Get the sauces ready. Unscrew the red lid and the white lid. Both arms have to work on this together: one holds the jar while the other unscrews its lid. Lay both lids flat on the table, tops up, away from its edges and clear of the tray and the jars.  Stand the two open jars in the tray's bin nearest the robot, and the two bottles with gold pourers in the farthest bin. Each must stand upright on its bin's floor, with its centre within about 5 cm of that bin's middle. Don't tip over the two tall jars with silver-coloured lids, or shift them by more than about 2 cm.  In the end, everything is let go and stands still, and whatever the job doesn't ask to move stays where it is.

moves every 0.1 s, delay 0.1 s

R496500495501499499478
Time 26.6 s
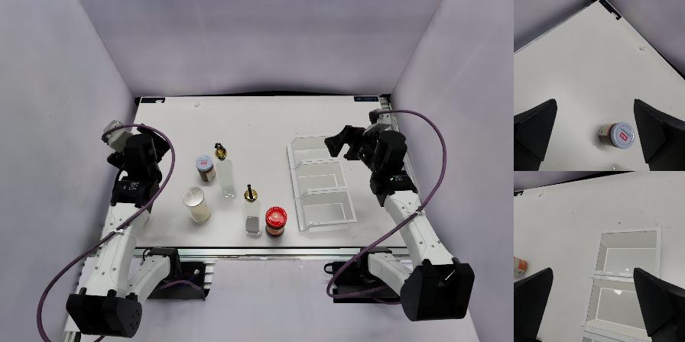C560 R562677383465526590589538524084 L417671372453535581573464558084

R491500491501497499478
R481501480502494497484
R473500472504492495500
R477500475504493495500
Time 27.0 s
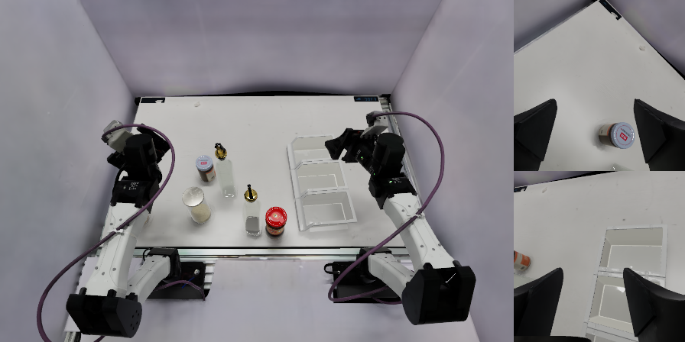C560 R557678378460526588588537529063 L417671372453535581573464558084

R479501475504493494500
R480503475504494494500
R475506471504493493500
R480504477504495494500
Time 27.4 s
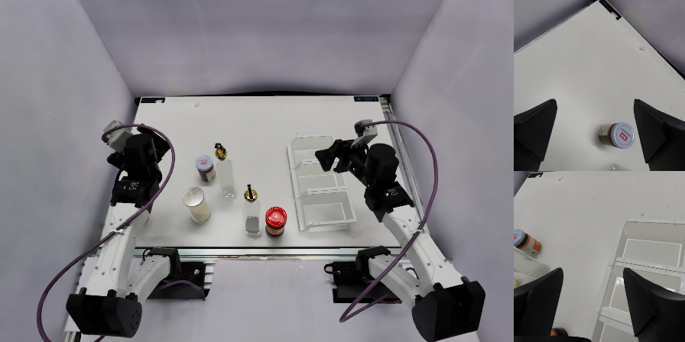C560 R548678369452524584586533540063 L417671372453535581573464558084

R482502478504496494500
R482504478504496494500
R477507473504495493500
R482505479504496494500
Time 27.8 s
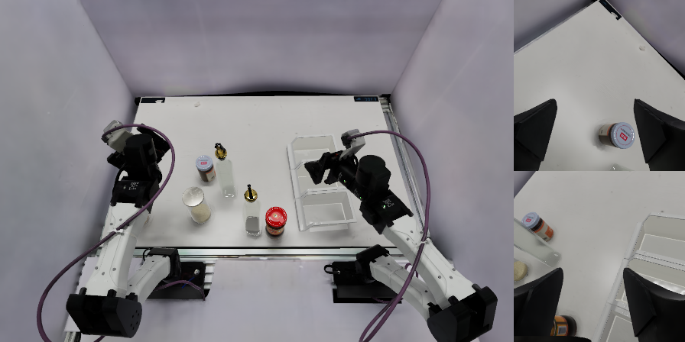C560 R539678360445523580583528549063 L417671372453535581573464558084

R484504480505497494500
R484504480505497494500
R478505474506496493500
R483503480505497494500
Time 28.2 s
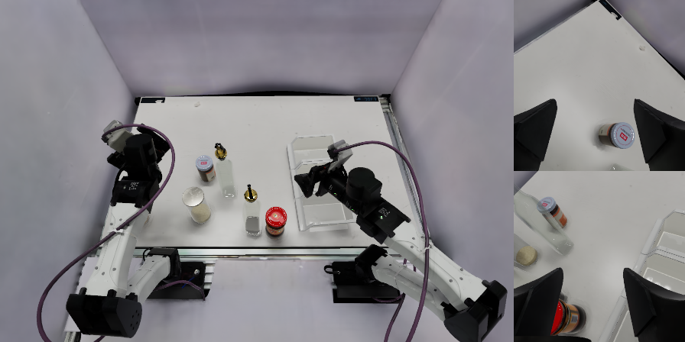C560 R531679351438522575578522558063 L417671372453535581573464558084

R485502483506498495500
R485503483506499495500
R479503477507497494500
R482499482507497496500
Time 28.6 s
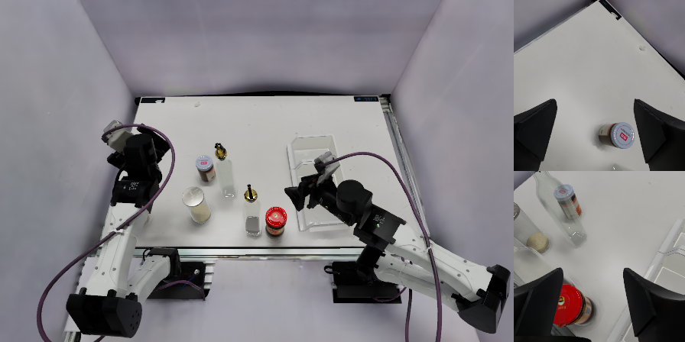C560 R523681342433522570574516566063 L417671372453535581573464558084

R483497485508498497500
R482496486508499498500
R476496480509497498500
R479495483507497499500
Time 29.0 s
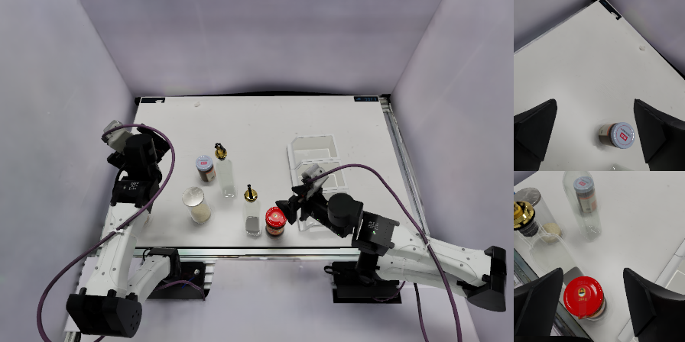C560 R516681334428522566568509572063 L417671372453535581573464558084

R484494489507500500500
R488492493507501501500
R488490492507500502500
R488490492506499502500
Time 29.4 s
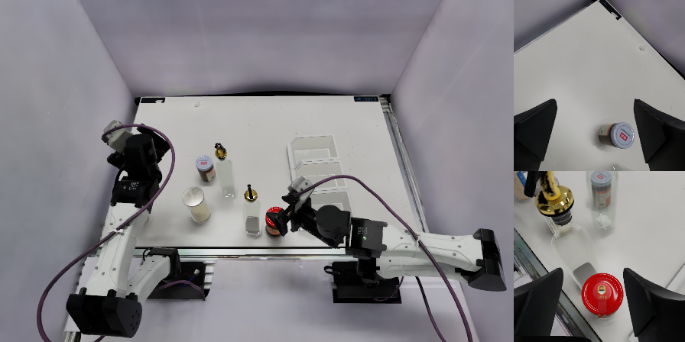C560 R511683328426522563565504576063 L417671372453535581573464558084

R490491496505500502500
R492491498504501502500
R493490498504501503500
R493489497504501503500
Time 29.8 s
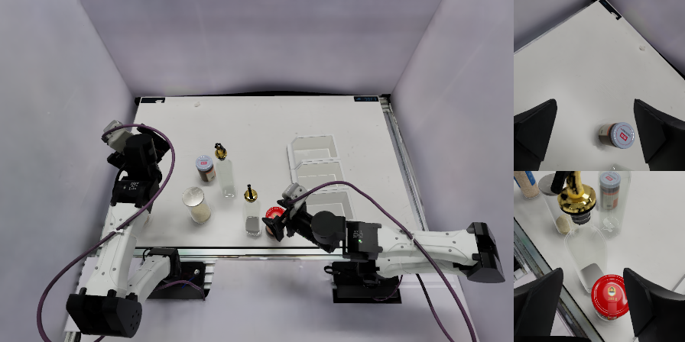C560 R508684326425522562564501577063 L417671372453535581573464558084

R492489497504500503500
R492490497504500503500
R493490499503501503500
R496489500503501503500
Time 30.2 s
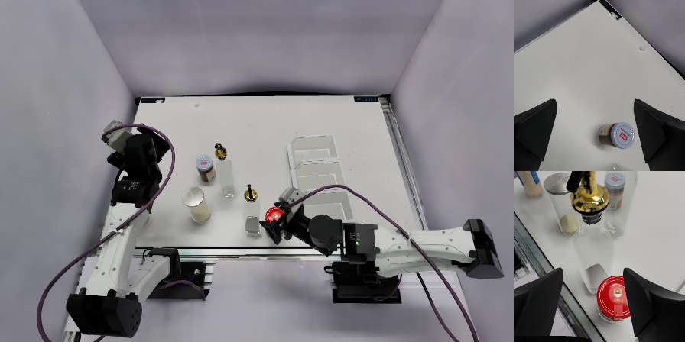C560 R506684324424521561562500578063 L417671372453535581573464558084

R497489502503502503500
R498488503502502503500
R498488503502502504500
R498489502502501503500
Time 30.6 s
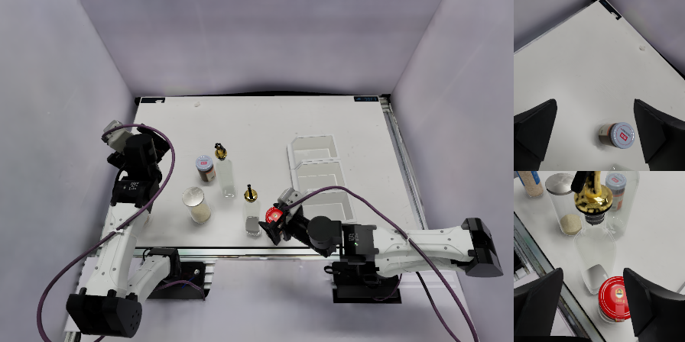C560 R506684324424521561563499578063 L417671372453535581573464558084

R498489502502501503500
R498490501502501503500
R498492501
R499494500
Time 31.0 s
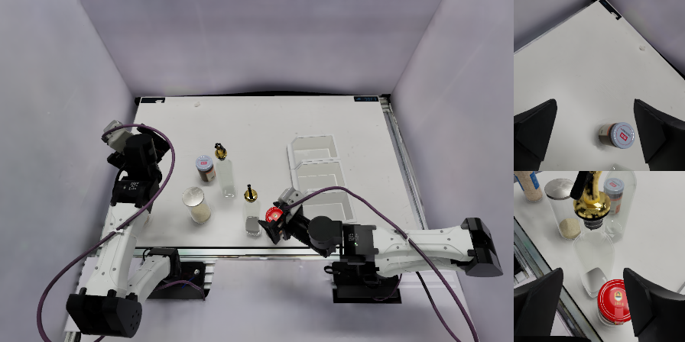C560 R506682325424518562563499577063 L417671372453535581573464558084

R499496500
R500497500
hold
hold
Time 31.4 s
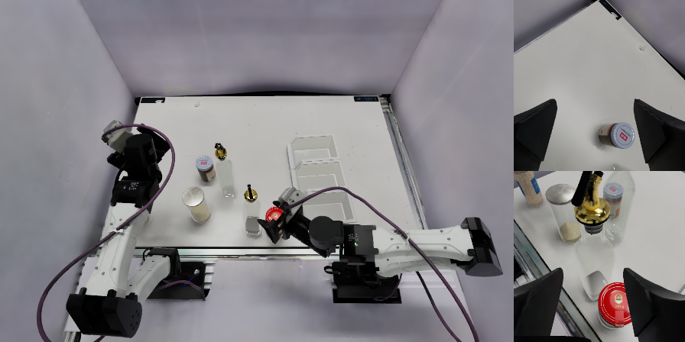C560 R505681325424517563564499577063 L417671372453535581573464558084

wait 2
R496501503
R492501507
R482501515
R474502522
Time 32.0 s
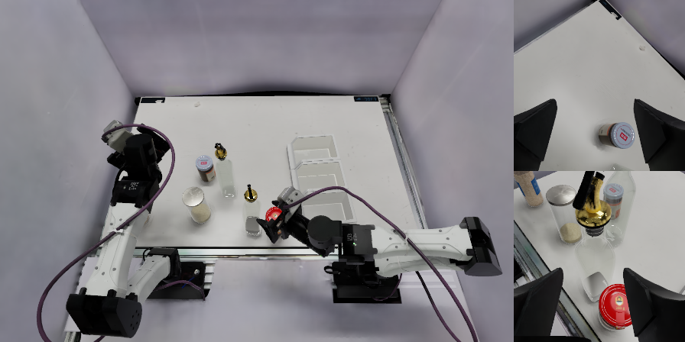C560 R504681326425517564565499576063 L417671372453535581573464558084

R470501524
R469499521500497502500
R475495513500496503500
R481493508500496503500
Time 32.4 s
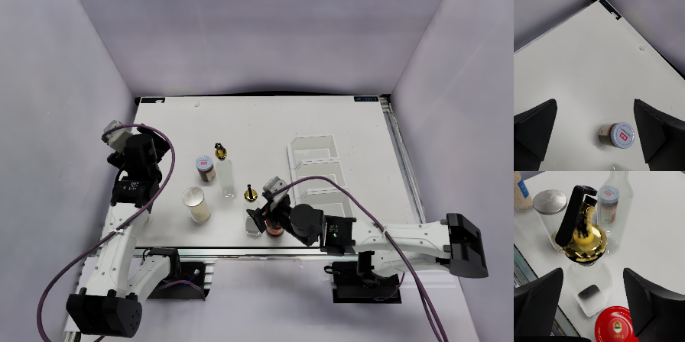C560 R496683334426519565566498575063 L417671372453535581573464558084

R489493503500496503500
R494495501500497502500
R497498501
R498500501
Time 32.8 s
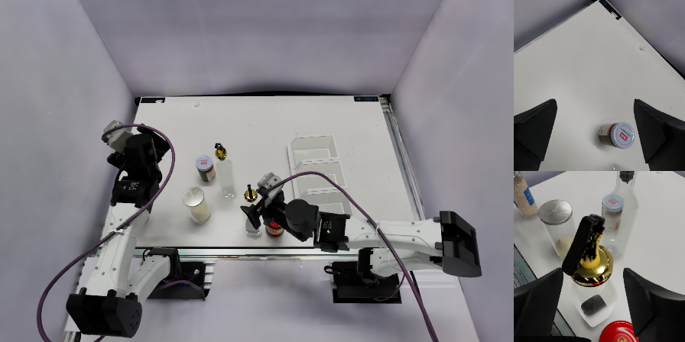C560 R494682335425518564565499576063 L417671372453535581573464558084

R498500501
R498500501
R499500501500499501460
R499500501500499500460
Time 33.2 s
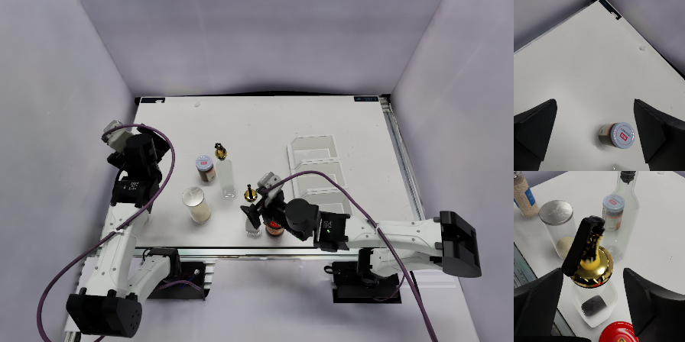C560 R493681335424517563564499577052 L417671372453535581573464558084

R499501500500499500463
R500501500500499500484
R500501500500500500484
R500501500500500500485
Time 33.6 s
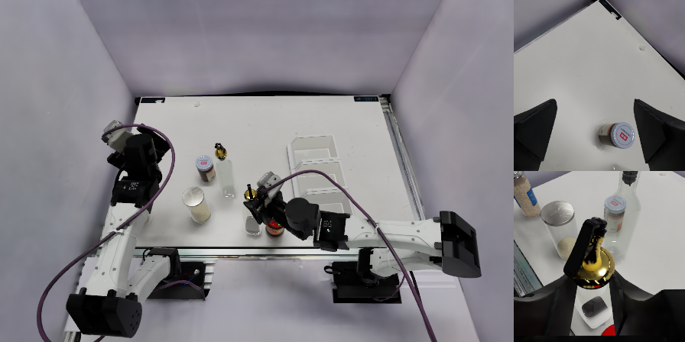C560 R493681335424517562563499578031 L417671372453535581573464558084

R500497500
R501493500
R502482505
R504472510
R508458522
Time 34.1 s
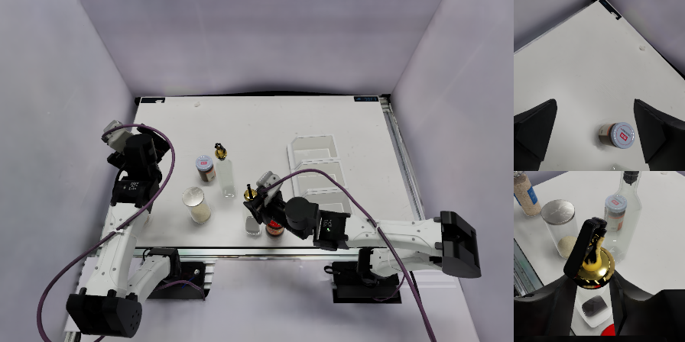C560 R493681335424521561562499578031 L417671372453535581573464558084

R510444531502501504490
R512430540503500507490
R513424545505499508490
R513425547505497508490
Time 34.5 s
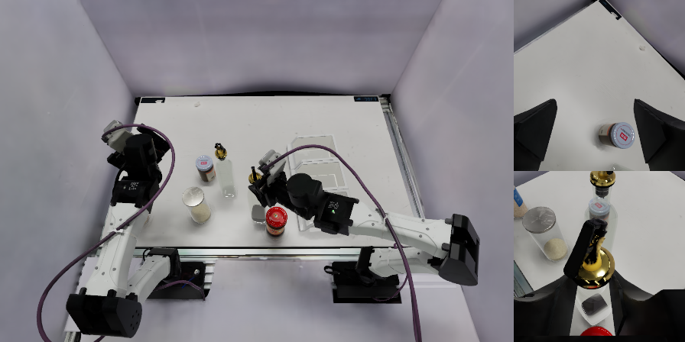C560 R498671349427524564566499575031 L417671372453535581573464558084

R512428546505495507490
R513437538505494507490
R513444530506493506490
R512451521506493507490
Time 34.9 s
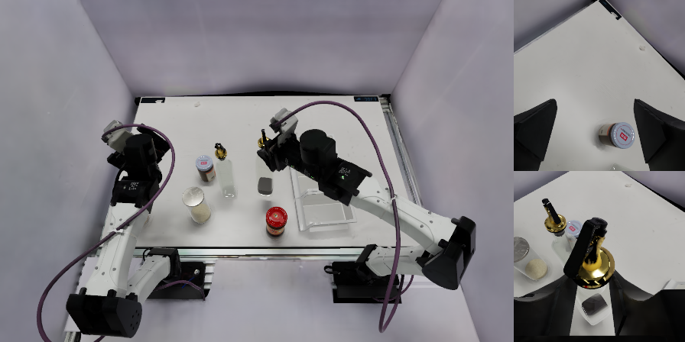C560 R505658366429524566568500573031 L417671372453535581573464558084

R516457518506493506490
R521460519507494507490
R524461519508494507490
R527464519509495507490
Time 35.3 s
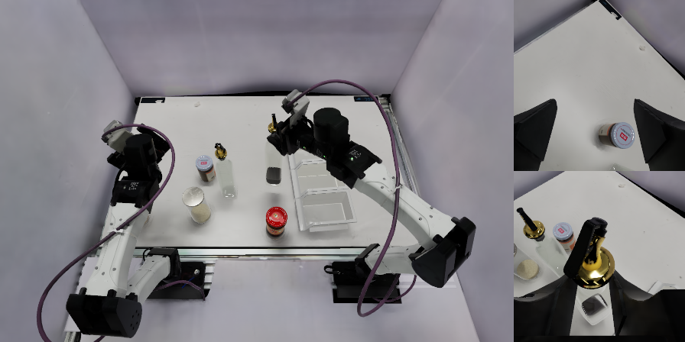C560 R513657375428526565567503574031 L417671372453535581573464558084

R527466518510495507490
R528467517510494506490
R518467509510494506490
R518469510510494505490
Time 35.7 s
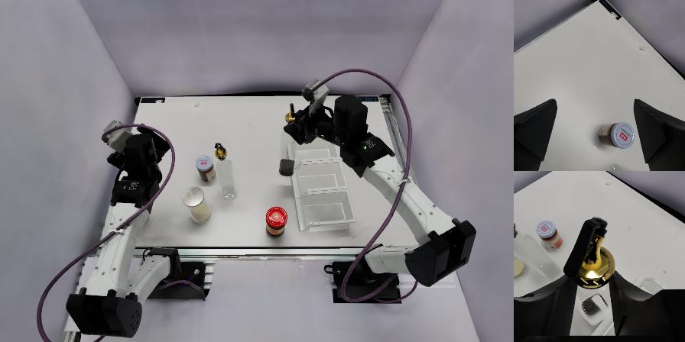C560 R525657383429526566569504573031 L417671372453535581573464558084

R519469511511493505490
R525469515511493505490
R520468512511495505490
R520467513512495504490
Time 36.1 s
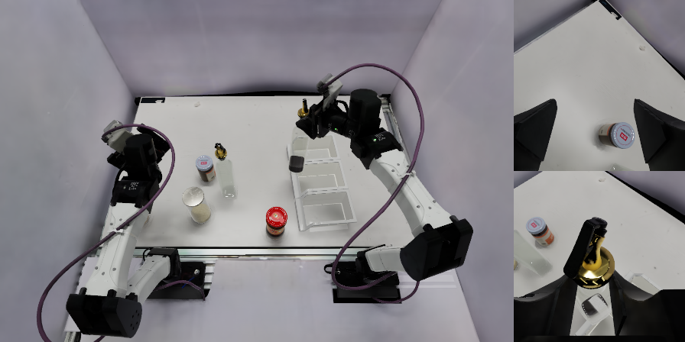C560 R535659389429527565569506572031 L417671372453535581573464558084

R518467512513494504490
R523466515513493504490
R518467512513495503490
R520467515513495502490
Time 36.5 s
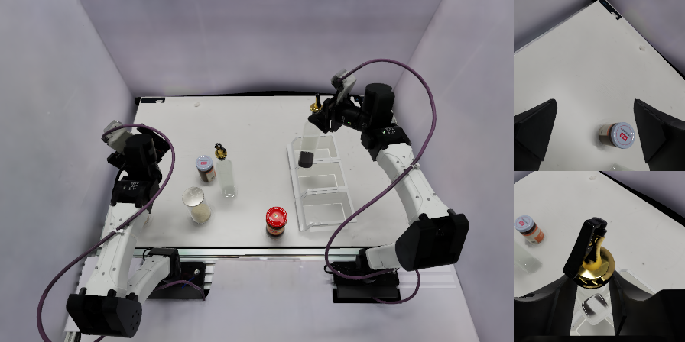C560 R544660395429526566570508571031 L417671372453535581573464558084

R518467514513494502490
R521467515513493503490
R518470512512494502490
R515472510512494501490
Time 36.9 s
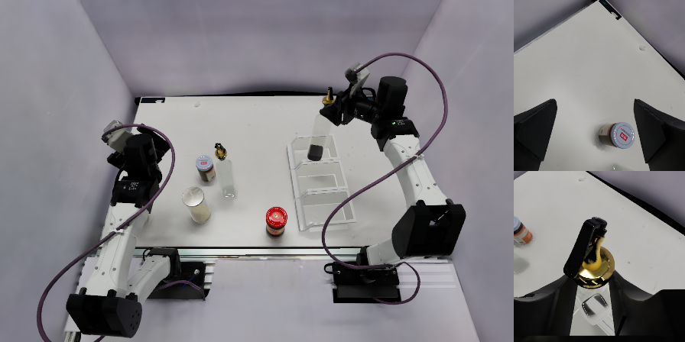C560 R553661401430525567570508571031 L417671372453535581573464558084

R508470507512493501490
R506468505512492501490
R507469504512494501490
R505470502511494501490
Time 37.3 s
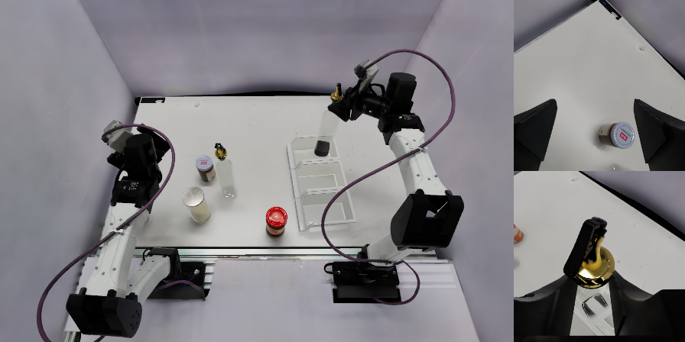C560 R558661405429524566569507572031 L417671372453535581573464558084

R501472500510494501490
R499471499510494501490
R499471499510494501490
R500472499510495501490
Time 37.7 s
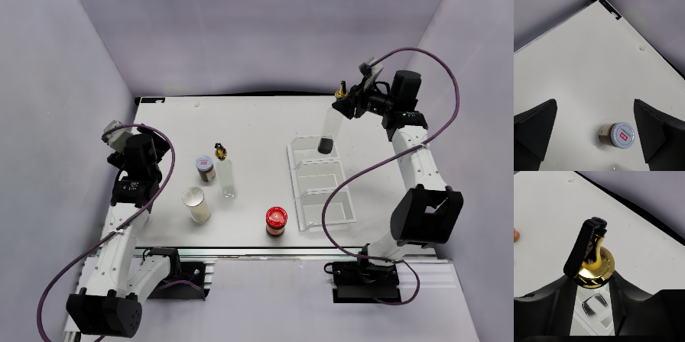C560 R561661407429523566569507572031 L417671372453535581573464558084

R501472500510495501490
R500473499509495500490
R497472498510495500490
R495471496510495500490
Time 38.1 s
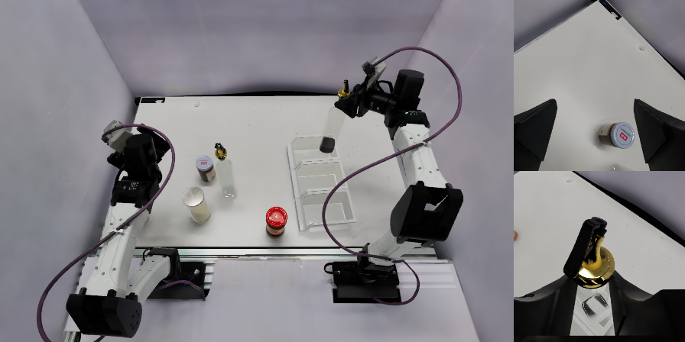C560 R563661408429523566569506572031 L417671372453535581573464558084

R493472493509495501490
R493472493509495501490
R493472493509495501490
R494473494508496501490
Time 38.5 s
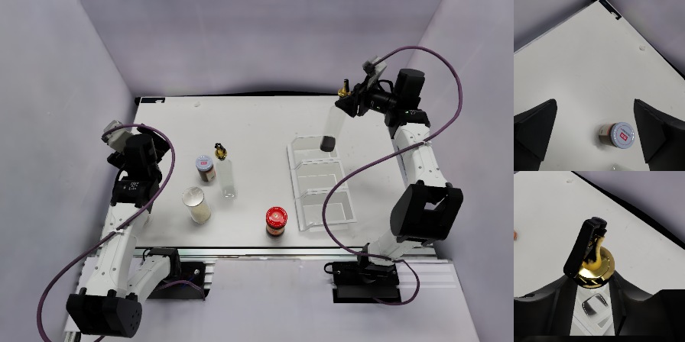C560 R562660408428522565568506573031 L417671372453535581573464558084

R495475495508497500490
R497480496507498500490
R498487496505499500490
R499493497
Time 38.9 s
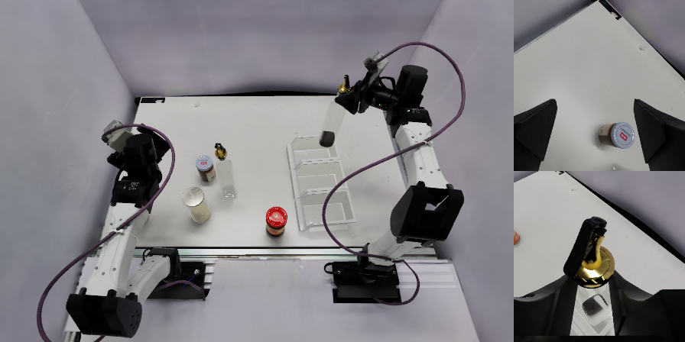C560 R561655407425518564565501576031 L417671372453535581573464558084

R500498499
R501503501
R501506502497502500490
R502506502497502500490
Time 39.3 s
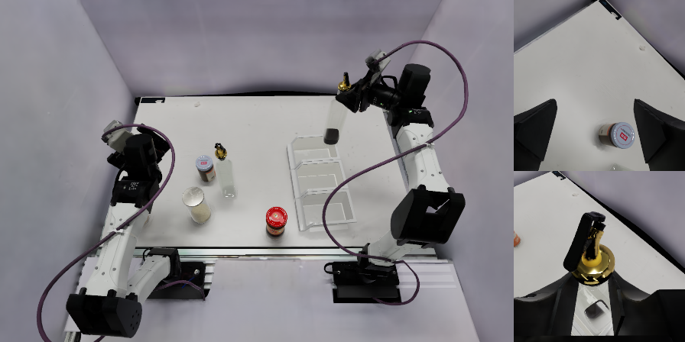C560 R561653407425516564565499576029 L417671372453535581573464558084

R501506502497501500490
R501506502
R501506502
R501506501
R501505501
R501505502
R501504502
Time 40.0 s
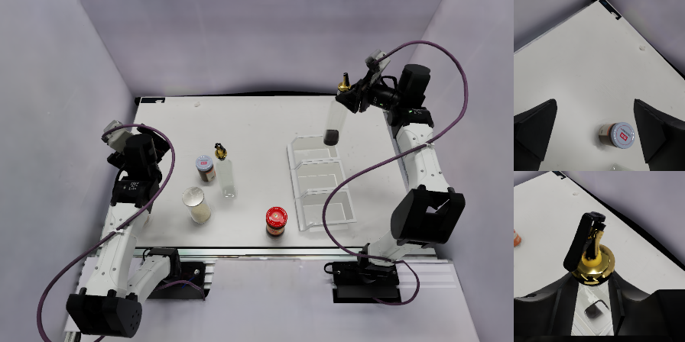C560 R561653406425517564565501576029 L417671372453535581573464558084

R501503502
R501502502
R500501502
R500501502
R501501502
hold
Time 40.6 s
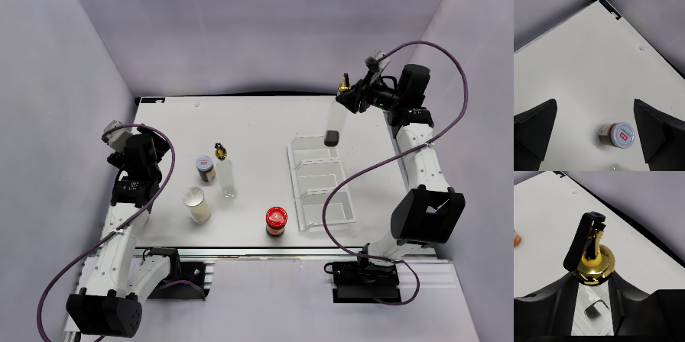C560 R561654407425517564565501576029 L417671372453535581573464558084

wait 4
R500505499
R500510499
R500523500
R500535500
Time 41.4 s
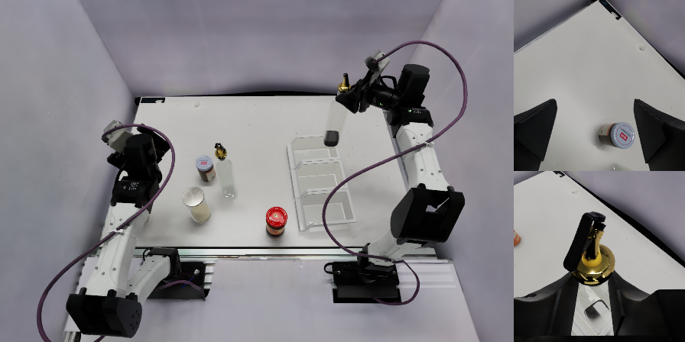C560 R561655407425517564565501576029 L417671372453535581573464558084

R500545499
R500545498
R500539499503500500490
R500536500505500499490
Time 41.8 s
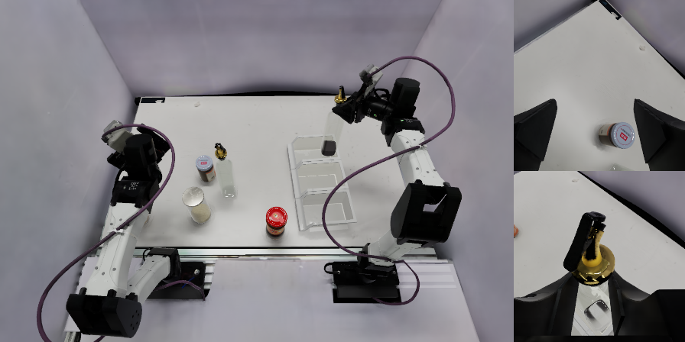C560 R561669407425520564566505575029 L417671372453535581573464558084

R500534500505500499490
R501534500505500499490
R500528500504500500490
R500523501503500500490
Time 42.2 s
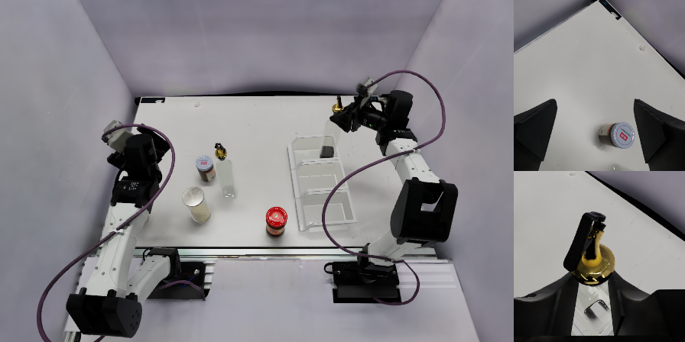C560 R561678406425518564566503575029 L417671372453535581573464558084

R500515500
R500509500
R500507498
R500508498
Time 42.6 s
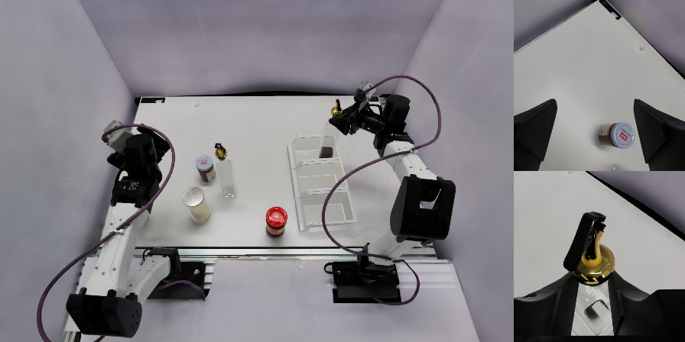C560 R562679407425517564566501576029 L417671372453535581573464558084

R500509497
R500510497
R500509497500500500526
R500505498500500500526
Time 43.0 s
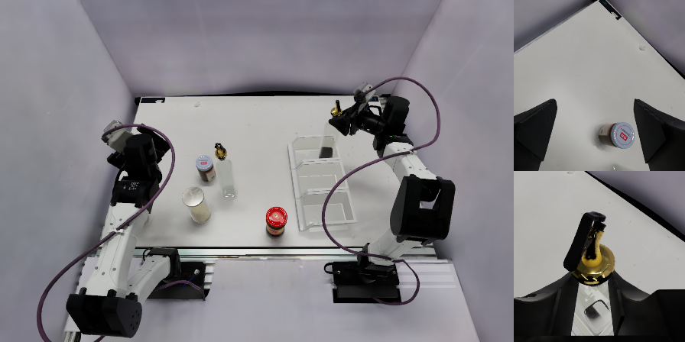C560 R561681407425517565566500576031 L417671372453535581573464558084

R500504498499500500523
R500511495495500500500
R500514494493500501500
R499513494493500501500
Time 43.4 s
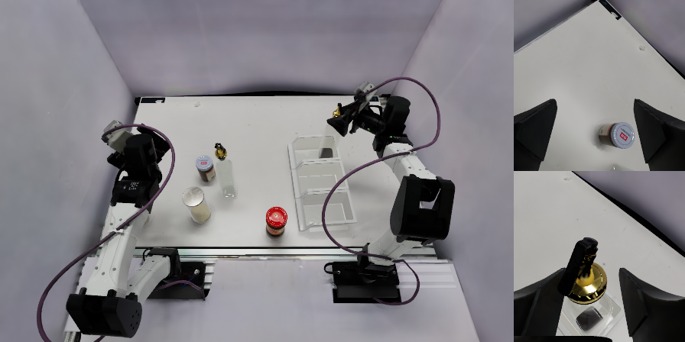C560 R562679408426514565565496575054 L417671372453535581573464558084

R499511495493500501500
R503508493494500500500
R507505491496500500500
R515502485
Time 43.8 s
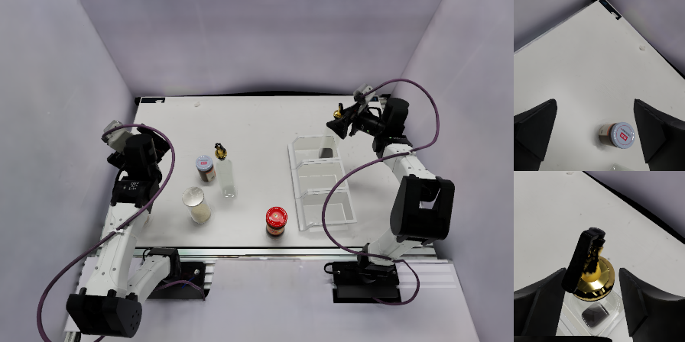C560 R562682406426517565566501575054 L417671372453535581573464558084

R521499479
R519498470500502499500
R513498463501504499500
R497500458500507499508
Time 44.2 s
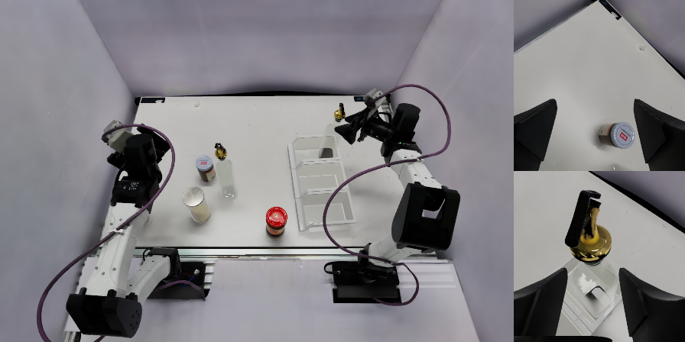C560 R569682399428518568569502572054 L417671372453535581573464558084

R487500459500510499508
R487501471500511500506
R480502478499514500500
R476504483498517501500
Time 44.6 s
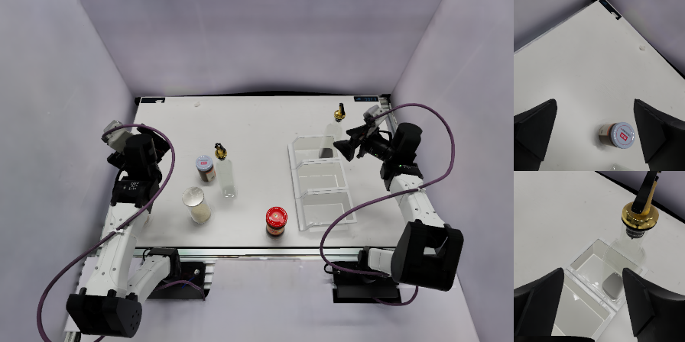C560 R564680385433517572573499568061 L417671372453535581573464558084

R473505483497519501500
R471501486498520501500
R473500491498522502500
R474504494497523502500
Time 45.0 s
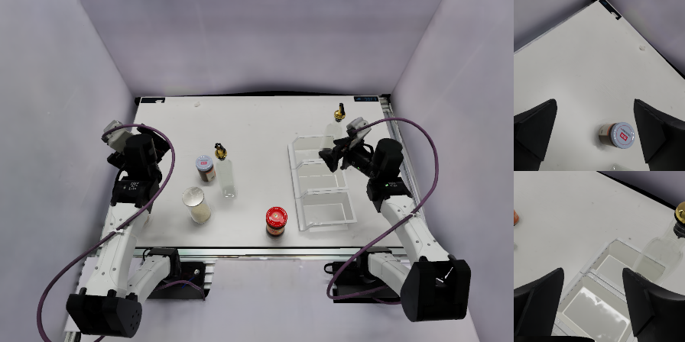C560 R550679376439516578579498562061 L417671372453535581573464558084

R474507497496524502500
R475506499497526501500
R475502500498527501500
R489501505499523501500
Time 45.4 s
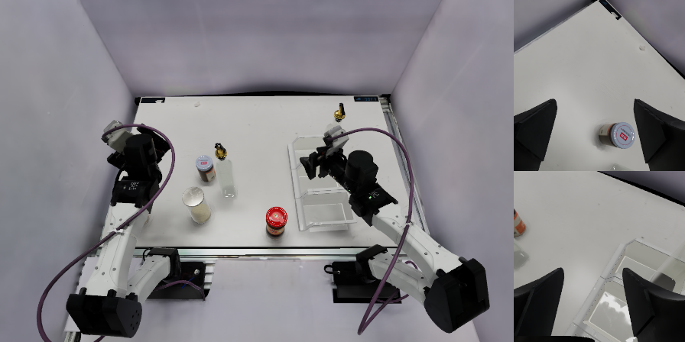C560 R536682371448519583585499553061 L417671372453535581573464558084

R489497507500523502500
R486490507502523503500
R471486502503522504500
R461482498504519504500
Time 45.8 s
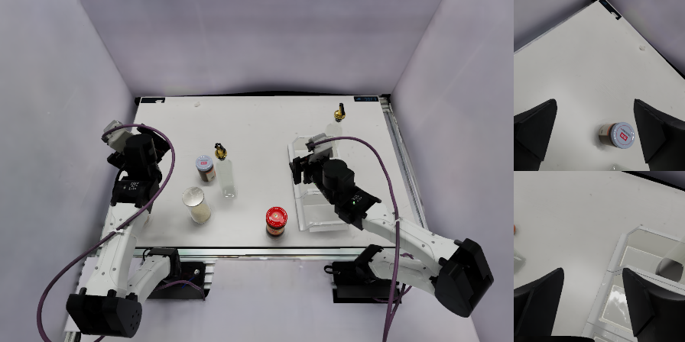C560 R528686368460524588591497542061 L417671372453535581573464558084

R465479500505521506500
R466478501506521507500
R465478499506520507500
R463480498505519507500
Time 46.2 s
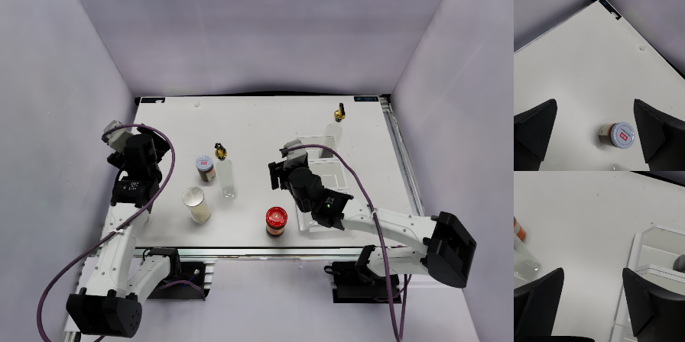C560 R514685365470524592594494532061 L417671372453535581573464558084

R462481496505517507500
R462484494504517506500
R463489493503516505500
R463493491502516503500
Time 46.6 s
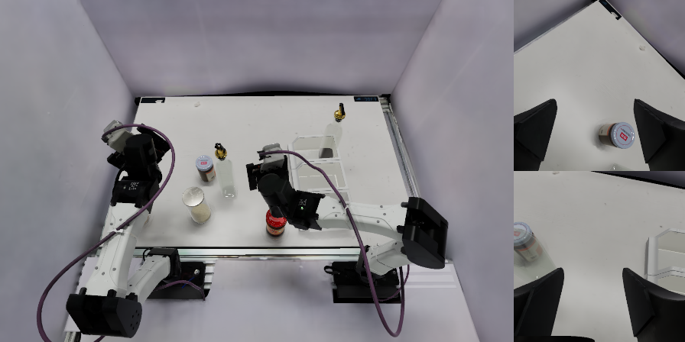C560 R500682362478520595597498523061 L417671372453535581573464558084

R463495490502515502500
R464496489502515501500
R467497490502514501500
R478498493502512500500
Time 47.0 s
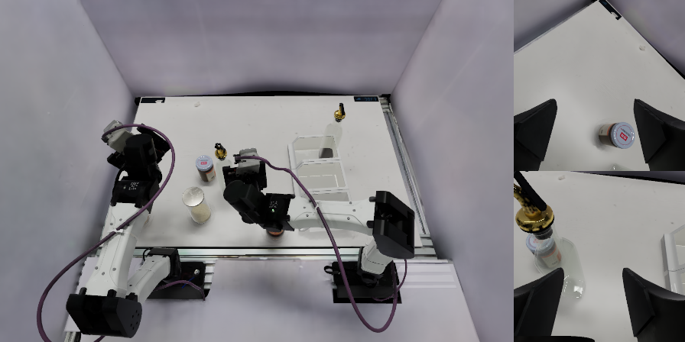C560 R485681359485519597599500516061 L417671372453535581573464558084

R484500494502511500500
R488500495503511499500
R486498494503510500500
R487499493503508499500
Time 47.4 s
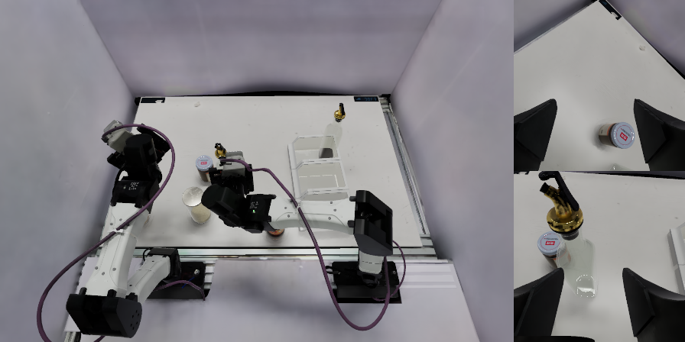C560 R479680357490519598599501510061 L417671372453535581573464558084

R491500494503508498500
R495499496503507498500
R495498497503507499500
R495499497503506499500
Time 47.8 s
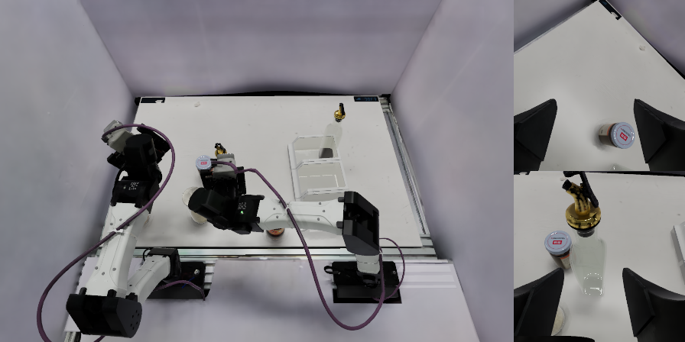C560 R476681356492520598600500508061 L417671372453535581573464558084

R493499496503506499500
R493499496504506499500
R495499496504506498500
R499500497504505498500
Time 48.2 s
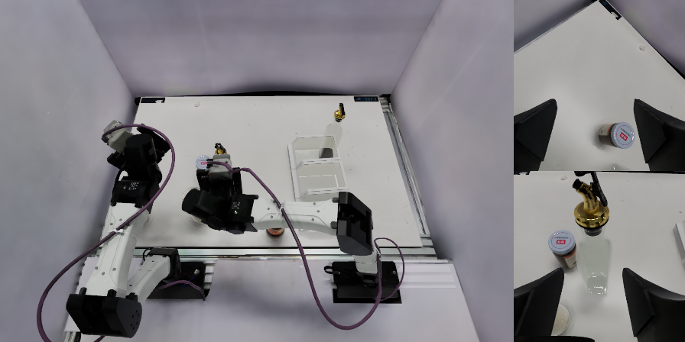C560 R473681355494521598600501506061 L417671372453535581573464558084

R501498498504505498500
R502498499504505499500
R501497499504505499500
R501496499504505499500
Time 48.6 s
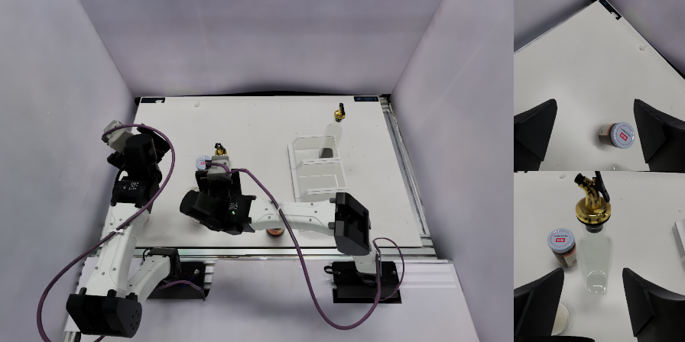C560 R473681355495521598600500505061 L417671372453535581573464558084

R500497499504504499500
R502499499503503499500
R502499500502502499500
R502499501
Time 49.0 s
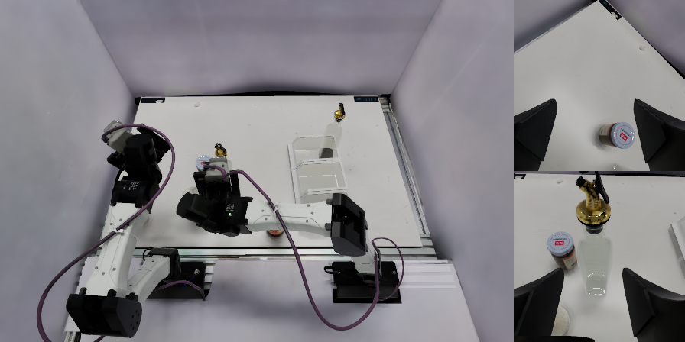C560 R473680355498517598600499502061 L417671372453535581573464558084

hold
hold
hold
hold
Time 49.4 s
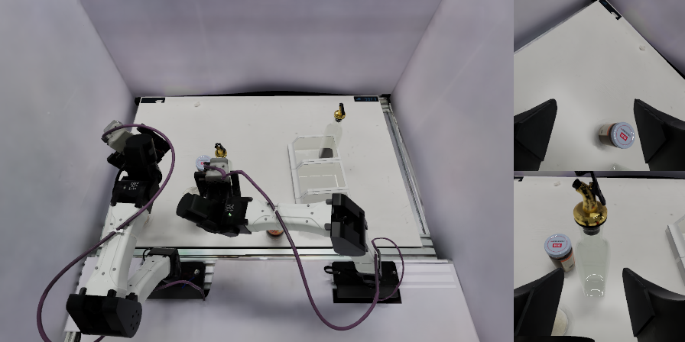C560 R474680355499517599600499501061 L417671372453535581573464558084

R499501506 L501502501498501500500
R499501512 L503503501497502499500
R498502524 L507507503493506499500
R497503534 L511510505489509498500
R497506540 L515512508486512497500
R496510539499497499500 L517511509484514497500
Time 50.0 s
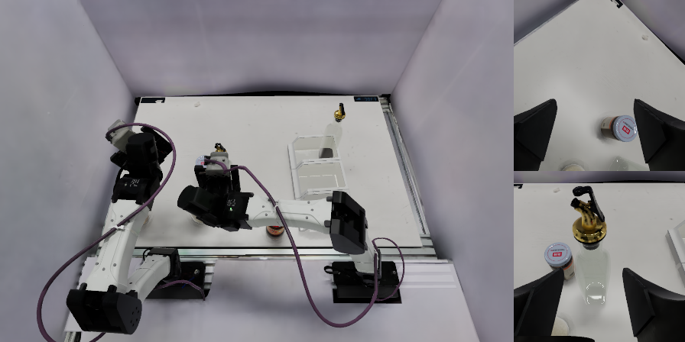C560 R474678362502515599600501498061 L420675373458543580576468556084

R494511528498496499500 L518513508482516497500
R492510518498495499500 L519515507480517498500
R492508510498494499500 L519516506480518498500
R492506505498495500500 L519517505480519499500
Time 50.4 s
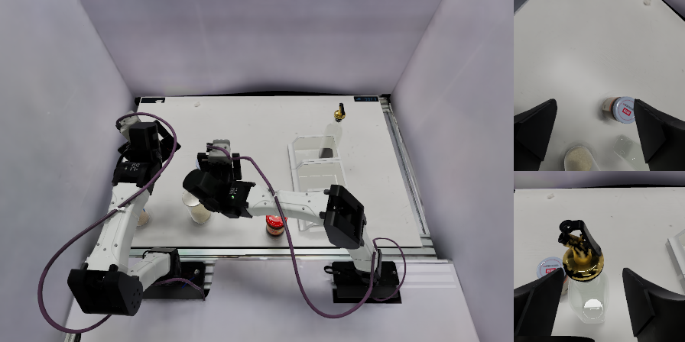C560 R474680369502516599600499498061 L425680377471558576583476550084

R494504504499495500500 L519517504480519499500
R495505503499496500500 L519516504480519499500
R495505503499496500500 L519515504480519500500
R496506503498496500500 L519515504480520500500
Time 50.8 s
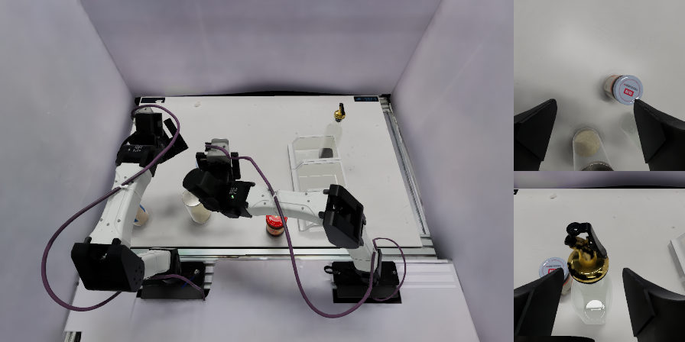C560 R473679369500515599600500500061 L430686379484573567590484540084

R498507503498497500460 L519516503480520501500
R499505502499498499460 L520516503480521501500
R500503501499499500464 L521516502479521501500
R500501500500499500487 L522515501479521501500
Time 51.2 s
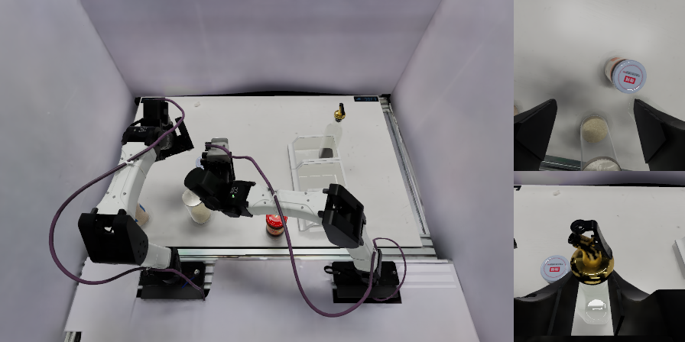C560 R473681370498517599600499502029 L435692382493584553596491527084

R500501500500500500487 L522515500479522502500
R500501500500500500487 L520516499479522502500
R501497499 L519516498479522502500
R501493500 L519516498479521503500
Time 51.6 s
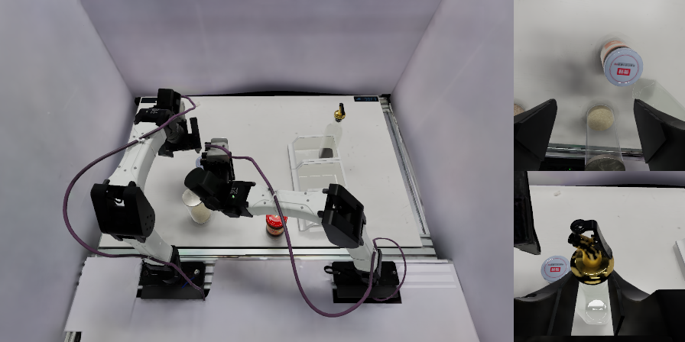C560 R472681370498516599600499502029 L441697385499593537600497509084

R505485502 L519515497479521503500
R510477505 L519515496479522503500
R519467510499500500490 L517515495479521503500
R528457515 L515515493480519503500
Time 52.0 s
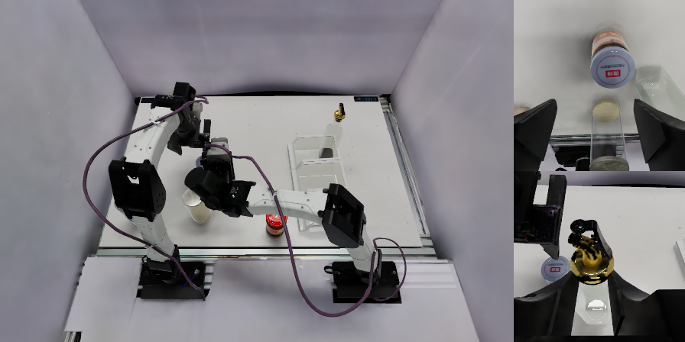C560 R473681371497518598600499503029 L446703389501598520599501490084

R530456514 L510511491483515503500
R536450516501502501490 L508509489486512502500
R539444516502502504490 L505507489488510501500
R540439515503502506490 L505506491490508501500
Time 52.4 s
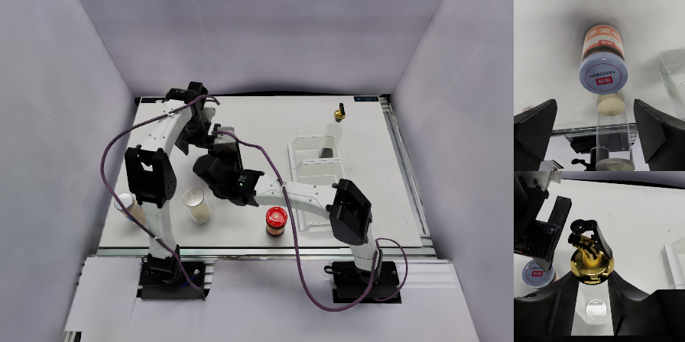C560 R480680377498524597600492504029 L449708389500600508598502478084

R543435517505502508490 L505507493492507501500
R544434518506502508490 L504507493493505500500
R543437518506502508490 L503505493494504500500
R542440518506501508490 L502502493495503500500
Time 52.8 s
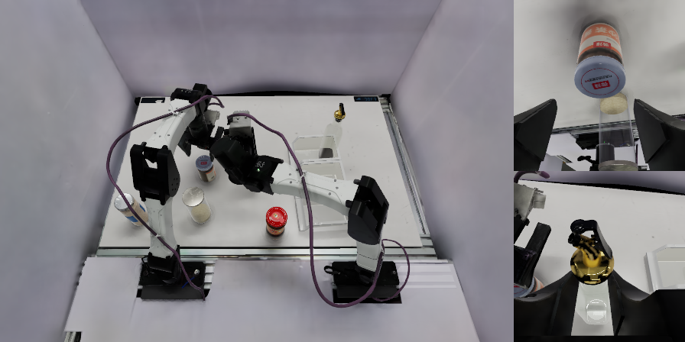C560 R492672384499526597600492503029 L450710389499600504596502473084

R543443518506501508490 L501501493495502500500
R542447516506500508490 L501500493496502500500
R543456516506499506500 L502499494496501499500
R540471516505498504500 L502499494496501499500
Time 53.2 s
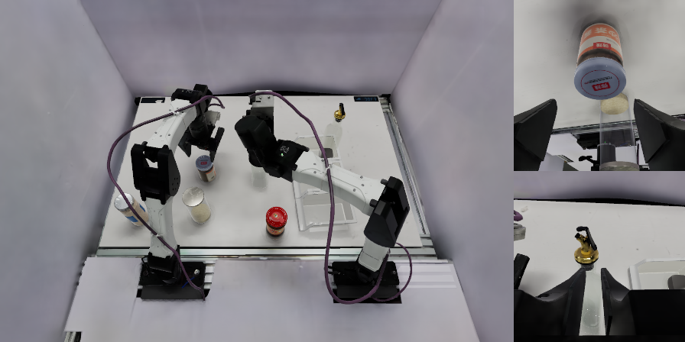C560 R506660390500523597600498501016 L450711389499600503596502473084

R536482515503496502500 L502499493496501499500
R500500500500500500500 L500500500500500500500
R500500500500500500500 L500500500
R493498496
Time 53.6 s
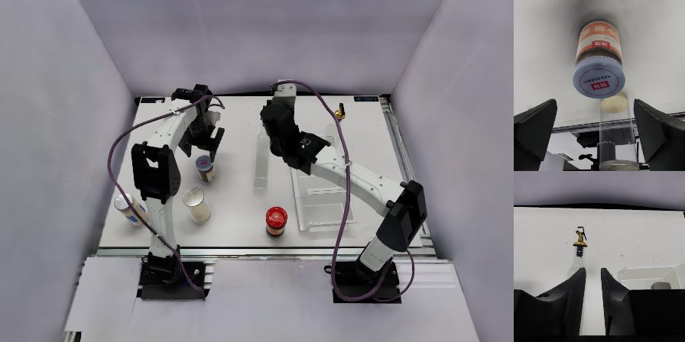C560 R514661394500524597600496501016 L450711388499600502596501473084

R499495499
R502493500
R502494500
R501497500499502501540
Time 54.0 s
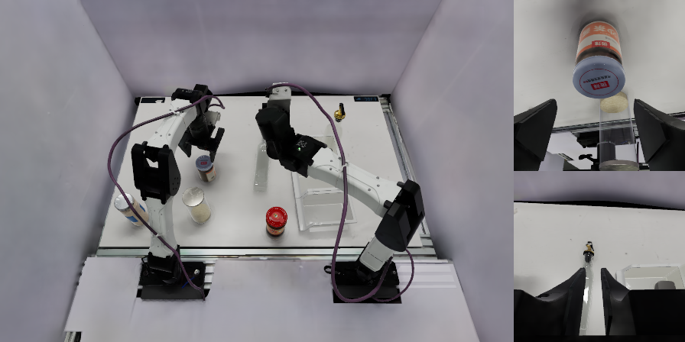C560 R513662393499524597600496502016 L450711388499600502596501473084

R501502500497502501540
R499512500493502501540
R497519501489503502531
R494528501484503503526
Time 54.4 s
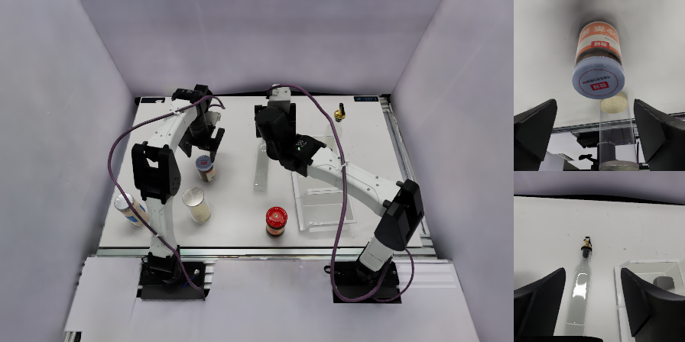C560 R513666393501530595600494501070 L450711388499600502596501472084

R492536500480503503514
R492542497476503503500 L500498500
R493547495475503503500 L500497500
R494548494474504503500 L500497500
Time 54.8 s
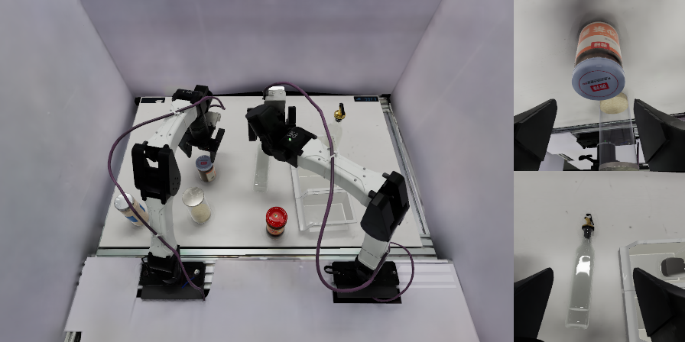C560 R511678394502549587600496500084 L450711388499600502596501472084

R494548493474504503500 L500497500
R493546493474504504500 L500497500
R493546492474504504500 L500497500
R493545491473504504500 L500497500
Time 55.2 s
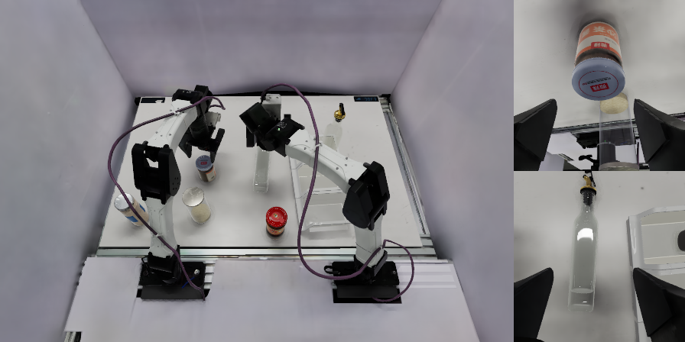C560 R509694394504569572600497497084 L450711388499600502596501472084

R493544491474504503500 L500497500
R495529492481503503500 L500498500
R496526490482503502500
R496521491484503502500
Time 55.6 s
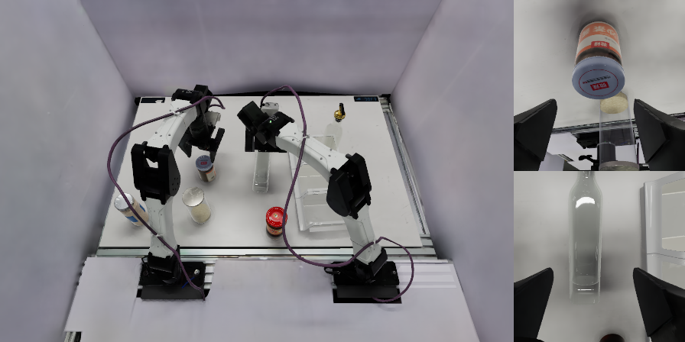C560 R508707393506584554600497495084 L450711388499600502596501472084

R493518495486503503500
R496516495489503502500
R499515494489502501500
R498510495491502501500
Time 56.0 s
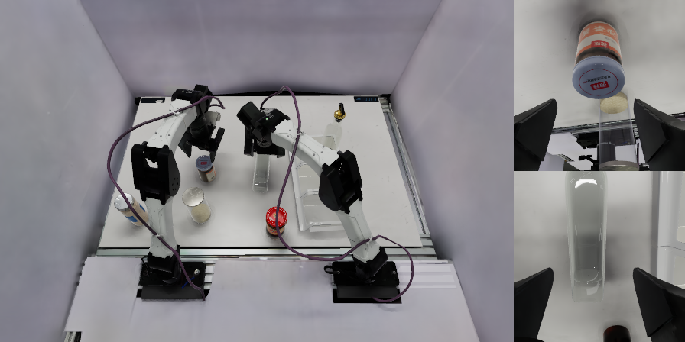C560 R507714392505590543600498493084 L450711388499600502596501472084

R497506497493502502500
R498507497493502501500
R499507496494502500500
R498503498495502500500
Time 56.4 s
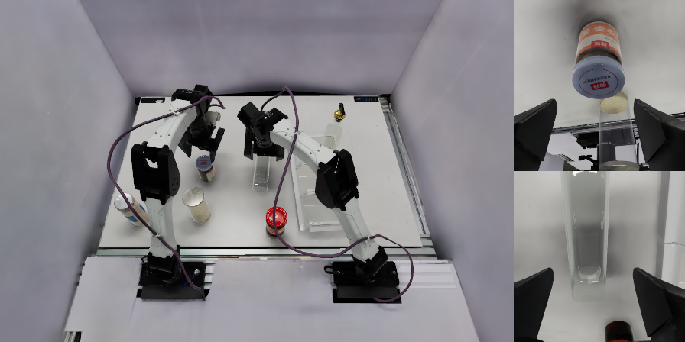C560 R506717391504593537600499493084 L450711388499600502596501472084

R499503498496502500500
R499503498495502500500
R500504498496502500500
R500502499497502500500
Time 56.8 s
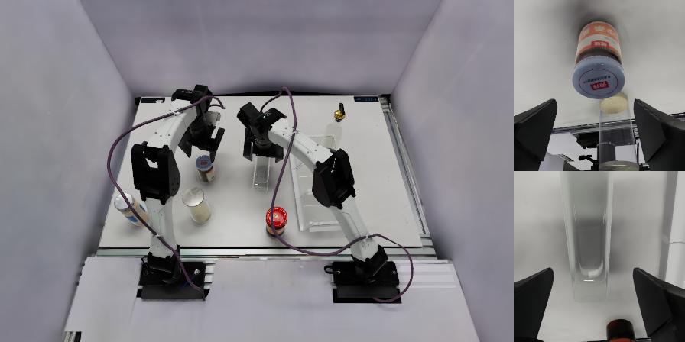C560 R505719391504594534600499492084 L450711388499600502596501472084

R501501498
R501498498
R500498499
R501498499
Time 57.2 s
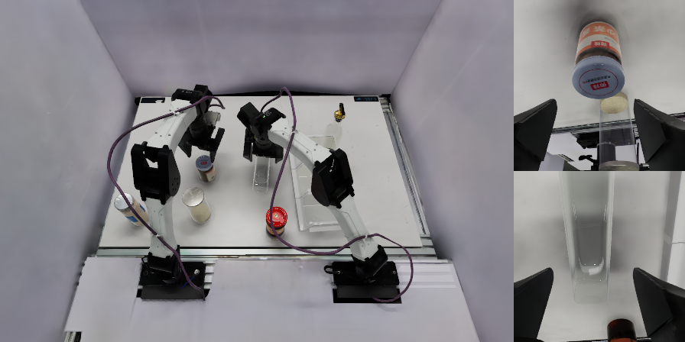C560 R505720391504594533600499492084 L450711388499600502596501472084

R501498499
R500498499
R500498500
hold
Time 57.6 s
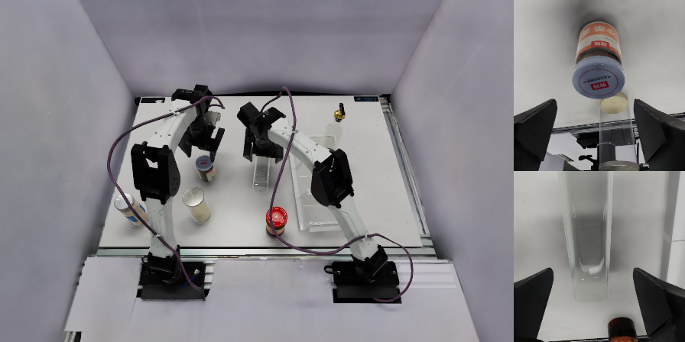C560 R505719391504595532600499491084 L450711388499600502596501472084

hold
hold
hold
hold
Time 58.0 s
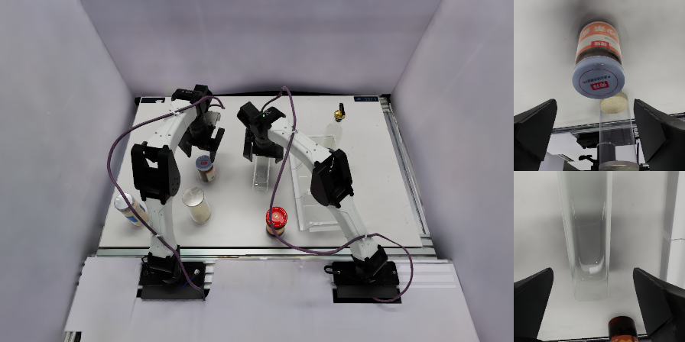C560 R505719391504595532600499490084 L450711388499600502596501472084

R499504502499500500500
R499509503
R499520505496500501500
R499529506493500501500
R498535508492500502500
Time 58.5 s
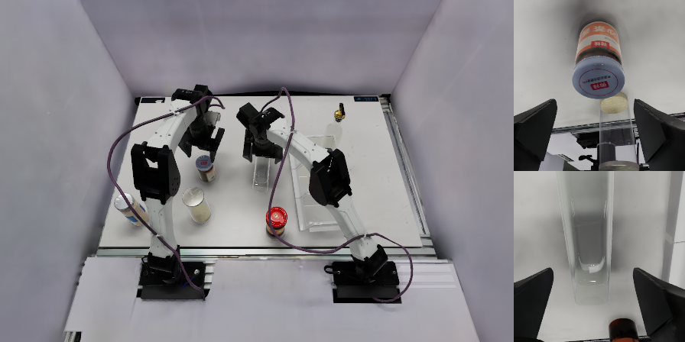C560 R505723392505596529599498490084 L450711388499600502596501472084

R497536509491499502500
R498531504491499502500
R496525503493498503500
R498516499494497502500
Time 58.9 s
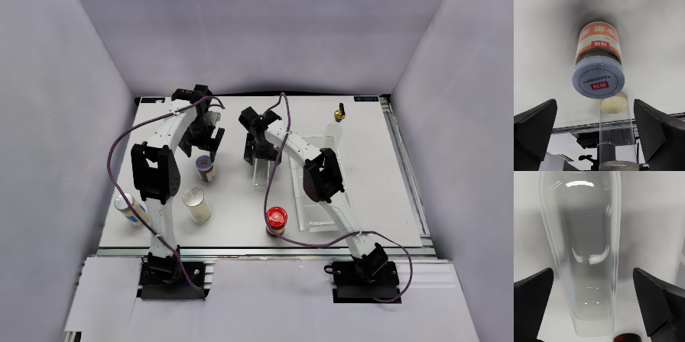C560 R505735395505598521599498488084 L450711388499600502596501472084

R499511498495497502500
R498504499497497502500
R499501498498497501500
R500499498498497501500
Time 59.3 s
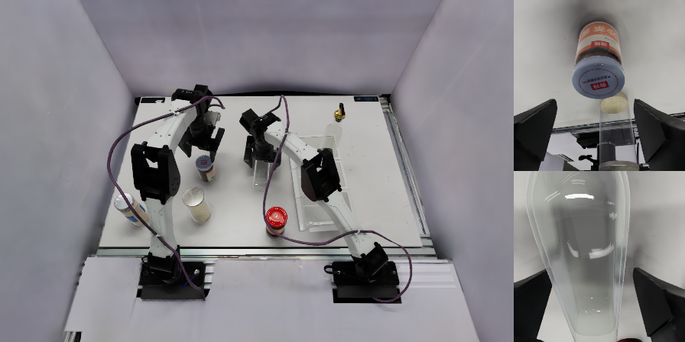C560 R504738395504598518599499488084 L450711388499600502596501473084

hold
hold
R501501498
R501501499499498500460
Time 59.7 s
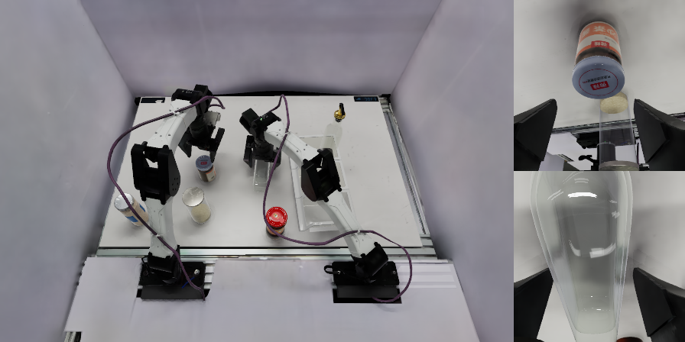C560 R504738395503598518599499489084 L450711388499600502596501473084

R501501499499499500460
R500500500500500500464
R501500500500500500482
R500500500500500500482
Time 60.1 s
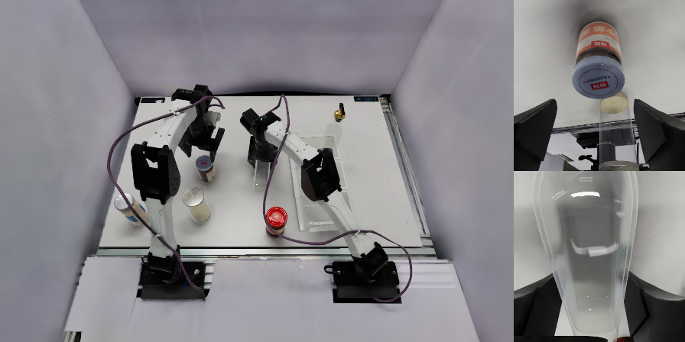C560 R504738394502598517600499490056 L450711388499600502596501473084

R500500500500500500482
R501495500502500499490
R501490501505500499490
R501480503511500499490
R501469504518500498490
R500460509525500497490
R496451517532501498490
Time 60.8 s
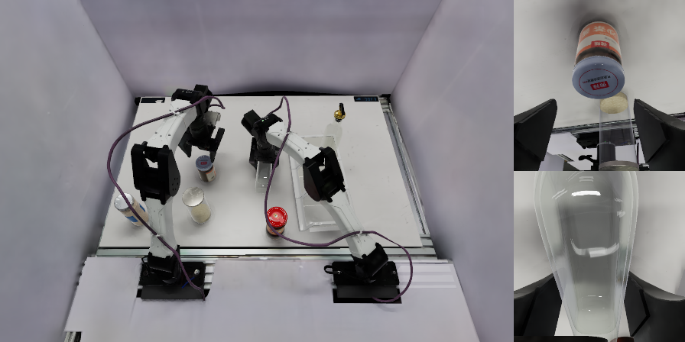C560 R508738392506598520599496490056 L450711388499600502596501473084

R490443526537501500490
R487437533541501502490
R488436538543502503490
R490436540544502503490
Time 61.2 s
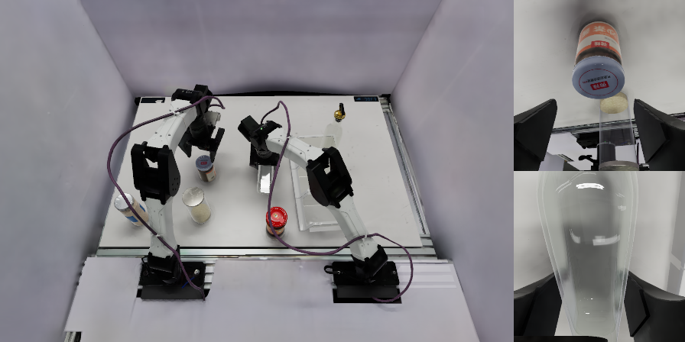C560 R507733393510591540599493492056 L450711388499600502596501473084

R491436542545502503490
R490436543546502504490
R490437545546503504490
R490437546547504504490
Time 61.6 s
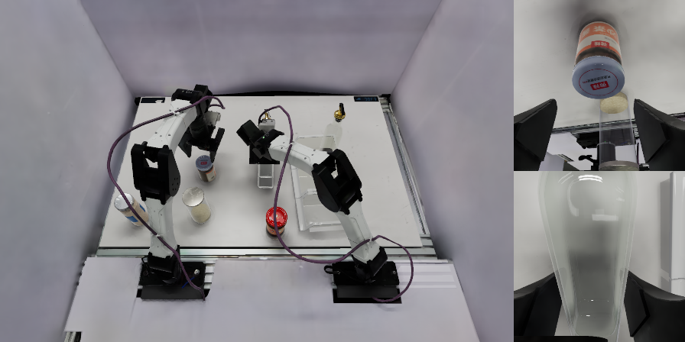C560 R507728398509578562600492495056 L450711388499600502596501473084

R491438547547504504490
R492437545547505505490
R492435544547505506490
R492434537540506508490
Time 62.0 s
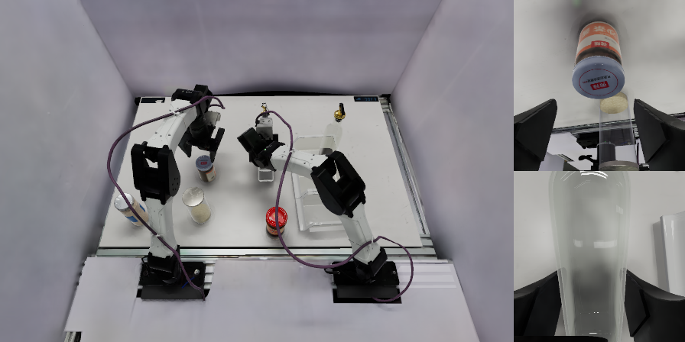C560 R507727406509558581599489496056 L450711388499600502596501473084

R492431535540506509490
R492434534541506510490
R493438535544506509490
R494443535544505509490
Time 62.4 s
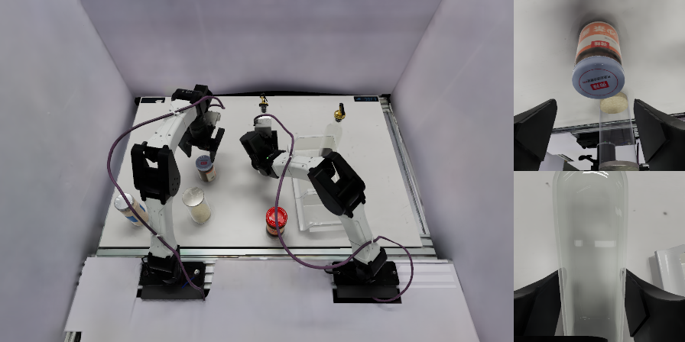C560 R506722414508537592599488496056 L450711388499600502596501473084

R495448532542505510490
R497452524536505510490
R499456518532505510490
R502460513528505510490
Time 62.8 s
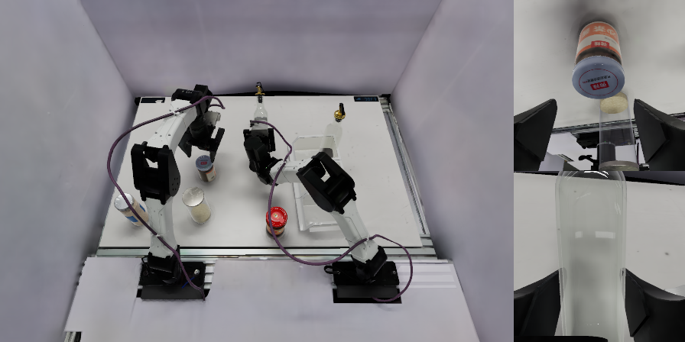C560 R503719421507512599599489495056 L450711388499600502596501473084

R503461512526504510490
R503462512525504510490
R503462510521503511490
R502461510520503511490
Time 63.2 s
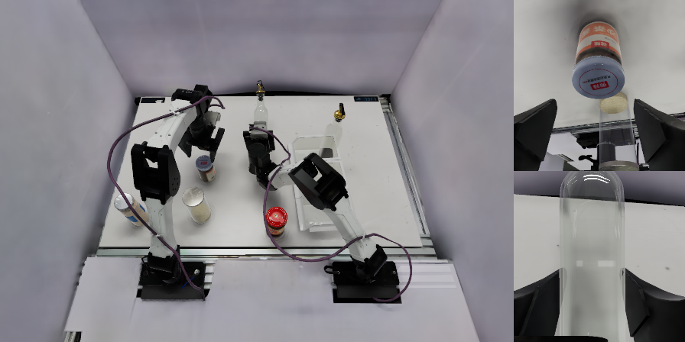C560 R504720424508499600599488492056 L450711388499600502596501473084

R501459509520502511490
R500460507518501511490
R500462504516501511490
R501463502513501511490
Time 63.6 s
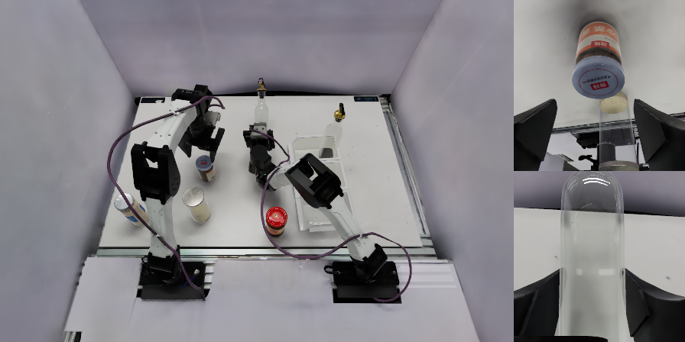C560 R504719426509492599599489491056 L450711388499600502596501473084

R501464501512501511490
R501465501512501511490
R501465501512501511490
R500465501512501511490
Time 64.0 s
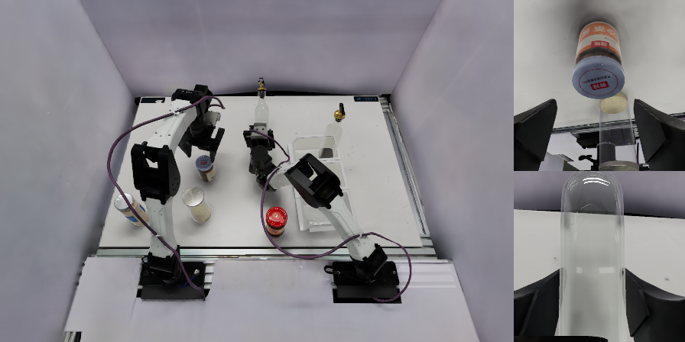C560 R504719426509491599599488490056 L450711388499600502596501473084

R500466501511500511490
R499468501510500511490
R499473500509499509490
R499478500507499507490
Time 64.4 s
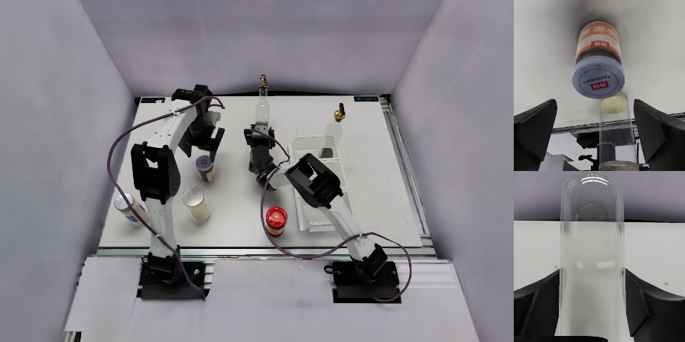C560 R504715426510487599599493489056 L450711388499600502596501473084

R499482500505499506490
R499486500503499504490
R498490500
R498492500
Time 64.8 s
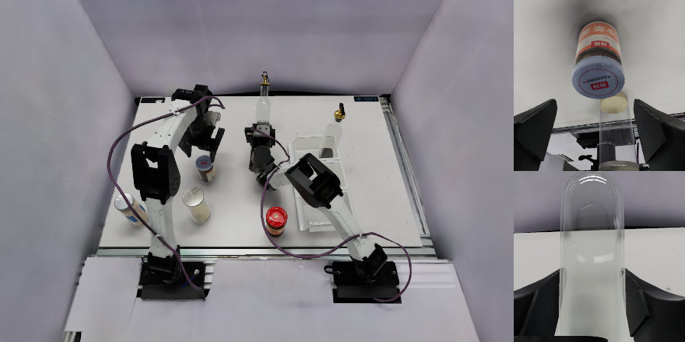C560 R505712426511483598599497489056 L450711388499600502596501473084

R498493500
R498493500
R499493500
R499493500
R499494500
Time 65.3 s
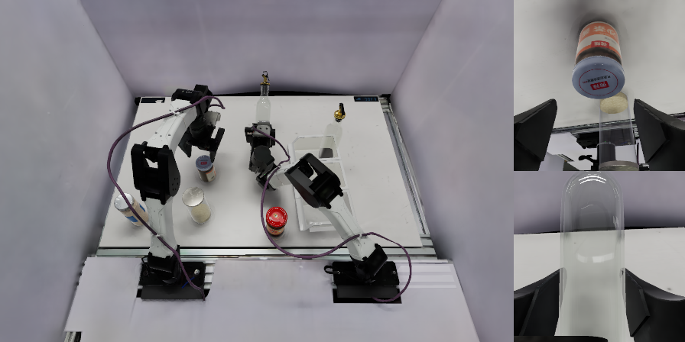C560 R504711426511483598599499489056 L450711388499600502596501473084

R499498500
R499502500
R499506500
R499507500
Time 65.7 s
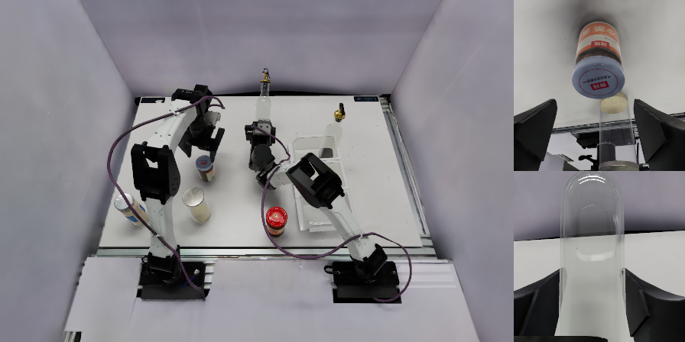C560 R504709426511482598599500489056 L450711388499600502596501473084

R499506500
R499506500
R499506500
R499505500
R499505500
R500504500
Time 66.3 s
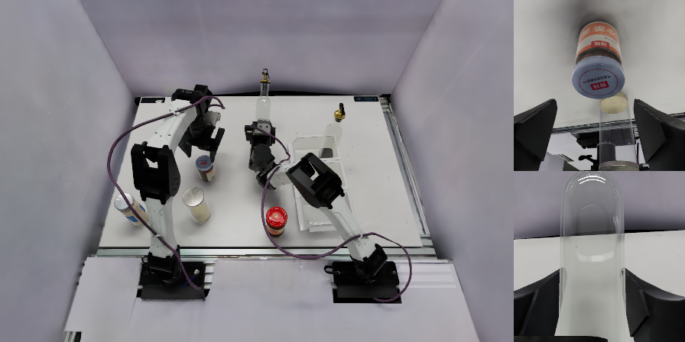C560 R504709427511483598599499489056 L450711388499600502596501473084

R500504500
R500504500
R500504500
R500504500
R500504496497501500490
R499504492494501500490
R499506481488502501490
R498504471482504502490
R499500462477506503490
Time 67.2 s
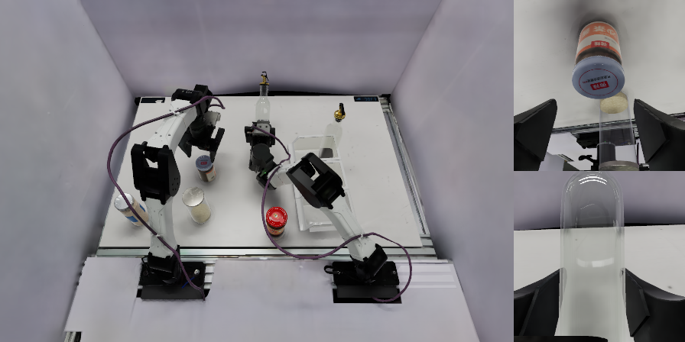C560 R505714425510492599599496489056 L450711388499600502596501473084

R496495457476507505490
R498500453474508505490
R504511452471509503490
R510523450471511500490
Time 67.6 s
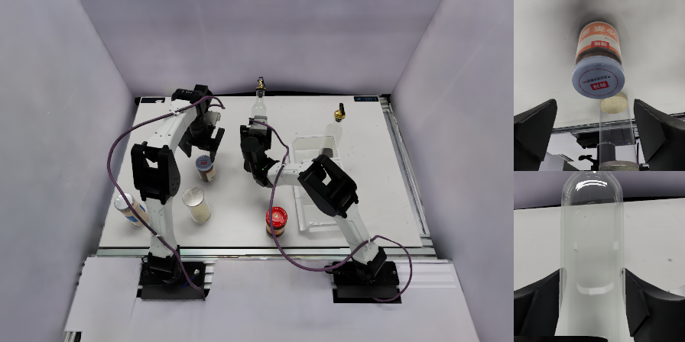C560 R499708414509514599600503491056 L450711388499600502596501473084

R513526450472512499490
R513524447477513498490
R512519445482512498490
R511510454489511498490
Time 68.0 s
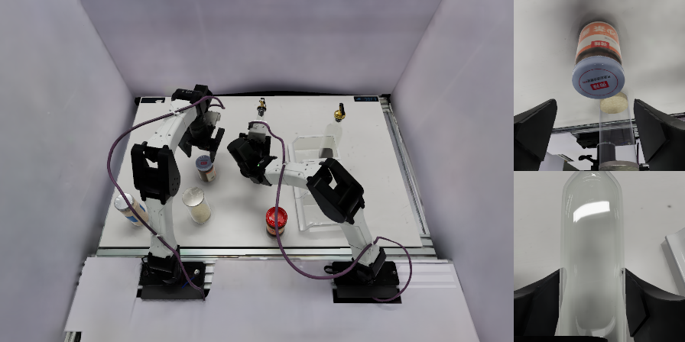C560 R498717400514540591599501485056 L450711388499600502596501473084

R511507456492510498490
R511504458494510498490
R511499464497510498490
R511499461497510497490
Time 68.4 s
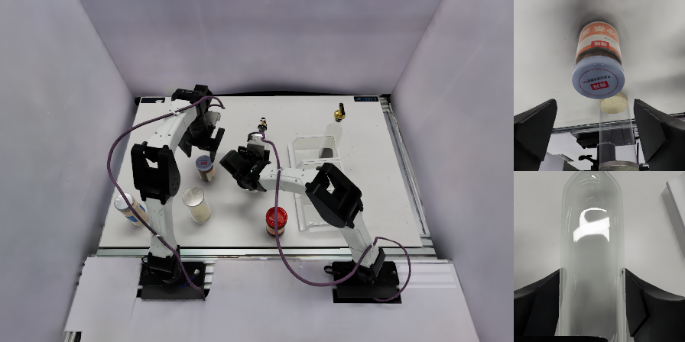C560 R497723388516551584598501481056 L450711388499600502596501473084

R510500459497509497490
R512498464498509496490
R513504464498508495490
R515507466498508494490
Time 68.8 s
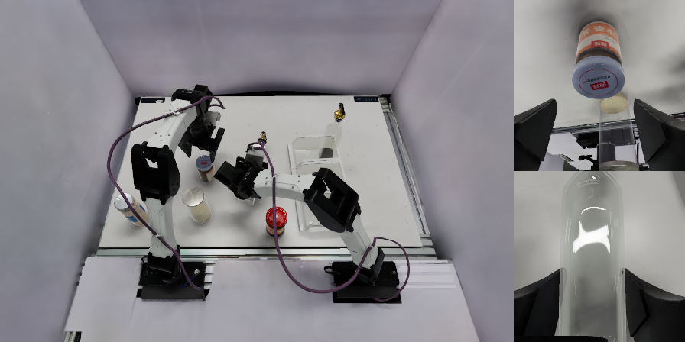C560 R495726377517558579597504476056 L450711388499600502596501473084

R516513474500507494490
R517519482501506492490
R518523490503505491490
R522528495503504488490
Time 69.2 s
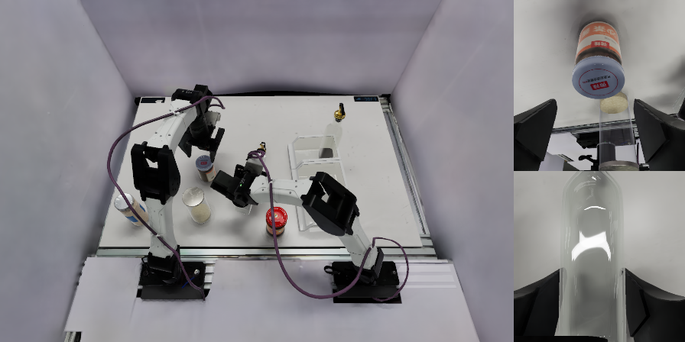C560 R493728371516562577596509473056 L450711388499600502596501473084

R524529497503503486490
R524530497503503485490
R523524497504502486490
R523519498504502486490
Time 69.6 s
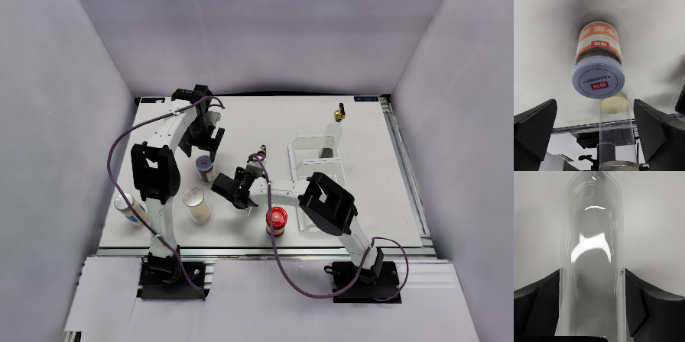C560 R493732370517563576595509472056 L450711388499600502596501473084

R523515498504502486490
R523513498504502486490
R523513498504502486490
R523513498504502486490
R522512498504502486529
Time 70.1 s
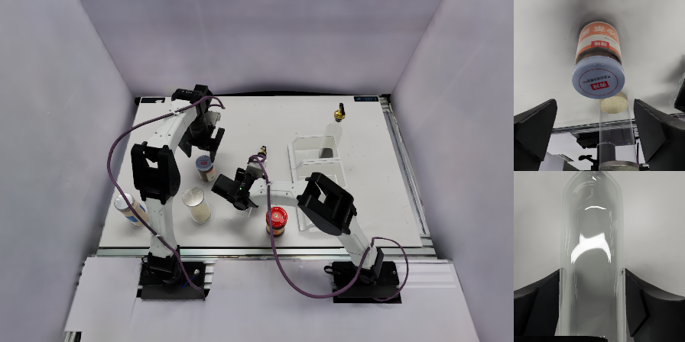C560 R494734370517563576596508472056 L450711388499600502596501473084

R520508500505502488529
R518505500504502490526
R516506499501502491500
R511506498500501493500
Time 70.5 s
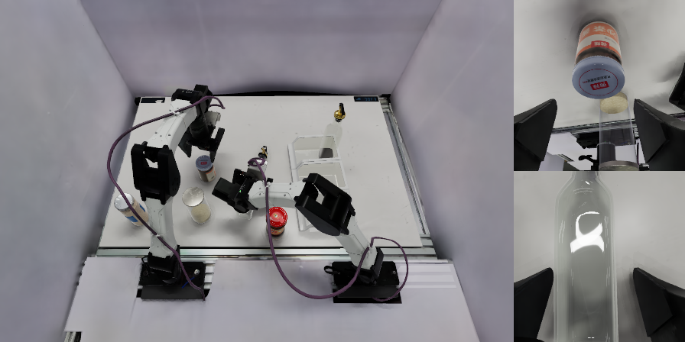C560 R497735370523557579595502470084 L450711388499600502596501473084

R506505498499500496500
R502502498
R501497500497500500500
R501493502495500501500
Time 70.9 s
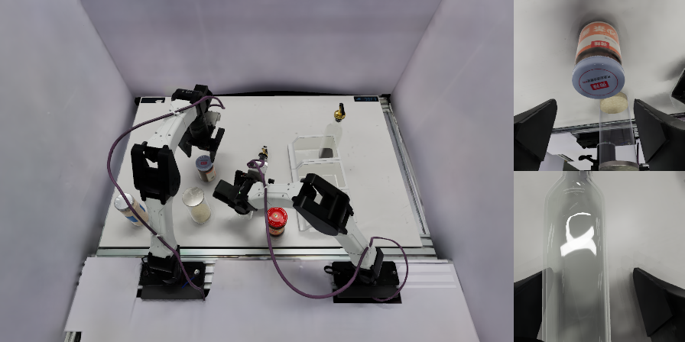C560 R498736370525556579595500470084 L450711388499600502596501473084

R503485507491499502500
R502476512487499504500
R503472522482499508500
R504468529478499510500
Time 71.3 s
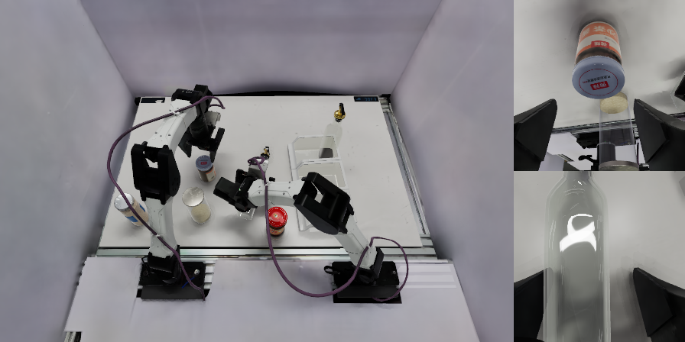C560 R500734372527562574595496469084 L450711388499600502596501473084

R505470534476498512500
R503473534474497513500
R502480530473495512500
R500489524474494511500
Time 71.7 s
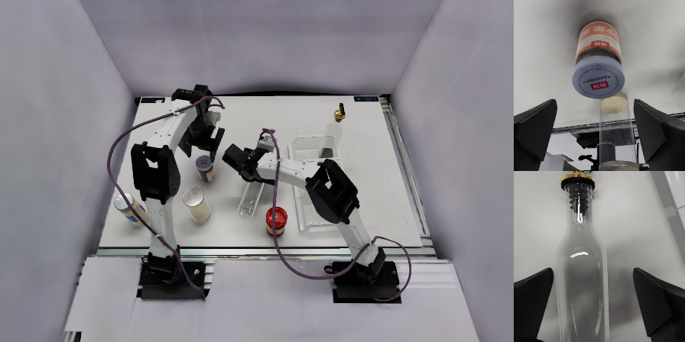C560 R505725386524577560594499465084 L450711388499600502596501473084

R499500514476493508500
R498504506477493507500
R496500503481493507500
R494495505484494508500
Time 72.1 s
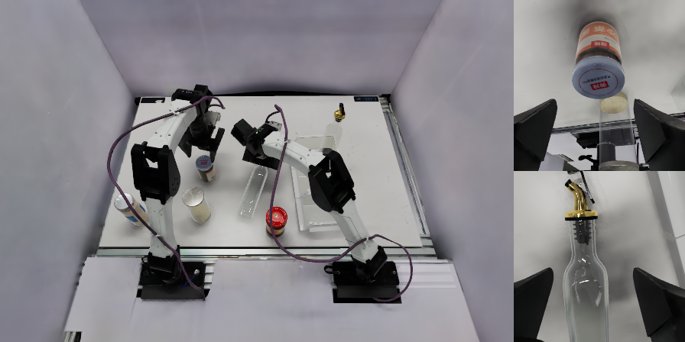C560 R507726392520587545594495467084 L450711388499600502596501473084

R496494505487495508500
R496493505489496508500
R497495502491496507500
R496495503491496507500
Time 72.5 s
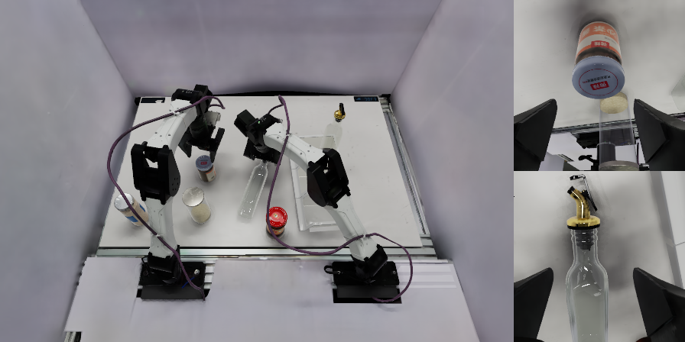C560 R508726395518591537595495468084 L450711388499600502596501473084

R495494505492497508500
R494493508492497508500
R495494505493498508500
R496495501494497507500
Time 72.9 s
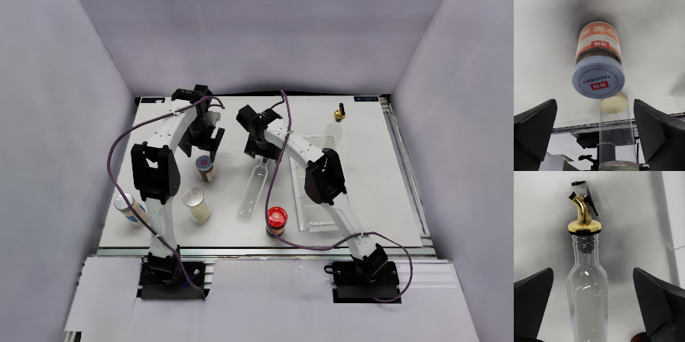C560 R508726397516593533595495468084 L450711388499600502596501473084

R495495497495497506500
R493494498497497506500
R492494500498497507500
R491494501499498507500
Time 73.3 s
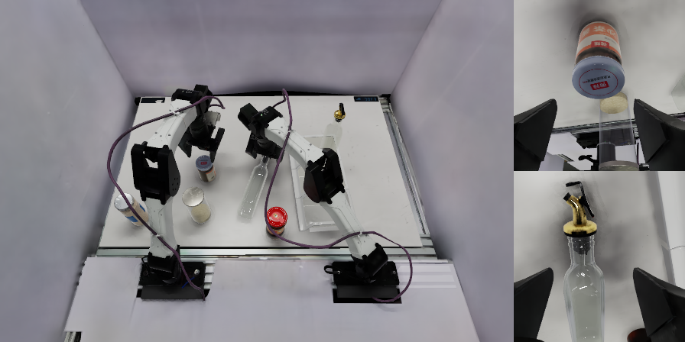C560 R509726396516594530595493469084 L450711388499600502596501473084

R492494502499498507500
R493494503500499506500
R495493504501499505500
R496493505502500503500
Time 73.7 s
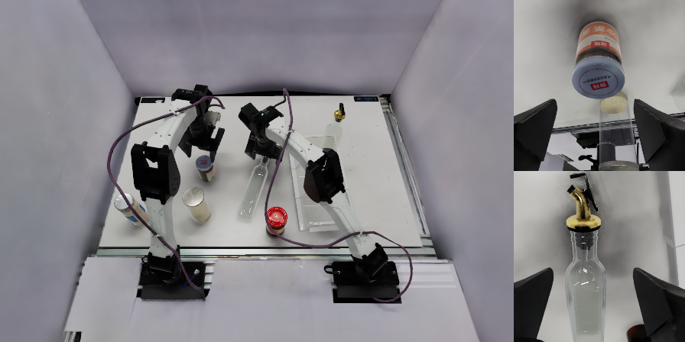C560 R508726395512596527596496471084 L450711388499600502596501473084

R496493504503500502500
R497494503
R499497501
R500498499
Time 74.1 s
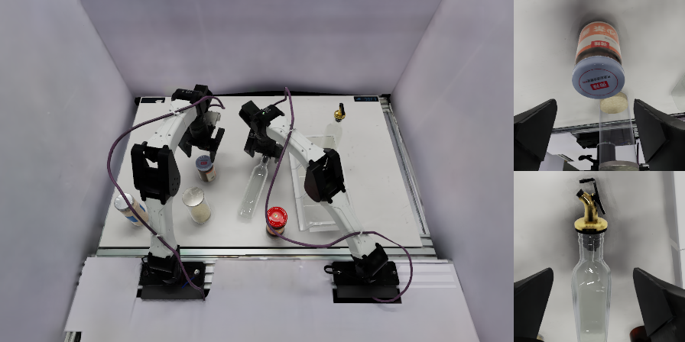C560 R506725397510595529596499471084 L450711388499600502596501473084

R501498499
R501498499
R501498499
R501498499
R501498499
R501499499
R502498499
R502498500
R502499500
hold
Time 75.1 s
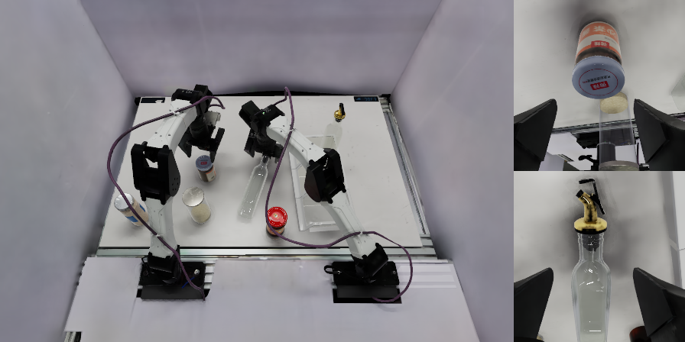C560 R507725397510595529596499471084 L450711388499600502596501473084

hold
hold
hold
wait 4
R499504501499500501479
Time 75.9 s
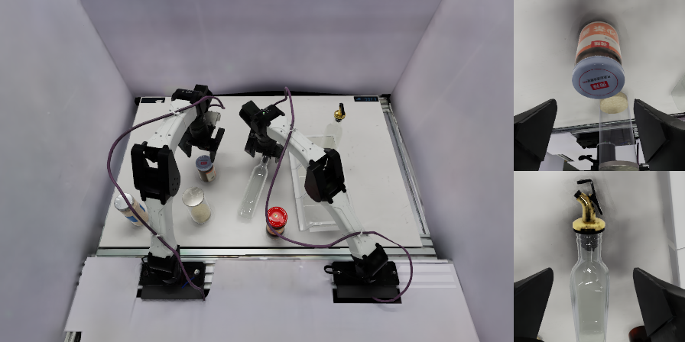C560 R507725397511595529596498471084 L450711388499600502596501473084

R499509501497501501479
R498519502495501502484
R497530502492501503500
R497538502490501503500
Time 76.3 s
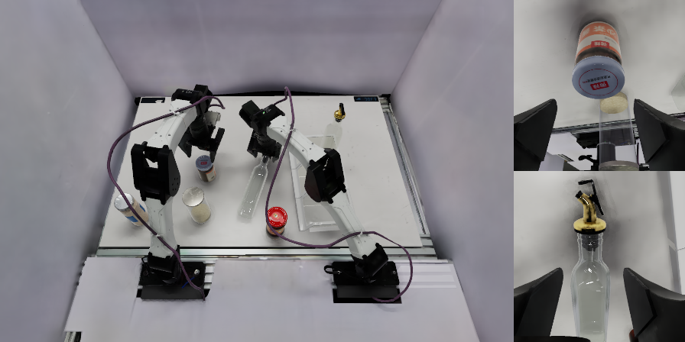C560 R507724397510595529596499471063 L450711388499600502596501473084

R498546502488501503500
R499544501489501502500
R500537498490500502500
R499525497492500502500
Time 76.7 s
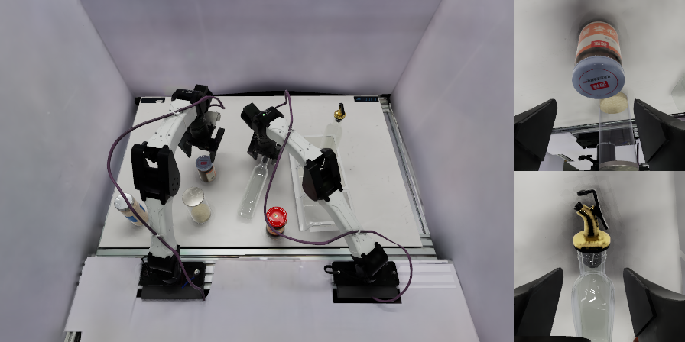C560 R507733398509597523595498469063 L450711388499600502596501473084

R498518497494500502500
R498518498494500502500
R500519498494500501500
R500519497494500501500
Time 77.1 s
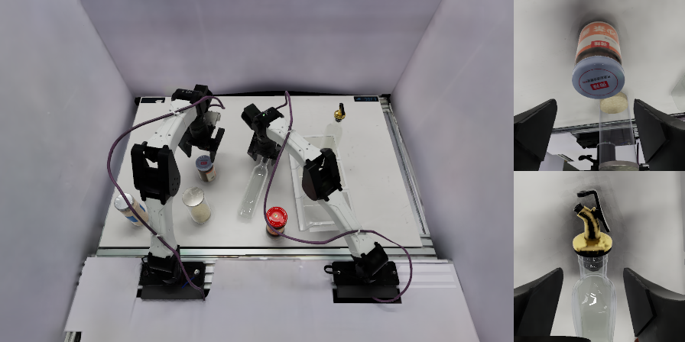C560 R506733398507597523595500469063 L450711388499600502596501473084

R501519496494500500500
R503518495494500500460
R502513496496500500460
R501505498498500500463
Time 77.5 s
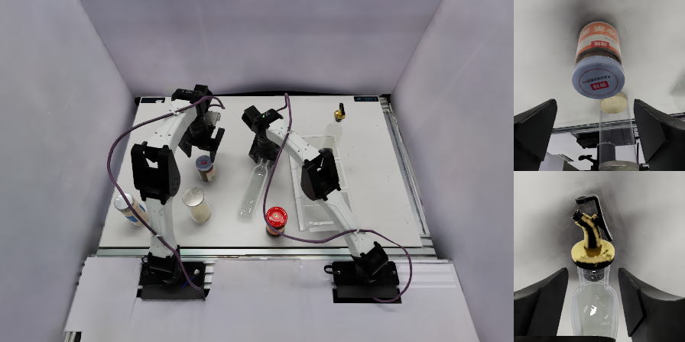C560 R506738398507598519595499469029 L450711388499600502596501473084

R501501498499499500487
R500501498499499500487
R500501498499499500487
R501496499501499499490
R501491499504500498490
R502479500509500496490
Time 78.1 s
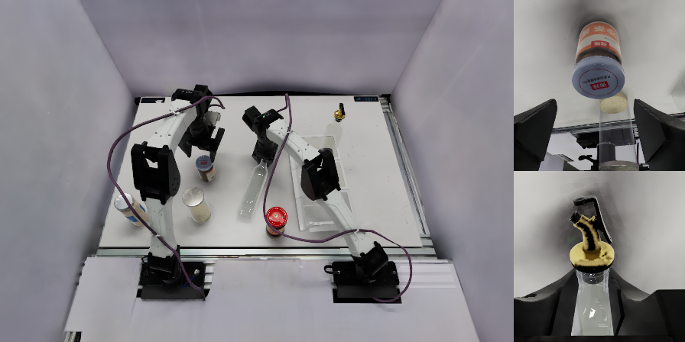C560 R506738398507598519595500469029 L450711388499600502596501473084

R502467501514500495490
R502453505521500493490
R500440509526500492490
R496427515532500493490
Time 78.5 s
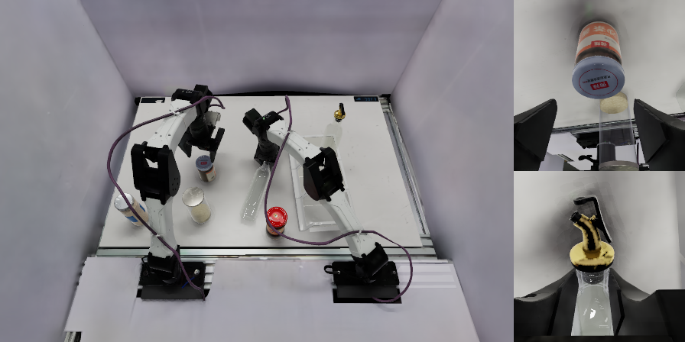C560 R509735395514596523595494470029 L450711388499600502596501473084

R495420520536501494490
R499420521537502495490
R502421523537503495490
R503422524538503495490
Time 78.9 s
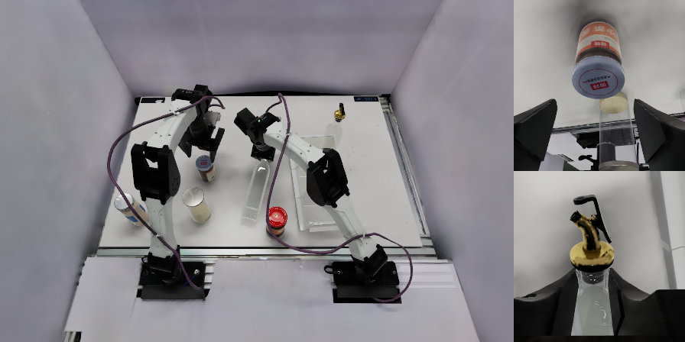C560 R507722395519588544596493473029 L450711388499600502596501473084

R503422525539503495490
R504423525540502495490
R503423524540501494490
R503423525541501495490
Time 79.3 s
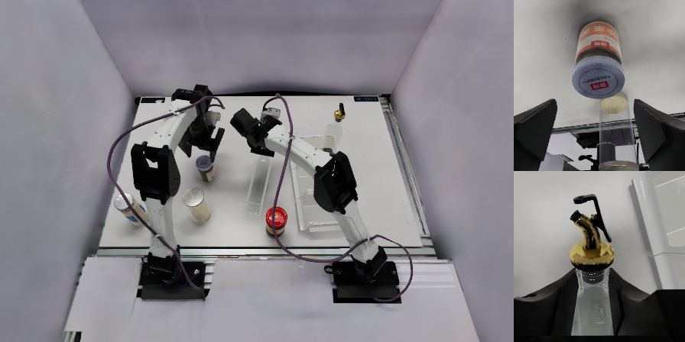C560 R508711398522575563596493473029 L450711388499600502596501473084

R503423525542501495490
R504425524542500496490
R504424524543500496490
R503424523543500498490
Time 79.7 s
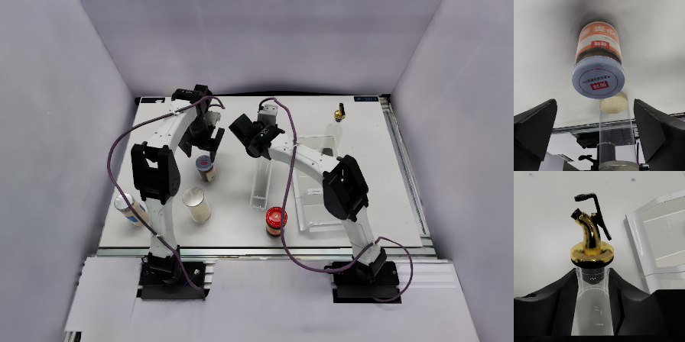C560 R509704400522556580597492479029 L450711388499600502596501473084

R502423522543501499490
R502424520543501501490
R502424518543502503490
R503424515542502504490
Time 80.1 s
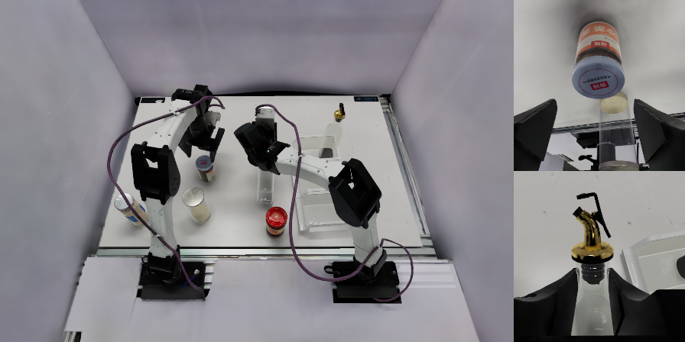C560 R509698405518531593598488485029 L450711388499600502596501473084

R503428511535503507490
R504427508535502508490
R505430505535502509490
R505434504536500510490
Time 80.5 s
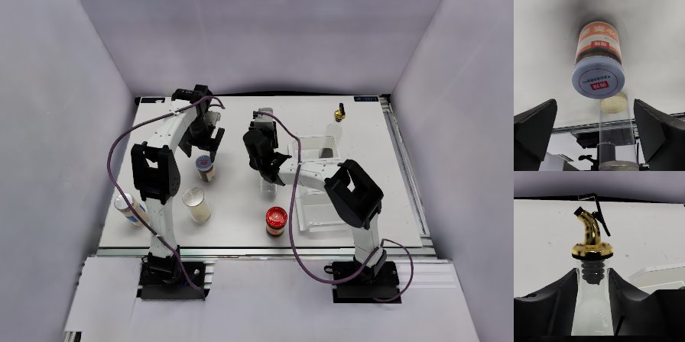C560 R509692408514509599598486487029 L450711388499600502596501473084

R504441502531500510490
R502450501527500510490
R502458500520500510490
R502462499516500510490
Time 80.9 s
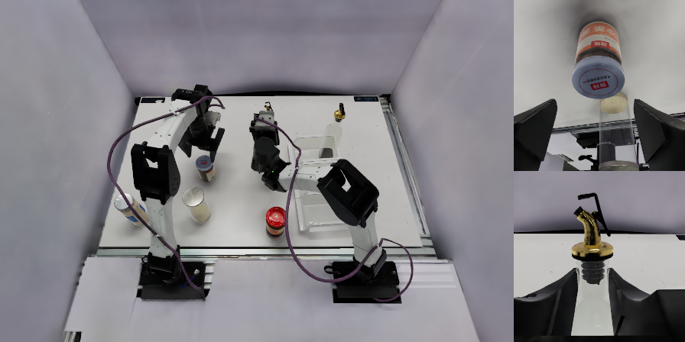C560 R510685409514490599598489485029 L450711388499600502596501473084

R502466498513499510490
R501468498511499510490
R501470498510499510490
R500471498510499510490
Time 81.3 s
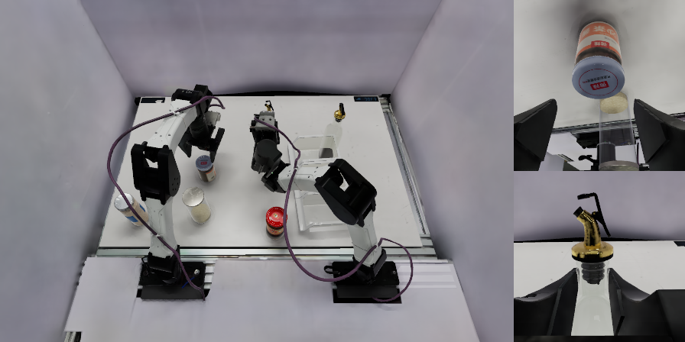C560 R510684409514488598598490484029 L450711388499600502596501473084

R500472498509499509490
R500474498508499509490
R500478498507499507490
R499481499506499506490
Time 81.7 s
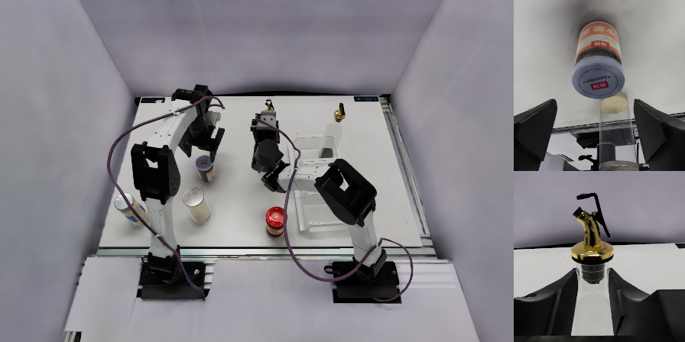C560 R510681409515484598599494484029 L450711388499600502596501473084

R499483499505499505490
R499487499503499504490
R499490500502499502490
R499492500
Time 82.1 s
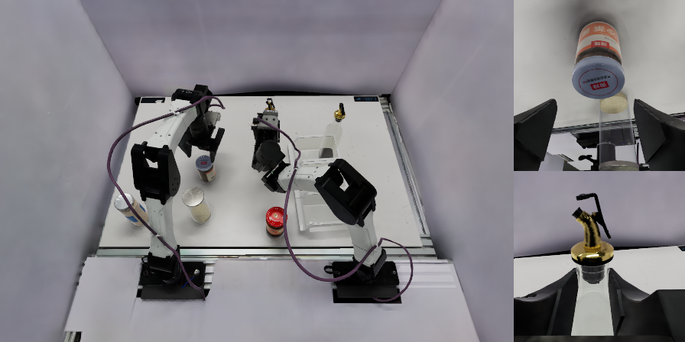C560 R510679409515482597599497484029 L450711388499600502596501473084

R499492500
R500493500
R500493500
R500493500
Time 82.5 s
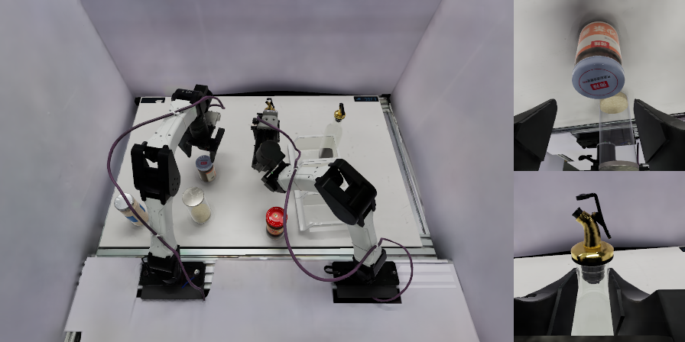C560 R510679409514481597599497485029 L450711388499600502596501473084

R500494500
R500496500
hold
R500502500
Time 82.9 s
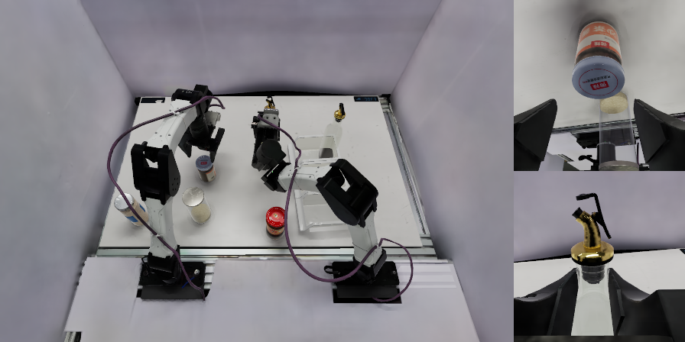C560 R510676409515480597599499485029 L450711388499600502596501473084

R500504500
R500504500
R500503500
R500503500
R500503500
R500503500
R500503500
R500500500
R500496500
R501487499501500500490
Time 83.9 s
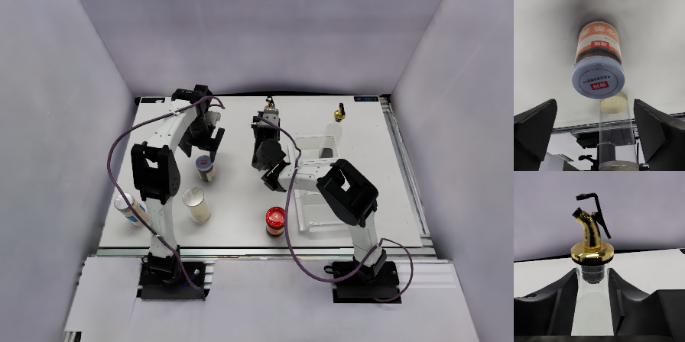C560 R510677409515481597599498485029 L450711388499600502596501473084

R502478498502500500490
R507464494504499501490
R512454491505498500490
R519449486506496500490
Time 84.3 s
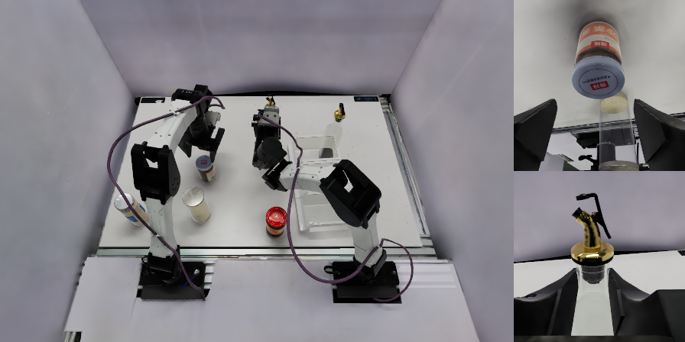C560 R511671408514480597599499486029 L450711388499600502596501473084

R525450483506495499490
R531463484504494497490
R532476487502494494490
R532492498500492493490
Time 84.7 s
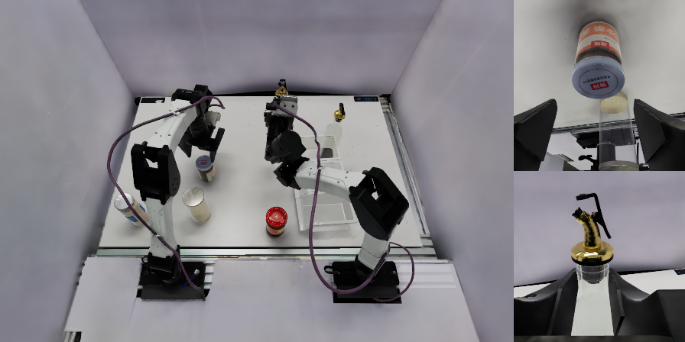C560 R521650402511471595599505490029 L450711388499600502596501473084

R532503506500491493490
R530513515500490494490
R525519519499489495490
R517521518499489497490
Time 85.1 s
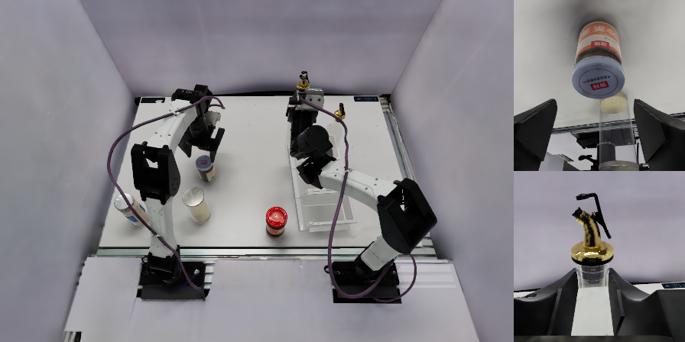C560 R536647405507468595600501493029 L450711388499600502596501473084

R505519512499490498490
R502515508500491499490
R502511506501492500490
R507509507501493501490
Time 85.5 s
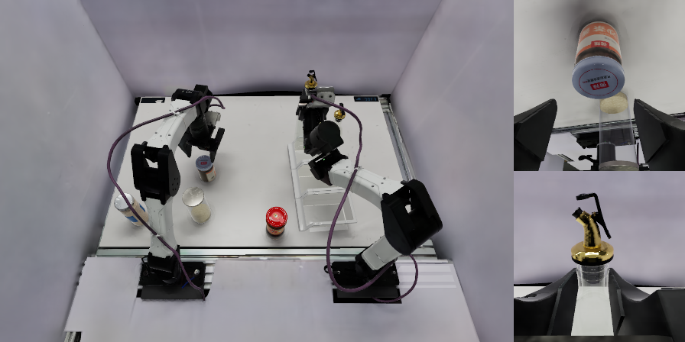C560 R539650408498469595600498501029 L450711388499600502596501473084

R510508506501496501490
R509507505501497502490
R505507502501497502490
R505507502501497502490
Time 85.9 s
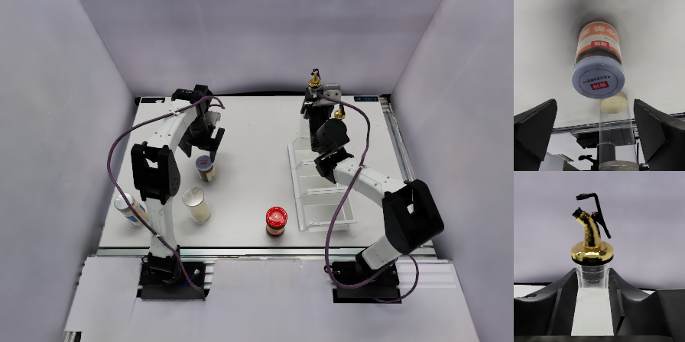C560 R542651410495469595600498504029 L450711388499600502596501473084

R507507503
R509507504
R508506502
R505506501
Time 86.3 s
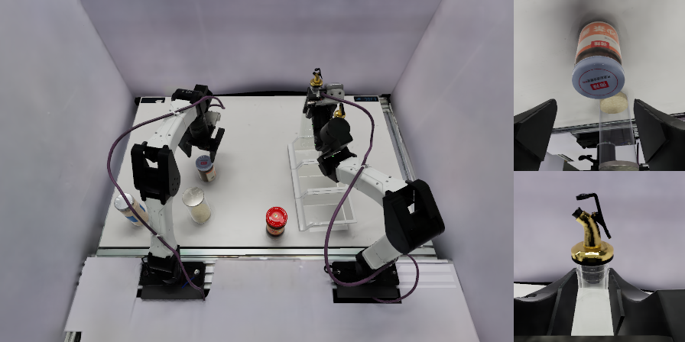C560 R544651412494469595600498506029 L450711388499600502596501473084

R502506500
R502506499
R503506499
R503506499
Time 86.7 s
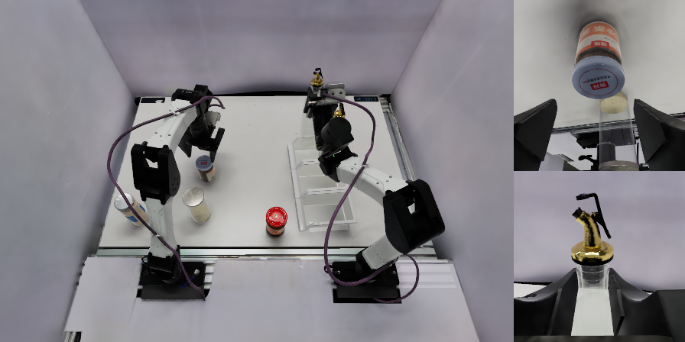C560 R544652412493469595600498507029 L450711388499600502596501473084

R503505499
R503500500502500502490
R503496500503501502490
R503495500503501502490
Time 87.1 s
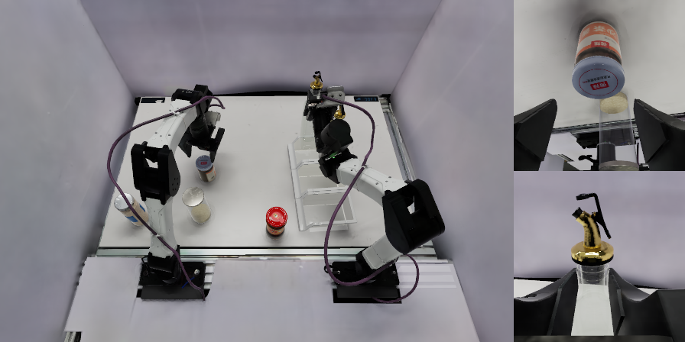C560 R544654411493470595600499507029 L450711388499600502596501473084

R501497500
hold
R500503502
R500505502
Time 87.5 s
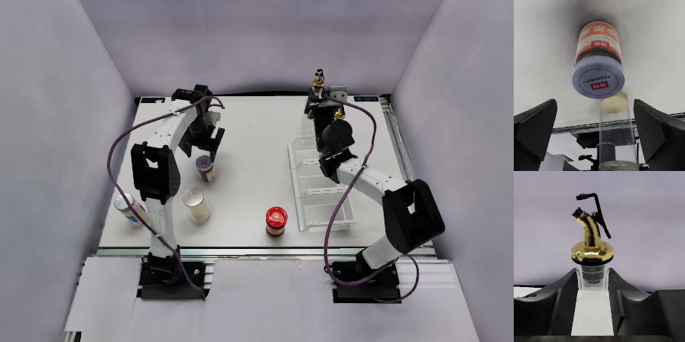C560 R544651411494467594600500507029 L450711388499600502596501473084

R500506502
R500506502
R504520500 L501513501498501500500
R508534498 L503527502496501499500
R508533499 L503527502496501499500
R505534501 L503529502496501500500
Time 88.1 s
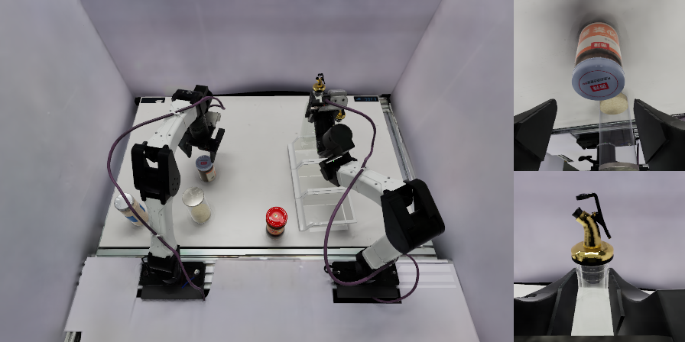C560 R547659410494469595600499506029 L450713388499600501596501473084

R501528502 L503526503497502500500
R499528499504498501490 L503520503
R498533500504498501490 L503516502
R498533500503498501490 L503513501
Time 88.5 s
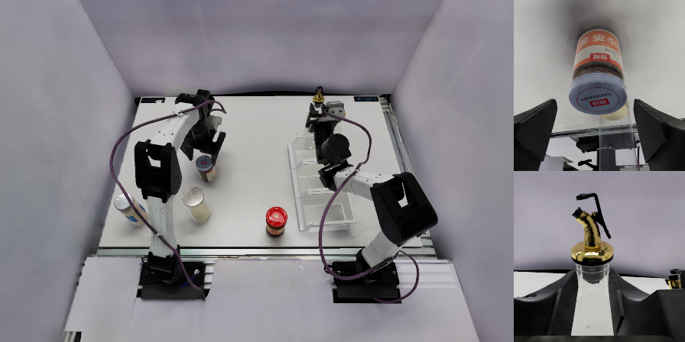C560 R547671410495471596600499505029 L451717389499600500596501473084

R498529500504498501490 L503511500
R498516499505498502490 L502511500
R498507498505498502490 L502511499
R498498498505498502490 L502510499498501499463
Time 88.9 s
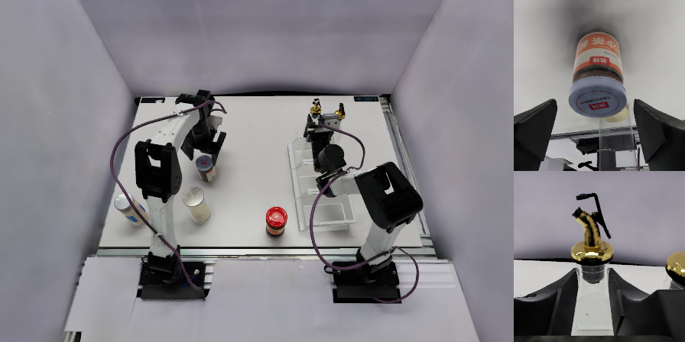C560 R547681411495471595600499505029 L451718389499600500596501472084

R498498498503498501490 L502507499498501499463
R498498498503498500490 L501502500499500499473
R498499499502498500490 L500501501500500500485
R498498499502498500490 L500501501500500500485
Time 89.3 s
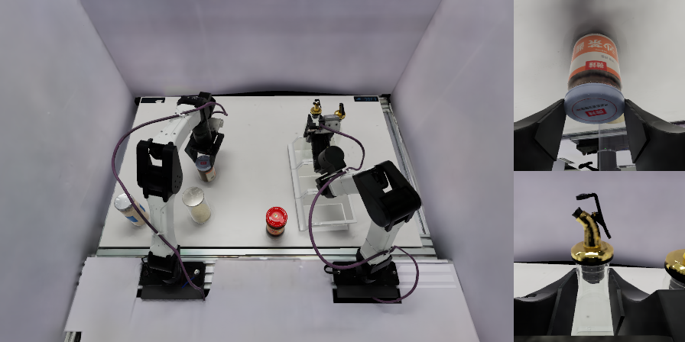C560 R548680410495470595600499505029 L451720388500600499596500471062

R498499499 L500501501500500500485
R498499497
R498500495
R499500493
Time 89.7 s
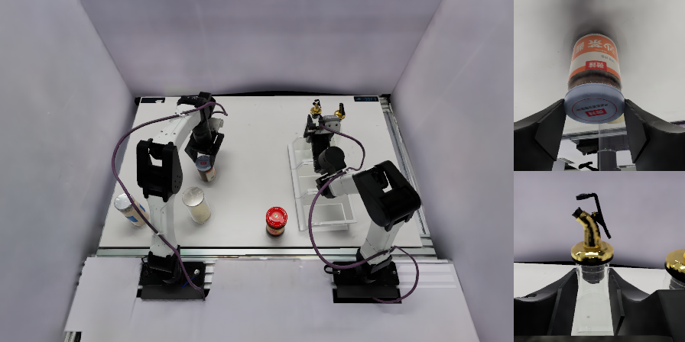C560 R547680410494469595600499506029 L451720388500600499596500471062

R499501492
R499501493 L500498500
R499501495 L500495500
R498501496 L500488499
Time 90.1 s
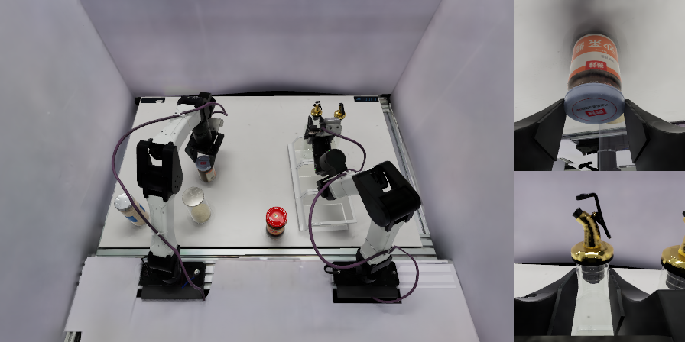C560 R548680409494467594600500506029 L451720388500600499596500471062

R498501497 L501481497
R498501497500500500526 L507475492500503500490
R498501497500500500526 L513470487501506500490
R499501497500500500523 L524469478501511500490
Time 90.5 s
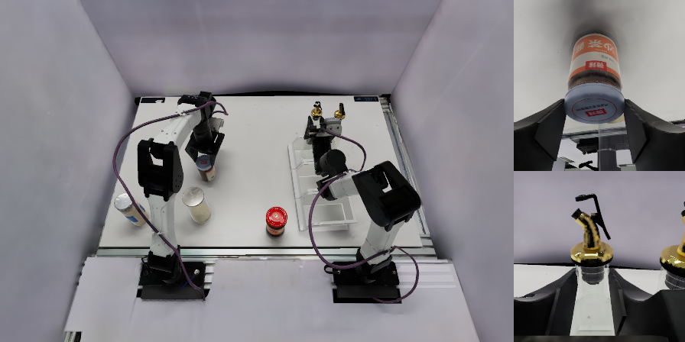C560 R548679409494466594600500506052 L453719388499600498595500470062

R500505499 L531468471502514500490
R499506499497500499500 L523469475503511499490
R499505500497500499500 L522469471503511499490
R499505501497500499500 L522468471504512499490
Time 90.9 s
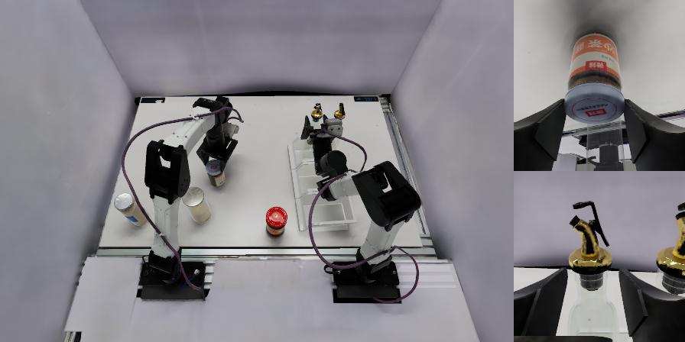C560 R548679408494465594600501507054 L464719382499600494590498456062

R499505501497500499500 L519469473505511499490
R500507498495501498500 L524471471506513499490
R500507494493501498500 L529473470506514498490
R500508494492501498500 L521474476506511498490
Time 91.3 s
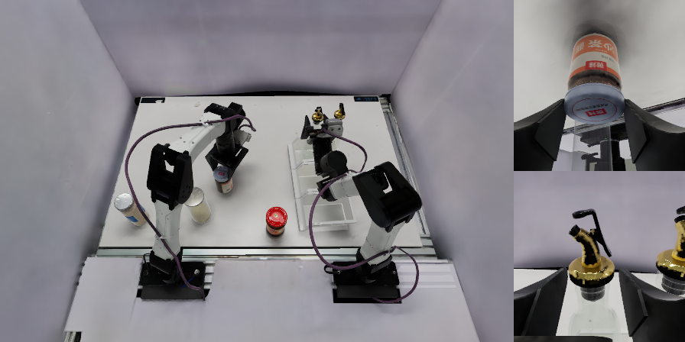C560 R547677407494464593600501507054 L472718374498600494583498444062

R501511487486501497500 L518477480506509498490
R503517481480501496500 L514481483506508498490
R503523470474500495500 L508486487506505498490
R503524464472499494500 L504489491506504498490
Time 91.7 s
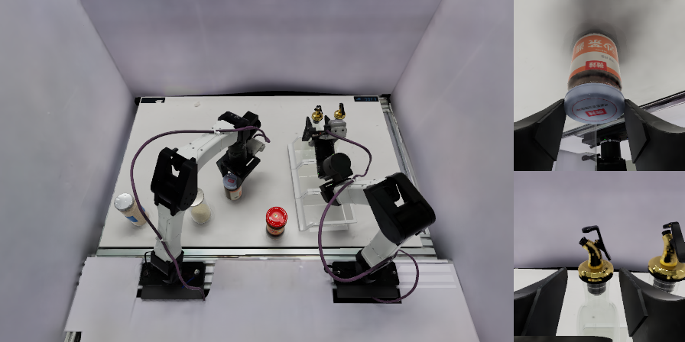C560 R548671399493467594600503509054 L479720368497600494577498436062

R503532470472500493500 L501489494506502498490
R502542470471499491530 L500492497505501498490
R501550469469499490530 L499495497503500498490
R501552467469498489522 L499498497503500498490
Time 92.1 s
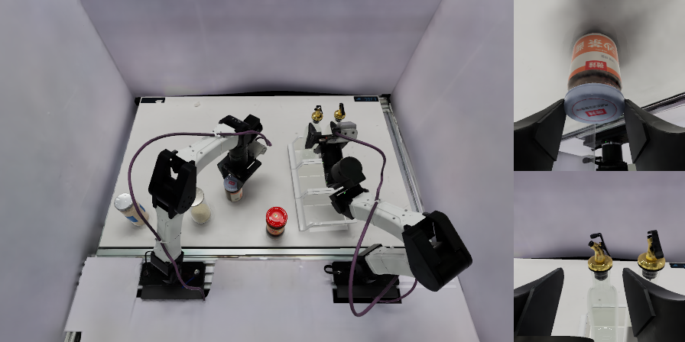C560 R548667387489478597599504512082 L479720367498600497576500435062

R496545464472498490500 L499499497
R492543463474498490500 L499500497
R489545467476498489500 L500501498
R483542471478499489500 L500501498
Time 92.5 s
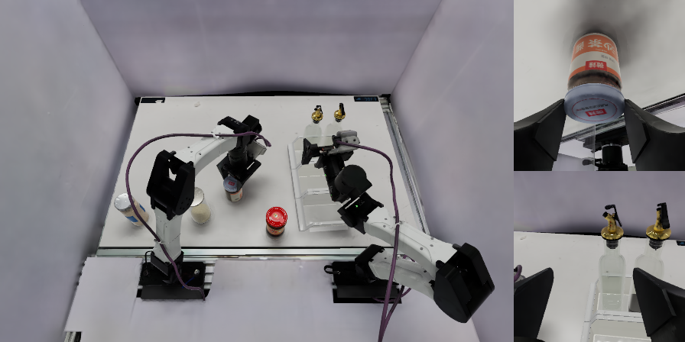C560 R544669374482492598598505519083 L479720367499600498576500435062

R479535475482501490500
R475529478484502491500 L500501498
R472519480488503492500 L500501498
R472514483490505492500 L500501498
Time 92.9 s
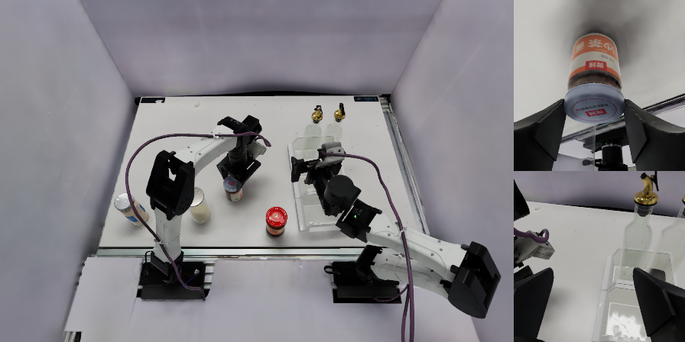C560 R534674365476503597597504524083 L479720367499600498576500435062

R470512484491505493500 L500501498
R482512490492505493500 L500501498
R482511491493506493500 L500501498
R480510489494505493500 L500501498
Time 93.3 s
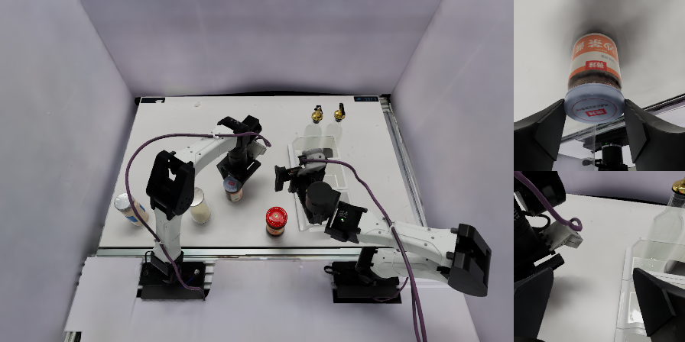C560 R524675359474507596597504526083 L479720367499600498576500435062

R470509485494504492500 L500501498
R477511488495503492500 L500501498
R479511489495504492500 L500501498
R479510488495504492500 L500501498
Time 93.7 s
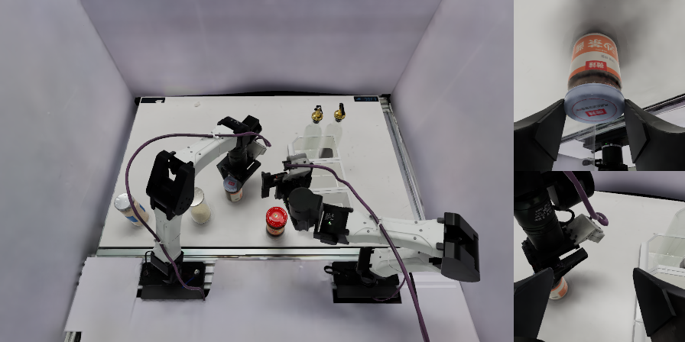C560 R513675354472509596596505528083 L479720367499600498576500435062

R470508484495503492500 L500501498
R477510487496503491500 L500501498
R479512489496504490500 L500501498
R478512489496504490500 L500501498
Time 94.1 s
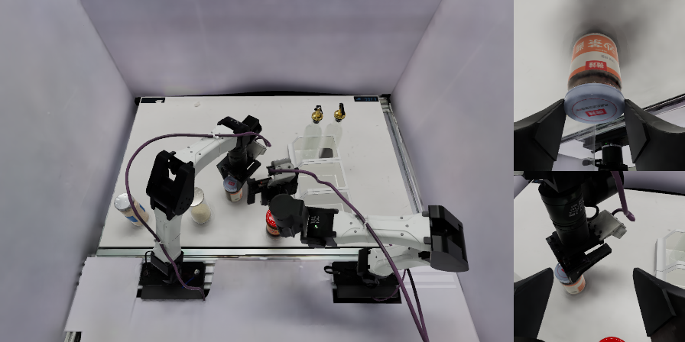C560 R503674349470511595595506529083 L479720367499600498576500435062

R470510484496503490500 L500501498
R478511487497502490500 L500501498
R480519489498504490500 L500501498
R480524491498505490500 L500501498
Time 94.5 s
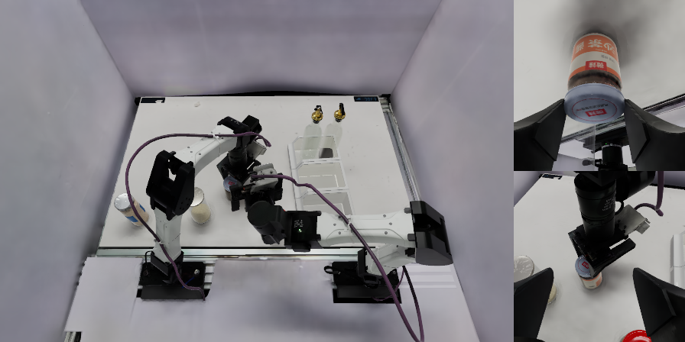C560 R493673343468514594595507532083 L479720367499600498576500435062

R479522493499505490500 L500501498
R481533495499506490500 L500501498
R487541500501508491500 L500501498
R493539504501509492500 L500501498
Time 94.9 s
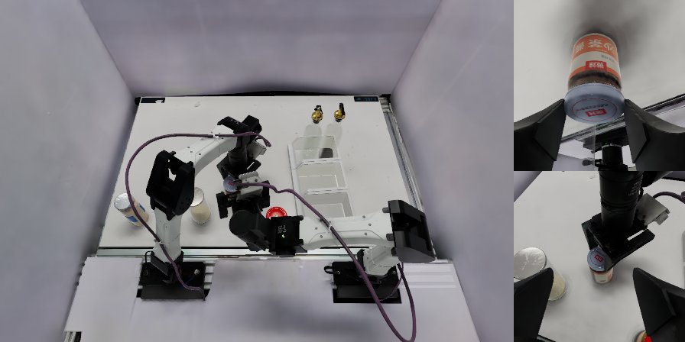C560 R485680341470516594595505530083 L479720367499600498576500435062

R494542507503510493500 L500501498
R498543509503511495500 L500501498
R499548512504512496500 L500501498
R504543510503510494500 L500500498
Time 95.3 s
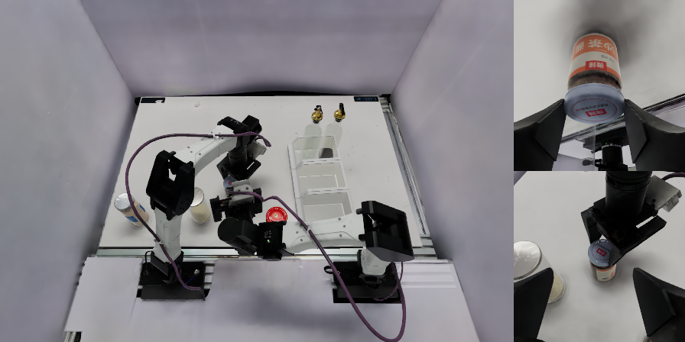C560 R481690342475514596597505524083 L479720367499600498576500435062

R505546511503510494500 L500500498
R505545511504511495500 L500501498
R504551513504512495500 L500501498
R507546511503511493500 L500501498
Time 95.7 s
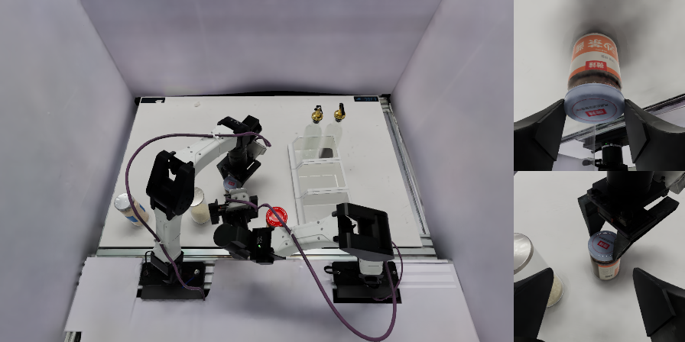C560 R478701343480511597598506519083 L479720367499600498576500435062

R509547513503511492500 L500501498
R509545514504512494500 L500500498
R508548516504512494500 L500501498
R509545514503511492500 L500501498
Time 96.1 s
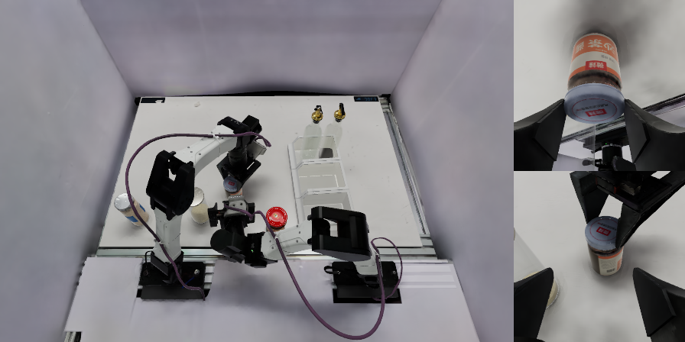C560 R477713345486509599599506514083 L479720367499600498576500435062

R508537513503510492500 L500501498
R507527512503510494500 L500501498
R505524512503509494500 L500501498
R506525512503509493500 L500501498
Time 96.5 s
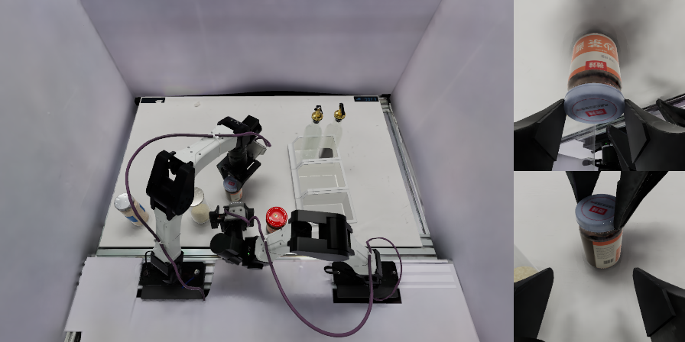C560 R477721347490508599599506509083 L479720367499600498576500435062

R507523511502508492500 L500501498
R508519510502508492500 L500501498
R508517510502507491500 L500500498
R508518509502507491500 L500501498
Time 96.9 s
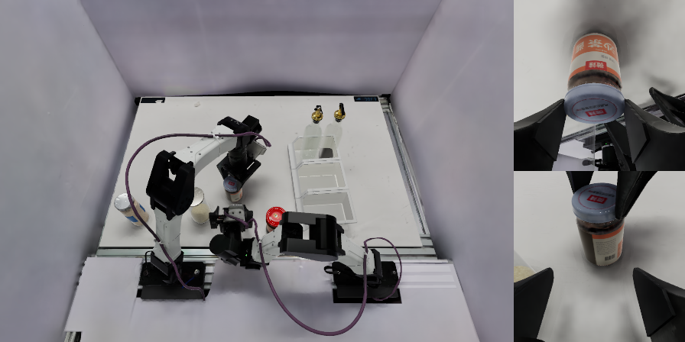C560 R476724348493506600599508507083 L479720367499600498576500435062

R508520510501507490500 L500501498
R508521509501507490500 L500501498
R508518509501506490500 L500501498
R509516508501506490500 L500501498
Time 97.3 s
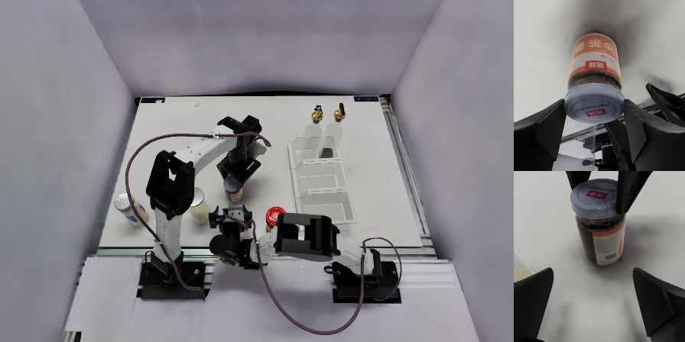C560 R476727348494505600600508505083 L479720367499600498576500435062

R510515508500506490500 L500501498
R510513508500506490500 L500501498
R509513507500505489500 L500501498
R510513507500505489500 L500501498
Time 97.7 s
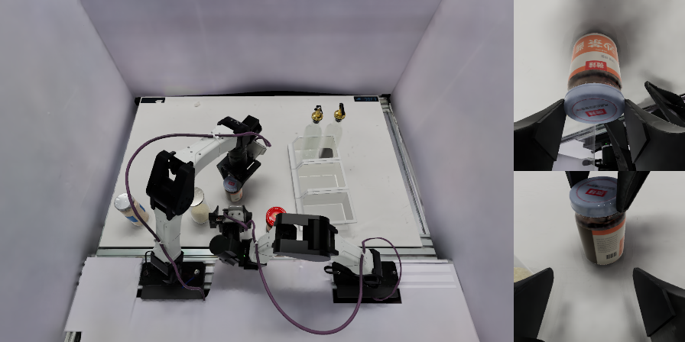C560 R476727349496504600600509504083 L479720367499600498576500435062

R510514506500504489500 L500501498
R508513503500503490500 L500500498
R506509501500501491500 L500501498
R503505499500500493500 L500501498
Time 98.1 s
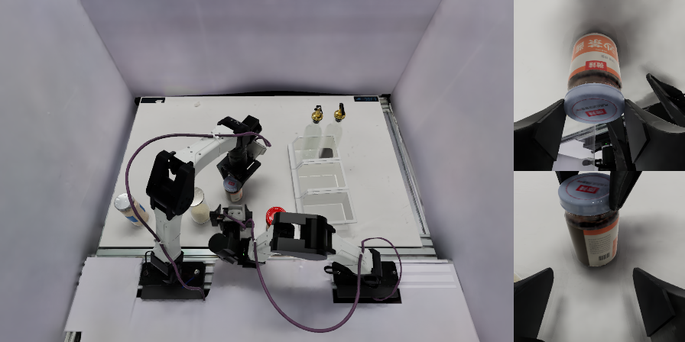C560 R478730350500504600600503500083 L479720367499600498576500435062

R501501499500500496500 L500500498
L500501498
L500501498
L500501498
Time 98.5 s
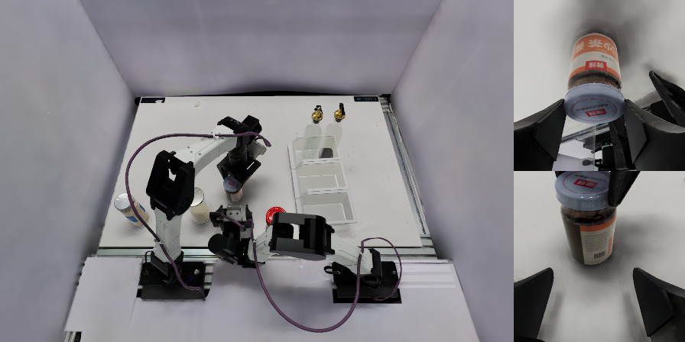C560 R478730350500504600600499500083 L479720367499600498576500435062

L500501498
R499500503 L500501498
R499502508 L500501498
R498504518502499501500 L500501498
R497506528503499502500 L500501498
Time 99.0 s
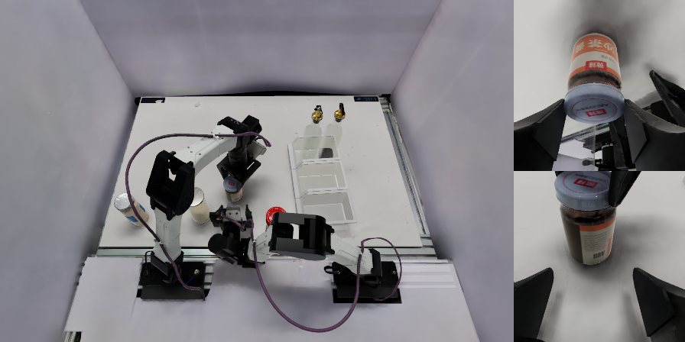C560 R479731351501504600600496499083 L479720367499600498576500435062

R496506535504499503500 L500501498
R493502537504497504500 L500501498
R490495533504496506500 L500501498
R488492528504495506500 L500501498
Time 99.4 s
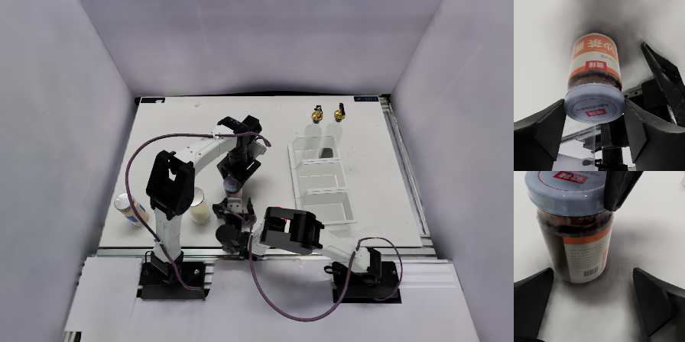C560 R480736362504502600600494496083 L479720367499600498576500435062

R491493522503496506500 L500501498
R493495516502496504500 L500501498
R493496509501495504500 L500501498
R493496505501495503500 L499501498
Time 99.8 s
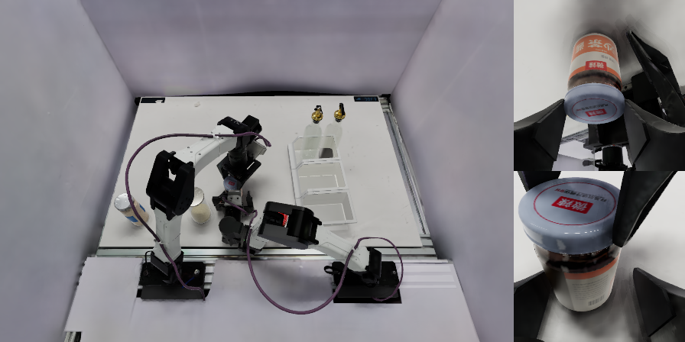C560 R480735367504500600600496496083 L479720367499600498576500435062

R493496503501495503500 L499501498
R493496503501496503500 L500501498
R493496502501496504464 L500501498
R493496502501496504464 L499501498
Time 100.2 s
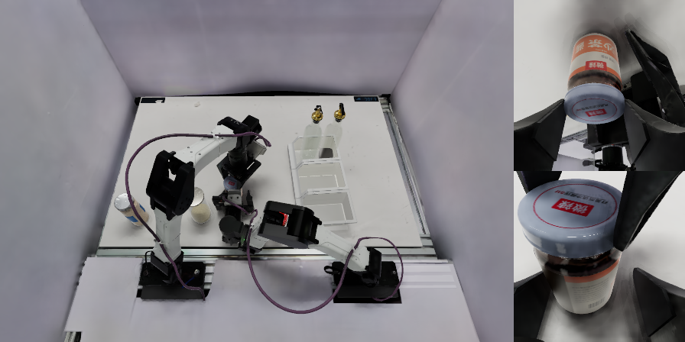C560 R479735367502500600600496498075 L479720367499600498576500435062

R496496502501497504473 L499501498
R500497502501500503486 L497501498
R501497502501500503486 L497501498
R501497501501500503486 L497501498
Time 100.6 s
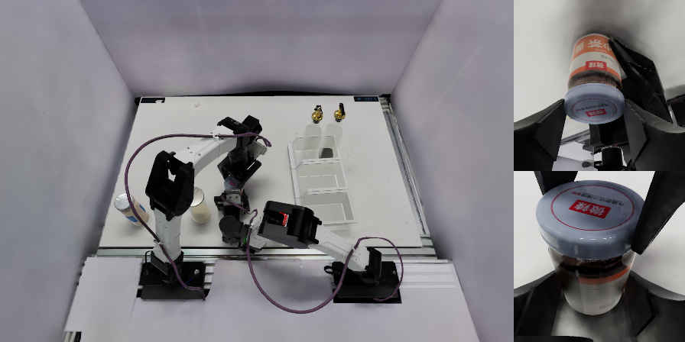C560 R478735367500500600600497500062 L479720367500600499576499435062

R501497501 L497501499500489501490
R501497501 L497501499500479501490
R501497501 L497501498500461501490
R501497501 L498501498499445500490
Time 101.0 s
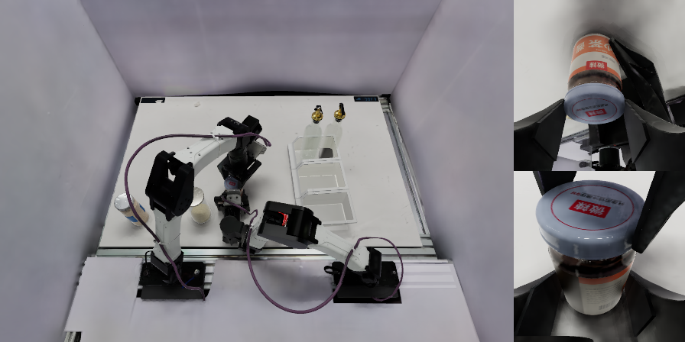C560 R478735367500499600600498500062 L479720367499600499581500441062

R501497501 L498501498499433499490
R500497501 L498501497499427499490
R500498501 L499501497499425499490
R500498501 L500501497498426499490
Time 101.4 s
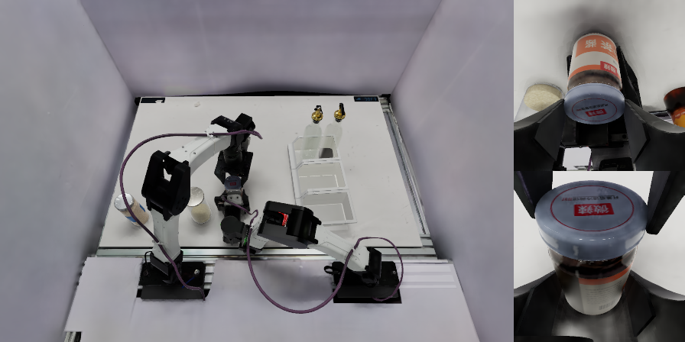C560 R478735368499499600600498501062 L478720367500600500600500496062

R500498501 L501501497498426499490
R500498501 L502501497498426499490
R500498501 L502501497498434499490
R500498500 L502501498498442499490
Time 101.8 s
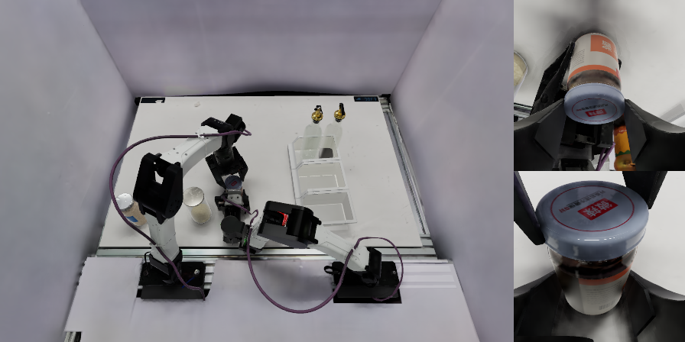C560 R478735368500499600600499500062 L477720367500600501582500557062

L498501498498460499490
R499498500 L495501497498474499490
R498498499 L495498496499485500490
R498498499 L497495495498491500490
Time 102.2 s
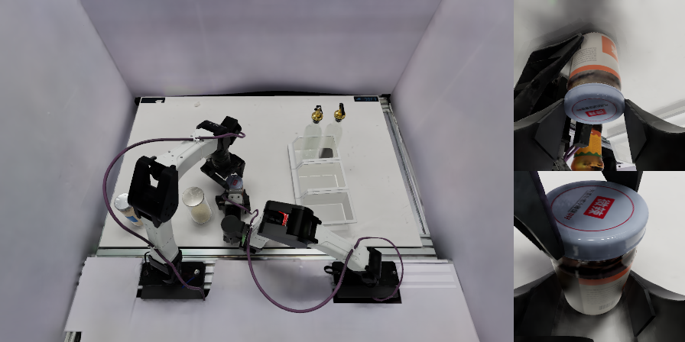C560 R478735368501499600600499499062 L478720367501600501562499578062

R498498499 L497491495498493500490
R498498499 L496487495498495500490
R498498498 L497484496499496500490
R498498498 L497482496499496500490
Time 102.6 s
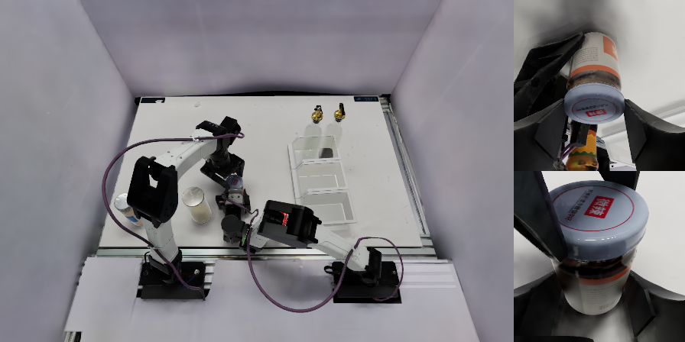C560 R479735368501499600600499499062 L478720367501600501560499580062

R498498498 L497481496499496500490
R498499498 L497478496499497500490
R498499498 L497476496
R498499498 L497477496
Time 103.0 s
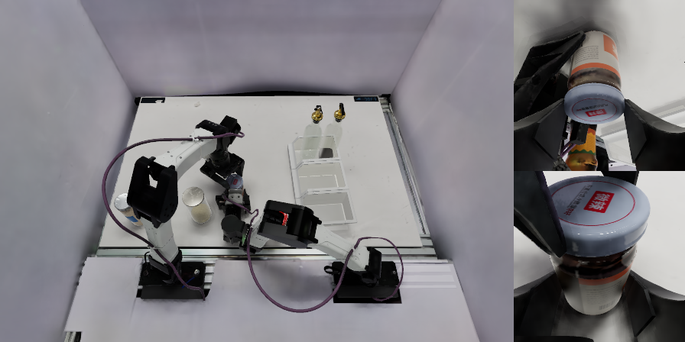C560 R479735368501499600600499499062 L478718367501600501560499580062

R498499498 L497480496
R498499499 L497483496
R498499499 L497484498
L497484498
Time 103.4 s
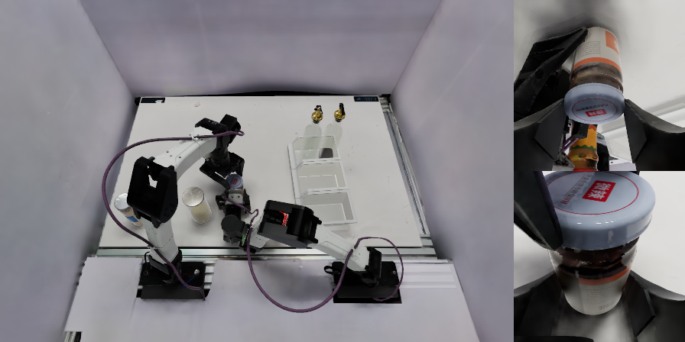C560 R479735368501499600600499499062 L478717367501600500560500580062

L497484498
L497485499
L498487501502498500490
L498490501
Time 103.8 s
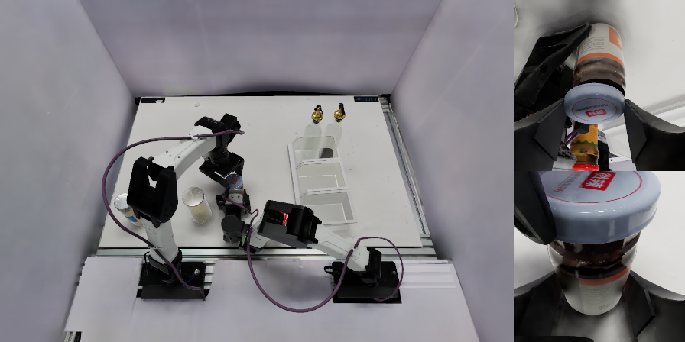C560 R479735368501499600600499499062 L478715366501600498559501581062

L499494502
L499498502
L499501502
L499502502
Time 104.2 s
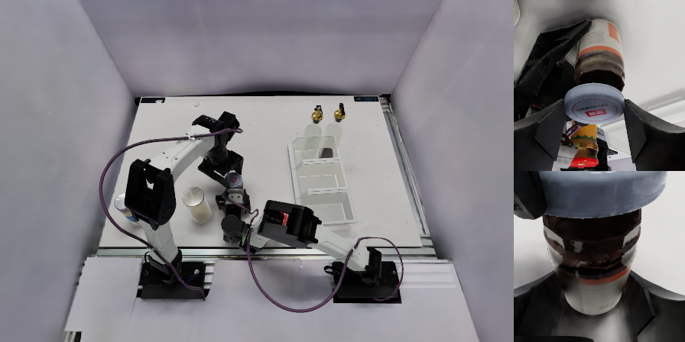C560 R479735368501499600600499499062 L478713366501600499558500581062

L499502502
L499502502
L499502502
L499502502
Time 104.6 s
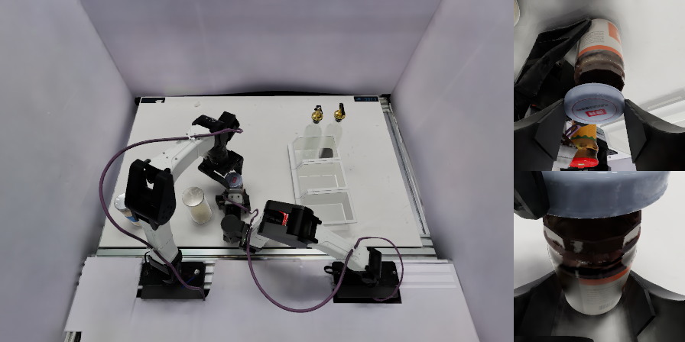C560 R478735368501499600600499499062 L477713366501600500558500582062

L499502502
L500501501
L500501501
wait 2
R500499500500500500523 L495499503
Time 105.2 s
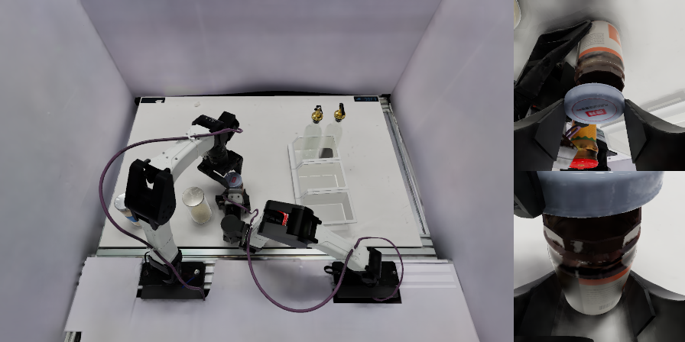C560 R478735368501499600600499499062 L477713366501600500558500582062

R500499500500500500523 L490498505
R500499500500500500521 L478495511
R502504500 L469493517
R504509499 L463499519
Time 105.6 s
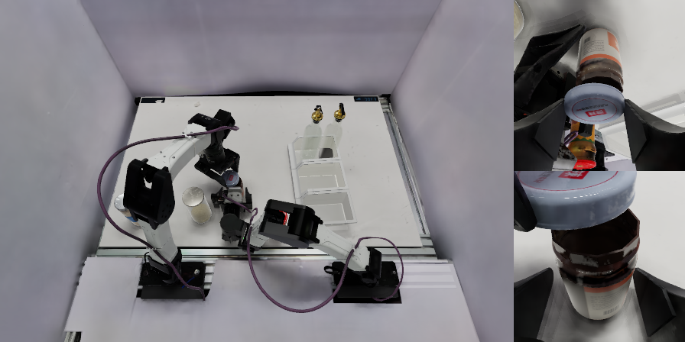C560 R477732369501499600600502499084 L472712370501600501555498583062

R504510499499500497500 L461507517499504501490
R504510499499500497500 L471513509497505501490
R504509499497499497500 L478526508497505501490
R503507499495499497500 L482537507497505501490
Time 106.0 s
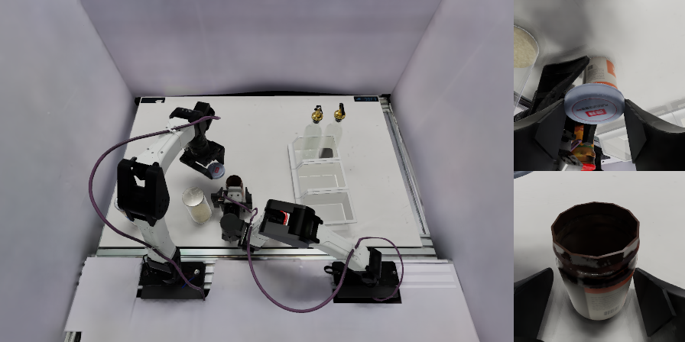C560 R477732369501499600600502499084 L461711375501600502554497584062

R503506499494499497500 L483542506497505501490
R501497500490498498500 L484550505496504501490
R500489500487497500500 L486552505497503500490
R501490500487497499500 L491546505498503500490
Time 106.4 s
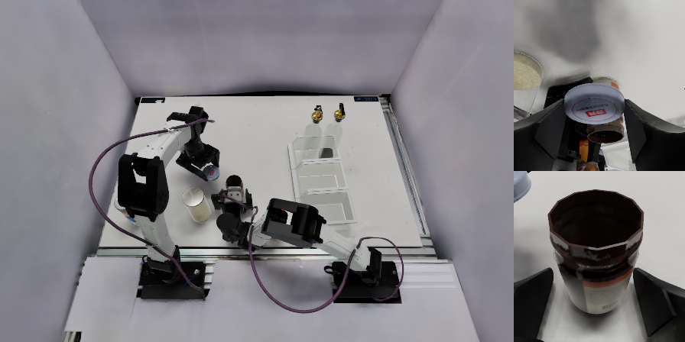C560 R477733368498506600600500502084 L456722377501600501555499583062

R504492501483497498500 L493545503499503500490
R507500502480497496500 L496541503499503499490
R508505502482498495500 L498534500499503499490
R505496502480498496500 L499531499498503500490
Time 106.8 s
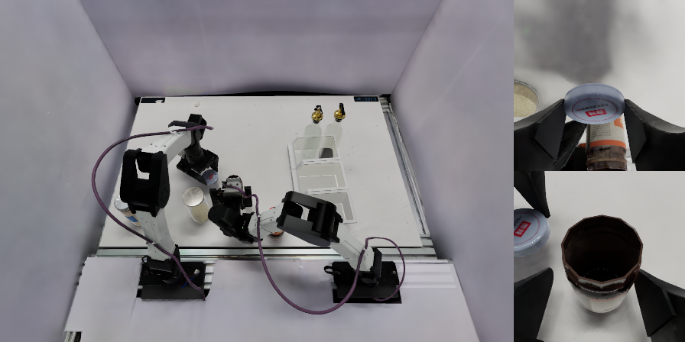C560 R477729368493522597600500507084 L454732379501600501556499583062

R504491501478497497500 L500528497
R504488500476497497500 L501524496498502500490
R505485500477497497500 L501522494497502500490
R507488499481498497500 L500519493497502500490
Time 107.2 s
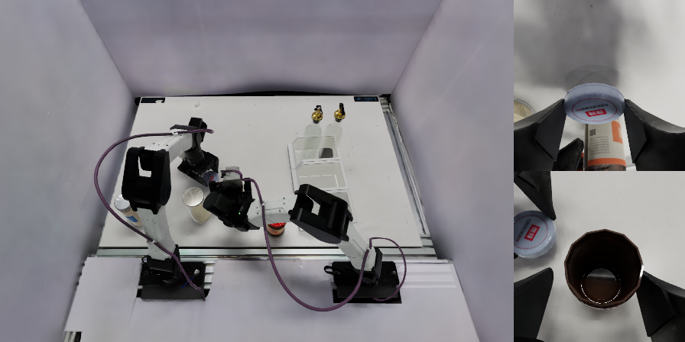C560 R476726369490541591599501511084 L454736380501600502556497583062

R507493497483498496500 L501516493497502500490
R508495497484498495500 L500515491496502500490
R506492499484498496500 L500513491496502500490
R505489501489500497500 L500513490496502500490
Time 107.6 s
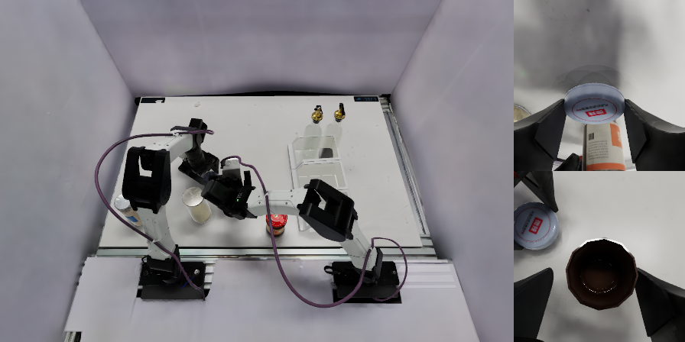C560 R476725367489556582599499514084 L454736380501600503556497583062

R505489501491500498500 L500513490495502500490
R506491500492500498500 L500512491496502500490
R505492501494500498500 L500508495497501500490
R504491504497501500500 L501503497
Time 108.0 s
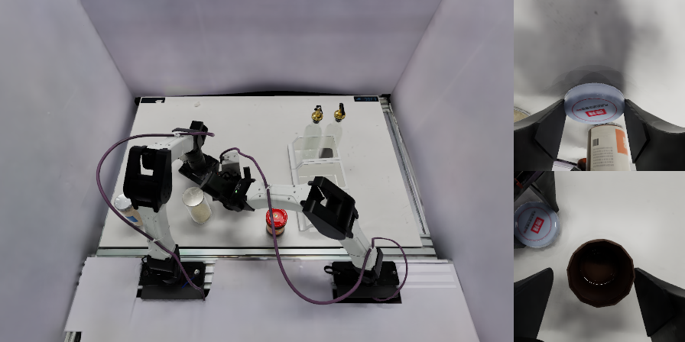C560 R477724366489564576599498516084 L453740378500600500557500582062

R503491505
R503492505 L502499500
R502491505 L501499500
R502490506501503501500 L501499500
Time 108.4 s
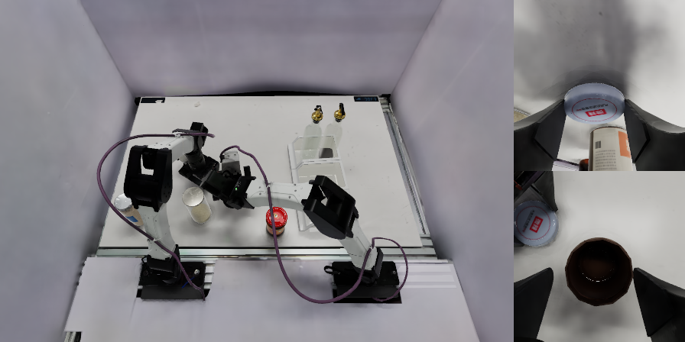C560 R477724366489565575599498517084 L453740378500600499558500582062

R502490506501503501500 L501499500
R501491505
R501495503 L501499500
R502497501
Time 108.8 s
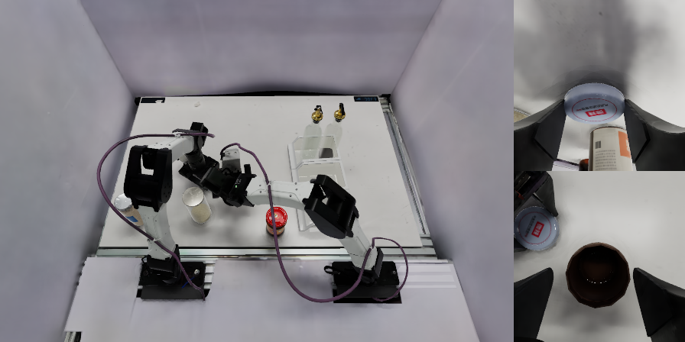C560 R477722368489565575599499515084 L453740378500600499558500582062

R501497501
R501497501
R500497501
R500497501
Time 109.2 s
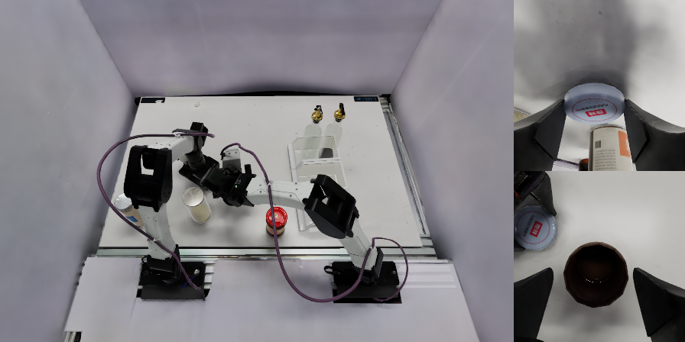C560 R477722367490566575599499514084 L453740378501600499558500582062

R500498501
hold
hold
hold
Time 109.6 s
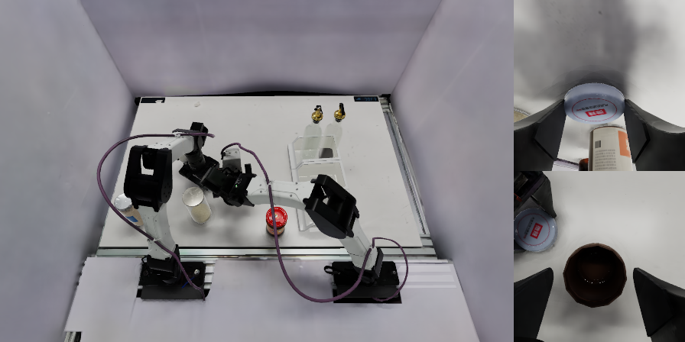C560 R478722368490565575599499514084 L453740378501600499558500582062

hold
R499500500501499500464 L501499500500500500520
R499500500501499500464 L501499500500500500520
R499500500500499500473 L501499500500500500518
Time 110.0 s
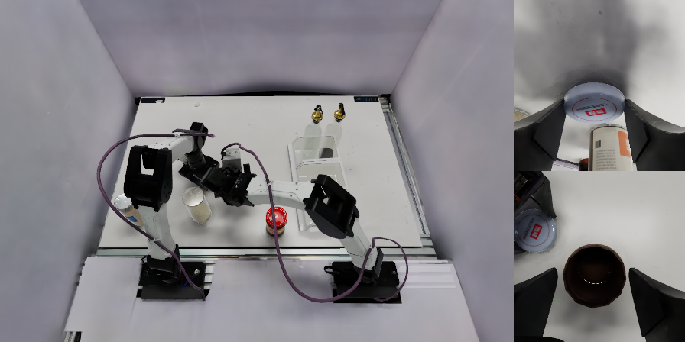C560 R478722368491565576599498514061 L453740378501600499558500582079

R498500500500499500487
R498500500500499501487
R498500500500499501487
hold
R499496499
R499493499
R505484498500498500490 L500495501
R511475497500497500490 L500492501
R524463494500493500490 L502482501
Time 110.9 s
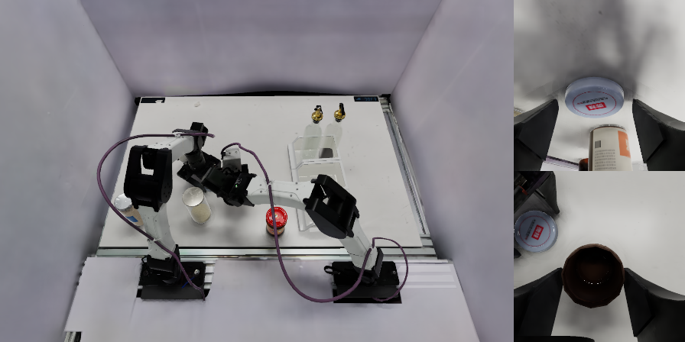C560 R478721367490565575599498515061 L453740378501600499558500582081

R536454492501491501490 L505472500501502500500
R548450492501488501490 L515457498502505500500
R553450494502487502490 L523446497504507501500
R553454493502485502490 L536439491504512501500
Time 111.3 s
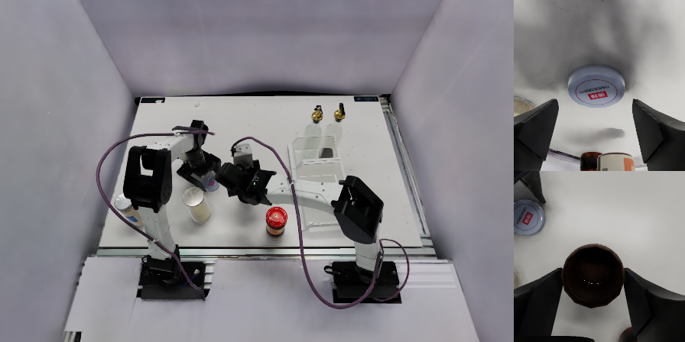C560 R493708364484565574597498523061 L456733377501600499560500580081

R551458492501483502490 L543438484503514502500
R548461490501481501490 L545440479502515504500
R547462489501480501490 L545442477501515505500
R543472488500481499490 L537448478501512505500
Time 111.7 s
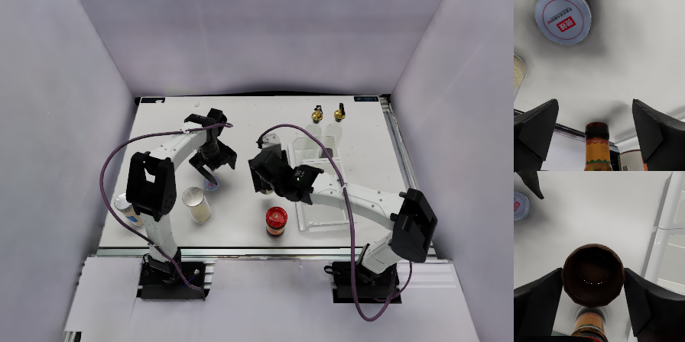C560 R511693361473563573594500535061 L473716373501600503574497567081

R538483487499482498490 L529453481501510505500
R532492487498482497490 L522461482500508505500
R519501489497485497490 L512473487500505506500
R521505489497484498490 L514478487500506506500
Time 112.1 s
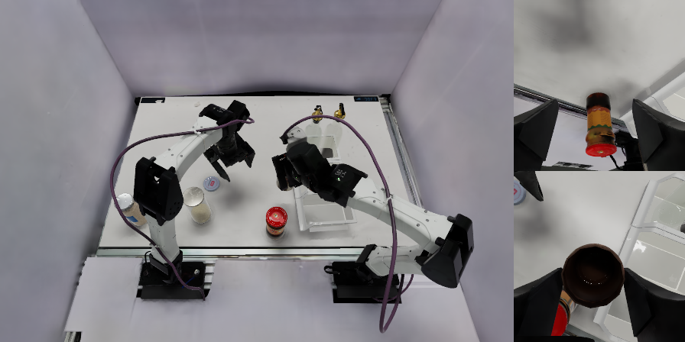C560 R525686358465563570589499546061 L485701369502600507582494557081

R523506488498482499490 L517482485499507506500
R529506488498481500490 L524481483499509506500
R532506487499480500490 L526484478499510505500
R529507486499477501490 L524490474498510505500
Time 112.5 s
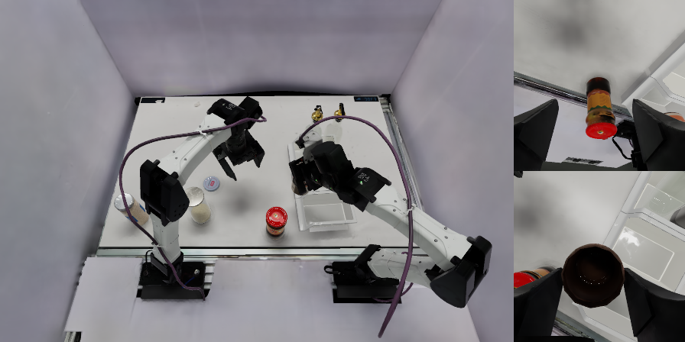C560 R537686356460564565584498554061 L493695364502600508587494548081

R528512485499475501490 L521495471497511505500
R514512487498478501490 L513499481498507504500
R512511486498477501490 L514503479498507503500
R512510486498476502490 L516506475498508502500
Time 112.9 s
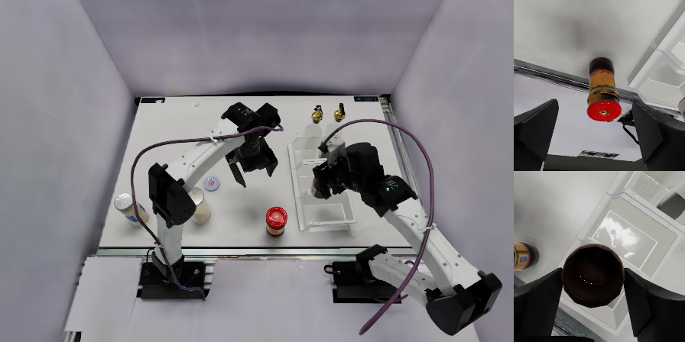C560 R550689353454565560577496563061 L500693355501600506592497538081

R519512484498474503490 L521508467497511502500
R515510487499479503490 L516508472497509502500
R508509485499477504490 L518508470497509501500
R502508485498476505490 L516508473497508500500
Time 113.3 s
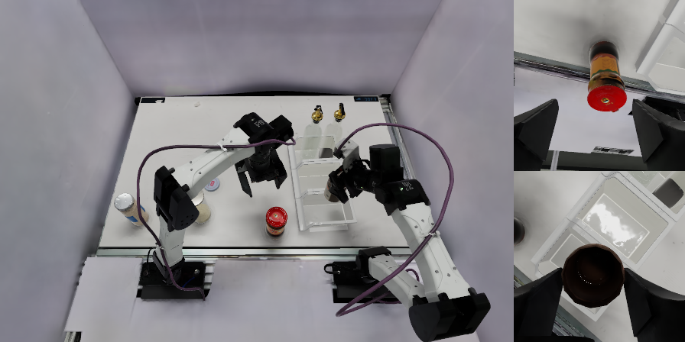C560 R560692350450567555570494571061 L506694345500600503596499527081

R503507485497477507490 L516509473498508500500
R504506488497481506490 L516507475498508499500
R497503490498482507490 L516506479499506499500
R491498492499483509490 L513506485499504498500
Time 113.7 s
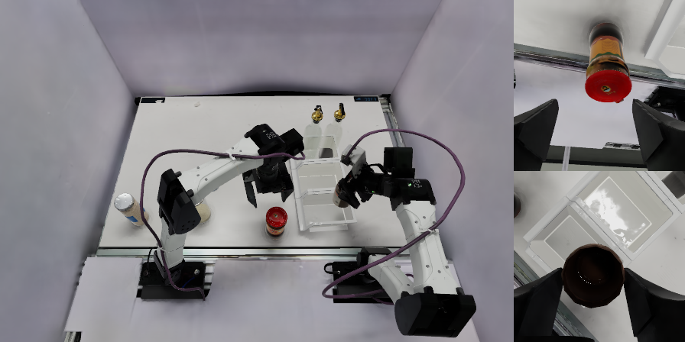C560 R567695347446570547563496578061 L510697337499600500598501518081

R489494495500486510490 L510507488500503499500
R488492497500488510490 L508507490499502499500
R488491498500490510490 L508505491500502499500
R488490499500491510490 L508504493500502499500
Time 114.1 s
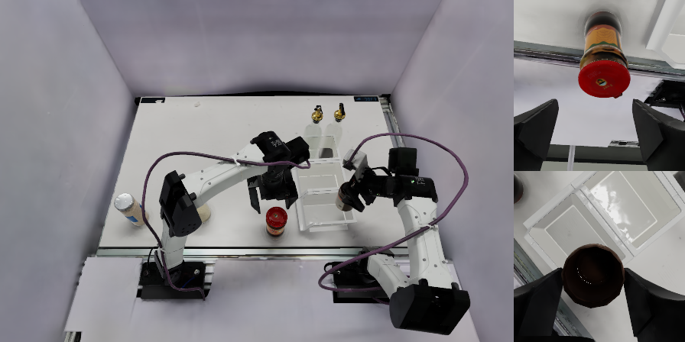C560 R568697346444570543557495582061 L512698333500600499599501514081

R487490499500492511490 L507506494
R486489500500493511490 L506508495500501500500
R484489500500493511490 L504509496
R484489501499494511490 L504507497
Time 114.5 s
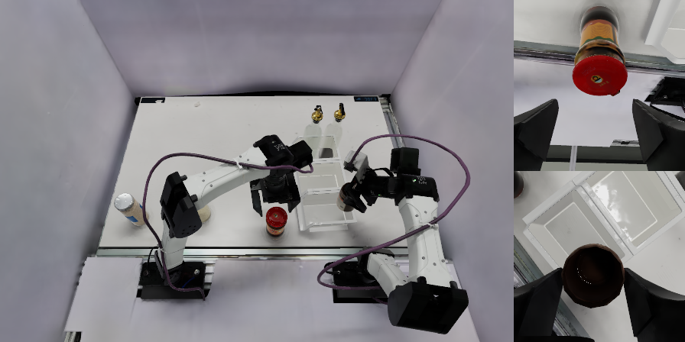C560 R569697345443570542555495583061 L513700332500600499599500512081

R484489501499494511490 L503505499
R485489501500495511490 L503503499
R487491499500496510490 L502503499
R489493498500497508490 L502503499
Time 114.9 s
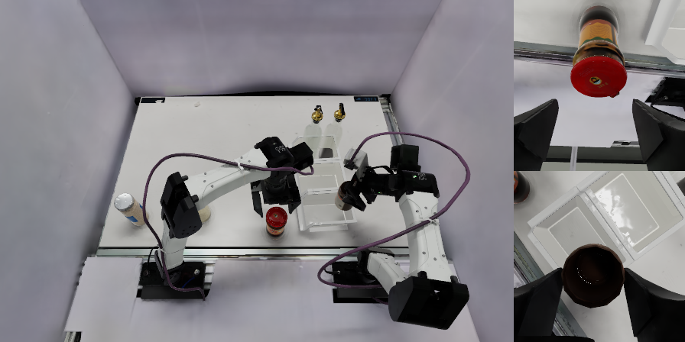C560 R567695346439568540553498585061 L513700332500600499599500512081

R491495498500497506490 L502502499
R493496499500498504490 L502502500
R496498499 L501501500
R498499500
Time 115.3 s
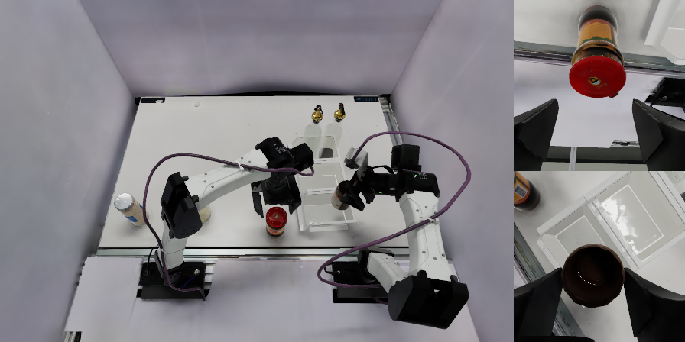C560 R565694346435565539552500586061 L514701331500600499599500513081

hold
hold
hold
R500506500 L500506500
R501512500 L501510500
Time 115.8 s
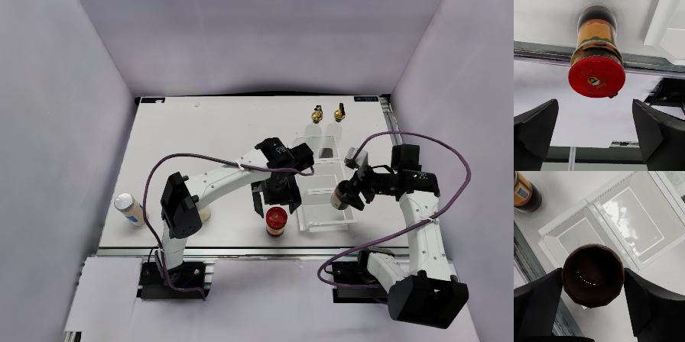C560 R565694346434564539551501586061 L514701331500600499599500513081

R502524500 L503519501
R502535500 L506524502
R502544499 L507523503
R502545501 L508520503
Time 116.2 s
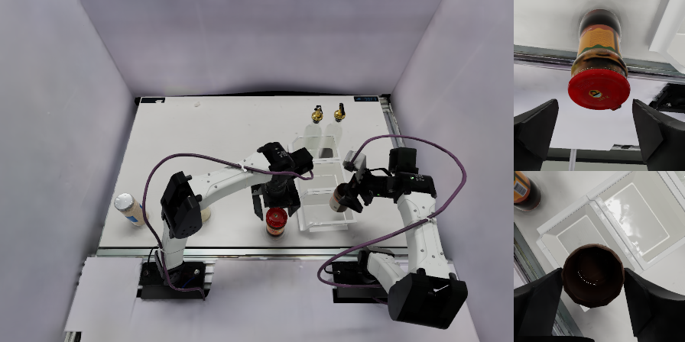C560 R565701345434565537551504586061 L513707331498600498599502513081

R503543504504500499490 L507512504
R503542505505500499490 L506507503
R503539505505500499490 L504504502
R504536506505500499490 L502503501
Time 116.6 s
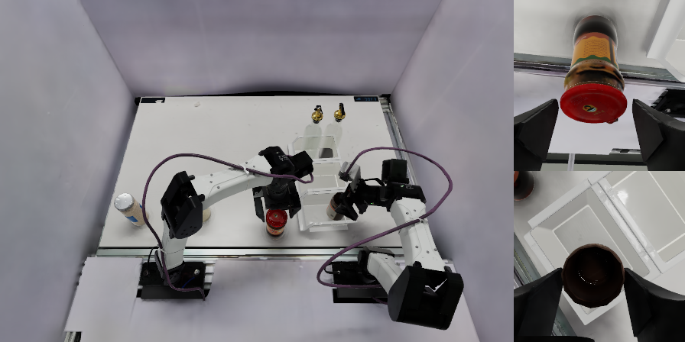C560 R565713344434565536551504586061 L515710332500600499599500513081

R503528506505500499490 L501503501
R503523506504500499490 L501503500
R502515504503500499490 L500503500499500500470
R502511503 L500503500499500500470
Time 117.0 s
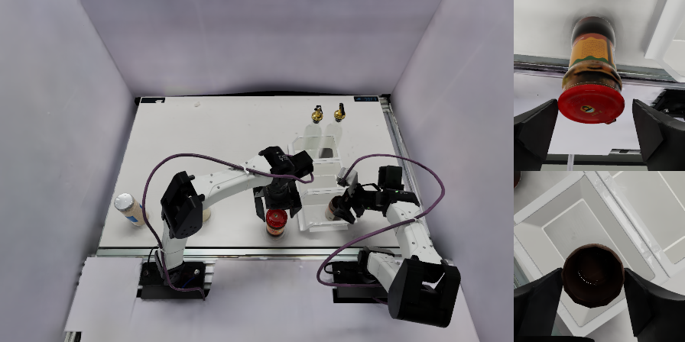C560 R565719345434565538551502586061 L515710332501600500599499513073

R502509500 L500502500499500500478
R501509499 L501502501500500500485
R501509498 L501502501500500500485
R501509498 L500502501500500500485
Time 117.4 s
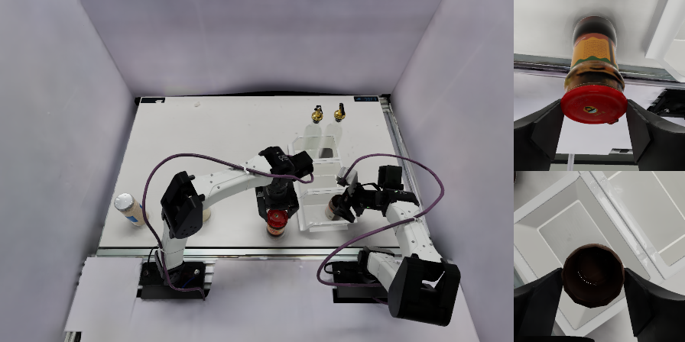C560 R565719346434564539551501586061 L515710331500600499599500513066

R501508497500501500514 L500499501
R501506498500501500512 L500496501
R501502500501501500510 L498488501500501500490
R502504498 L497481501
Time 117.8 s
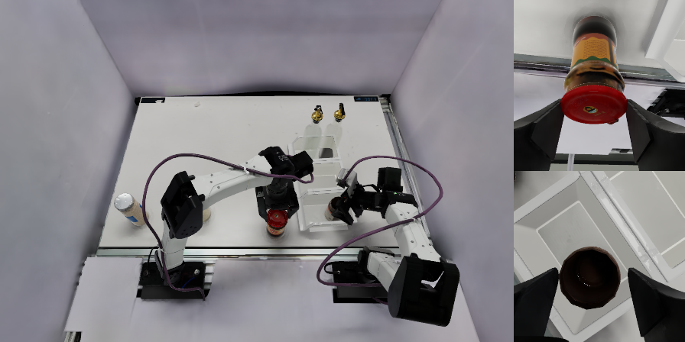C560 R565720346433562540551499586073 L515710331500600499599500513066

R503506495497501498500 L491475509500506500490
R503506495497501498500 L486469515501509499490
R503502496497501498500 L476469525501515499490
R503498496497501498500 L467469533502518498490
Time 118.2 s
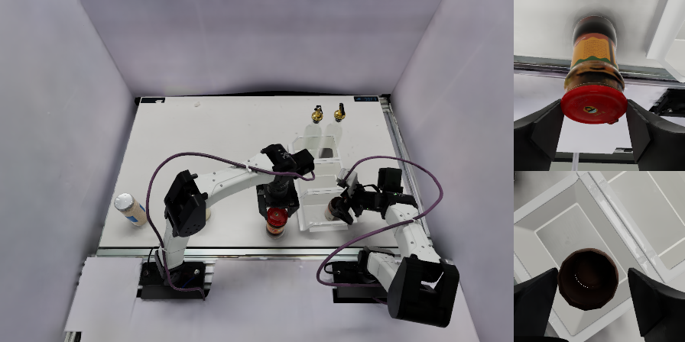C560 R565720346433562540551499586073 L514709334499600498600501508066

R502497496497501498500 L469472530502518498490
R502489497497501498500 L468476530502520498490
R501481500 L469476529502522498490
R501477502499501499500 L472477528502522498490
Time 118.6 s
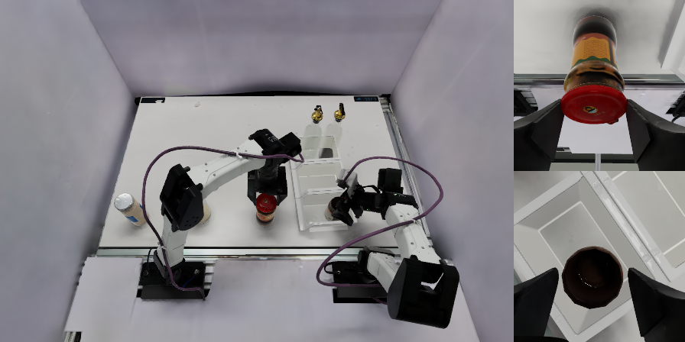C560 R565719345432563539551501586073 L505707345498600498600502493066

R497473509501503500500 L470477532502523498490
R492472512501504503500 L468478533502524498490
R489473514501505504500 L469478530502523498490
R482472523504507506512 L467478531502523498490
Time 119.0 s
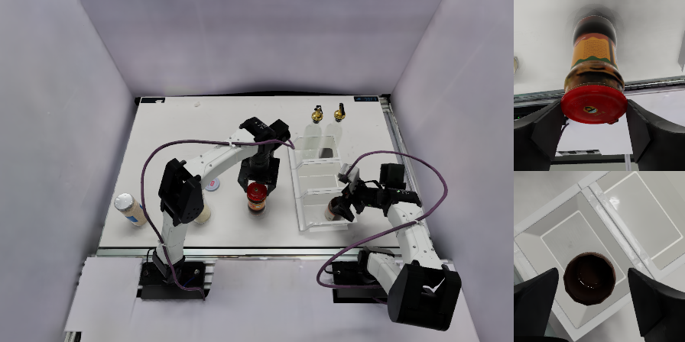C560 R563713347432561541552501585073 L497707355498600498597501476066

R476472531506510509512 L466478532502524498490
R475474533508511509509 L470478528502522498490
R471481533509514509500 L472480525502520499490
R467490530508518510500 L475483521501519499490
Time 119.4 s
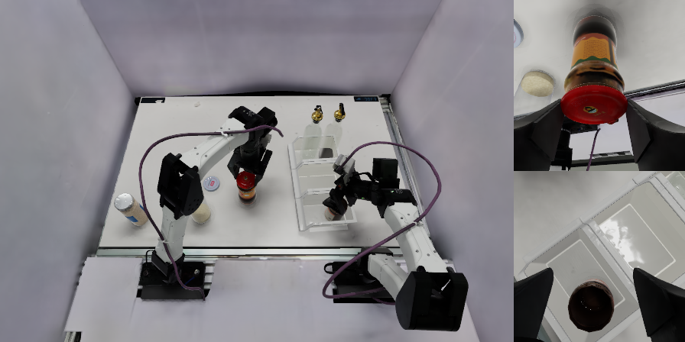C560 R555707353429552547556501583084 L489708365499600499592501460066

R468494526508518509500 L479483515501517499490
R467495524509521509500 L483486511502513499490
R468494524511524509500 L487488507502509498490
R464496521511525510500 L490490505503507498490
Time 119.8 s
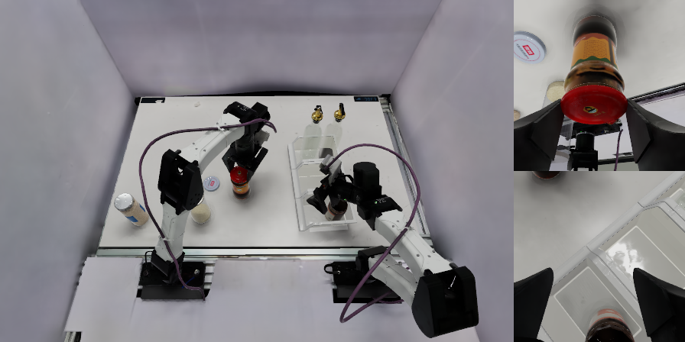C560 R543711354431548554562502578084 L485709370498600497586500449066

R463497519512526510500 L492494503503505498490
R465496522513528511500 L493495501502504499490
R465495522513529511500 L493498499501503499490
R478488523513526511500 L494498499
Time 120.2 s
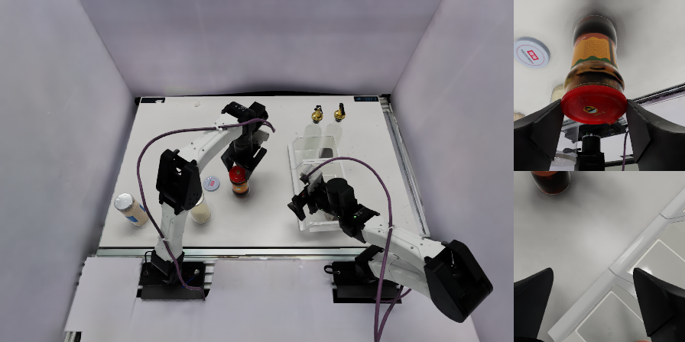C560 R528719352436544563570500571084 L485710370499600498585499447066

R477484523514527512500 L494499499
R475483521515527514500 L495501500
R466490516514527513500 L494502500
R473487514512522512500 L494502500
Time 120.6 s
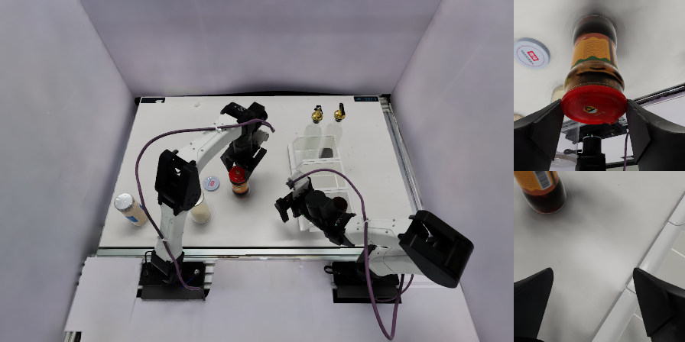C560 R519724352445539574579496561084 L484710370500600498584499446066

R472479518514524515500 L494502500
R466471520516525518500 L494502500
R457478517516525517500 L494502500
R466482511513520515500 L494502500
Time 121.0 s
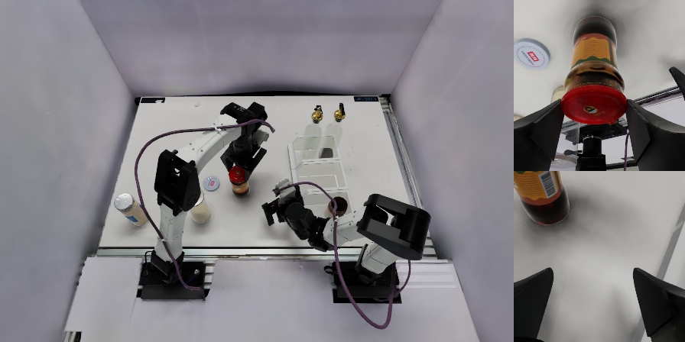C560 R509727353454531583586493550084 L484710370500600499584499446066

R470482511512522515500 L494502500
R471483510513523515500 L494502500
R464487508512524514500 L494502500
R471492503510520511500 L494502500
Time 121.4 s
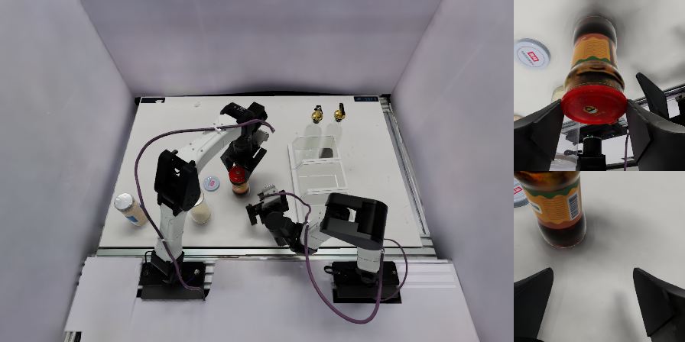C560 R498728354463520591592494539084 L484710370500600499584499446066

R480491503509519510500 L494502499
R486489505508518510500 L494502499
R486491504507517509500 L494502500
R487494501506515507500 L494502500
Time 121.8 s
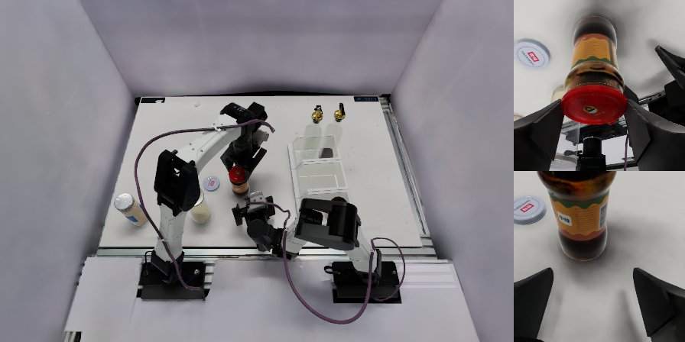C560 R490729355472513595596496528084 L484710370501600499584499446066

R490494499506513506500 L494502500
R493494499505511505500 L494502499
R495494500504510504500 L494502500
R495494500504510504500 L494502499
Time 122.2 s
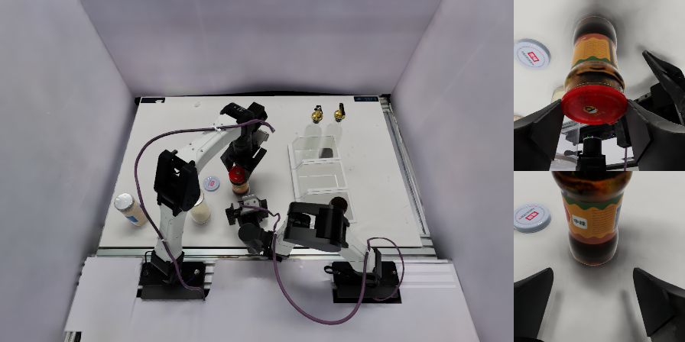C560 R487730355477510597597497523084 L484710370501600499584499446066

R493494499504510504500 L494502500
R492496498504509503500 L494502500
R496497497503508503500 L494502499
R499495498503507503500 L494502499
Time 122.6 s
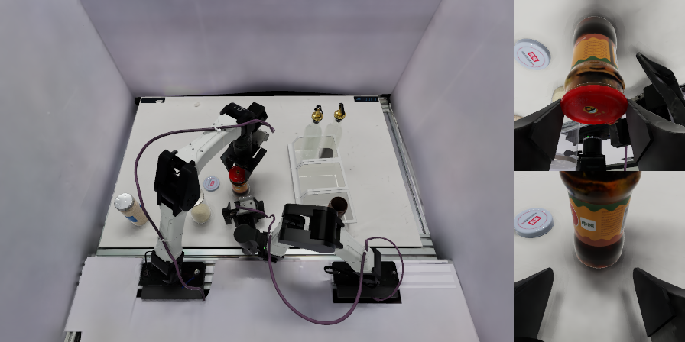C560 R484731355480507598598498520084 L484710370501600499584499446066

R501494498502507503500 L494502499
R501494498502507503500 L494502499
R500495498502506503500 L494502499
R500495498502506502500 L494502499
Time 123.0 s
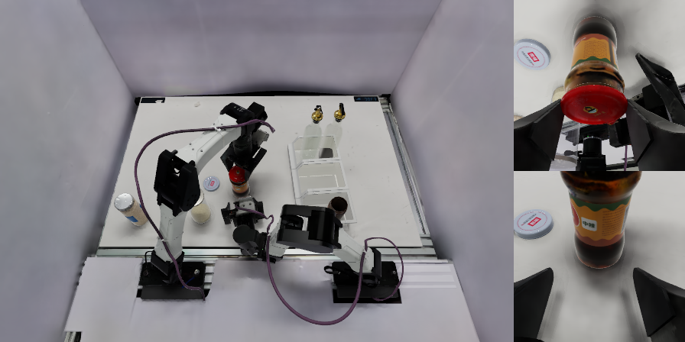C560 R484730355482506598598498518084 L484710370501600499584499446066

R500496498502505502500 L494502499
R502497499501504501500 L494502499
R503498501 L494502500
R502499501 L494502499
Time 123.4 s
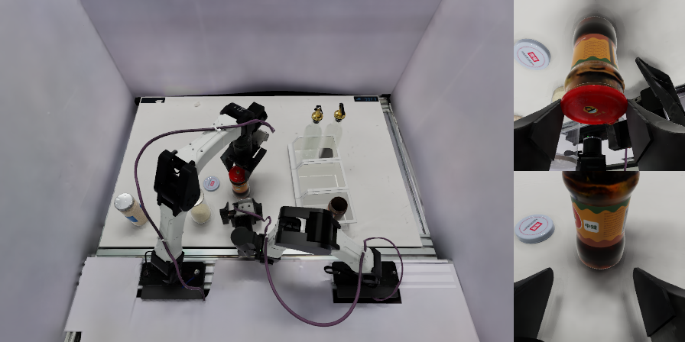C560 R484729354486505599599500514084 L484710370501600499584499446066

L494502499
L494502499
L494502499
L494502499
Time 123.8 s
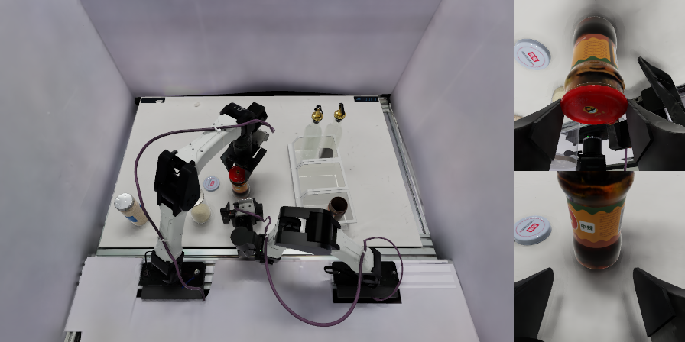C560 R484729355487504599599500513084 L484710370501600499584499446066

R499501504 L494502499
R499502508 L494502499
R498505518502499500500 L494502499
R498508526503499500500 L494502499
R499510534504499500500 L494502499
R499509536504498500500 L494502500
R495503532504497501500 L494502499
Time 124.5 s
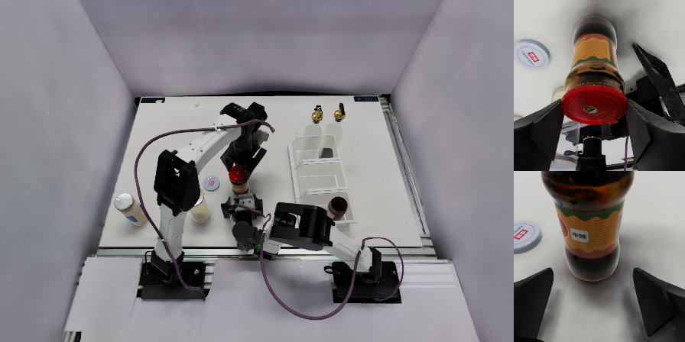C560 R485733363490502599600499510084 L484710370501600499584499446066

R492500527503496501500 L494502499
R492499519502495501500 L494502499
R493499513502495501500 L494502499
R495500507501496500500 L494502499
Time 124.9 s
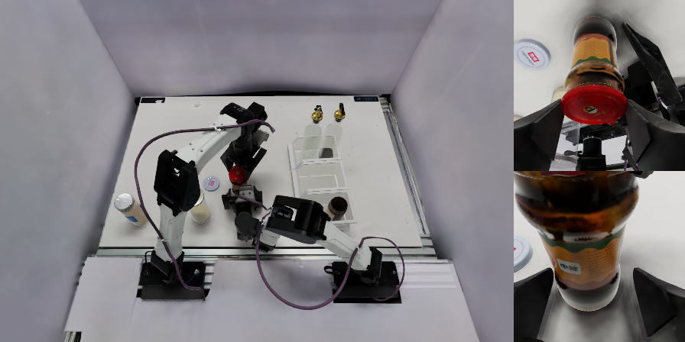C560 R484733370490500599599500510084 L484710370501600499584499446066

R495501505501496500500 L494502499
R496501503501497500500 L494502499
R497501503501497500500 L494502499
R498501503500497500468 L494502499
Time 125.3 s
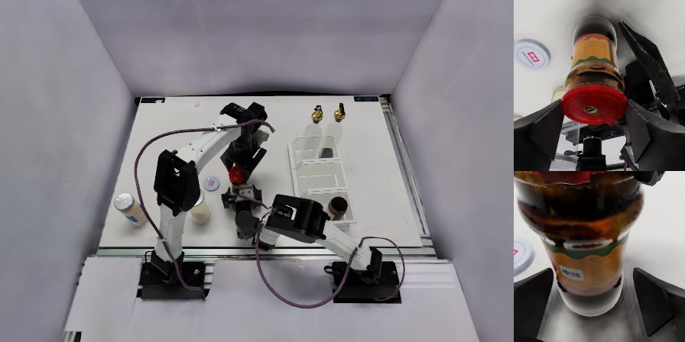C560 R484733370489499599599500511084 L484710370501600499584499446066

R498501503500497500468 L494502499
R498501502500498500476 L494502499
R501501502500499500487 L494502499
R501501502500499500487 L494502499
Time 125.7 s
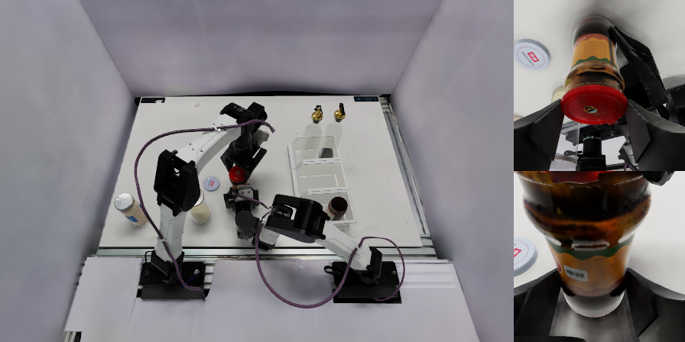C560 R483733370487499599599500513065 L485710370501600499584499446066

R501501502500499500487 L494502499
R500501502 L494502500500491501490
R501501502 L494502500499480501490
L494502499499462501490
R502501501 L495502499499446501490
R503501500 L496502498498435500490
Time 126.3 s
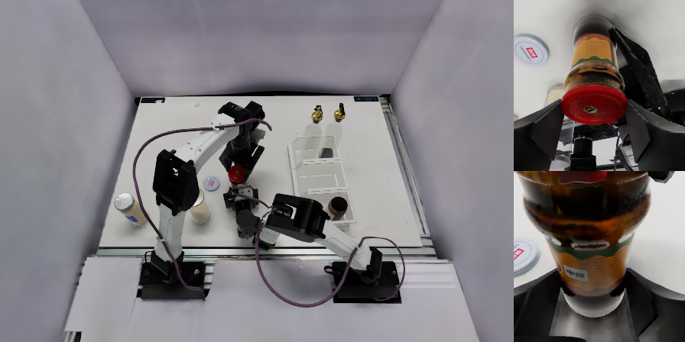C560 R482733371484499599599500516065 L483710371501600500593499464066

R504501500 L497502497498429500490
R504501499 L497502497497427500490
R503501499 L498502496497428500490
R503501499 L498502496497428500490
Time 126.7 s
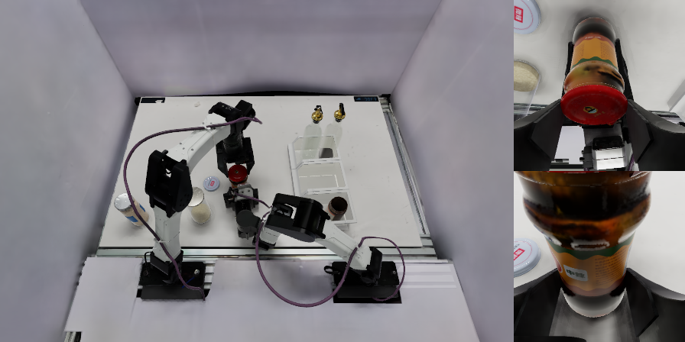C560 R482733371484499599599500516065 L483710371501600501596498528066

R503501500 L499502496497428500490
R503501499 L499502497497437500490
R503501499 L499502497497445500490
R502501499 L497502497498463500490
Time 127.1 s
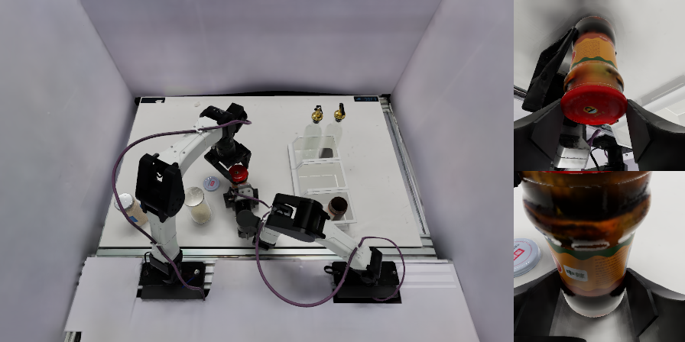C560 R482733371484499599599500516065 L482710371501600501563498578066

R502501500 L496502497498477500490
L496499497498488501490
L496495496498493501490
L496491496498495501490
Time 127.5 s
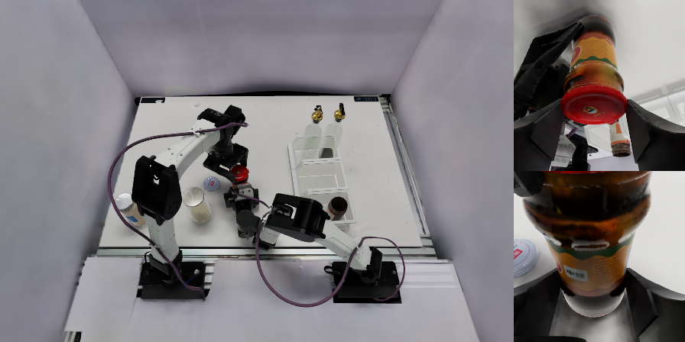C560 R483733371485499599599500515065 L482710371502600501548498588066

L496488496499497501490
L496485497
L496482498
L496481498
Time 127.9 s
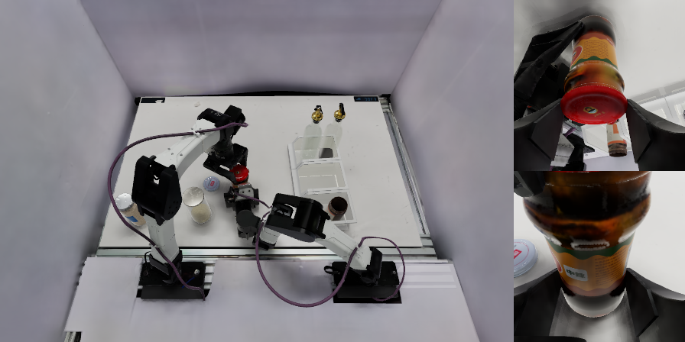C560 R483733371485499599599500515065 L482709371502600501547498588066

L496480498
L496481497
L497482498
L497484498
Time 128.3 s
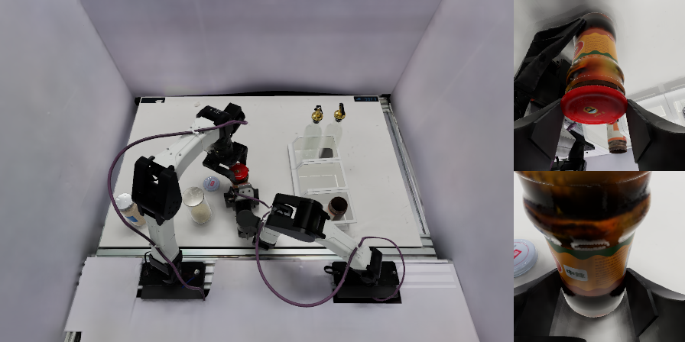C560 R483733371485499599599500515065 L482707370502600501547499588066

L497487499
L497489499
L497489499
L498489500
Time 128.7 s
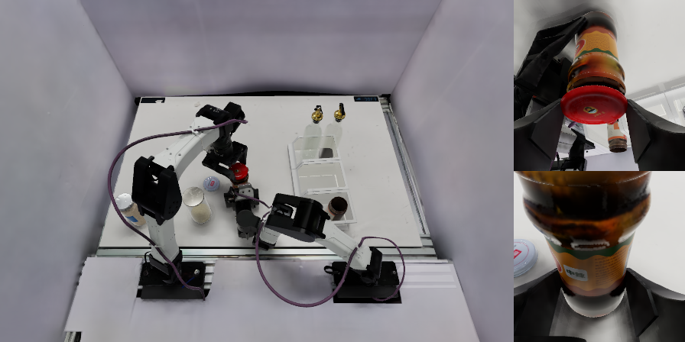C560 R483733371485499599599500515065 L482706370501600500547499588066

L498489500
L498492500
L497496499
L498498499
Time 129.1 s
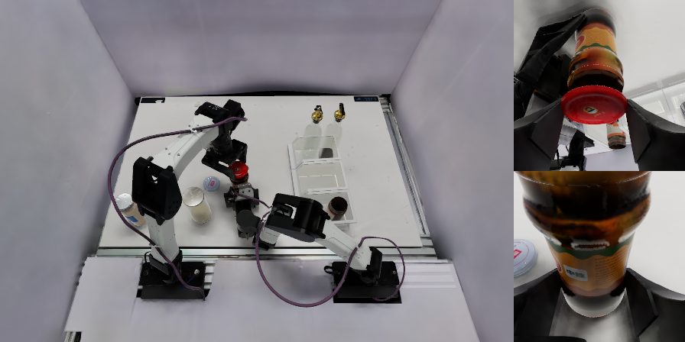C560 R483733371485499599599500515065 L482704370501600500546499589066

L498499500
L499499501
hold
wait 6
R500500499500500499520 L496495504500499500490
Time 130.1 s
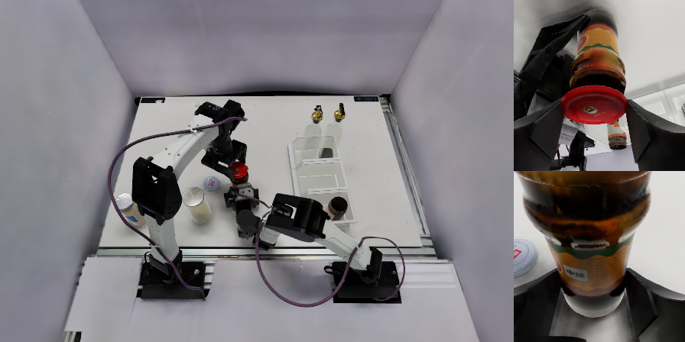C560 R483733371485499599599500515065 L482704370501600500546500589066

R500500499500500499520 L492491507500497499490
R500500499500500499518 L485489516500494499490
R497496500 L480490522500492500490
R496494500501499503500 L477500527499491501490
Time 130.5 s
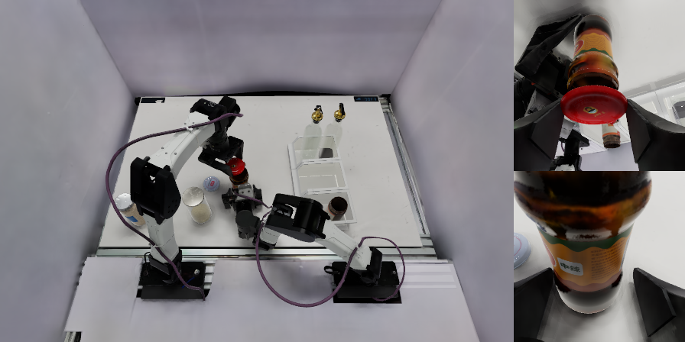C560 R484735371487501599599497513084 L478700374502600503541496591066

R496494500501499504500 L477513530497490502490
R496494500501499503500 L482521525495492503490
R496492500500499503500 L488531525495492503490
R496491500498499503500 L493535525497493502490
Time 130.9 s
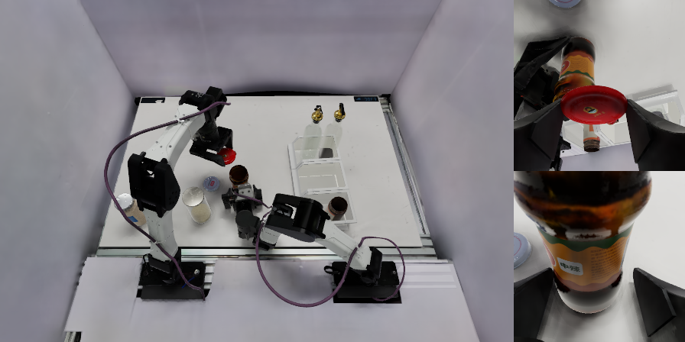C560 R484735371487501599599497513084 L471702383500600502531498595066

R496489500497499502500 L496538527499492501490
R496484500492499501500 L499543529500491501490
R496479501489499500500 L502549528499491500490
R497478501487499499500 L504553524498491500490
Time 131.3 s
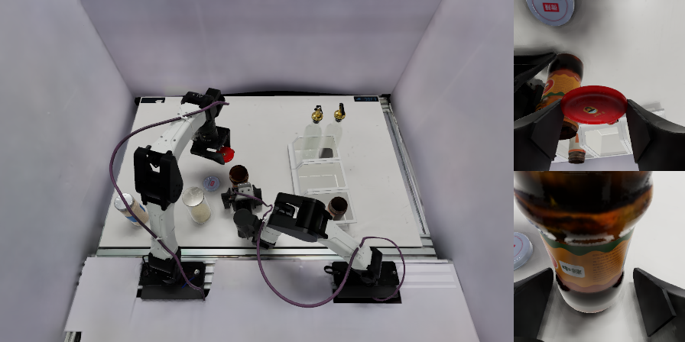C560 R483732371487506599599499513084 L470711390500600503523497597066

R499480501483499498500 L506557519497492499490
R500486500480498496500 L508558517498492499490
R499491500481498495500 L508550513498494498490
R498486499479498496500 L508548510499495498490
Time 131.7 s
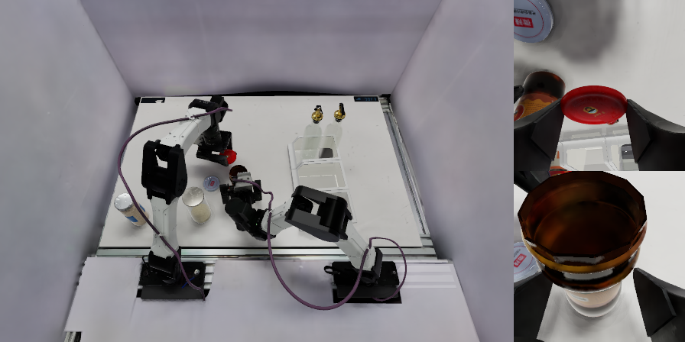C560 R483725372487520597599500513084 L471724395499600502516499599066

R499485498478498495500 L507545507499497498490
R501489497481499495500 L506538504498498498490
R502484496480499496500 L506534502498499498490
R504485495480499496500 L505530500497499499490
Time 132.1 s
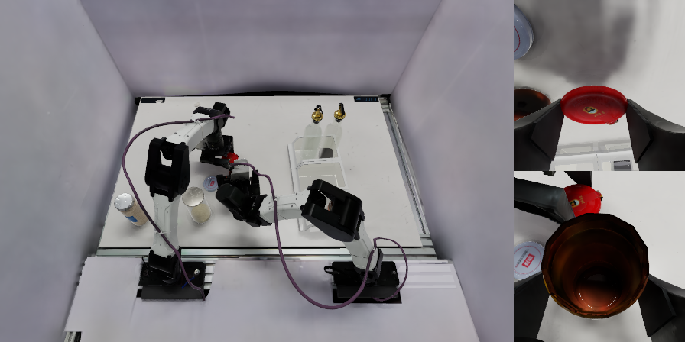C560 R482722372487536592599500514084 L471732398500600503513497599066

R504485495481499496500 L504527497497500499490
R504482496483499497500 L504524496496500499490
R505483495485499497500 L503522494496500499490
R504483495487499498500 L503520494496500499490
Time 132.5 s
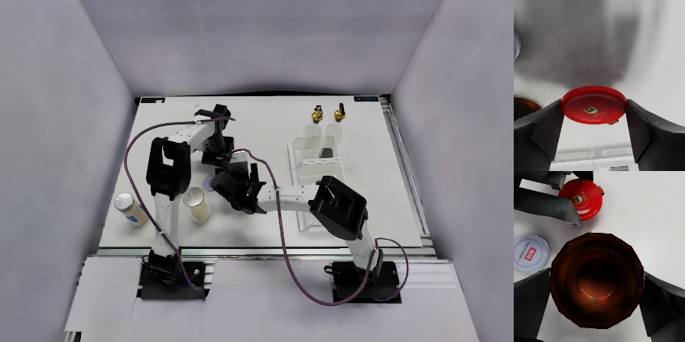C560 R482719372488552585599499514084 L472735398500600504512496599066

R503482495488499498500 L503520493496501499490
R503483496490500499500 L503519493495501499490
R502483497491500499500 L503518493495501499490
R503485497491500499500 L503517493495501499490
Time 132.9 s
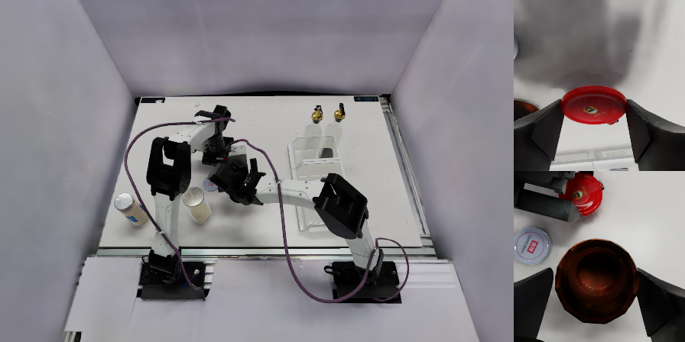C560 R482716372489560579599499514084 L472736398500600504512496599066

R503489497493500499500 L503517493495501499490
R503493498495500499500 L503516493495501499490
R503497498497500499500 L503515494496501499490
R501496499 L502510495
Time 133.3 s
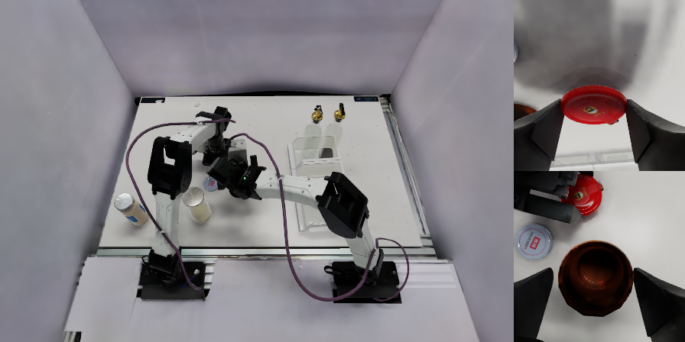C560 R483714371490564576599499515084 L472739398500600501512499599066

R500495500 L502503497
R500494501 L502499499
R499494501 L501498500
R499495502
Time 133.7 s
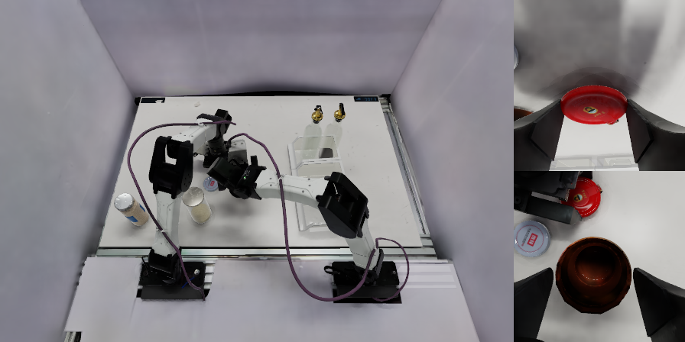C560 R483714371490565576599498515084 L472740397501600500512500599066

R499496501
hold
hold
hold
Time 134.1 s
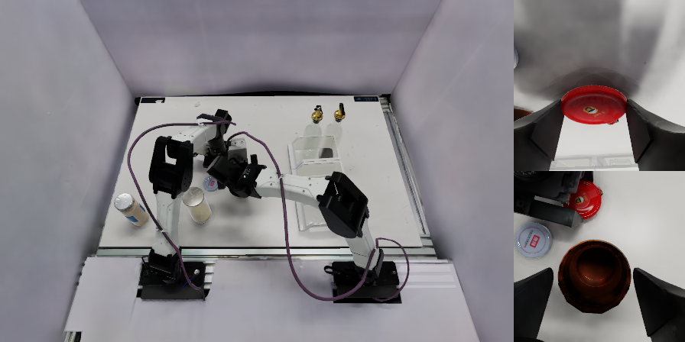C560 R483713371490565576599499514084 L472740397501600500512500599066

L500498500
L500498500
L500498500
R500499500500500501468 L500498501500500500516
R500500500500500501468 L500498501501500500516
R500500500500500501476 L501498501501500500514
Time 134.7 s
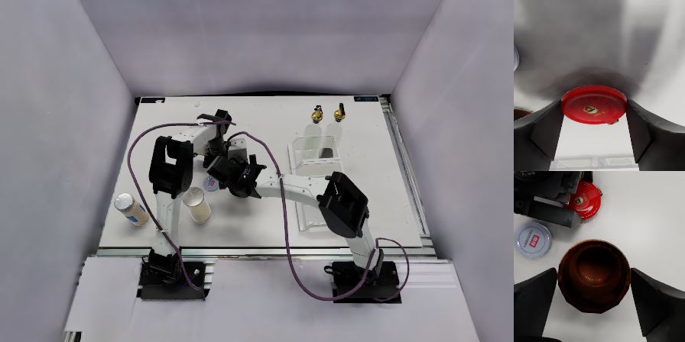C560 R483713371490565576599499514066 L472740396501600500513500599080

R499500500500500501486 L501498502
R499499500500500500486 L500498501
R500500500500500500486 L500498501
L500498501
R500496500 L500495501
R500491500 L500492501
R506481498501497500490 L500485501
R511471495501495500490 L500478502
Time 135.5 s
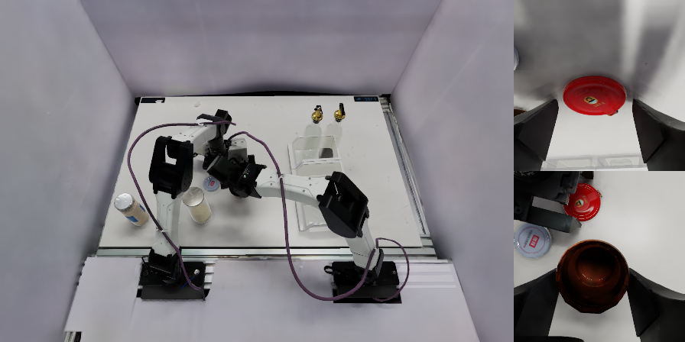C560 R483713371490565575599499514066 L472740397501600500513500599081

R524456491502491501490 L500465502
R535442488504487501490 L500453503
R540434489507486503490 L501451504
R536429494510486505490 L500456501
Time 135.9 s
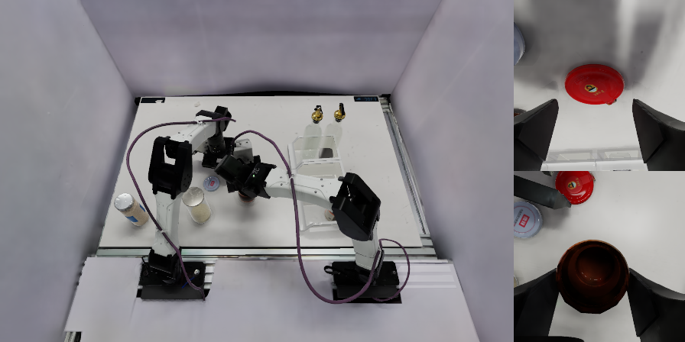C560 R492708365485570570597497524066 L472733398501600501513499599081

R531435496511486506490 L499464498
R518453498509488505490 L498476495
R517460497508488504490 L498480496
R518461497508487504490 L499481498
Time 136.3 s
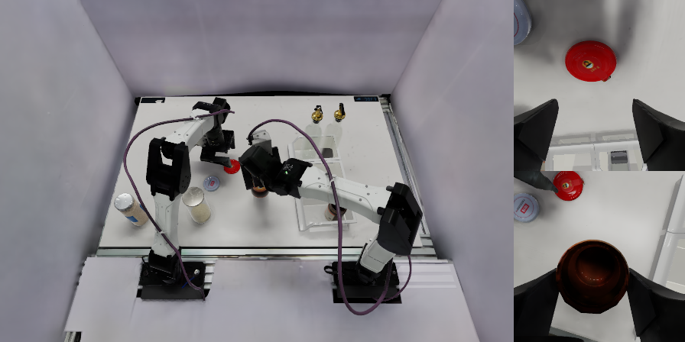C560 R502694363475567570594499535066 L472727397501600500513499599081

R524457494508486504490 L500479500
R519457497509488505490 L500479502
R521455496509488506490 L500483501
R522459494509486506490 L499487500
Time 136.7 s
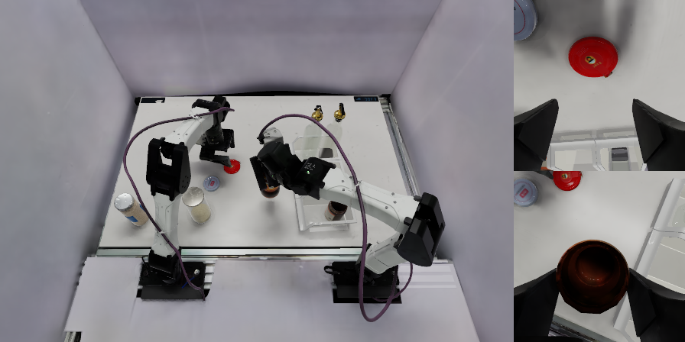C560 R510687360467566568590499544066 L472724397501600500513500599081

R526465491507484505490 L500487501
R532471489507483503490 L500487502
R533475487506481503490 L500487502
R529481487506481503490 L500489502
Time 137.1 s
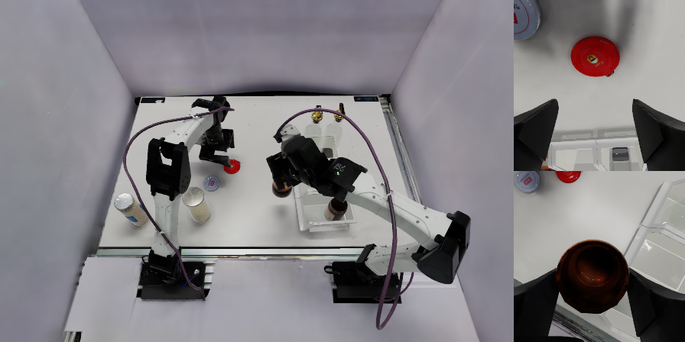C560 R522682356459565563584500555066 L472723397501600500513500599081

R527490486505480503490 L500492501
R525497486505480503490 L500496500
R524501486505479503490
R515497490506482503490
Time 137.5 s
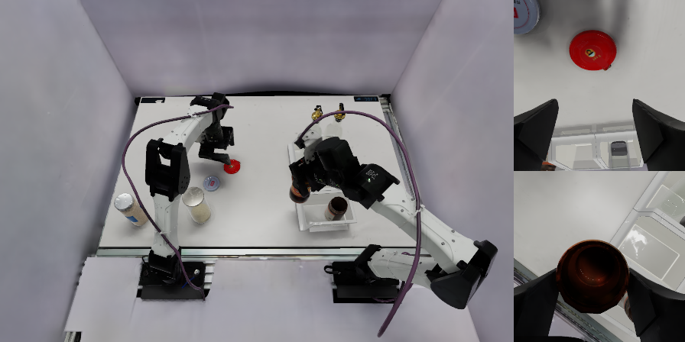C560 R536684350452568556577501564066 L472721397501600501513499599081

R509494492506482503490
R503492494507483504490
R502494496507484504490
R503495497507486504490
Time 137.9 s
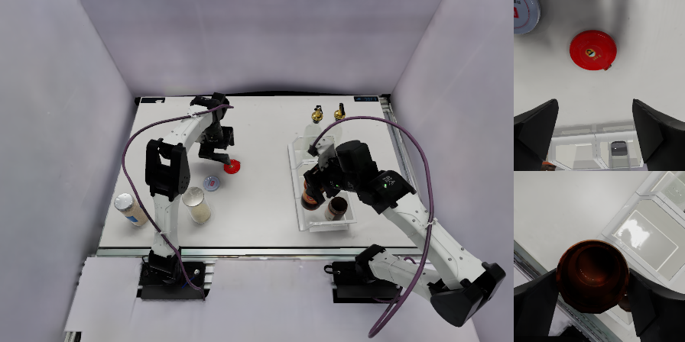C560 R543686347448569550571502571066 L472721397501600501513499599081

R501493498507487504490
R497491500507488504490
R495491501507489504490
R494491501507489505490
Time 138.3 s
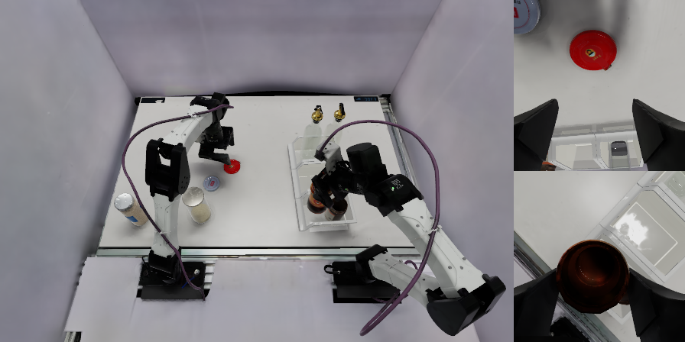C560 R546687345446569547567501574066 L472721397501600501513499599081

R495492501506490505490
R497492501506490505490
R495491502506491504490
R492491502506491505490
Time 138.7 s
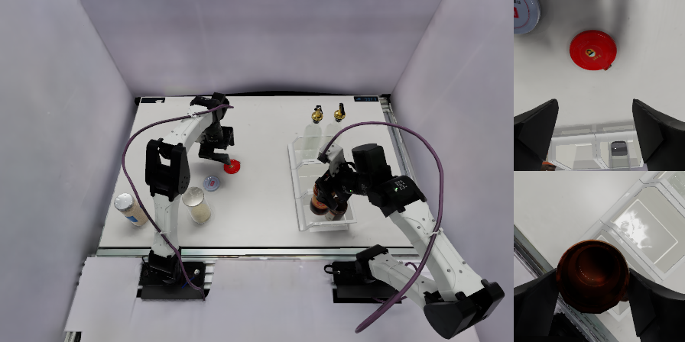C560 R549688344444569546565502576066 L472721397501600501513499599081

R489490503506492505490
R488490504506493505490
R489489505507494505490
R489489506507494505490
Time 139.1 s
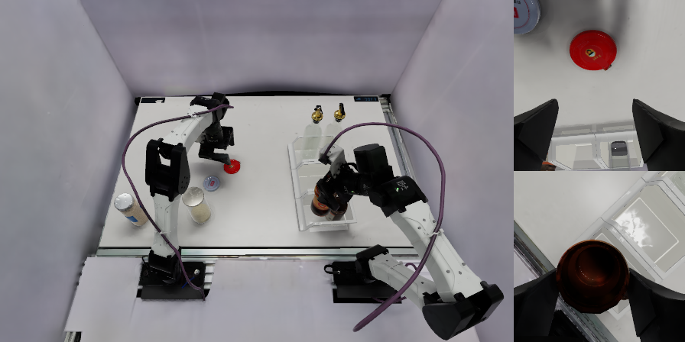C560 R549688343443570544563502578066 L472721397501600501513499599081

R489489506506495505490
R491490507506496504490
R493491508505497503490
R495494506504499502490
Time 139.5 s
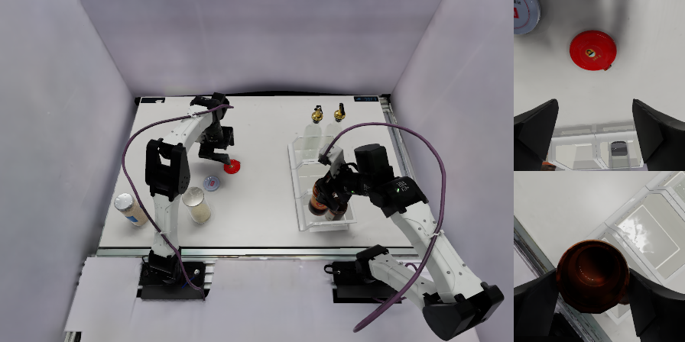C560 R547686343439566544559501580066 L472721397501600501513499599081

R497496504
R499498503
hold
hold
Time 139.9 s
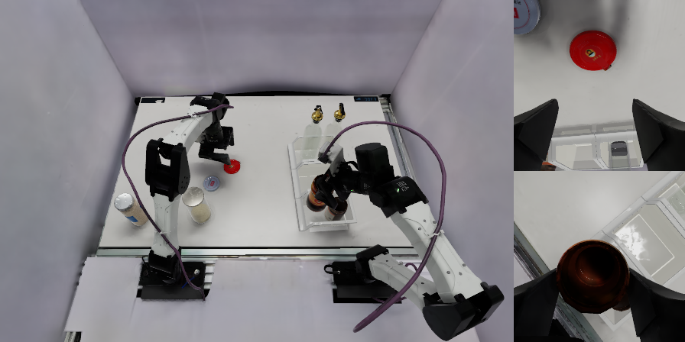C560 R546685345438564545559500581066 L472721397501600501513499599081

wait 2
R503505500
R506510499
R509520499
R511528497
R509534498
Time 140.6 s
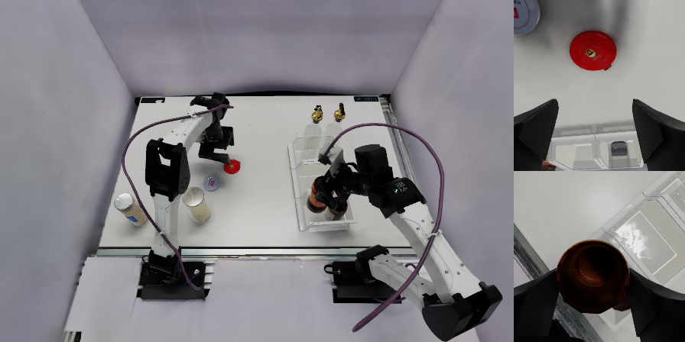C560 R548691344440566545561501580066 L472721397501600501513499599081

R504535498
R500536500503497501490
R498536502503497502490
R498533504504498502490
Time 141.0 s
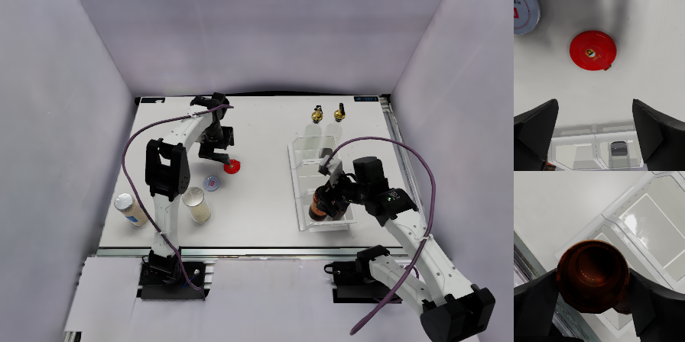C560 R549704343440567543560502580066 L472721397501600501513499599081

R498530505504498502490
R498520505505499502490
R498512505505499502490
R498504504504499502490
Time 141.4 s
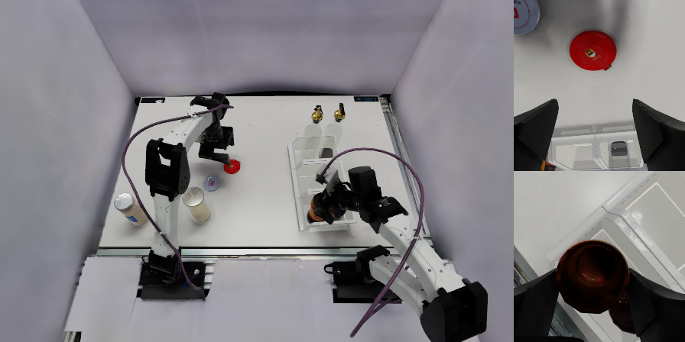C560 R549713343439566544560501580066 L472721397501600501513499599081

R500503501
R501503499
R501503498
R501503498
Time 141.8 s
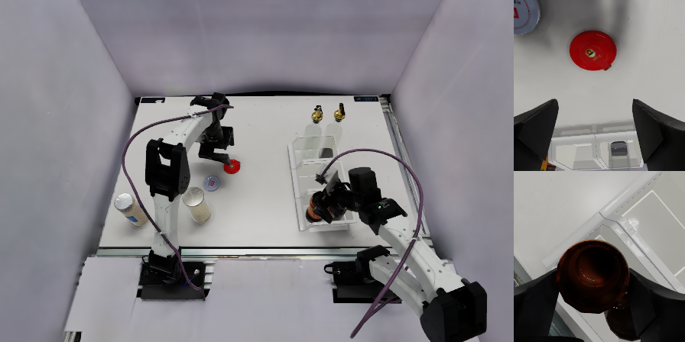C560 R549713344438564546560500580066 L472721397501600501513499599081

R501503498
R501503498500499500514
R501503498500499500511
R501503498499499499510
R504509494496501497500
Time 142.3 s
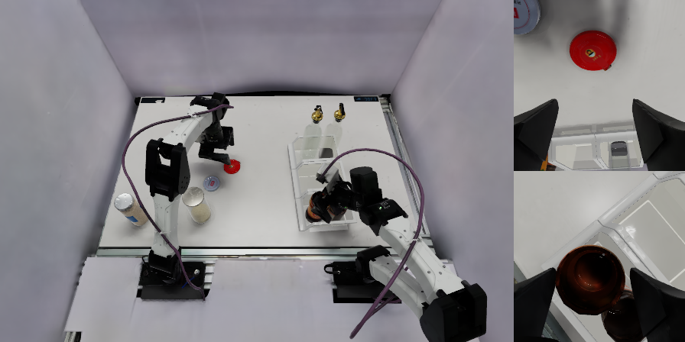C560 R548710346435559548558497581077 L472721397501600501513499599081

R506514491493501496500
R506514491493502496500
R506511491493502496500
R505505493494502497500
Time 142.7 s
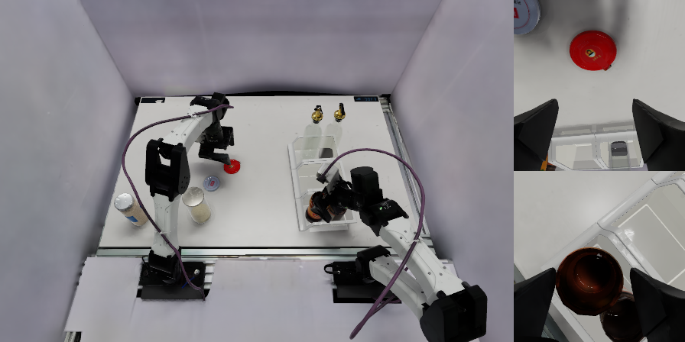C560 R548710345436561547558498581077 L472721397501600501513499599081

R504492495496502497500
R503480498498501498500
R502462500
R502450502
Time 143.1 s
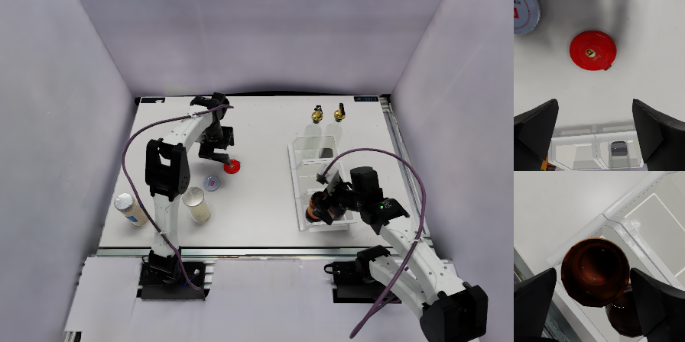C560 R548708344437563545558501581077 L472721397501600501513499599081

R502449500500501499507
R503453498499501499507
R504466496497501498506
R504476495497501498500
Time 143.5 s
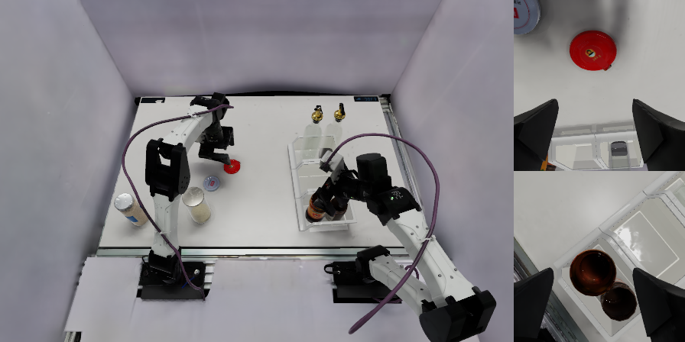C560 R548692345436562547558499581083 L472721397501600501513499599081

R504486495497501498500
R503493496
R503495497
R502494499
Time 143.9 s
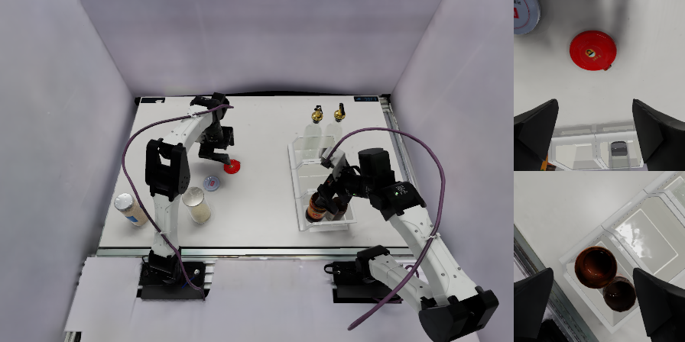C560 R548691344437565544558501581083 L472721397501600501513499599081

R502492500
R501492501
R501492501
R501495501
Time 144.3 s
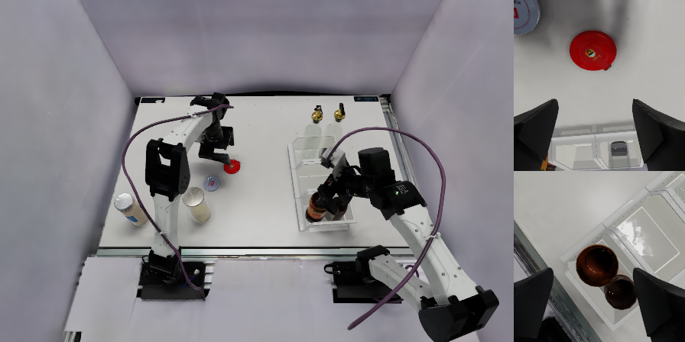C560 R549690344438564544558501581083 L472721397501600501513499599081

R501498500
hold
hold
hold
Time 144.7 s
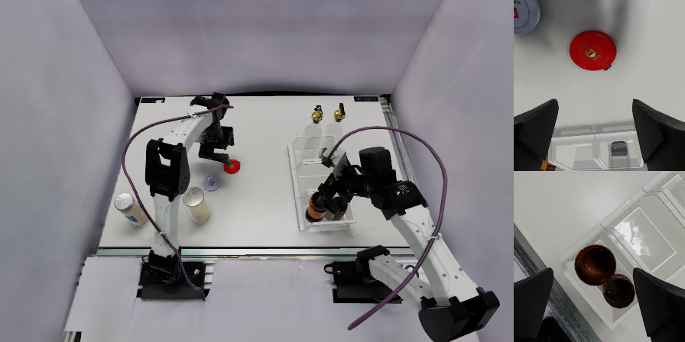C560 R549689344438565545559500581083 L472721397501600501513499599081

hold
hold
hold
hold
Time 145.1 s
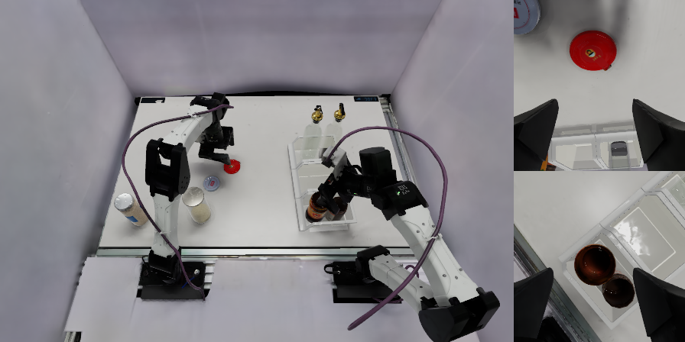C560 R549689344438565545559500581083 L472721397501600501513499599081

hold
hold
hold
hold
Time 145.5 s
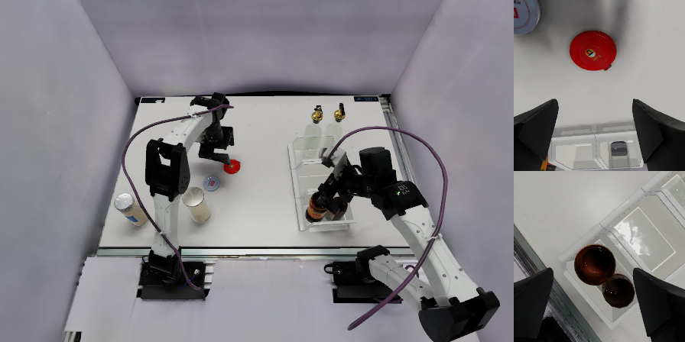C560 R549689344438565545559500581083 L472721397501600501513499599081

hold
hold
hold
hold
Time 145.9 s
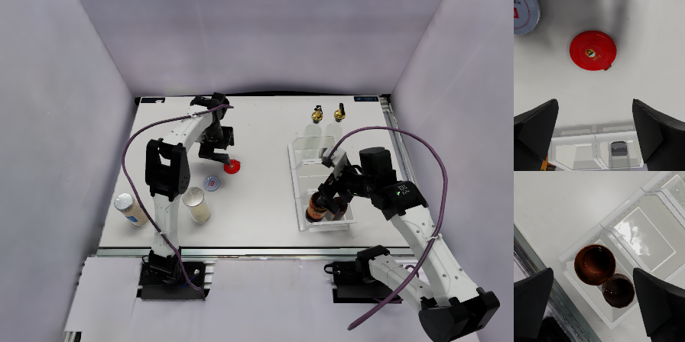C560 R549689344438565545559500581083 L472721397501600501513499599081

done
